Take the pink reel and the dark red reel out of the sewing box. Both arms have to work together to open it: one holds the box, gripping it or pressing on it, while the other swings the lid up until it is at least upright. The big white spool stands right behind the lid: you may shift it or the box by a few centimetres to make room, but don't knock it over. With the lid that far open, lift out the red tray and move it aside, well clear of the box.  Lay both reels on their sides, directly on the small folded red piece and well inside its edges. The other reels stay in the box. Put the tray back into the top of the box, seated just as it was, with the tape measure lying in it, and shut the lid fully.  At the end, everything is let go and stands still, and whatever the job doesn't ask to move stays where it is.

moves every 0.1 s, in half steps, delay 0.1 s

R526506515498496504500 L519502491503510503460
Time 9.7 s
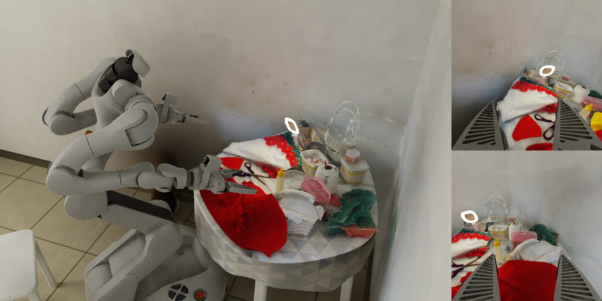C534 R524759578587534536539499408119e370716534 L474760697586536535546472416119e330713625

R551512528497492507500 L538506481506520507460
R567506538497488507500 L550500477508524507460e496560594
R568502541498488506500 L552498478510524506460e502560605
R569500541498488506500 L554500474510526506460
R570502540498488506500 L552500478508526507474
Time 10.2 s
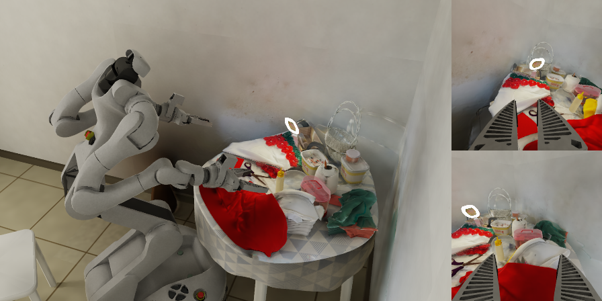C534 R536763584581542541546500411119e386736534 L483763692589541522533479408034e331722639

R570502540496490505500 L553498476508526507489
R568504539495492507500 L553496476510526506500
R568504541497492507500 L552498478510526506500
R566502544497492507500 L552502478510524506500
R566504544495494507500 L554502479508524506500
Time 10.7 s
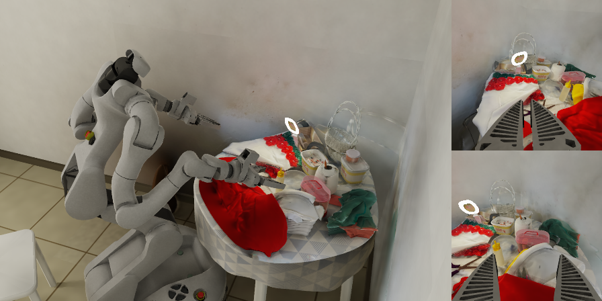C534 R554766594573550546553500415119e422755537 L496764687588547505511490401014e343737663

R564504544495496507500 L556502475508526507500
R565504542494498508500 L559504477510526506500e576518609
R565504542494498508500e644484455 L563502474510524506500e577506607
R565506536492500510500e647470448 L560506479510524506500
R571510533489502511500e647464469 L566506482510524506500
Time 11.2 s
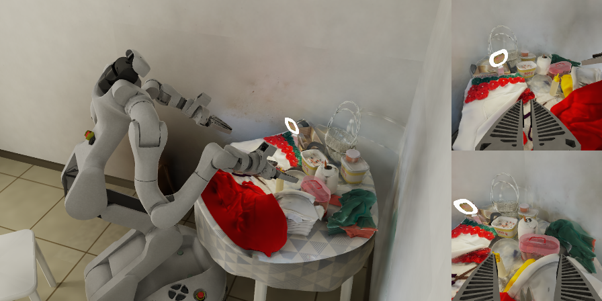C534 R566769606568557547556502417119e450756539 L510766679584553489490496401014e361742686

R581508535489504511500e642462498 L569508479508522506500
R586500533490506509500e625462521 L571504479509522504500
R560488518495504502500 L546498489506514502500
R550490521497502503500 L547498491506510500500
R551506534495502507500 L559510477506514502500e566472551
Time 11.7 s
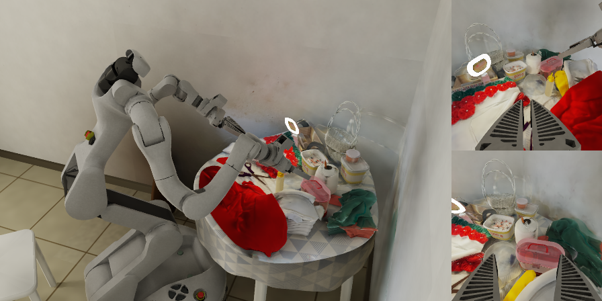C534 R580772614564565542554501416119e473750539 L523769674580557480475501403014e379740701

R556506542494502508500e572464534 L570506481506516500500e576462557
R540498529e555468509 L552496500507510499500
R551494517497502501500 L552496493505508498500
R553510528497502503500 L561506478503512499500
R562508534496502505500 L572504482503512499500
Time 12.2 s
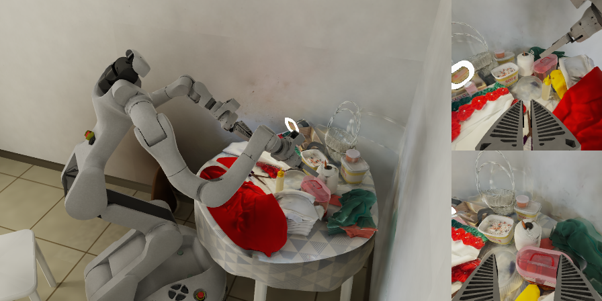C534 R592776623560571538553500415119e487742546 L537773667575559472462504407014e396734710

R543500526e546462504 L554496496503506497500
R546500525e544462494 L555494492503506497500e553474518
R562508517498504499500 L561506478504510500500e567470517
R567510527497502501500 L574500487505512498500
R546502525 L554492494503508497500
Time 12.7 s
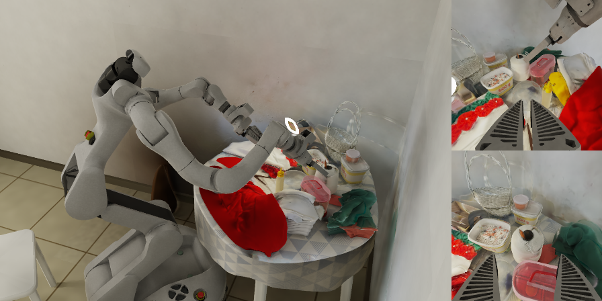C534 R602780630558573537553500415119e496735549 L550776662573560467455506411014e410730713

R522492509 L555492492503506497500
R507494503e511488485 L563504478503510497500
Re510488480 L570500477503512497500
R513492490 L553494487503508499500
R507496494 L546492489503506499500
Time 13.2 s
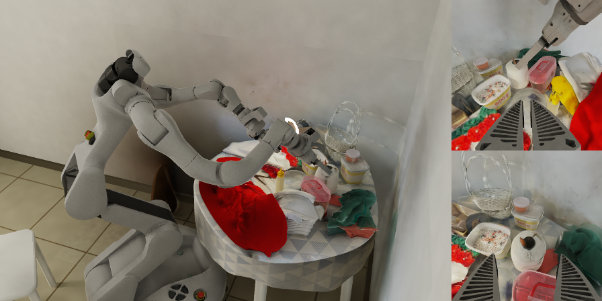C534 R606780632558573537554500416119e500731550 L565778658570561463448508415014e425725713

L542498487503506499500
L538498487501506498500
Re506490485 L532498490501506498500
Re507490483 L525498491
R507494494 L522496494501504498500
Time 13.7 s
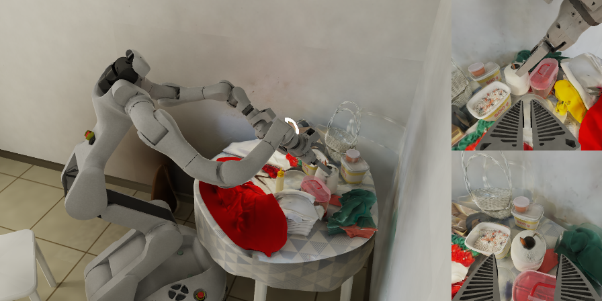C534 R606780632558573537553500416119e500730549 L572779655568561461444509418014e433722711

L516498493
L513500495
L511500494503502499500
L513500495
Re507490488 L513500495500504500500
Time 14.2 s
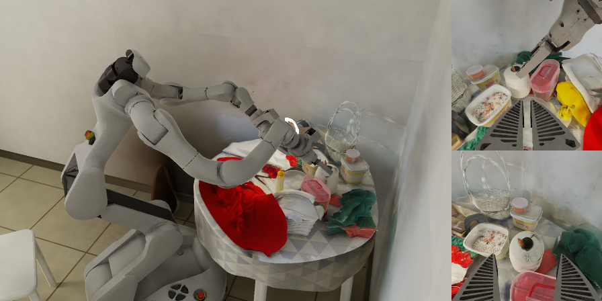C534 R606780632558573537553500415119e501730548 L576779654568561460443511419014e437721710

Re507490488 L510500496
R507494494 L507498499
L503498497
hold
hold
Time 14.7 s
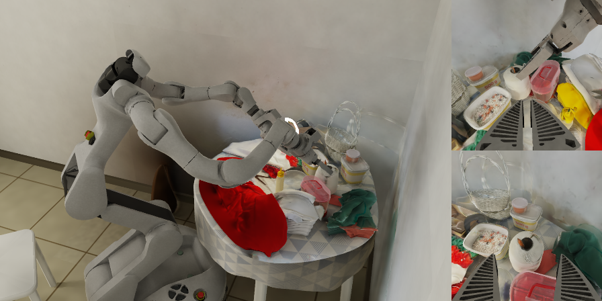C534 R606780632558573536553500415119e501729547 L577779653567561459441510420014e439720709

hold
hold
hold
hold
R517522511
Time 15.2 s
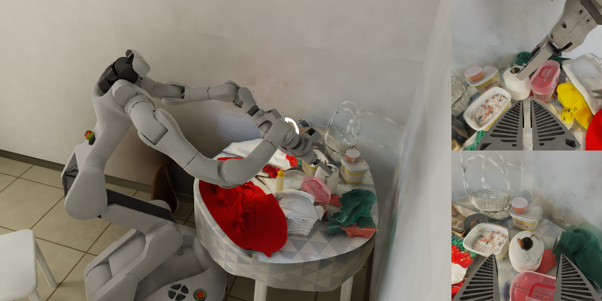C534 R606780632558573536553500415119e502728548 L577779653567561459441510420014e439720709

R532540522
R528528520
R523520518
R522522515
R520522515
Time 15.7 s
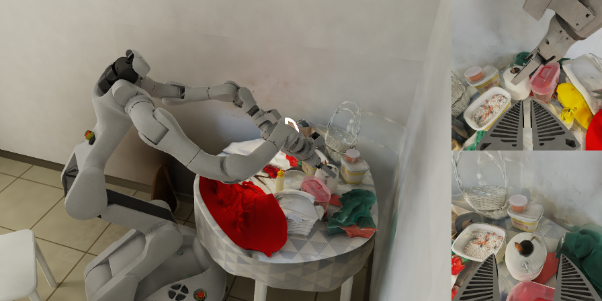C534 R612788635558573536553500415119e503727552 L577779653567561459441510420014e439720709

R514512512
R511510511
R510510508
R510510508
R508508507
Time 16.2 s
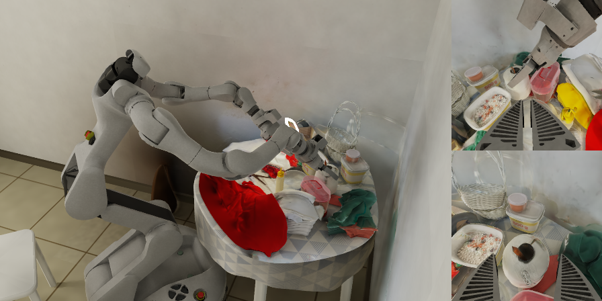C534 R615792637558573536553500415119e504726556 L577779653567561459441510420014e439720709

R506508507
R506508507
R506508507
R506506507
R502502505
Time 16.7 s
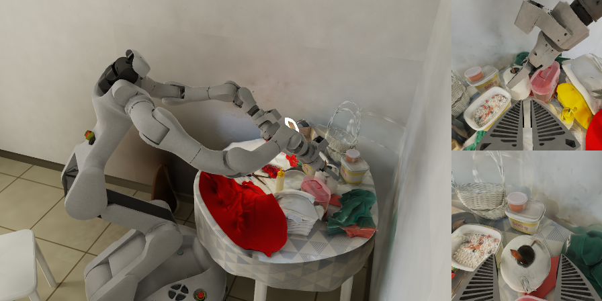C534 R617793638558573536553500415119e504726558 L577779653567561459441510420014e439720709

R500500504
hold
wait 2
R499502502500500500495
R499500502500500500495
R500500500500500500492
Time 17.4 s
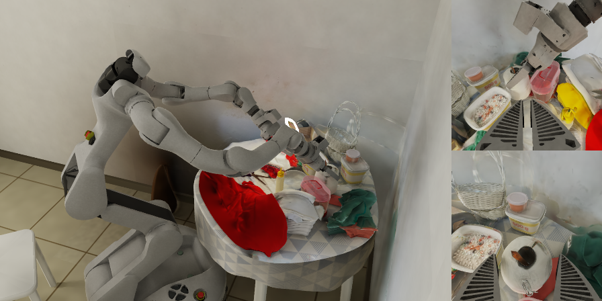C534 R617793639558573537553500415114e504726559 L577779653567561459441510420014e439720709

R501500498500500500492
R500500500500500500492
R500500500500500500492
R501500498500500500492
R501500498500500500492
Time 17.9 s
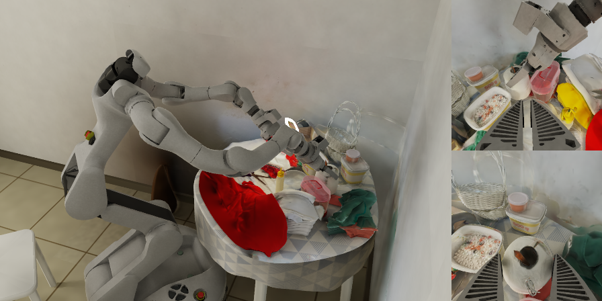C534 R617793639558573537553501415100e504726559 L577779653567561459441510420014e439720709

R501500498500500500492
R501500498500500500495
R501500498500500500495
R501500498500500500506
hold
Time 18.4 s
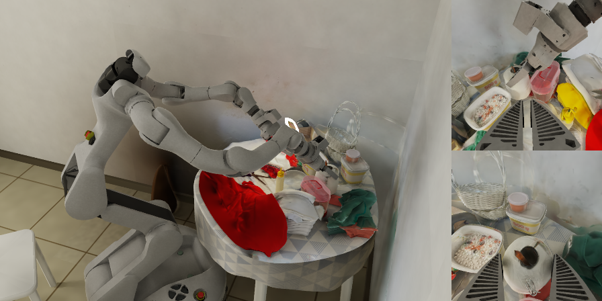C534 R617793639558573537553501415099e504726559 L577779653567561459441510420014e439720709

R501494498
R500488500
R502486501
R507482505
R523486514
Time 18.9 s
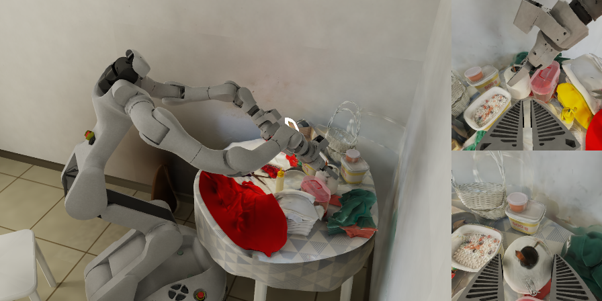C534 R618792638558573536553500415099e505725560 L577779653567561459441510420014e439720709

R535494521
R526492521
R524486521
R524494521
R524492521
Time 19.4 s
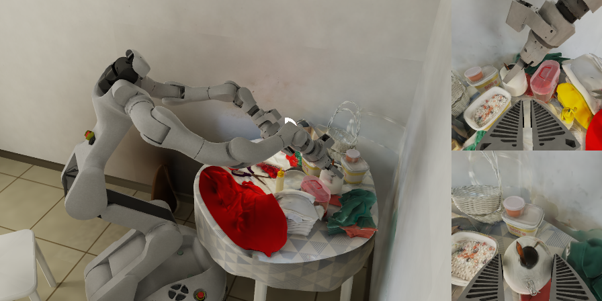C534 R624793640557574536553500415098e507720566 L577779653567561459441510420014e439720709

R520488519
R517490518
R513492516
R509492515
R504494510
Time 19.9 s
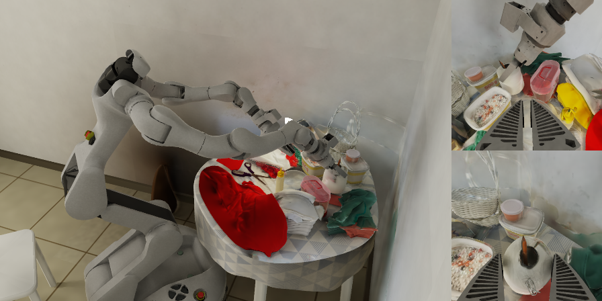C534 R628793642557574536553500415098e507716572 L577779653567561459441510420014e439720709

R501498509
R499502508
R497508507
R495506507
R495502507
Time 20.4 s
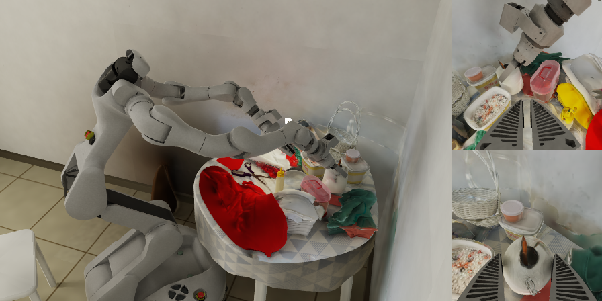C534 R628793642558573536553500415098e507716573 L577779653567561459441510420014e439720709

R496502505
R497502503
R497502503
R497502503
R497502503
R498502504
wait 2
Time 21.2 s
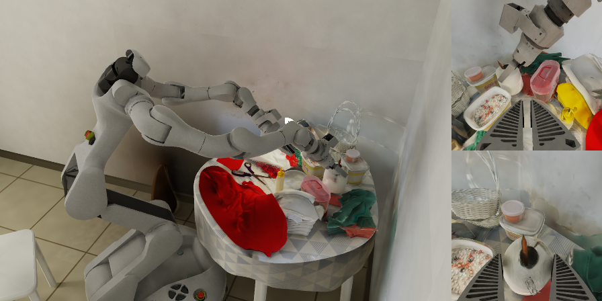C534 R628793643558573536553500415098e507716573 L577779653567561459441510420014e439720709

hold
hold
hold
R497502503500500500522
R497502503500500500522
R498502499499500502513
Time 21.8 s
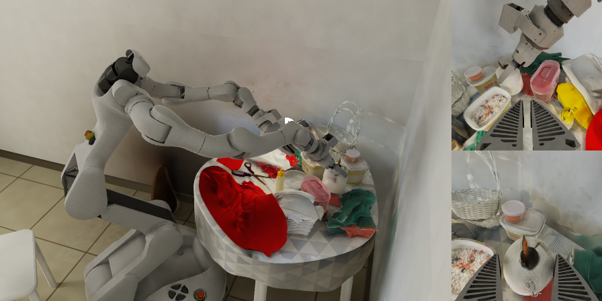C534 R627793643558573537553500415117e507716573 L577779653567561459441510420014e439720709

hold
hold
hold
hold
R485476489
R470452479
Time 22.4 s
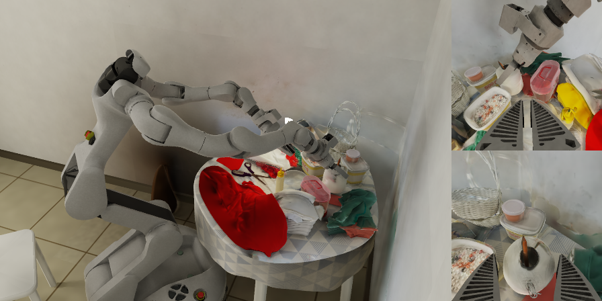C534 R626791644557573537553501415118e507717571 L577779653567561459441510420014e439720709

R462448465
R475474472
R473476472505506498500
R463462470512514496500
R460474466510512496500
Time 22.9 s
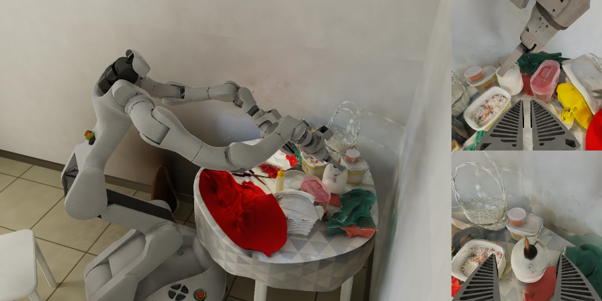C534 R619778638561570538549504413118e504724557 L577779653567561459441510420014e439720709

R459490473515516495500
R464490472525524493500
R461496473526526494500
R459500473526526494500e417572475
R462496476527526492500e413568486
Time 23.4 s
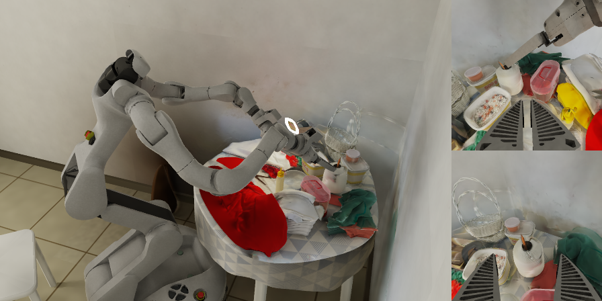C534 R611771631573557537533519407118e490739546 L577779653567561459441510420014e439720709

R458502481526526494500
R462496478528528494500
R465490475529528492500
R464492477529528492500
R467492476527528492500e408538525
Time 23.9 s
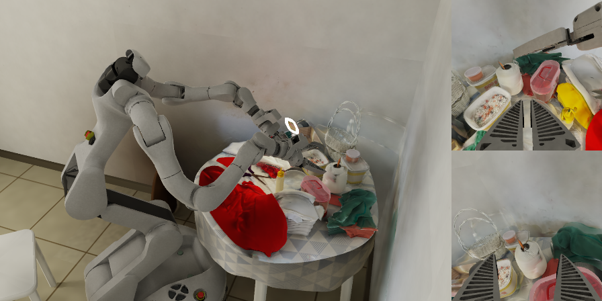C534 R602768627585542531514539409118e469752545 L577779653567561459441510420014e439720709

R467494476527528492500e407534537
R465498481530528495500
R468500483531526493500
R469504485529526492500
R471512486529528492500e418504564 L513520490
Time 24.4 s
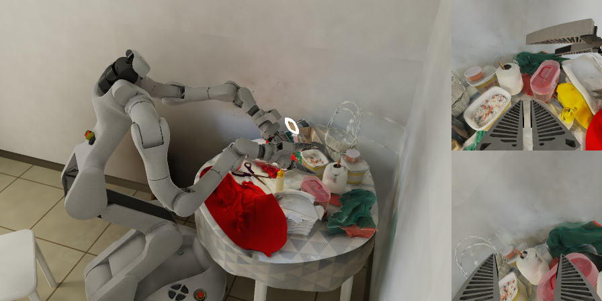C534 R595765622594529518497560420118e449757554 L577779653567561459441510420014e440720708

R473512487529528492500e419498575 L526540478
R471522490528526494500 L533546472
R474522489529528492500 L537544474
R476526495529528492500 L537544474
R478528495529526492500 L537544474
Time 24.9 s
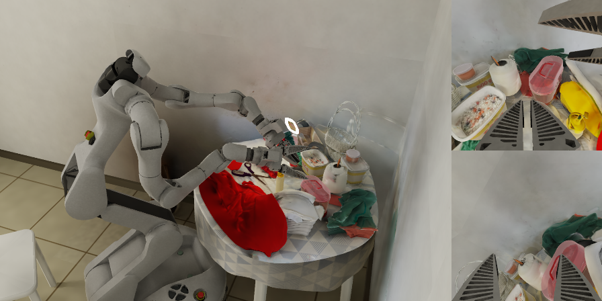C534 R589769619598519501485578440118e436755570 L584791647567562459441510420014e446721701

R479528498527526492500 L535540473
R481524499526528489500 L532536474
R488512502518516494500 L521520485
R491522501517516496500e531490526 L517516490
R492528494518520492500e543484533 L517520490
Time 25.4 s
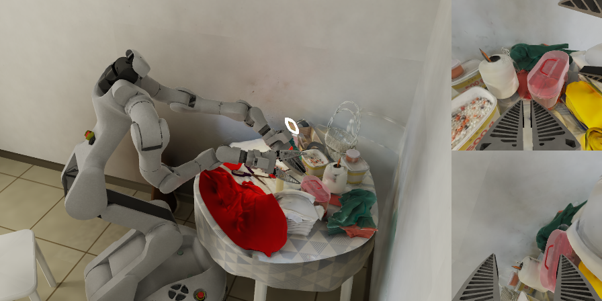C534 R584775619598515487481589458118e435750584 L590799643567562458441510420014e453721694

R498516488514518493500 L515518491
R502510496508508497500 L514510493
R503514499 L510508496
R503516493 L509506495
R501514492 L506506496
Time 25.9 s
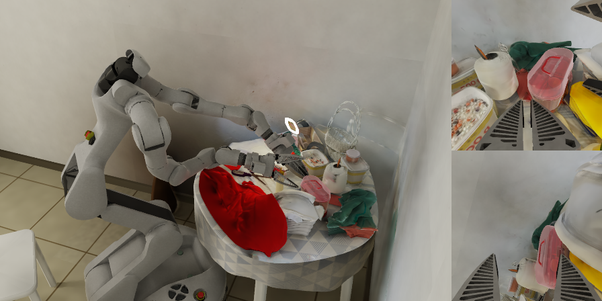C534 R584781619597513481481592467118e441747590 L593803641567561459441510420014e457719689

R501512492 L505506498
R503510493e518500499 L505506498
R504510491e518500499 L503504497
R505508489 L504504495
R503506493 L503504497
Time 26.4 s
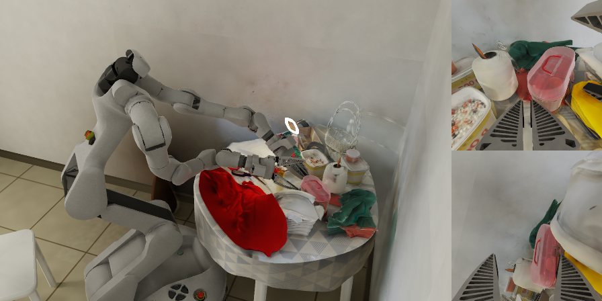C534 R584783619597513481481592467118e443747590 L594804640567561459441510420014e458719688

R501504492
R501502492
R501502492
R501500492
R501500492
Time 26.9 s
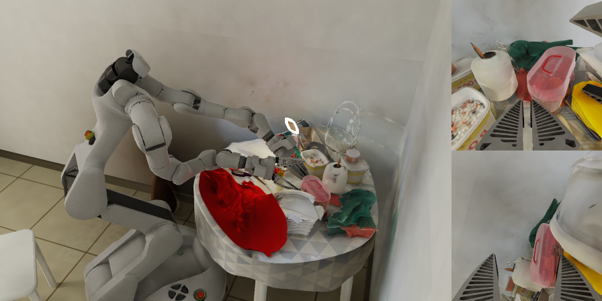C534 R584784619597513480481592467118e443747590 L594804640567561459441510420014e459718687

R500500494
hold
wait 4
R503508493505502489500 L503504499
R508514486509502478500 L507506499
R510510491508500475500 L507504494
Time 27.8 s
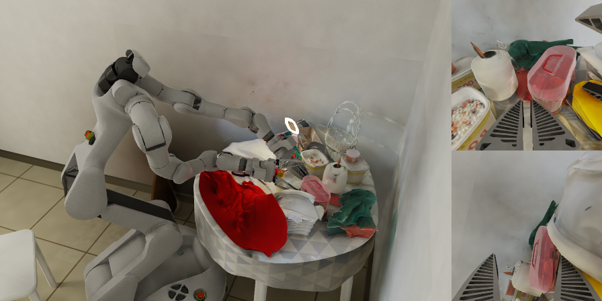C534 R585786616598507479487595470118e445745593 L595805640567562459441510420014e459718686

R511506494507500477500 L504500491
R514510503505498489500 L501500492
R516512509 L502500496
R511506505 L501500498
R505502504 L501500498
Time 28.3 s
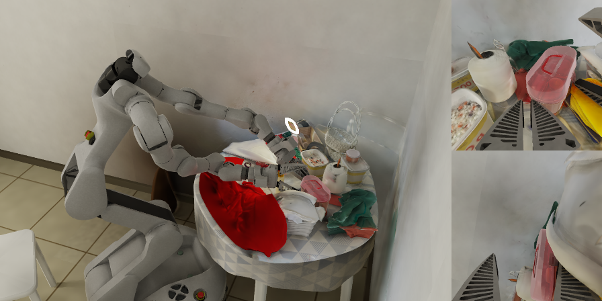C534 R588786614598498479496596472118e451740598 L595806638567561459441510420014e461717685

R505498504
R505492504e497516481
R503490503e494520478
R503488493
R501488498 L501500498
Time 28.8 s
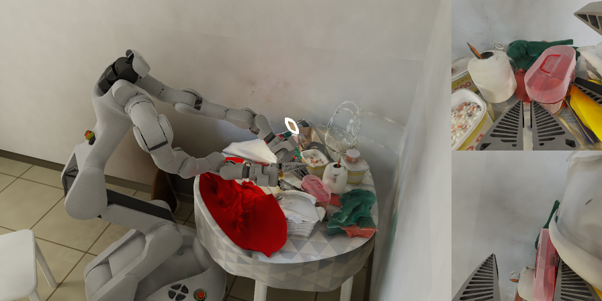C534 R589785614598499479495596473118e451742595 L595805638567561459441510420014e461717684

R500484504
R502480505501498498500
R502478505
R503478503502492501500
R506476502504488502500e476542436
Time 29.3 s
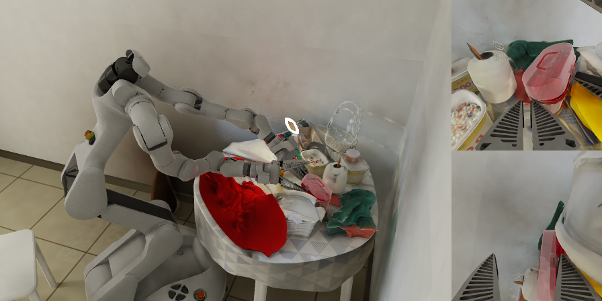C534 R590780615598499480496597474118e449745591 L596805638567561459441510420014e461717684

R508482497506484502500 L499500497
R507482503507480503500
R509482504508474506500
R511482505510472508500
R511480505510470508500
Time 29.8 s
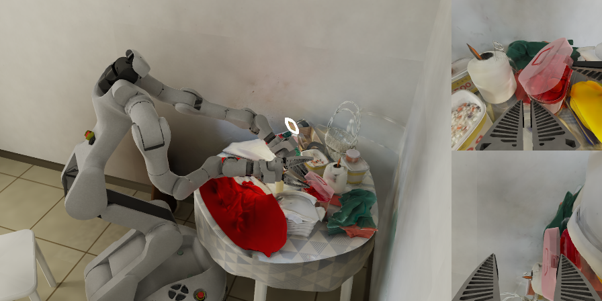C534 R593775614600504495495598482118e444755571 L596805638567561459441510420014e461717684

R512484503511470509500 L499502497
R514486502511470509500
R517486507511468511500
R516486509510470513500
R516486509509474510500e514496450
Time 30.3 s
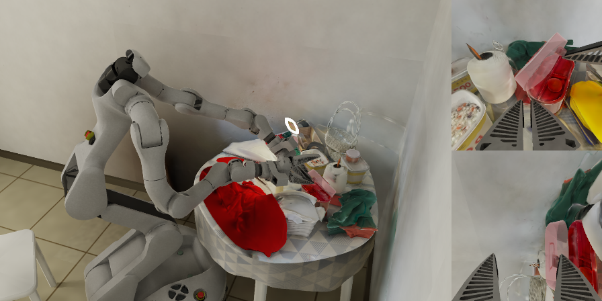C534 R599770614596513524488599493118e446758548 L596805638567561459441510420014e461717684

R511490509505480509500e512496466
R505500513505484509500
R507498509503488508500
R506498507501490507500
R507494509502490505500
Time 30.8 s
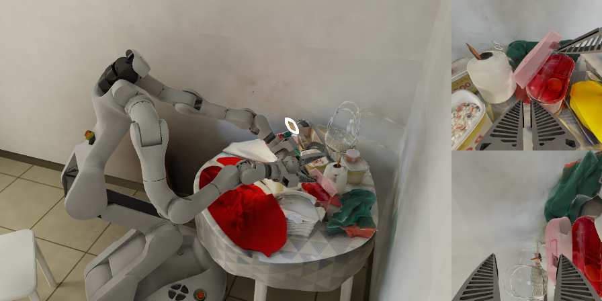C534 R602769615591519536481598496118e450757540 L596805638567561459441510420014e461717684

R507494509502490505500
R508494507502492505500
R506494507501494503500
R501496507
R500500506
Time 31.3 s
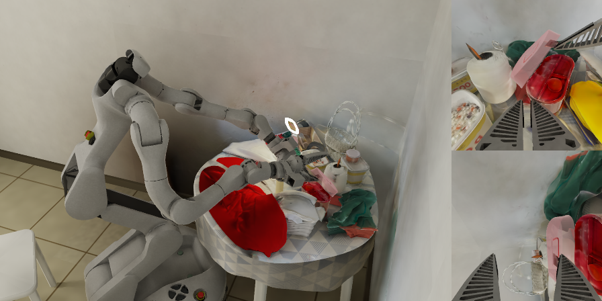C534 R603768615589521540478597497118e453756537 L596805638567561459441510420014e461717684

R500500506
R498500506
R498500504
hold
hold
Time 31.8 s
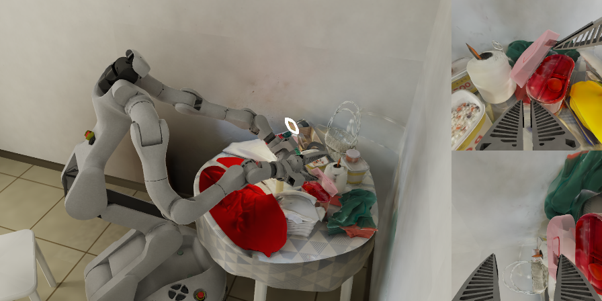C534 R603768616589522541478597496118e453756537 L596805638567561459441510420014e461717684

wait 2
R500504500 L496488505
R500508500 L492476510
R499508502 L495476507501490509500
R498506506 L499480502501480520500
R498502506 L502476490501478524500
R498500506 L507470488500476522500
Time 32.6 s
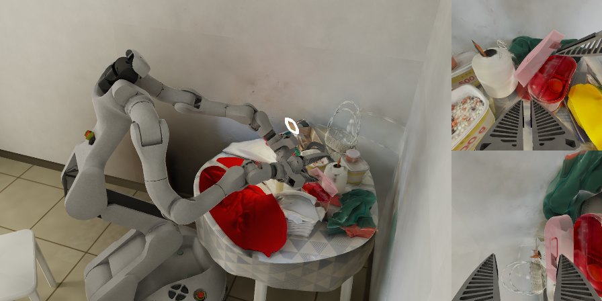C534 R604769616589522541478597496118e453756538 L594802638563570467449505414014e461716684

R498498504 L506470485500476522500
R498498504 L503476486500476522500
R498498504 L507478483499472513500
R498498504 L506484481500468506500
L497498475498468504500
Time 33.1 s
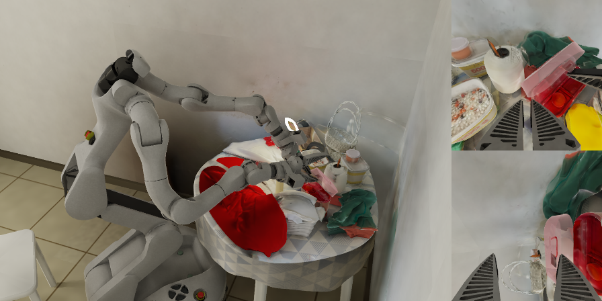C534 R603769616589522541478597496118e453756538 L596797638560578484473501404014e468710674

L494504472497470501500
L494506472496470500500
L496504472496468500500
L502510475497482501500e510484471
L507514479e516466492
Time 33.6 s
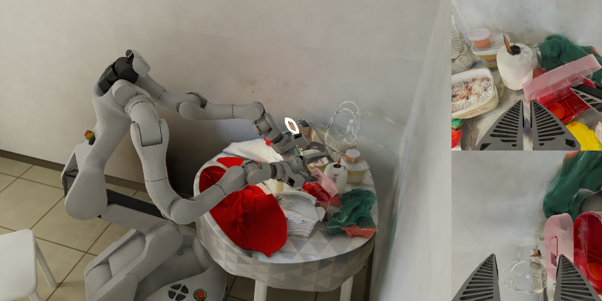C534 R603769616589522541478597496118e453756538 L595798634562579498497500400014e467714664

L517504511
L514498508
L512500498
L512502498
L511502500
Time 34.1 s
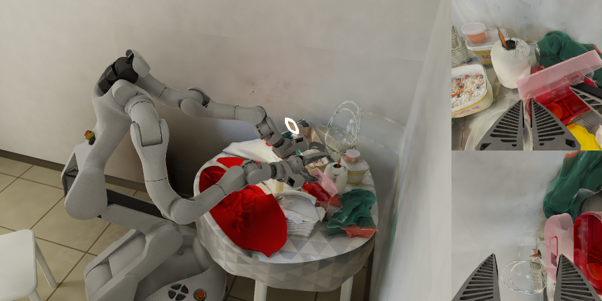C534 R603769616589522541478597496118e453756538 L596802633561579499499499400014e470708662

L508498501
L506498500
L506500500e510474497
L504498500e509476499
L505496513
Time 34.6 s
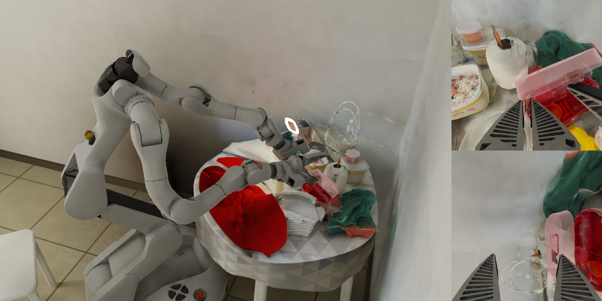C534 R603769616589522541478597496118e453756538 L597803632561579498498499400014e472704661

L505496513
L505496504
L504494502
L503496499
hold
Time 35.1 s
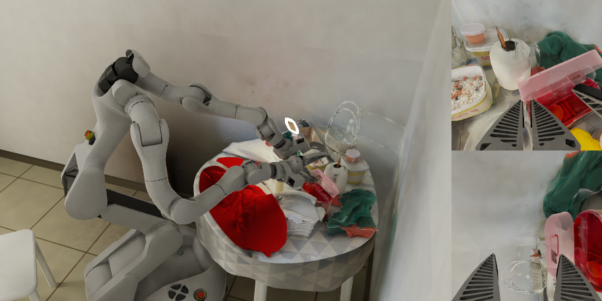C534 R603769616589522541478597496118e453756538 L598802633562578499498500400014e472702661

hold
hold
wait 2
L502502496
L503504493
L505498493
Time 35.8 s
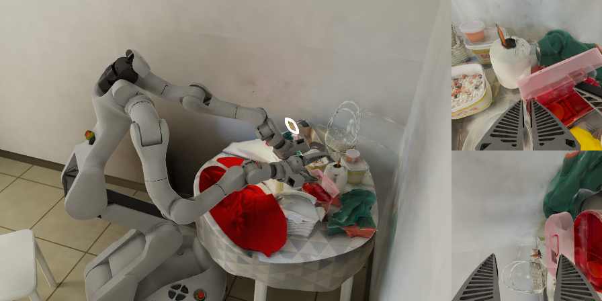C534 R603769616589522541478597496118e453756538 L598803633562579499499499400014e473701660

L502496494
L501498498
hold
hold
hold
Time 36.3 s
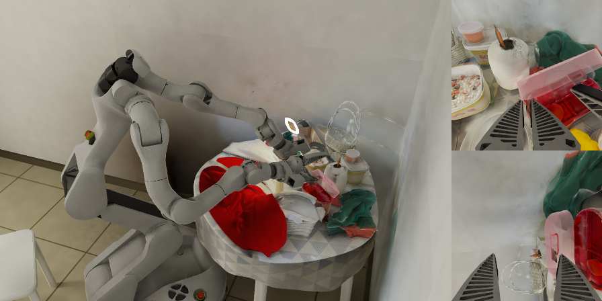C534 R603769616589522541478597496118e453756538 L598802632562578498499499400014e473699659

hold
hold
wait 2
L500500500500500500495
L500500500500500500495
L500500500500500500495
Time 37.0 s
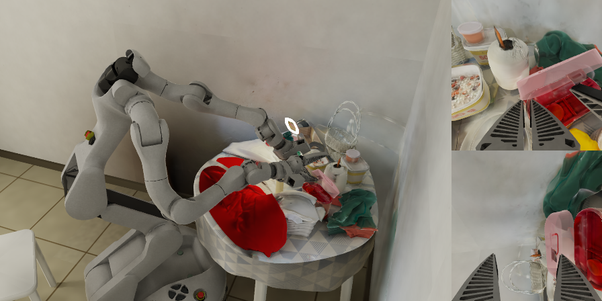C534 R603769616589522541478597496118e453756538 L598803632562579498499499400010e473699659

L500500500500500500495
L500500500500500500495
L500500500500500500495
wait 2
L502500501500500500507
hold
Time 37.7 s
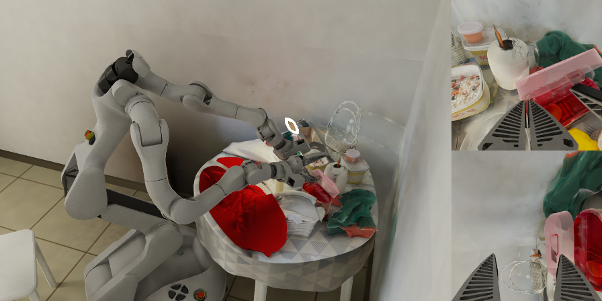C534 R603769616589522541478597496118e454756538 L598803632562579498499499400005e473699659

R513498499498494504500
R528494496497490507500 L502500501
R529492497497494507500
R523492503497498507500
R524494510495498511500
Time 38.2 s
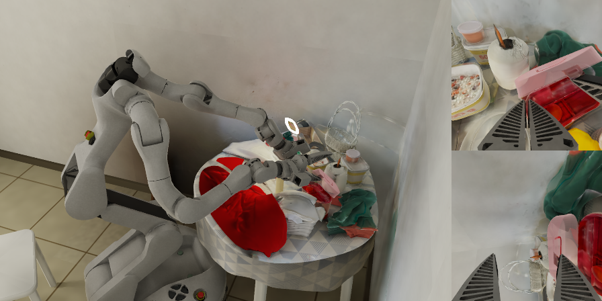C534 R608768616586527544473596494118e461754537 L598803632562579498499499400005e474698658

R531492513495498513500
R536492517497498514500
R534494516497498514500
R523494514496498509500
R518496514497498507500 Le502488494
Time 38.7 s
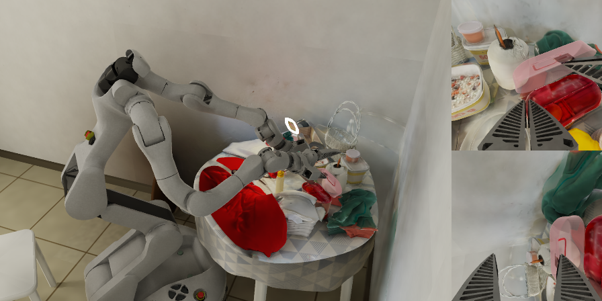C534 R615767618582537543463593490118e470752541 L598803632562579498499499400005e474698658

R516502513497498507500 Le502488494
R515500511499498508500 Le503488493
R510502508500498506500 Le503488493
R507502509498500504500e512496518 Le503488493
R507506509498498506500e512496518 Le503488493
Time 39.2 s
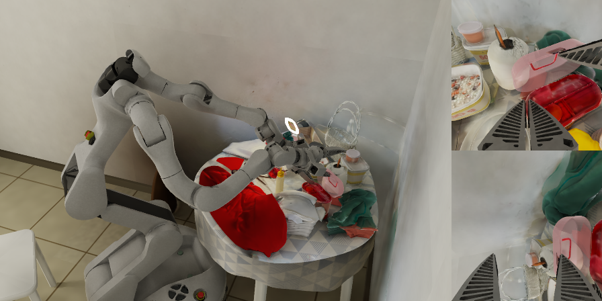C534 R619767620580542542458590488119e477749545 L598803632562579498499499400005e474698658

R507504509498498506500 Le502488494
R511500505 Le502488494
R511500505498500504500 Le502488494
R507504503 Le502488494
R501502503 Le502488494
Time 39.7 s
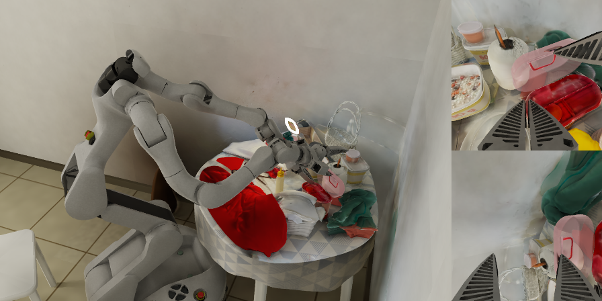C534 R622767621579545542456589487119e479748548 L598803632562579498499499400005e474698658

R497504503 Le502488494
R497504503 Le502488494
R497504503 Le502488494
R497504503 Le502488494
R497502503 Le502488494
Le502488494
Le502488494
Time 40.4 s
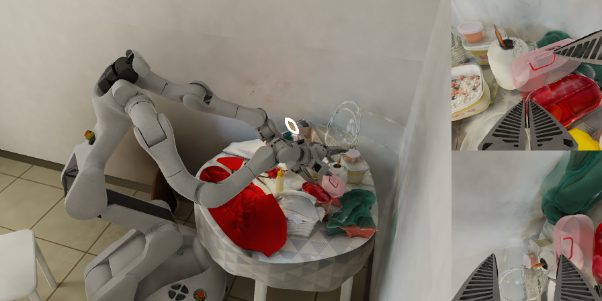C534 R622767622578546542455589487119e479748548 L598803632562579498499499400005e474698658

Le502488494
R481486488497496501500 L500496500500500500490
R464474477495494502500 L500492500
R465474468494496500500 L500492500
R480488481 L498496499
R485496479491492501500 L494494500e493524521
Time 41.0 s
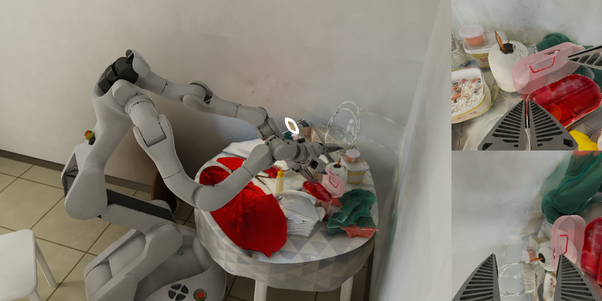C534 R615763619576548544456588482119e479747541 L599801632562578499498500400004e473699660

R485494474486486503500 L494490500e494516519
R489492474487488501500e519476447 L498486510
R493492480489490500500e518476451 L497486503
R499492480490492498500 L495488502
R499492487493494497500 L496490500
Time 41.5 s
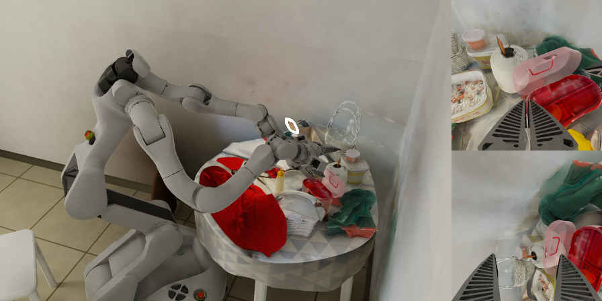C534 R612763615571553546457585470119e481744533 L598797632562578499498500400004e472703663

R495496491494494500500 L494492500
R495496491496494500500e513480469 L496492500
R498494488496496500500e514476465 L496494500
R502490484494498498500 L496492500
R505490489 L496494500
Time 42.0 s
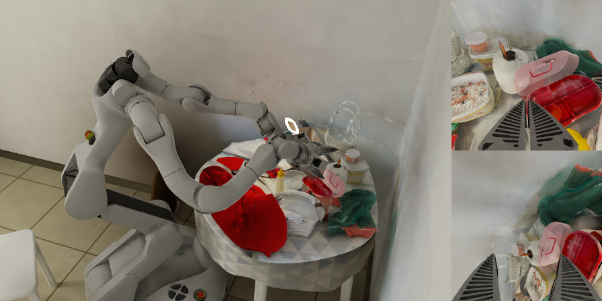C534 R610762613569556547459583462119e483740527 L598794632562578499498500400004e471704666

R502496496 Le502492505
Re506490490 L496502498e503490503
Re506490490 L506494511
R507492494 L504496506
R506494496
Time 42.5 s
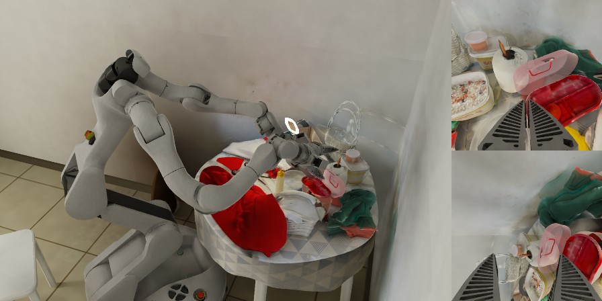C534 R610762612568556547459583461119e484739525 L597795632562579498498499400004e471704667

R505494498
R503496497
hold
hold
hold
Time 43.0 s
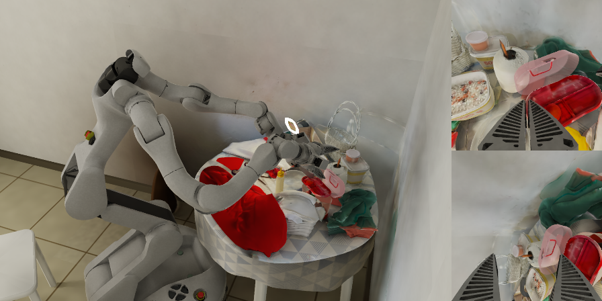C534 R610762612569555547459583462119e484738525 L597795633562579498499499400004e471704667

hold
hold
R494504500491492501460 L489478517
R490506498484484502460 L476456533
R489506495480480501461 L464458546
R495502496487488499485e521468476 L473484528
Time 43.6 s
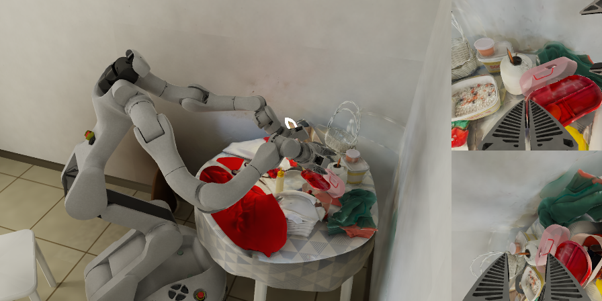C534 R609762612565559548463579452066e487735523 L594786638563578498499499400004e468709674

R493506497487490501494e521464476 L473490534
R496500490483486499500 L464482546
R494498489481482499500 L460478561
R494502493488488502500 L472494536e483506536
R493502495488490502500 L473496539e482502538
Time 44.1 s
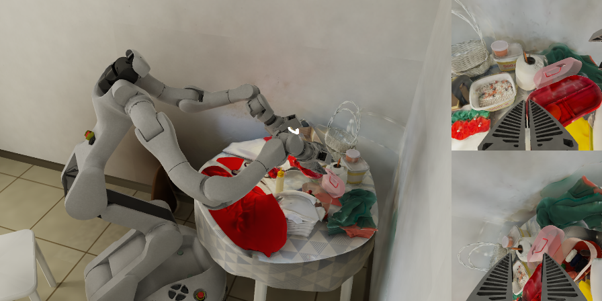C534 R607763611559565548468573440059e492727519 L587782646562579498498499400004e462715684

R489508495484484502500e522462488 L471482560
R489506495480482501500e528456485 L464480567
R506486490488490497500 L471498538
R500492494490490498500 L473500541
R490508494485484500500 L464494552e471494551
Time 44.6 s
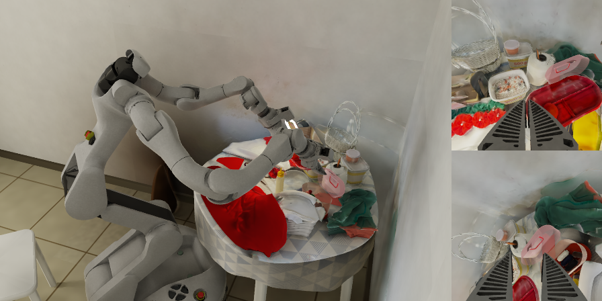C534 R605764610554571546474566429059e496721518 L582777657563578498499499400004e457717692

R488508493480482501500e523466501 L459492568e463488563
R496500494487488499500e519466495 L480494554
R503488493488490497500 L481496551
R495500496485484500500 L470498557499500497496
R491506496480482501500 L459506568e446486562
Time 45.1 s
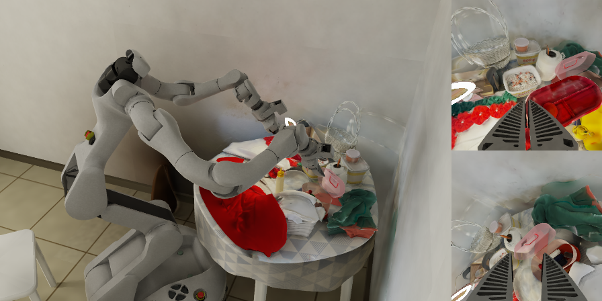C534 R602767609546577543484555418059e500715518 L574774671563577498499499400004e449715703

R494500498487488499500e516472502 L470512542e468474547
R493502501489488500500e516470502 L480506554
R500494496486486498500 L476504559502500496496
R496500498481482499500 L466514568502500496496
R496502500487488499500 L475514544e460480535
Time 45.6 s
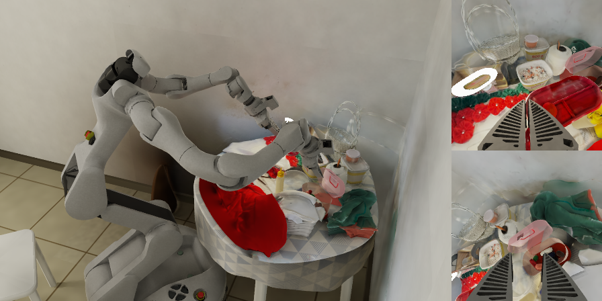C534 R600769609541583538495543410059e505710521 L566776684564577498497499400004e438712714

R494504504489488500500e516474509 L475514546501500498496e460474535
R491514501482484501500e520468515 L475506561
R498496504484482498500 L467514575502498496496
R500492506490488498500 L477512547
R495508502487488499500 L473514545
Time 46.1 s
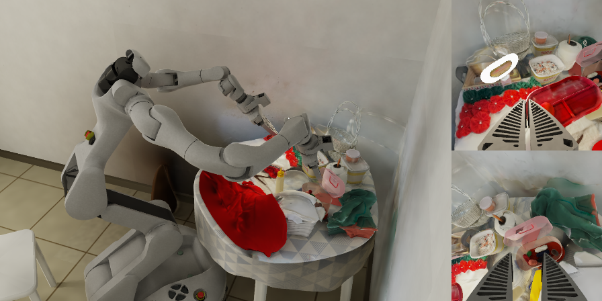C534 R598771610537587534505534406059e509706526 L561779695566575498498499400004e428709721

R492518503483484499500e520476525 L471514555499500497496
R490520509480482501500e522470531 L465518570500500496496
R503494510490488498500 L475514544
R500500515490488498500 L475516546
R493522512483484499500 L471516555501500498496
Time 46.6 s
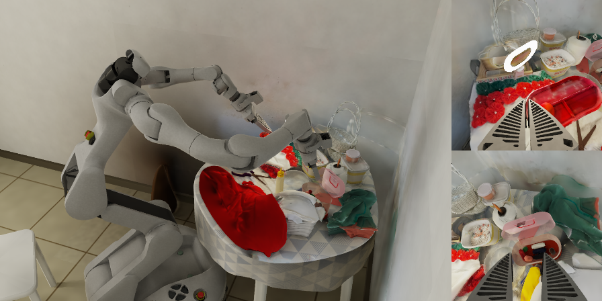C534 R596774611533591527515523404059e512702531 L555782706567574497497499400004e418706725

R489526517480480501500e520476545 L465520570502498496496
R494514510487488499500e514470523 L476514542
R504498517490488498500 L477524540501500498496
R498514521485484500500 L476530548
R488526523482480501500 L467542564501500498496
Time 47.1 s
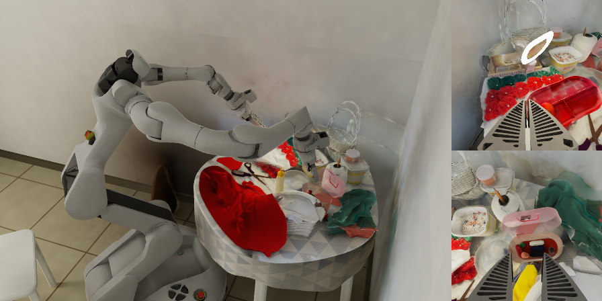C534 R594781615529594518528510404059e516698541 L549786719570571497497499400004e409703727

R491514516489488500500e509484530 L477530540
R491530516492492499500e504490523 L482540534500500500496
R499540523493492497500 L485556537499500497496
R493556527490490498500 L479568545499498497496
R491538516493494501500 L483566536499500497496
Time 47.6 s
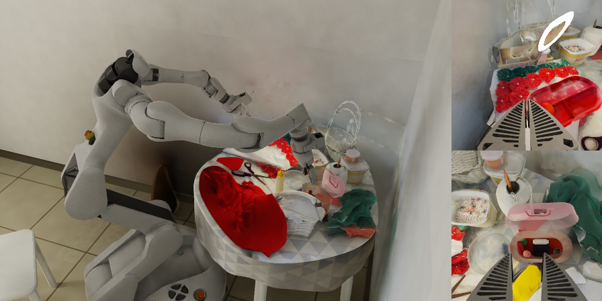C534 R592790620528595512537501407059e517698549 L545797729572569497497499400004e406704727

R491516505 L488560525
R498506495 L491550516
R498504495 L493540512501500498496e499526491
R498504495 L494526508e497522492
R498504495e502486494 L493528501
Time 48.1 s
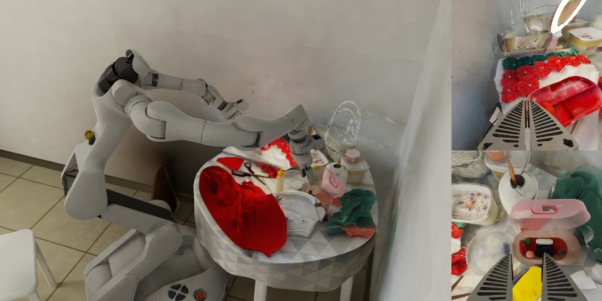C534 R591792621527596512537501407059e517698553 L543807734573568497496500400004e406708726

R500504496e503484493 L496526500
R508488507 L497522501
R501498503 L496522498
L496518498
L496516498
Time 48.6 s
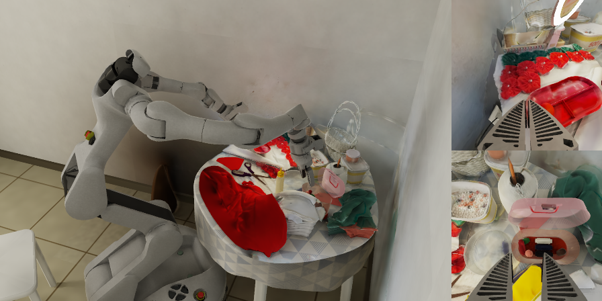C534 R591792620527596511538500407059e517697553 L543811735573568497497500400004e407711725

L496518500
L496518500
L496514498
Re502488494 L496510498
Re502490494 L496508498
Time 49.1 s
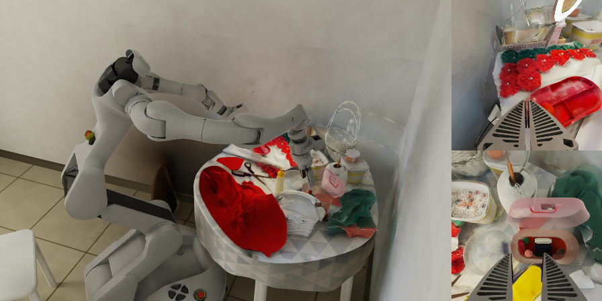C534 R590793619526596511538500407059e517697552 L543813735573568497497499400004e407712725

R505492504 L496508500
L496508500
R498504495 L496506498
R498504495 L496504498
R500502496 L496504498
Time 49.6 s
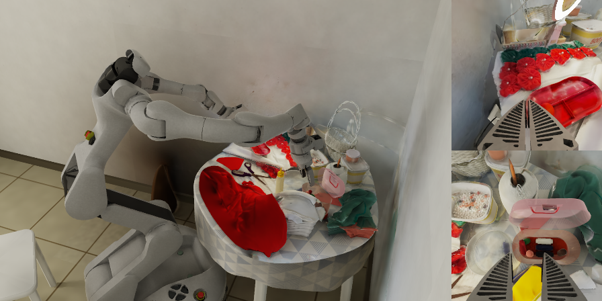C534 R591792620527596511538500408059e518696552 L543813735573568497497499400004e407712724

hold
hold
hold
hold
R503522497507510505464 L500500500500500500514
R505544493513520510464 L500500500500500500512
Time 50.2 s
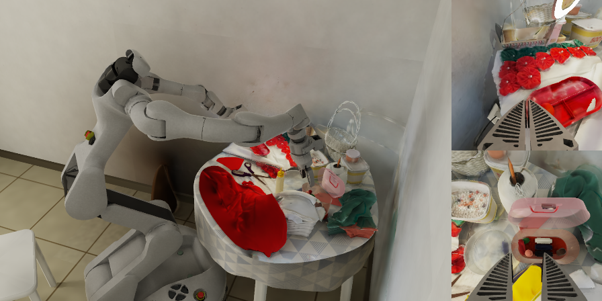C534 R591793620526596512537501407050e518696553 L543814734573568497497499400005e407712724

R505554493513518512483 L500498500500500500509
R504548500510512508505
R501542503504508506500
R499526502
R497522503
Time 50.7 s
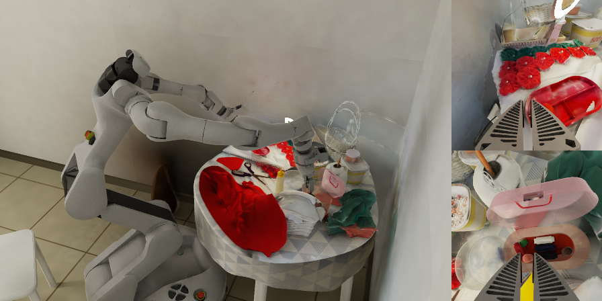C534 R594803620522596517524511404022e516702556 L543814734573568497496499400014e407712724

R497522503
R497524501
R496522500
R494516500
R496514500
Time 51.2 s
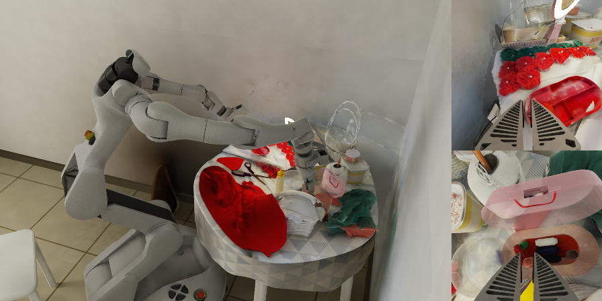C534 R594807620522596517524512404022e515703560 L543814734573568497496500400014e407712724

R496516498
R494516500
R494516500
R496514498
R494510498
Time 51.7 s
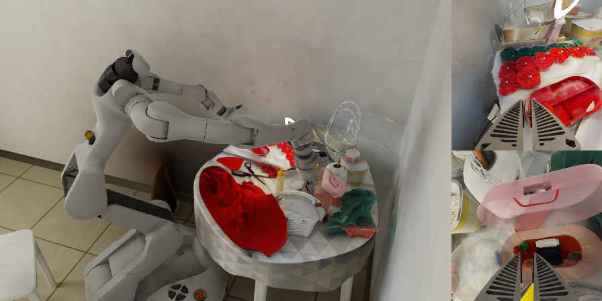C534 R595809621522596517524512404022e514704563 L543814734573568497496499400014e407712724

R492506499
R493506497
R495506496
R495506496
R494504498
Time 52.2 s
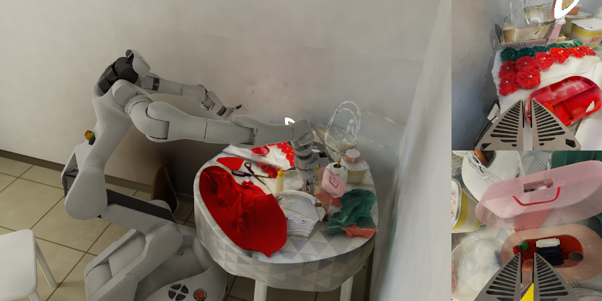C534 R595810621522596517524511404022e514705564 L543814734573568497496499400014e407712724

hold
hold
hold
hold
R501500498500500500489
R501500498500500500489
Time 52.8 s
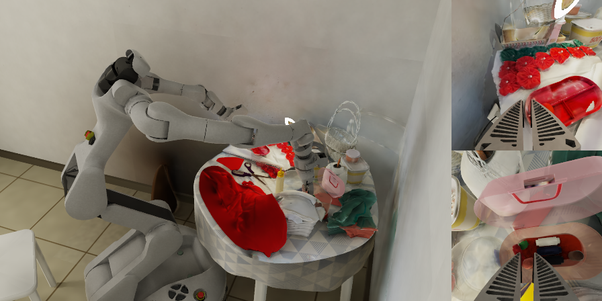C534 R594810620522596516524511404017e514705564 L543814734573568497496499400014e407712724

R500500500500500500494
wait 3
R500500500500500500507
R499500502
R502494501
R502488501
R502474501
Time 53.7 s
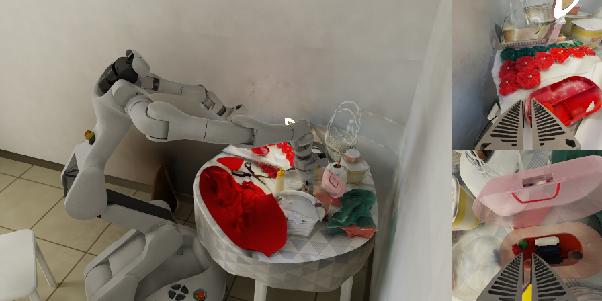C534 R594810620521596516524510404014e514705563 L543814734573568497496499400014e407712724

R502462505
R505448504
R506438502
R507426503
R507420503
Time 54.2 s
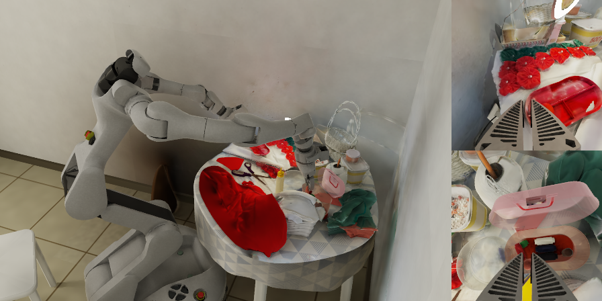C534 R594800620521597515524510404013e516700560 L543814734573568497496499400014e407712724

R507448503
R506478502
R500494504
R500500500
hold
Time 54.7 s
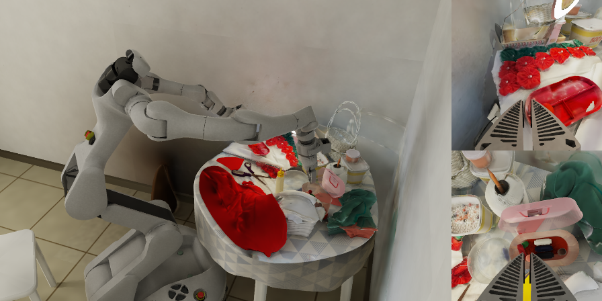C534 R595792619521596516525510404010e517696558 L543814734573568497496499400014e407712724

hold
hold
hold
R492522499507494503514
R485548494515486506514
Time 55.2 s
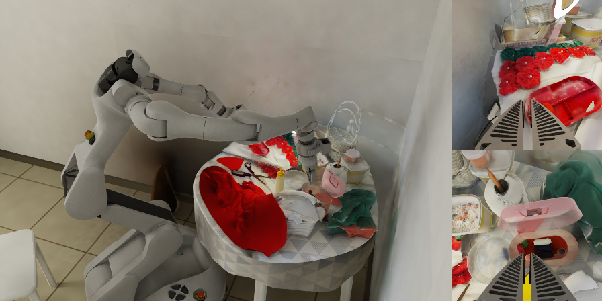C534 R595793620521596519526513404016e517697557 L543814734573568497496499400014e407712724

R486538486507490505508
R490536487503496503500
R493540497506494502500
R493540495504494502500
R497532501
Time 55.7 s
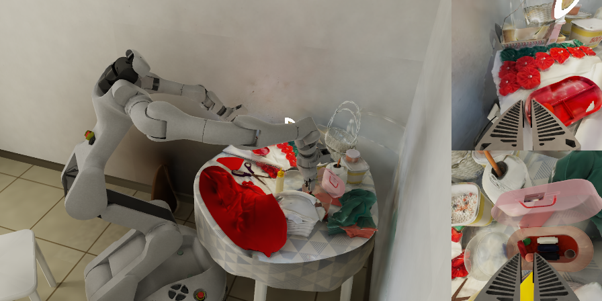C534 R593803619517595527533520408023e516701556 L543814734573568497496499400014e407712724

R501526503
R502524505
R503520503e493514532
R501514503
R494514504
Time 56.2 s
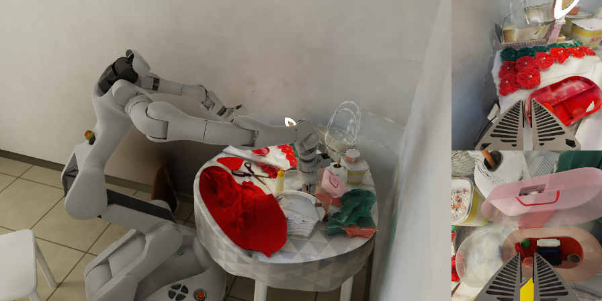C534 R594808620517595527533520408023e515704561 L543814734573568497496499400014e407712724

R496512505
R497514503
R496516498
R496512500
R496508498
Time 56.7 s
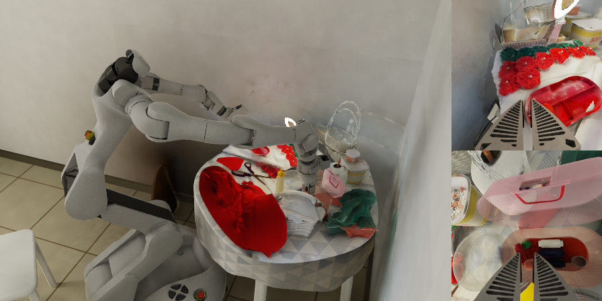C534 R594810621517595527533521408023e514706564 L543814734573568497496499400014e407712724

R496504498e497502514
R495504496
R494504498
R498502495
hold
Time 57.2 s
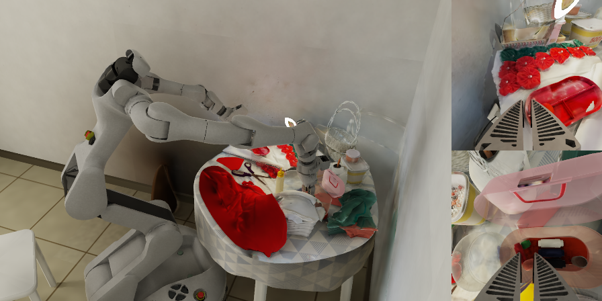C534 R594811620517595527533520408023e513706566 L543814734573568497496499400014e407712724

hold
hold
hold
hold
hold
hold
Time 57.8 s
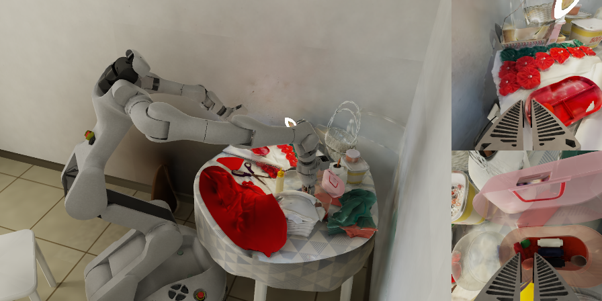C534 R594810620517595526533520408023e513706566 L543814734573568497496499400014e407712724

R496500498
R493500497499498502500
R498502495e496500526
Re496500526
R489512495e498498510
R496506494e500494504
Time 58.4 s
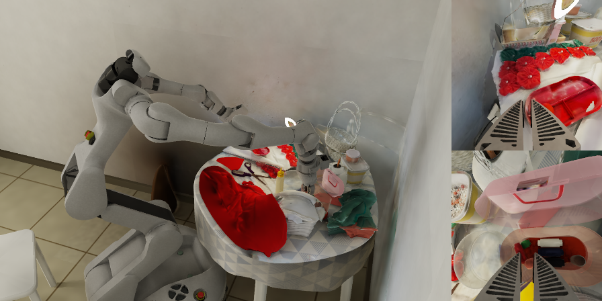C534 R593810621516595527534520408023e513707568 L543814734573568497496499400014e407712724

R500502496e502492505
R500504496e500492504
R502502496e502492505
hold
R504496506
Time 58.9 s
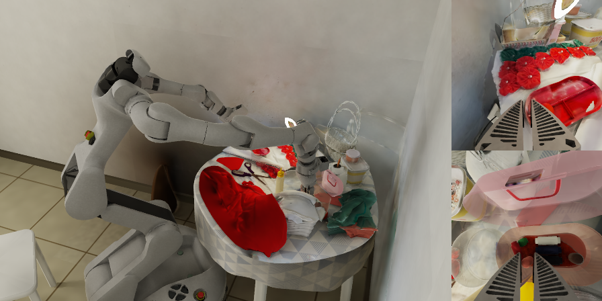C534 R592811620515595526534519408023e513707568 L543814734573568497496499400014e407712724

R502498505
hold
hold
hold
hold
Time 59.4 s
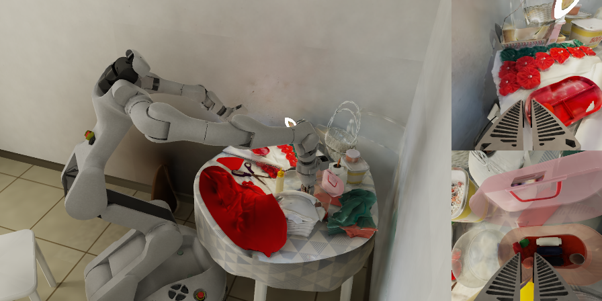C534 R593811620515595526534520408023e513707568 L543814734573568497496499400014e407712724

hold
hold
hold
R500500500500500500488
R500500500500500500488
R500500500500500500494e497498512
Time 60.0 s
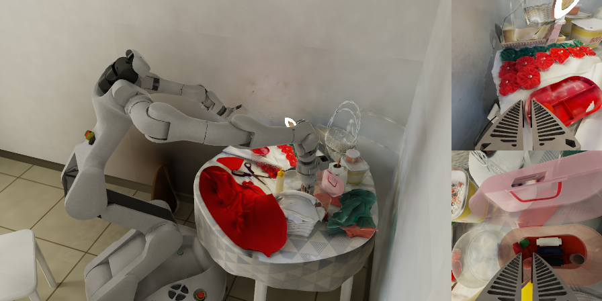C534 R593810620515595526534520408016e513707568 L543814734573568497496499400014e407712724

Re497498512
R489512491
R497504492
R499498497499500502506
hold
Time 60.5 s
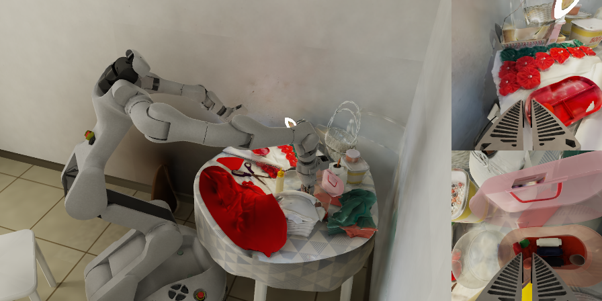C534 R593811620515595526533520408016e512707569 L543814734573568497496499400014e407712724

R500498504e503496499
R501498503e504496491
R510488502
R510490502
R507494503
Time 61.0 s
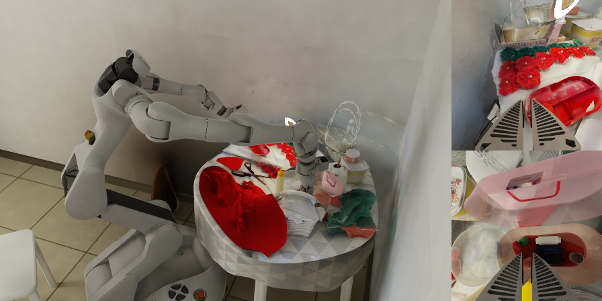C534 R592811620515596526533520408016e512706570 L543814734573568497496499400014e407712724

R503496503
R501496503
R503498499e501502492
R504496502e501502492
R509492504
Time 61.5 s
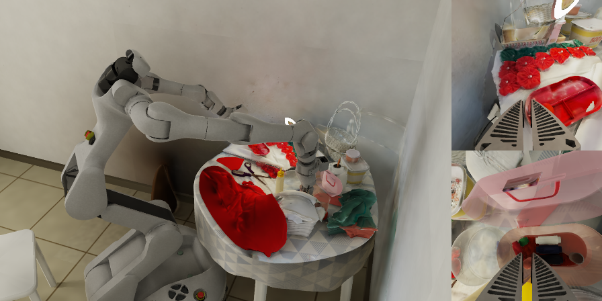C534 R592811620514596526534520408016e512706570 L543814734573568497496499400014e407712724

R506498502
hold
hold
hold
hold
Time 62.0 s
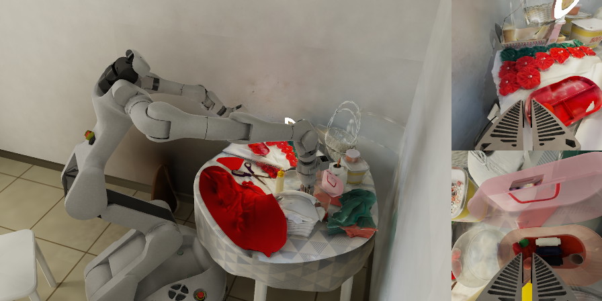C534 R593811620515595526534520408016e512706571 L543814734573568497496499400014e407712724

hold
hold
R500496500
R502492501
R500484500
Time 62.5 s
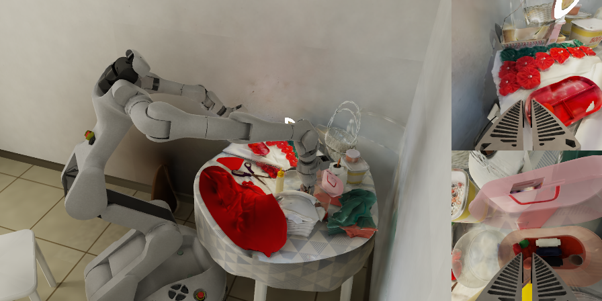C534 R593810620515595526533520408016e513705570 L543814734573568497496499400014e407712724

R499478497
R498468495e521474444
R499460493e523470434
R513444490e515476454
R508448486
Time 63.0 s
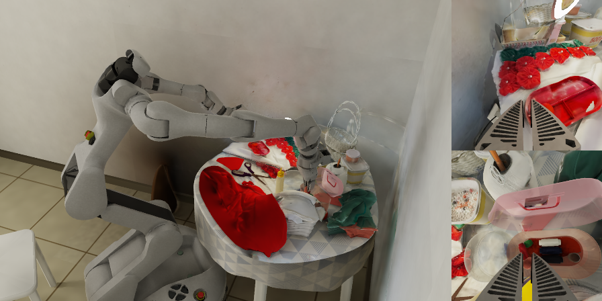C534 R594800621515595527533521408016e516699564 L543814734573568497496499400014e407712724

R502452486
R503446493
R502464496e503490486
R500486496
R497502492
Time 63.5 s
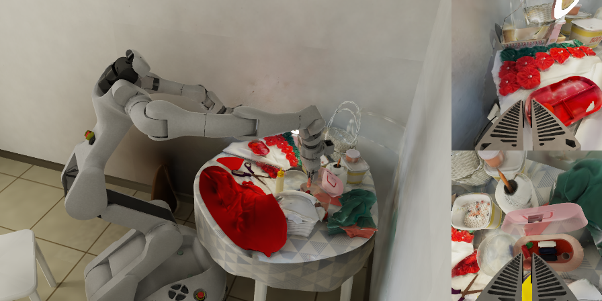C534 R595791620515595527533521408016e518695560 L543814734573568497496499400014e407712724

R495506491
R494506493
R496504494
hold
hold
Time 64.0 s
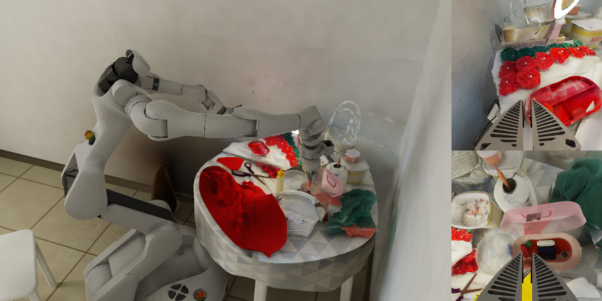C534 R594791619515595526533520408016e518694556 L543814734573568497496499400014e407712724

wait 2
R477462510505492493500
R455424520509486489500
R443398528513482484500e492468361
R438394531513482484500e483474383
R440430531512482486500
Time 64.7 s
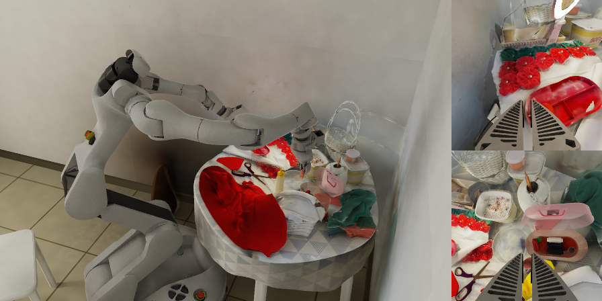C534 R583776625519592534547522414016e517691539 L543814734573568497496499400014e407712724

R444464537512484487500
R445478538512486487500
R445490540512484487500
R444500542511484489500
R442504547511484489500
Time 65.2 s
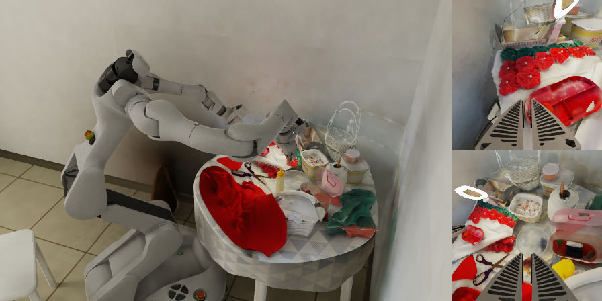C534 R570771634523587544560523424016e513691526 L543814734573568497496499400014e407712724

R464502530507492494500
R462502530509492495500e490522487
R454500539510488491500e486528486
R437512543510484491500
R457508530507490494500
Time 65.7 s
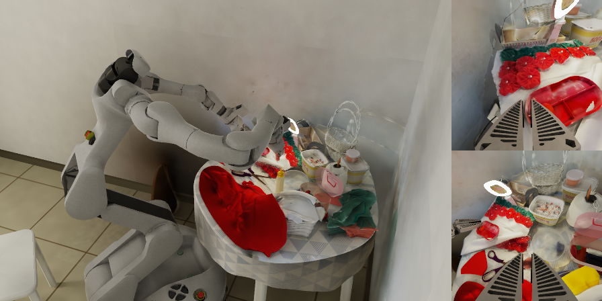C534 R557772644525581554572522434016e510696522 L543814734573568497496499400014e407712724

R461504532507490494500
R455502542510486491500
R439506548512484492500
R460506529506492496500
R461512532507490494500
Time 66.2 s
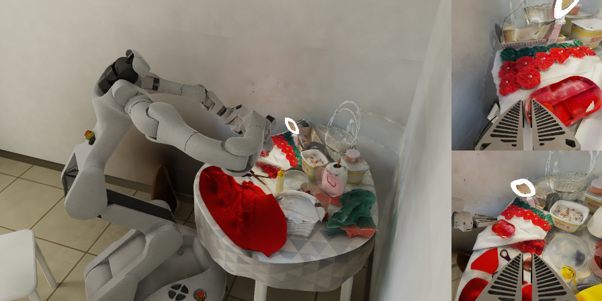C534 R547772652524576561579520443016e508700521 L543814734573568497496499400014e407712724

R454514544508486490500
R435520553510482491500
R458512535508490497500e491532505
R460518535508490497500e490536509
R453528546507484492500
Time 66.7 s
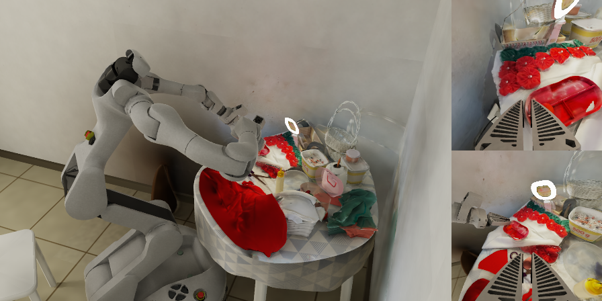C534 R539775661524569568586517452015e506706522 L543814734573568497496499400014e407712724

R440530556509482493500
R461518536506490496500
R466522536506490496500
R464530550510486491500
R453538556510482491500
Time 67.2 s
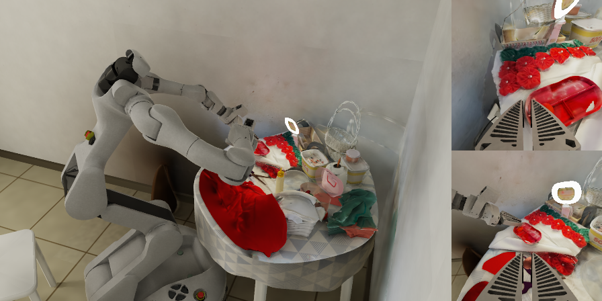C534 R529781673521562575593511465015e505714526 L543814734573568497496499400014e407712724

R466524536506490496500
R470524537508490497500e488534519
R469534548509486493500e483544525
R459542557509484493500
R471524538506490496500
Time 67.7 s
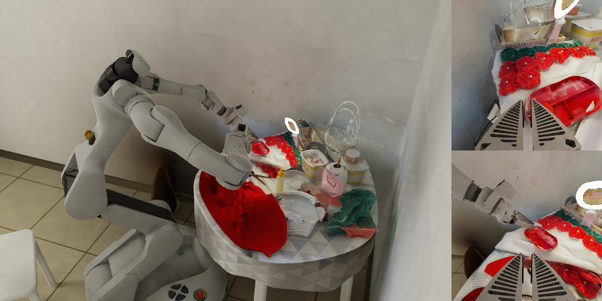C534 R523789684516556582597505477015e502722532 L543814734573568497496499400014e407712724

R470528535505490498500
R470538546507488494500
R462542549509486495500
R470526535506490496500
R481528520
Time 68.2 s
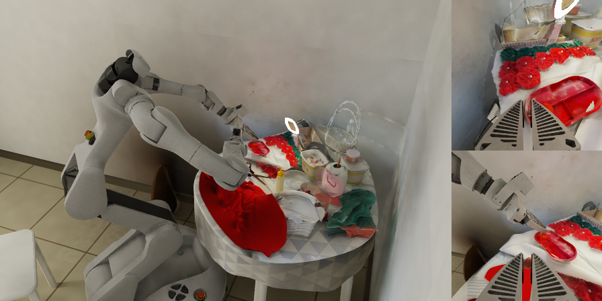C534 R517797693512551585599501486015e499729539 L543814734573568497496499400014e407712724

R485532515
R484534513e479526513
R484526513502498501500e480524511
R485524509
R488518508
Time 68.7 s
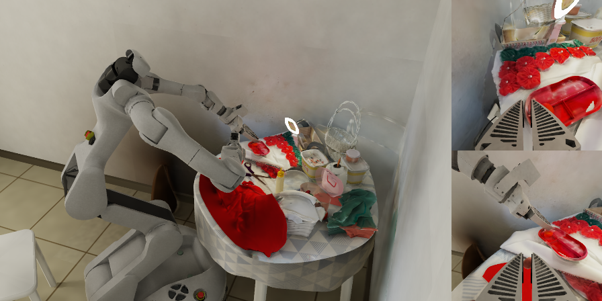C534 R516804696512551585599500486015e496733542 L543814734573568497496499400015e407712724

R491512507
R491510507
R489510506502496501500
R489512506
R491512505
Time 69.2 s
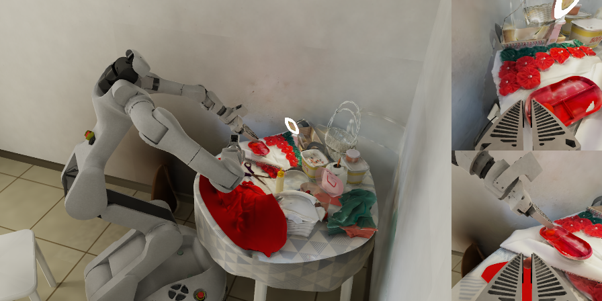C534 R516807697511550586599500487015e495735544 L543814734573568497496499400015e407712724

R490508504
R490502503
R490500503
R490500503
R490500503
R493500501
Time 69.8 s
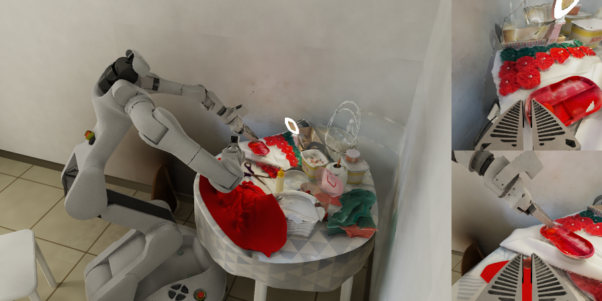C534 R515808697511550586599500487015e495735544 L543814734573568497496499400015e407712724

R495500502
hold
hold
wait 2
R499516497500500500509
R499530497
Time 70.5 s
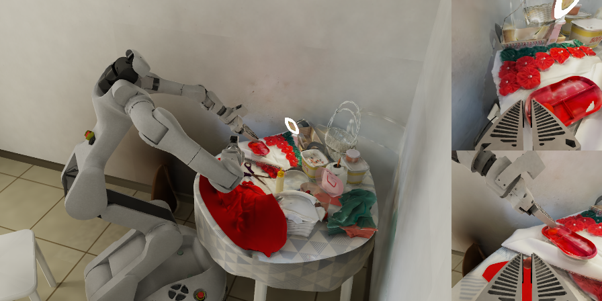C534 R515808698510550586599500488015e495735544 L543814734573568497496499400015e407712724

R499522497
R496512494
R495512487
R496516483
R498516484
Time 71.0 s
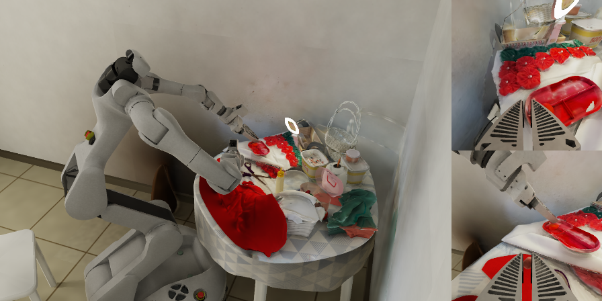C534 R514812696510549586599500488015e493737544 L543814734573568497496499400015e407712724

R497516486
R497514490
R497514490
R500512494
R500512494
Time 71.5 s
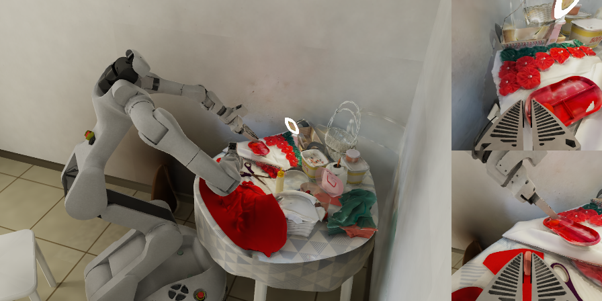C534 R513815694510550586599500488014e492738543 L543814734573568497496499400015e407712724

R500500500
R500500500
hold
R503502499
hold
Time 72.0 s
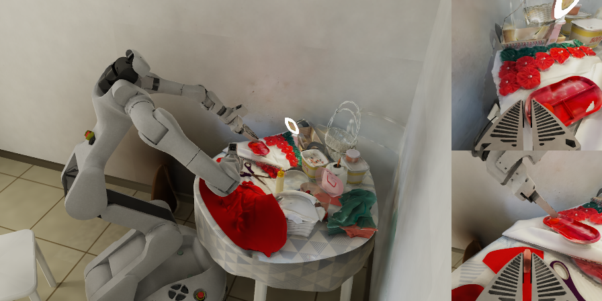C534 R513815694510550586599500488014e492738543 L543814734573568497496499400015e407712724

hold
R503502499500500500517
R503500499500500500517
R500498500500500500510
hold
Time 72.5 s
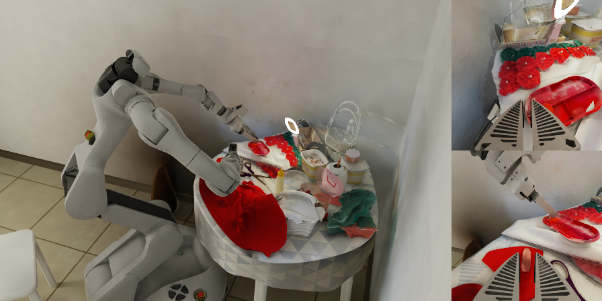C534 R513816694510550586599500488030e492737542 L543814734573568497496499400015e407712724

hold
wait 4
R505456493
R508410486
R530394465496508505500
R542404446494512508500
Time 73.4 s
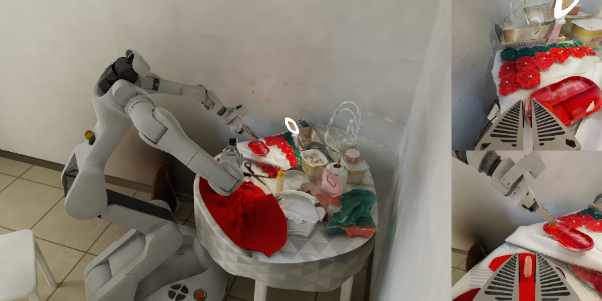C534 R514802691510551585599503486030e496732536 L543814734573568497496499400015e407712724

R547414433492512510500e514458441
R551420428491514511500e508458443
R547436422490514513500
R556436421491514511500
R560446432493514508500
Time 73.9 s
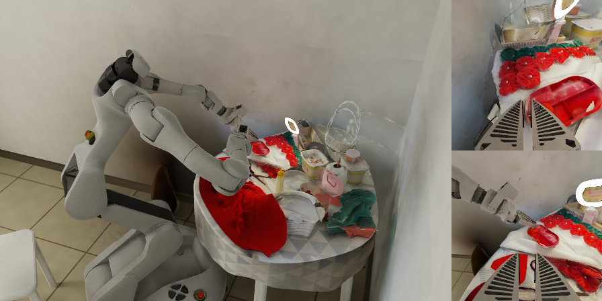C534 R525782673513558580596513475030e500720524 L543814734573568497496499400015e407712724

R556462443493512508500
R552470448493510508500
R535478467497506503500
R535484467498506504500e495492485
R541484458496506509500e497488486
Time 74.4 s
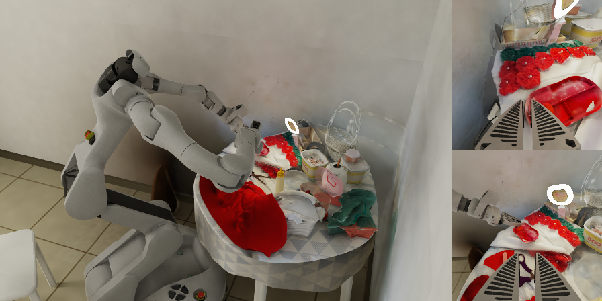C534 R537774662517562577593517467030e501712517 L543814734573568497496499400015e407712724

R548494446494508510500
R534494464496506505500
R539492468496506505500
R547492459497506507500
R561490452495508507500
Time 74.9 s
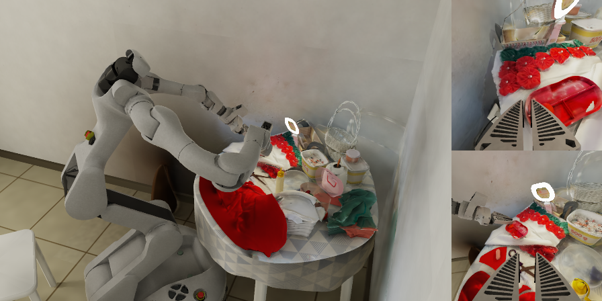C534 R545773653516566573590521461030e501709515 L543814734573568497496499400015e407712724

R541494469496506505500
R540492471498506506500
R546492461497508507500
R559490451495510507500
R538492470498506506500e503502503
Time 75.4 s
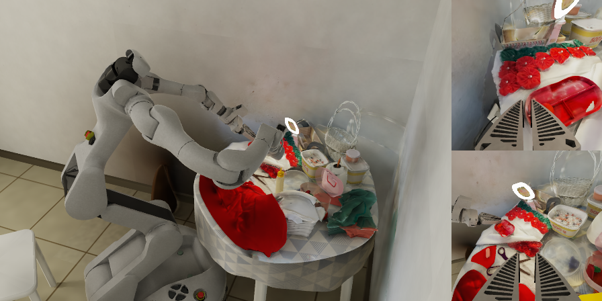C534 R558773641517571569585525454030e502706514 L543814734573568497496499400015e407712724

R538492470498506506500e504504506
R538506459494506508500
R552500452494508508500
R539492473498504504500
R540492471498504504500
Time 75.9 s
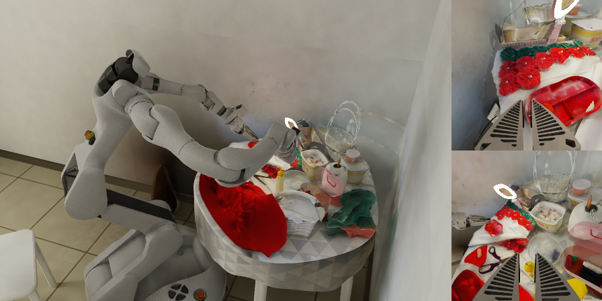C534 R568772633516573566581528449030e504704515 L543814734573568497496499400015e407712724

R548494461495506507500
R558494453495510507500
R535496473498506506500
R531516476495506507500
R540534471494508508500
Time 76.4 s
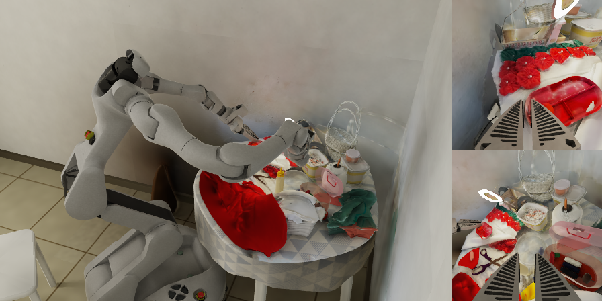C534 R580771623516576563576531443030e507703520 L543814734573568497496499400015e407712724

R547538465494510510500
R536550476494508510500
R525562491494508508500e510526543
R518564499497508507500e506530544
R504552500497504507500
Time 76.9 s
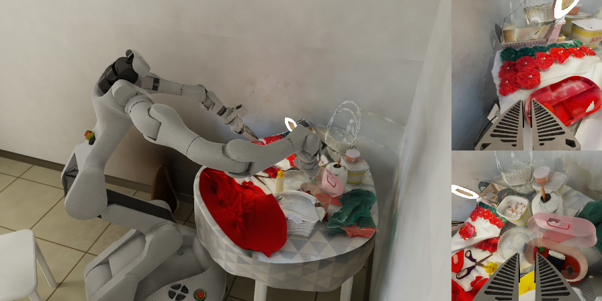C534 R589785617515581557569533435030e510705528 L543814734573568497496499400015e407712724

R504540500498504506500
R506538500498504506500
R506538500
R507530505499502502500
R506524502
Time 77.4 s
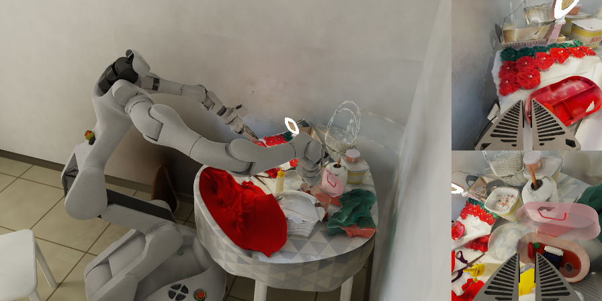C534 R591792617514582555565534433030e511708534 L543814734573568497496499400015e407712724

R502522501499502502500
R502518501
R502516501
R502514501499500502500
R502514501
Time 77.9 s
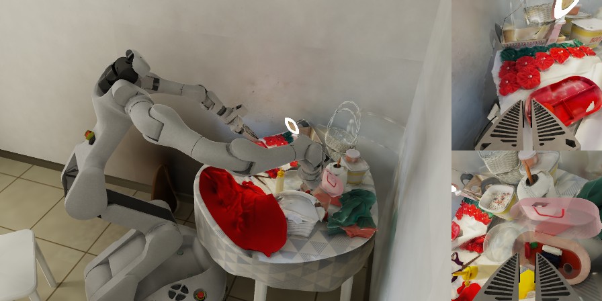C534 R592797616514583555564535431030e511710536 L543814734573568497496499400015e407712724

R503510503499502502500
R503508503
R503504503
hold
hold
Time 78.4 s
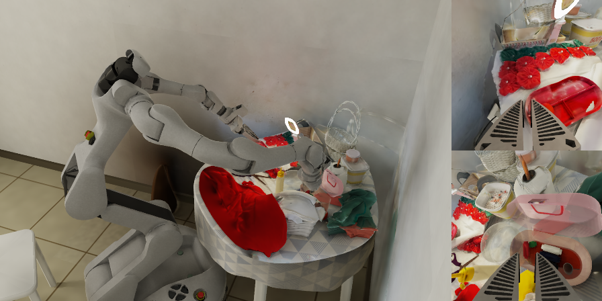C534 R592799617513583554563535431030e511711539 L543814734573568497496499400015e407712724

hold
R500526515504508502489
R501550529508516506489
R496554531510514508494
R499546528507508505500
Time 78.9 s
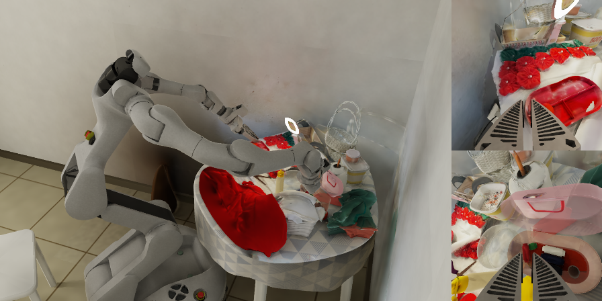C534 R592806620515582556556539427018e510714542 L543814734573568497496499400015e407712724

R503534529
R502530527
R499522517
R498518514
R501516513
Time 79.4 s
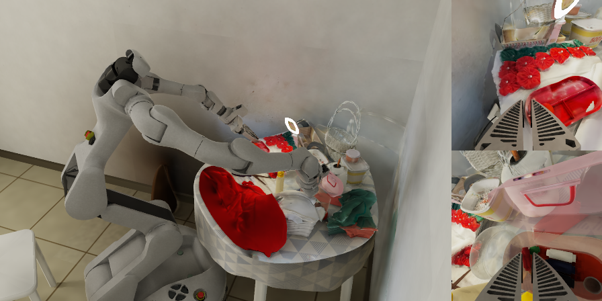C534 R593812625515581557555541427018e509717549 L543814734573568497496499400015e407712724

R501514513
R498510510
R497506507
R497502503
R500504500
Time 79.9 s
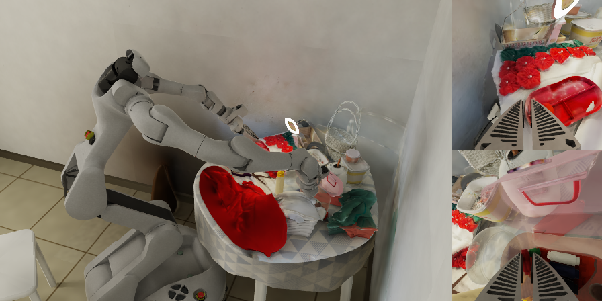C534 R594814626516580557555541427018e509718553 L543814734573568497496499400015e407712724

R503508497
R503506499
R505508498
R506510496
R506510496
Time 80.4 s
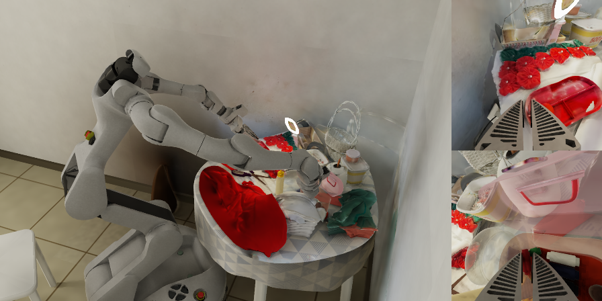C534 R595815626515580558555542428018e509717557 L543814734573568497496499400015e407712724

R504506495
R502506494
R501506492
R501506492
R500506494
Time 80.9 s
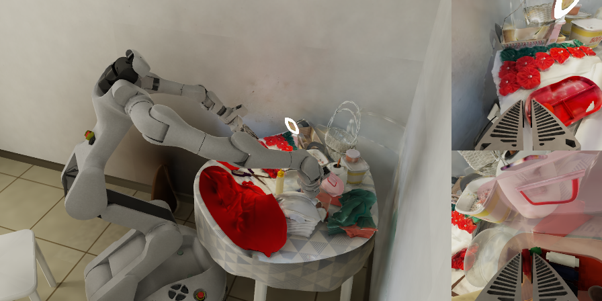C534 R595815627515580558555542428018e509717559 L543814734573568497496499400015e407712724

R501506492
R501506492
R501506492
R501506492
R500506494
R500506494
R501506492
R500506494
R500506496
R500506496
R500504496
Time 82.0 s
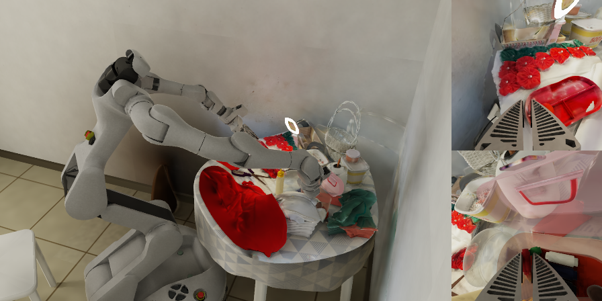C534 R595815626515580558555542428018e509717559 L543814734573568497496499400015e407712724

R500504496
R500506496
R500506496
R500506496
R498506495
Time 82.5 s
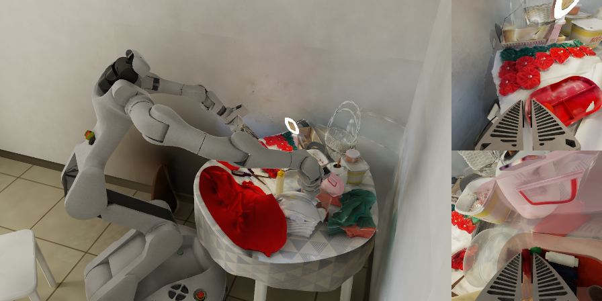C534 R595815626515580558555542428018e509717559 L543814734573568497496499400015e407712724

R498506495
R498506495
R498504495
R498504495
R498506495e499502508
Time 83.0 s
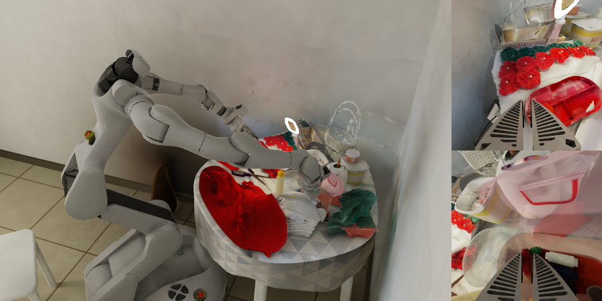C534 R595815626515580558556541428018e509717559 L543814734573568497496499400015e407712724

R497504497e498502510
R491508501
R490506503
R495504502
R493504501
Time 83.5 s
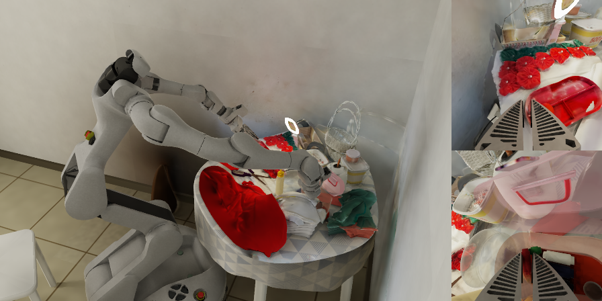C534 R596815625516580558555541427018e509718560 L543814734573568497496499400015e407712724

R493504501
R494504500
R494504500
R494504500
R496504500
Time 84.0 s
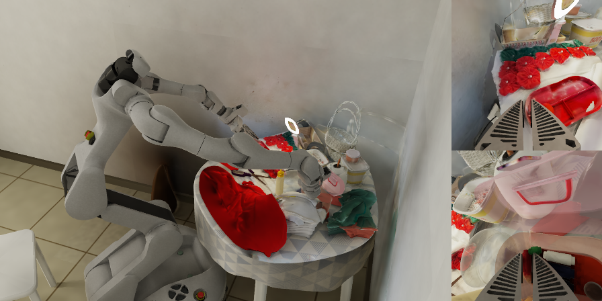C534 R596815626516580557555541428018e509718560 L543814734573568497496499400015e407712724

R496504500499500502492
R493504501499500502492
R493504501
R494504500
R494502500
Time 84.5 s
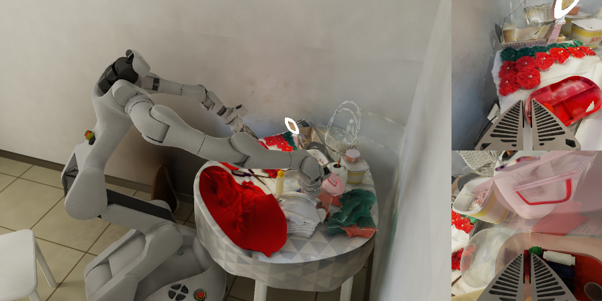C534 R596815626516580557555541427011e509718560 L543814734573568497496499400015e407712724

R494502500
R496504500
R496504500
R495502502
R494504500
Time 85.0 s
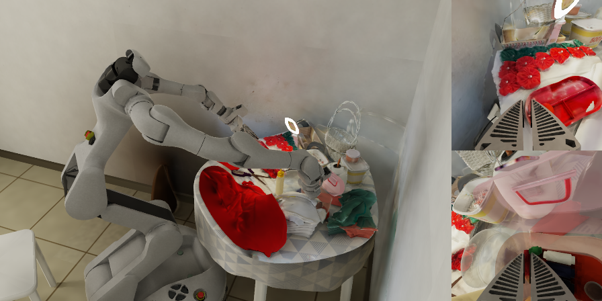C534 R596815626516580557555541427011e509717561 L543814734573568497496499400015e407712724

R494504500
R496504500
R496504498
R496502500
R496504500
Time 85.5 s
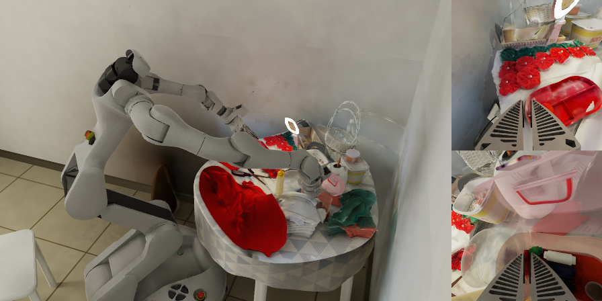C534 R596815626516580557555541427011e509717560 L543814734573568497496499400015e407712724

R496504498
R496502500
R494504500
R494504498
R494504498
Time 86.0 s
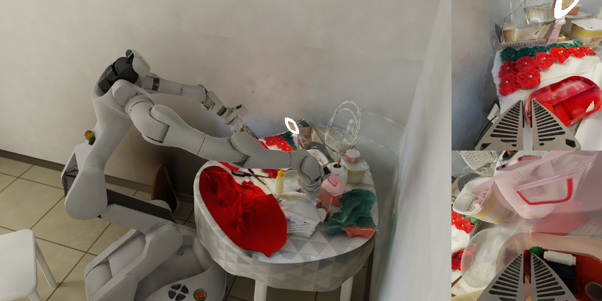C534 R596815626516580557555541428011e509717560 L543814734573568497496499400015e407712724

R496504498
R496504498
R496504500
R496504498
R496504498
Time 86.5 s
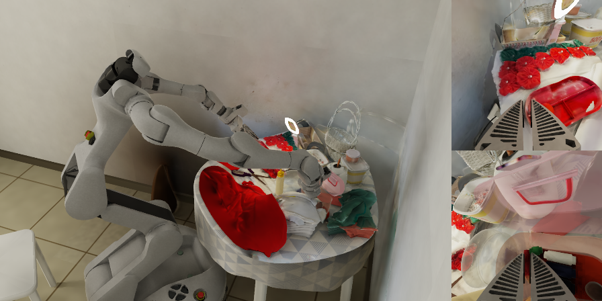C534 R596815626516580558555541427011e509717561 L543814734573568497496499400015e407712724

R494504498
R494504498
R496504498
R496504498
R496504498
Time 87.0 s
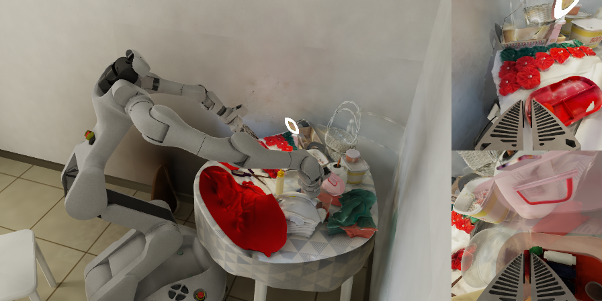C534 R596815626516580558555541427011e509718560 L543814734573568497496499400015e407712724

R496504498
R496504498
R494502498499500502510
R495500496499500502510
R494502493490510504506
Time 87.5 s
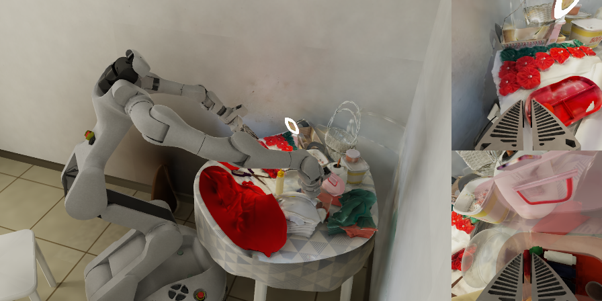C534 R596815626516580558555542427016e509717561 L543814734573568497496499400015e407712724

R495504491480522507500e500504478
R490502492479526509500
R492500494479524509500
R494504500487514505500
R496506509497504503500
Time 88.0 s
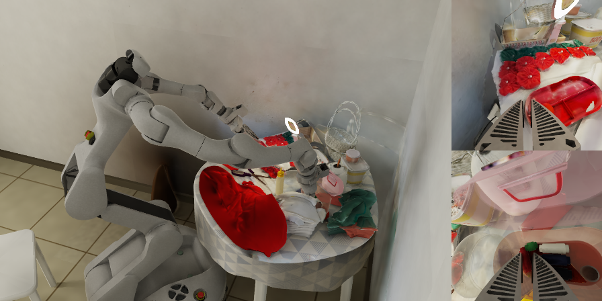C534 R595817624520590539537530412019e509717561 L543814734573568497496499400015e407712724

R503504508
R503502508500502500500
R502500505
hold
hold
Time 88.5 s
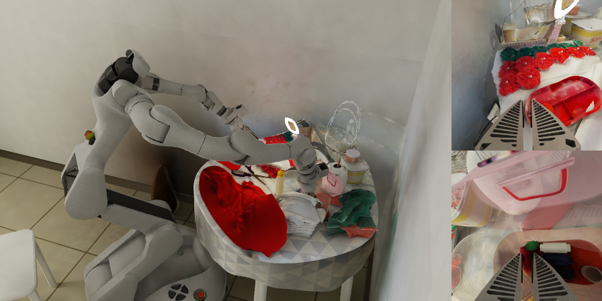C534 R595817625520590539536530412019e509716564 L543814734573568497496499400015e407712724

hold
R501500503500500500491
R501500503500500500491
R502500501501500498494
R502500501501500498495
R501500498502502501495
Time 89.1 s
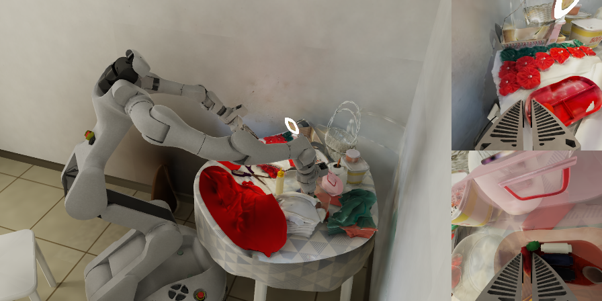C534 R595817625520590539537530412016e509717564 L543814734573568497496499400015e407712724

R501500498502502501505
hold
hold
hold
hold
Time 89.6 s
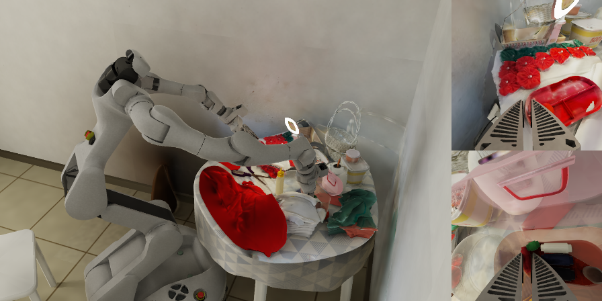C534 R595817625520590539536530412016e509717563 L543814734573568497496499400015e407712724

R503496499
R503492499
R503482497
R504474495
R505462498
R505454498
R506446496
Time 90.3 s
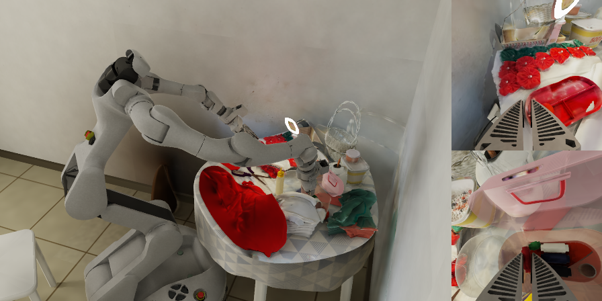C534 R595811624520590539536530412015e510715561 L543814734573568497496499400015e407712724

R509442493
R511438494
R512432496
R512454498
R510478497
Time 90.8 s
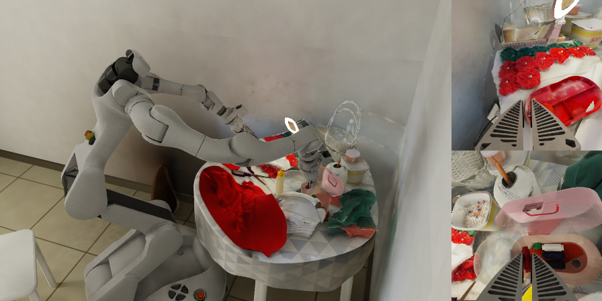C534 R595799623519590539536530412015e512713557 L543814734573568497496499400015e407712724

R509488499
R508490501
R506490502
R506490502
R503496499
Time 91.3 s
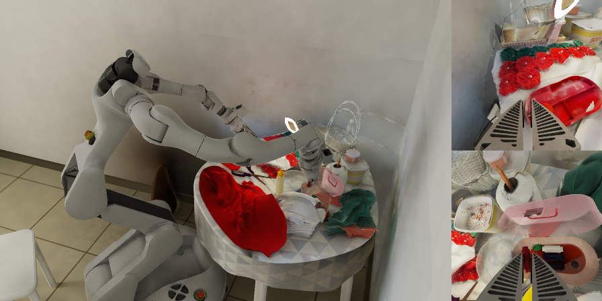C534 R596798623520590539536531412015e512712557 L543814734573568497496499400015e407712724

R503500497
hold
hold
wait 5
R481458505499494497500
R463414511498488495500
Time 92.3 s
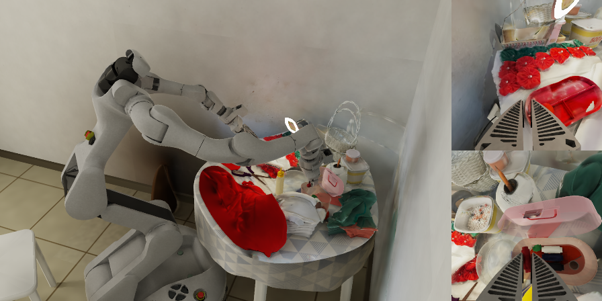C534 R595794624520590540537531412015e512712555 L543814734573568497496499400015e407712724

R454404507498484495500
R452408506498484495500
R440422519497480492500e503488451
R428438533497478490500e500488448
R441460532498482488500
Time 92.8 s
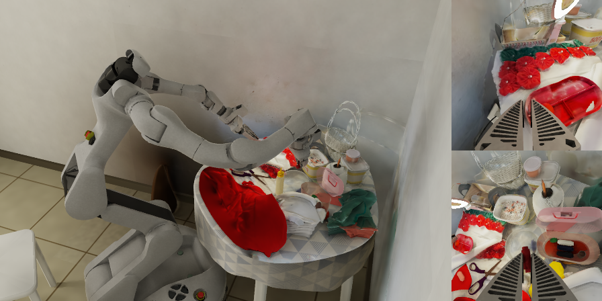C534 R579773630518589542553527420015e512712547 L543814734573568497496499400015e407712724

R447486534497484490500
R439504538498484495500
R462504523499492497500e501488477
R462506525499492497500e502484473
R462490534501490492500
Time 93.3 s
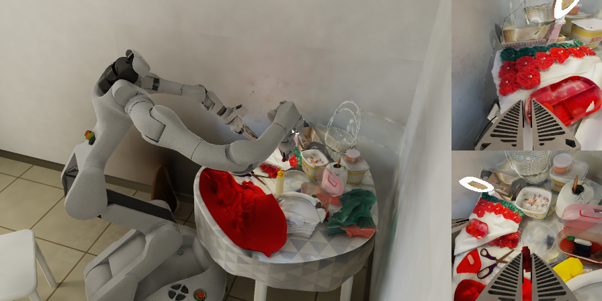C534 R567772637517589542563523426015e511712542 L543814734573568497496499400015e407712724

R445496544501484492500
R462506525499490497500
R462508525499492497500e505484489
R450506533500488496500e507480488
R449490544501486492500
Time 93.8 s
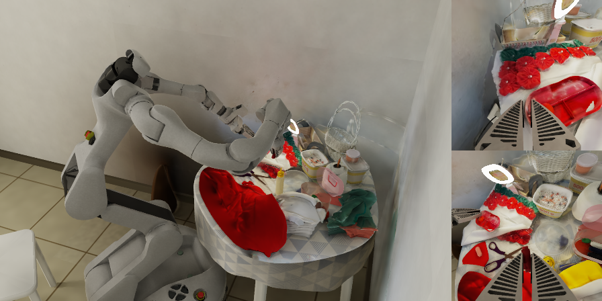C534 R554773647516588544573520434015e512711540 L543814734573568497496499400015e407712724

R469496528500490494500
R464504529500490496500
R452510537500488496500e506488507
R441516545498484495500e506488511
R472496532500492494500
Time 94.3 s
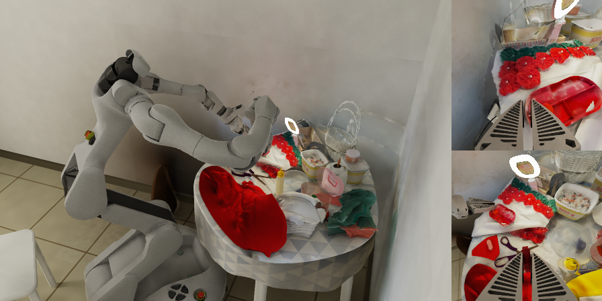C534 R542775655515588545581516443015e512710542 L543814734573568497496499400015e407712724

R469504533502492494500
R458518539500488494500
R442526547500484496500e503504529
R461516532499490497500e506492518
R471510534500490496500
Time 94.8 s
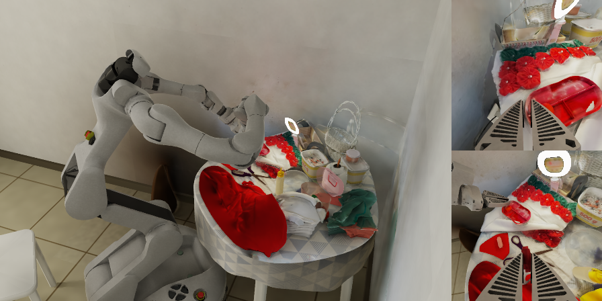C534 R533778663514587547586512451015e512711547 L543814734573568497496499400015e407712724

R465522544500488494500
R452532549500486496500
R464522530500492500500
R467526532501492498500
R466538540500488496500
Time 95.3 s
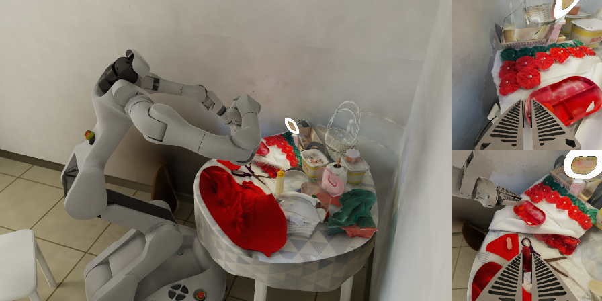C534 R526783673514587548591508460015e512713554 L543814734573568497496499400015e407712724

R452544547499486497500e491512542
R468528530499492497500
R474522532502492496500
R470532542500490496500
R455544546499488497500
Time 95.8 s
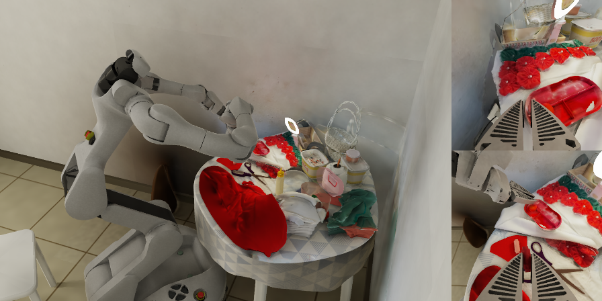C534 R517792682512587549595504469015e510716562 L543814734573568497496499400015e407712724

R470526531499492497500
R471530529499492497500
R467542538500490496500
R459546542501488498500
R471530529501492498500
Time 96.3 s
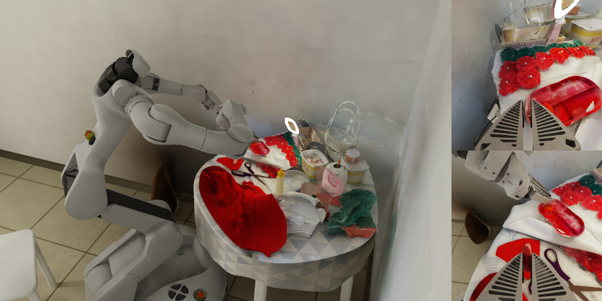C534 R509802691510586549598501478015e506719570 L543814734573568497496499400015e407712724

R484530517
R490534513
R491534511
R492528510e483520510
R493524508e484518508
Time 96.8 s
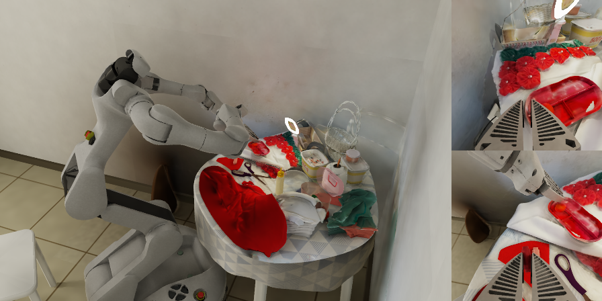C534 R508808695511586549598500479015e503722574 L543814734573568497496499400015e407712724

R490522504
R494516504
R497514503
R497514503
R495514502
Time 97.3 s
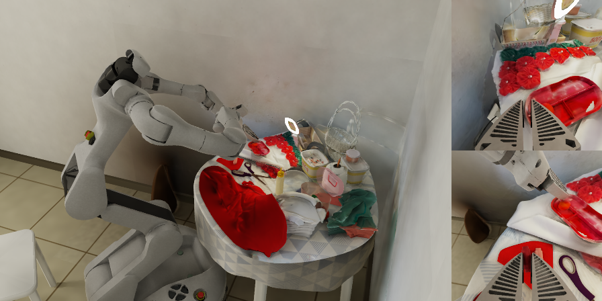C534 R507812696510586549598500479015e501724576 L543814734573568497496499400015e407712724

R494514504500498500500
R497510503
R499504502
hold
hold
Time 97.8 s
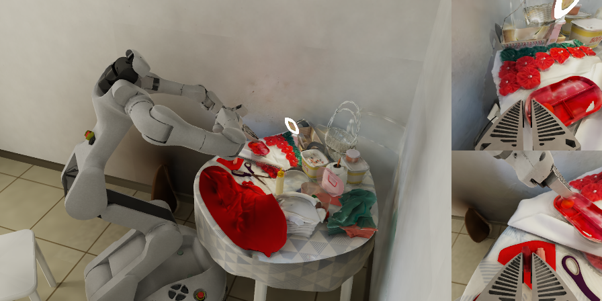C534 R506814696510587549598501480015e500724576 L543814734573568497496499400015e407712724

hold
hold
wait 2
R500506500
R500510500
R498512499
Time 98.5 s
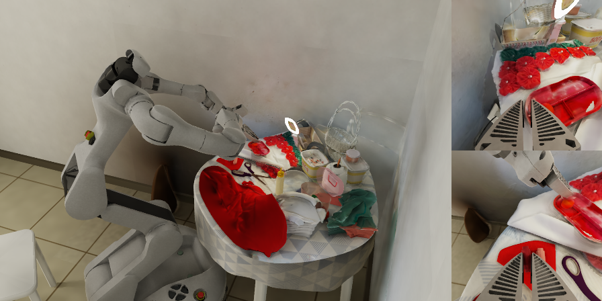C534 R506815697510586549598500480015e500725576 L543814734573568497496499400015e407712724

R496514498
R496514498
R496514498
R496510498
R496506498
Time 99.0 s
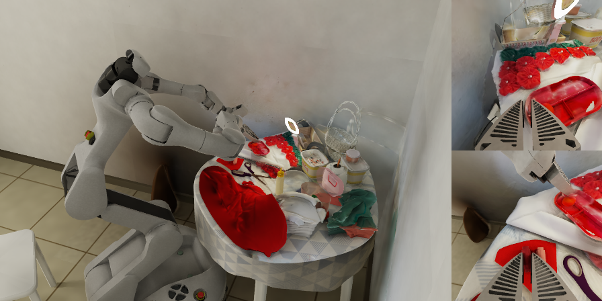C534 R506817696510586549598500480015e499725576 L543814734573568497496499400015e407712724

R496504498
R496504498
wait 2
R498502499500500500514 L502502501
R498502499500500500509 L504504502
L504502502
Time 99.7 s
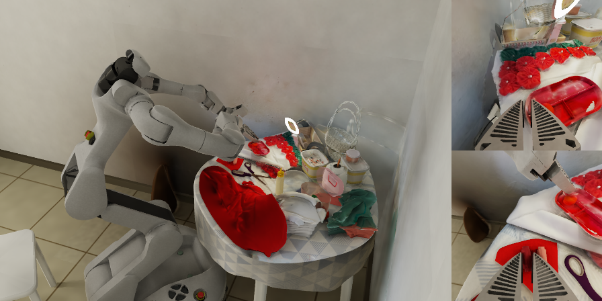C534 R506818696510586549598500480024e499726576 L543814735573568497497499400015e407712724

hold
hold
hold
hold
R503470497 L500500500500500500485
R506440492 L500500500500500500485
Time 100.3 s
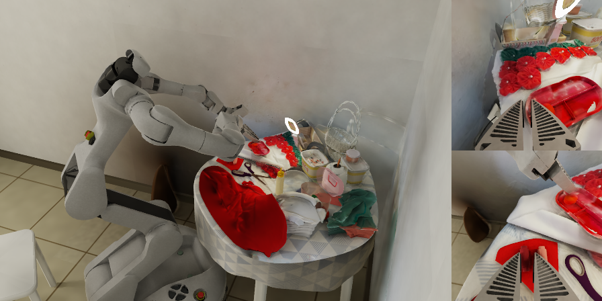C534 R505817696510586549598500480024e500725576 L543814735573568497497499400010e408712724

R512424487
R523432475500504500500
R534440464501508498500
R539446458499510497500e512498466
R538448455501510498500e510500465
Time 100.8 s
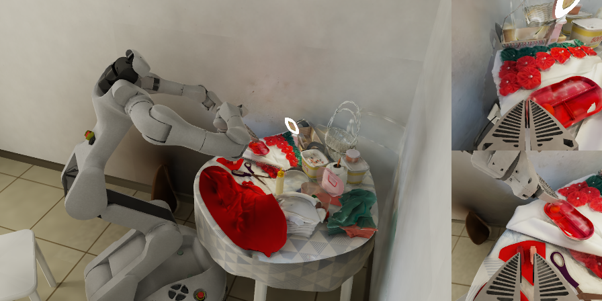C534 R511799691513586550597500475024e505721570 L543814735573568497497499400004e408712724

R531458450500510500500
R534458449500510500500
R524474469
R528472468498506499500
R534458460500508500500
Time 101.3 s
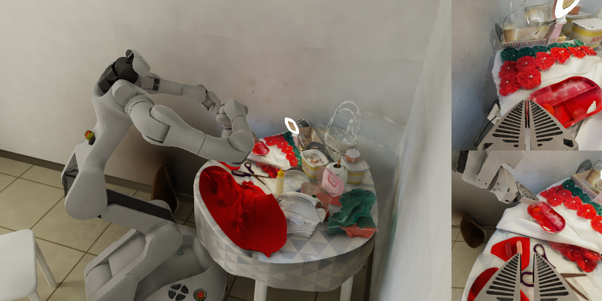C534 R517791681516586549595501468024e507720561 L543814735573568497497499400004e408712724

R544450455501510498500
R528472468501506498500
R530474469501508498500
R538466459501510498500e519466460
R549460453501512498500e520458452
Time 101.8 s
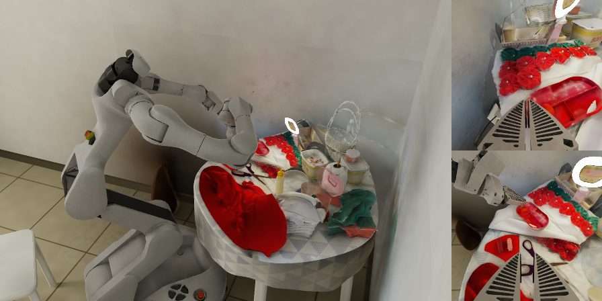C534 R525782672520585548592500461024e510716553 L543814735573568497497499400004e408712724

R557458452502512496500
R557466450503512497500
R555468449503512499500
R554474448502512501500e505468452 L500480494
R555476451503512499500e504468454 L498458488
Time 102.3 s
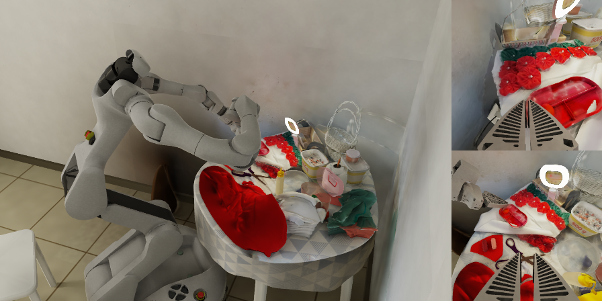C534 R538775659526584547588500452024e512709541 L543813734573568497496499400004e407711725

R557478450501512498500 L498448488
R553484450501512498500 L498448478500498504496
R553486450503512499500 L504444465500496506496
R555486451503510499500 L510438459502496505496
R537492468500506500500 L506458474
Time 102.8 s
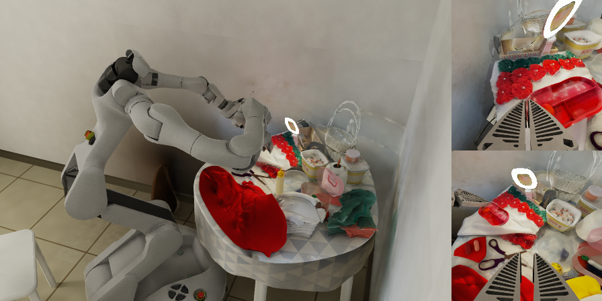C534 R550772648531583546583499444024e512705532 L544801728571570499499499400004e405707726

R537494468500508500500 L508460471500500504496
R545488460503510499500 L511452461500498506496
R555486451503510499500 L520438452501496503496e519510495
R538492466500506500500 L514458465e513514495
R538494466500508500500 L514472456500500504496
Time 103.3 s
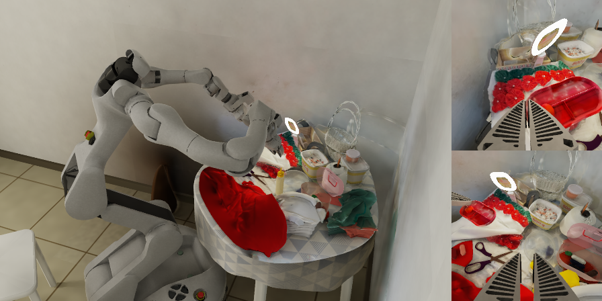C534 R560770639535583544579500438024e510703526 L547789721569572502502501400004e408707726

R546488461501510498500 L518472445500498506496
R557486450501510498500 L532454438
R538490466501506498500 L523468455
R538490466501508498500 L525476454501500503496
R546488461503510499500 L531480446
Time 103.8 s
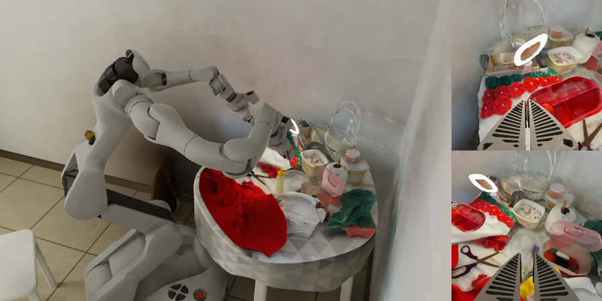C534 R570769630538582542574499433024e508702522 L551783709567575503503501400004e415710724

R557486452503510499500 L539478432
R540490467501508498500 L523486453
R540494471501508498500 L524488452499500502496e539494490
R554494468501508498500 L529488445e552492485
R565492464501510498500 L544474440500498500496
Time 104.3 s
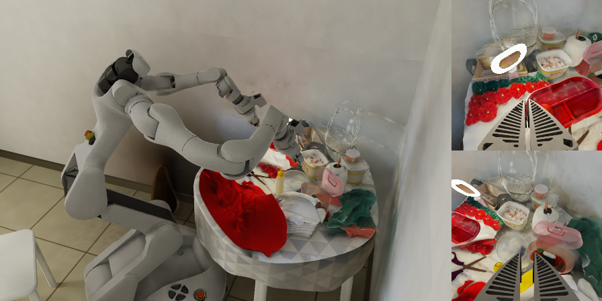C534 R583768621543581540568500427024e507700519 L558780695565576504503502400004e428713719

R542492476500508500500 L532480459
R542496487502506501500 L526486452
R557500489503506499500 L529488445501500503496e550488479
R566504486501508498500 L535486430e559482472
R542502493 L533476462
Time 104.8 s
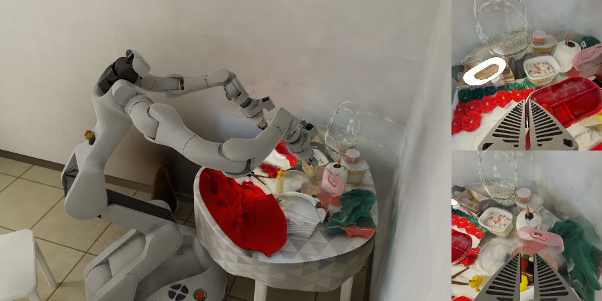C534 R597768615547580537563500422024e509700522 L566777682563577504504502400004e440712713

R543504496502506501500 L531484456498498499496
R557510493502508501500 L534496445
R565510494500508500500e516512545 L538496429499500502496
R543504500e510512534 L527492455e538480477
R536512502502504501500 L529498456e533482477
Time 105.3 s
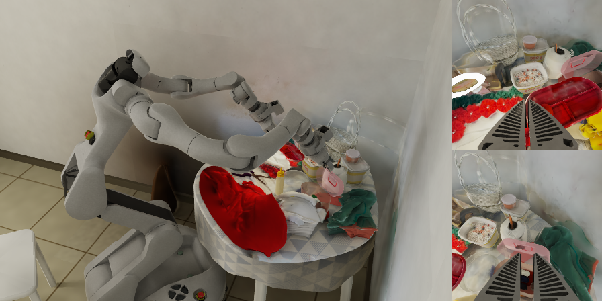C534 R611770613549580535558500419024e512701530 L573776669562578504505502400004e451710705

R552514495502506501500 L537504452
R564510496502508501500 L539510436
R544502503502506501500 L526504452
R517494507 L525510454
R504494506 L531520450
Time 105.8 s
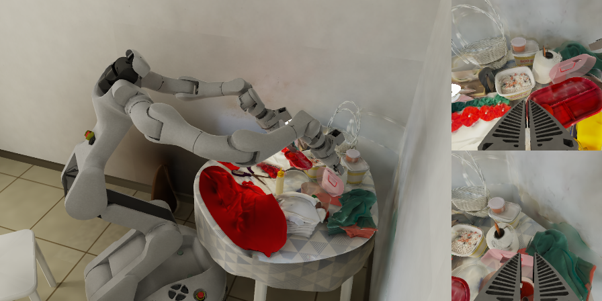C534 R621773612550580533554501416024e514702538 L580779659563578505505502400004e458708698

R501496503 L535524436
R501496503 L525512456
L525514456
L532522448
L532524438
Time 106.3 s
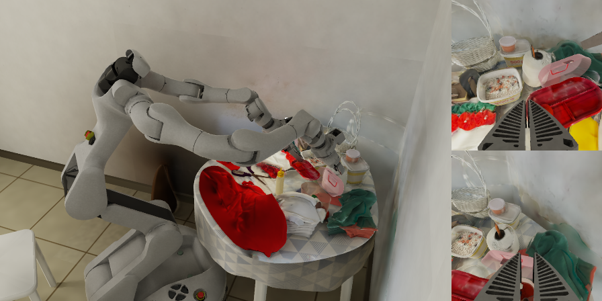C534 R621772612550580533554501416024e514702538 L588786646562578505505503400004e465706686

L525512456
L518516466
L518520473
L515520474
L513516479e508498464
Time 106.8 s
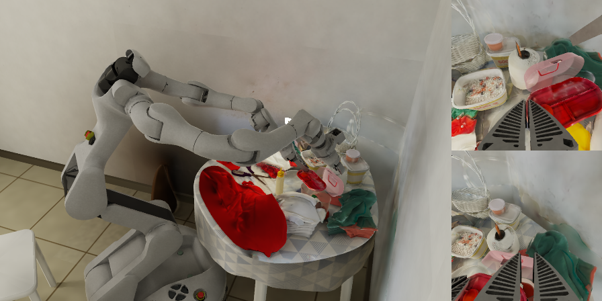C534 R621772613550580533554501416024e514701538 L592791638563578505505502400004e470704676

L509512482e506500470
L504514480
L503512486
L504510491
L506506492
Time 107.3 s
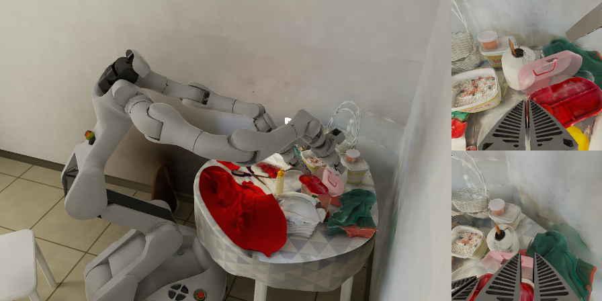C534 R621772613550580533554501416024e514701538 L595794635563578505505502400004e472702670

L506506492
L506504490
L506504492
L502500494
hold
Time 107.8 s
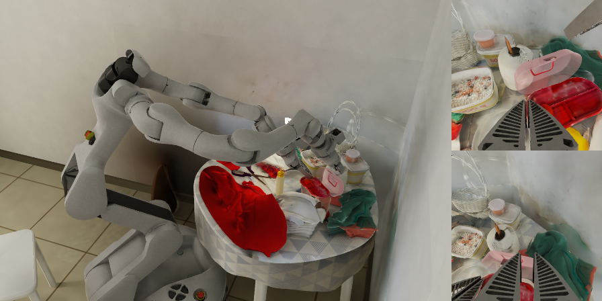C534 R621772613550580533554501416024e514701538 L596796633563578505505502400004e472701667

hold
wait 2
L504510502497496501496
L507518505495496502496
L509516504495496502496
L506508502
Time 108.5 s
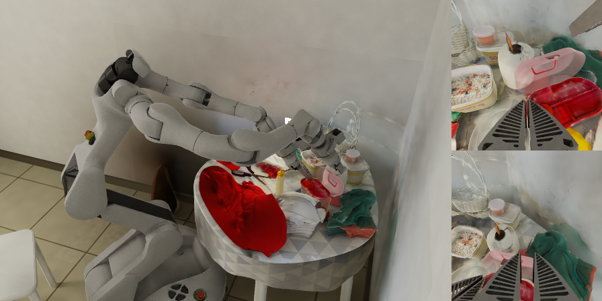C534 R621772613550580533554501416024e514701538 L596799634561579504508499400004e473700664

L503504497
L503508497
L503510499
L501508498
L501508498
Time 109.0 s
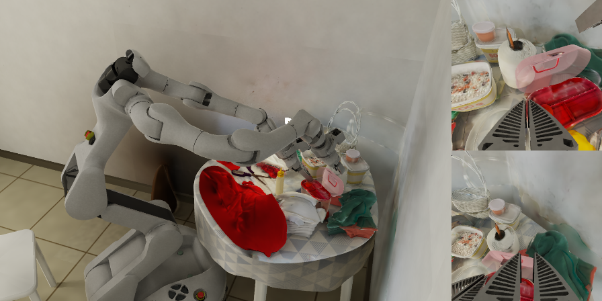C534 R621772613550580533554501416024e514701538 L597801634561579505508499400004e474698660

L501512498
L501506498
hold
hold
hold
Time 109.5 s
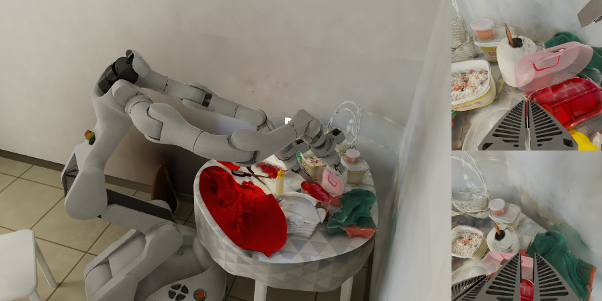C534 R621772613550580533554501416024e514701538 L597802634561579504508499400004e474697659

L502498501500500500514
L500500500500500500512
L500500500500500500509
hold
hold
hold
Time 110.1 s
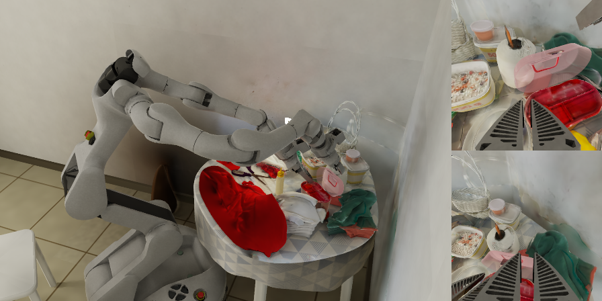C534 R621772613550580533554501416024e515702539 L597802634562579504508499400014e473698661

L497490501
L497476501
R506514522 L481466505
R514530545 L465460512
R512530555 L452462523499506497500
R510526549 L447464528500510496500
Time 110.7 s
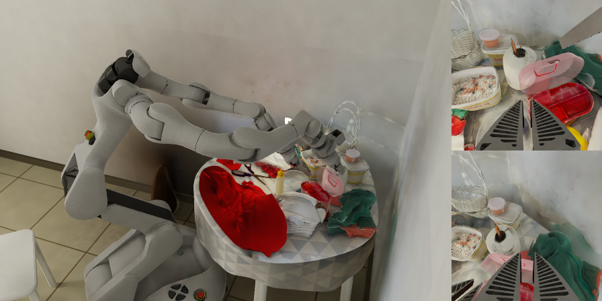C534 R623776617550580533554501416024e515703544 L594792635563578504508499400014e470704672

R511520537 L451474530502508496500
R506522522 L454476533500512494500
R502522512 L455478531497518490500
R498524504 L458484533499516491500
R497518501 L473494524500510494500e461522538
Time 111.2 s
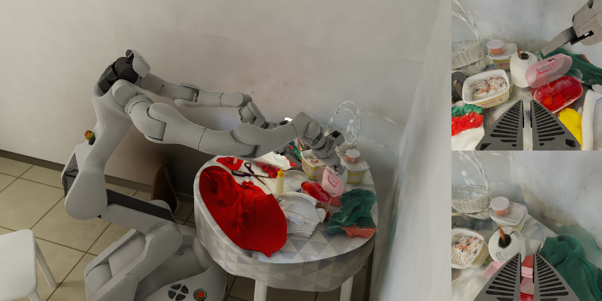C534 R624782623550580533554501416024e515704551 L582784643569573496495499400014e458714694

R500508500 L480492518500508496500e467518528
L476494512500510496500
L479492515500508496500
L483494515500506496500
L487494510502506496500
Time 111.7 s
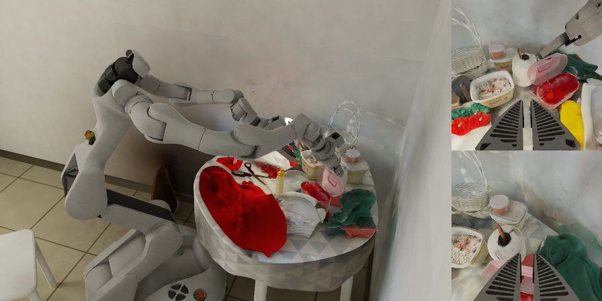C534 R624783623550580533554501416024e515705551 L578781647572569491488499401014e450717702

L490494509
L491494507499504497500
L490496504
L491494507499504497500
L492492503
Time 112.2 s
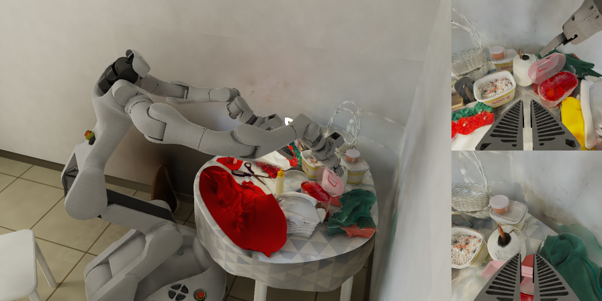C534 R624783623550580533554501416024e515705551 L575780648573568489484500401014e446717705

L496496505
hold
hold
hold
L499496497
hold
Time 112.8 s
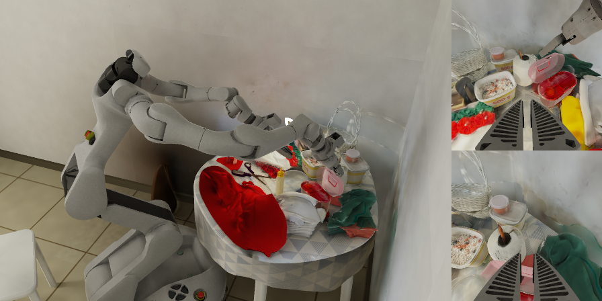C534 R624783623550580533554501416024e515705551 L575779649573567488484500401014e445716707

hold
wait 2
R490500498
R481498494
R477492488
R472490484
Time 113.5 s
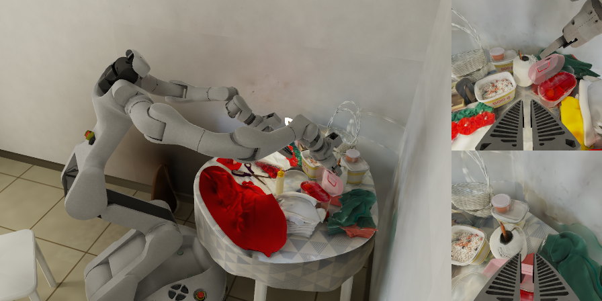C534 R621782623551579533554501416024e514706547 L575779649573567488484500401014e445716707

R463492480
R459494479
R454500475
R452504474
R453510472
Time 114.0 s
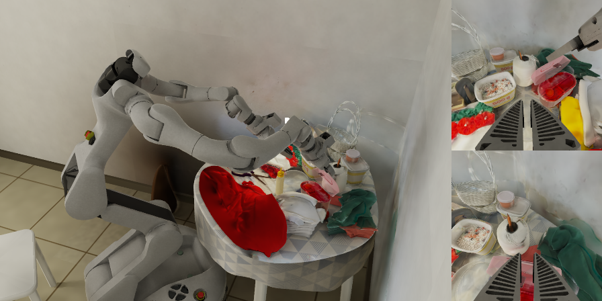C534 R611781619550580533554501416024e511708536 L575779649573567488484500401014e445716707

R457510474
R460514475e475522460
R462518478e474524463
R460534477
R467532480
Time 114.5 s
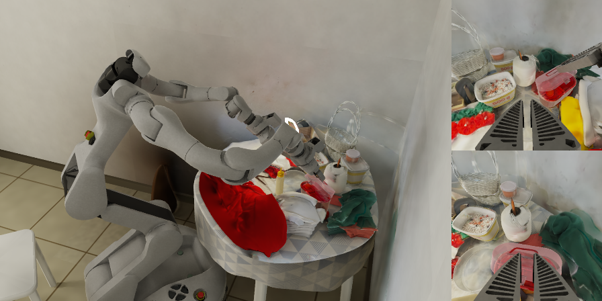C534 R601786614550580533554501416024e506712526 L575779649573567488484500401014e445716707

R478524485
R482522486
R487516488
R491514490
R497514492
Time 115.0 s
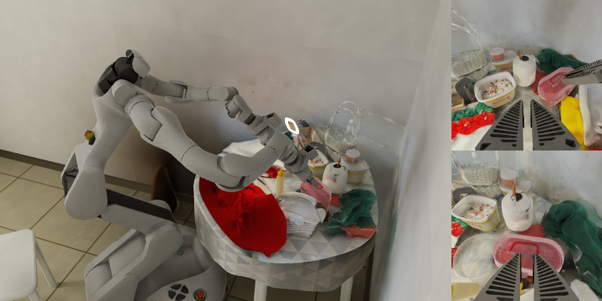C534 R596791612550580534554502416024e503714522 L575779649573567488484500401014e445716707

R499514493
R499510493
R496508494
R490484492
R485460489
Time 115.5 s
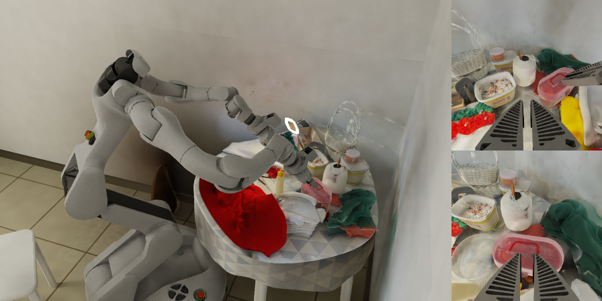C534 R595792612550580534554501416024e502714519 L575779649573567488484500401014e445716707

R476434475
R469418466
R462414456
R461412454e477466450
R479444467e485484472
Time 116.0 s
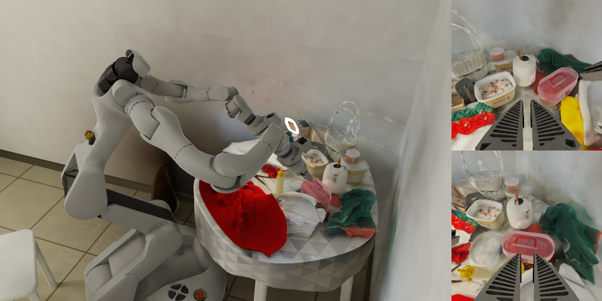C534 R587771605551579534554502416024e500708512 L575779649573567488484500401014e445716707

R488496482
R493506495
R499496497
R499496497
R499496497
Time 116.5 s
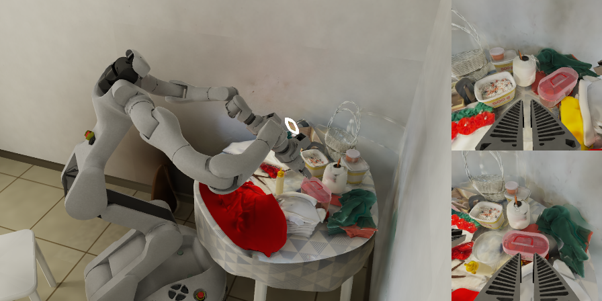C534 R586771603550580533554501416024e498706509 L575779649573567488484500401014e445716707

hold
hold
hold
hold
hold
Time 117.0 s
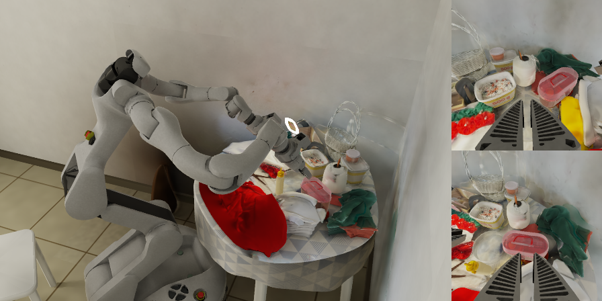C534 R586771603550580533554501416024e498706509 L575779649573567488484500401014e445716707

hold
hold
hold
hold
hold
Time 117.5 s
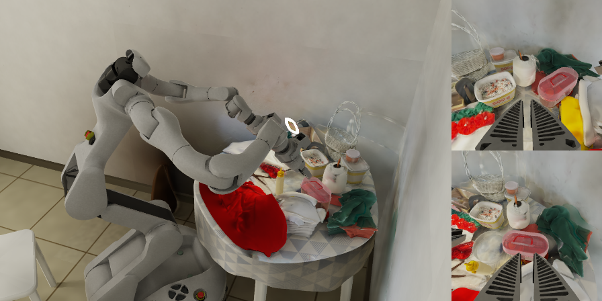C534 R585771603550580533554501416024e498706509 L575779649573567488484500401014e445716707

hold
hold
hold
hold
hold
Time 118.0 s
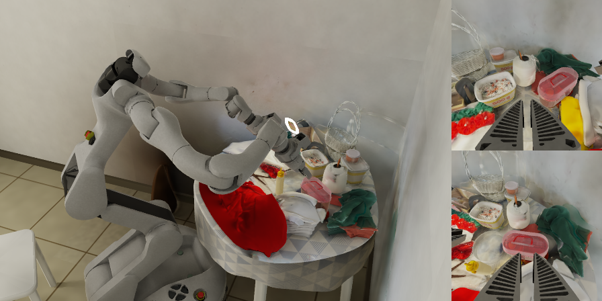C534 R586771603550580533554501416024e498706509 L575779649573567488484500401014e445716707

done
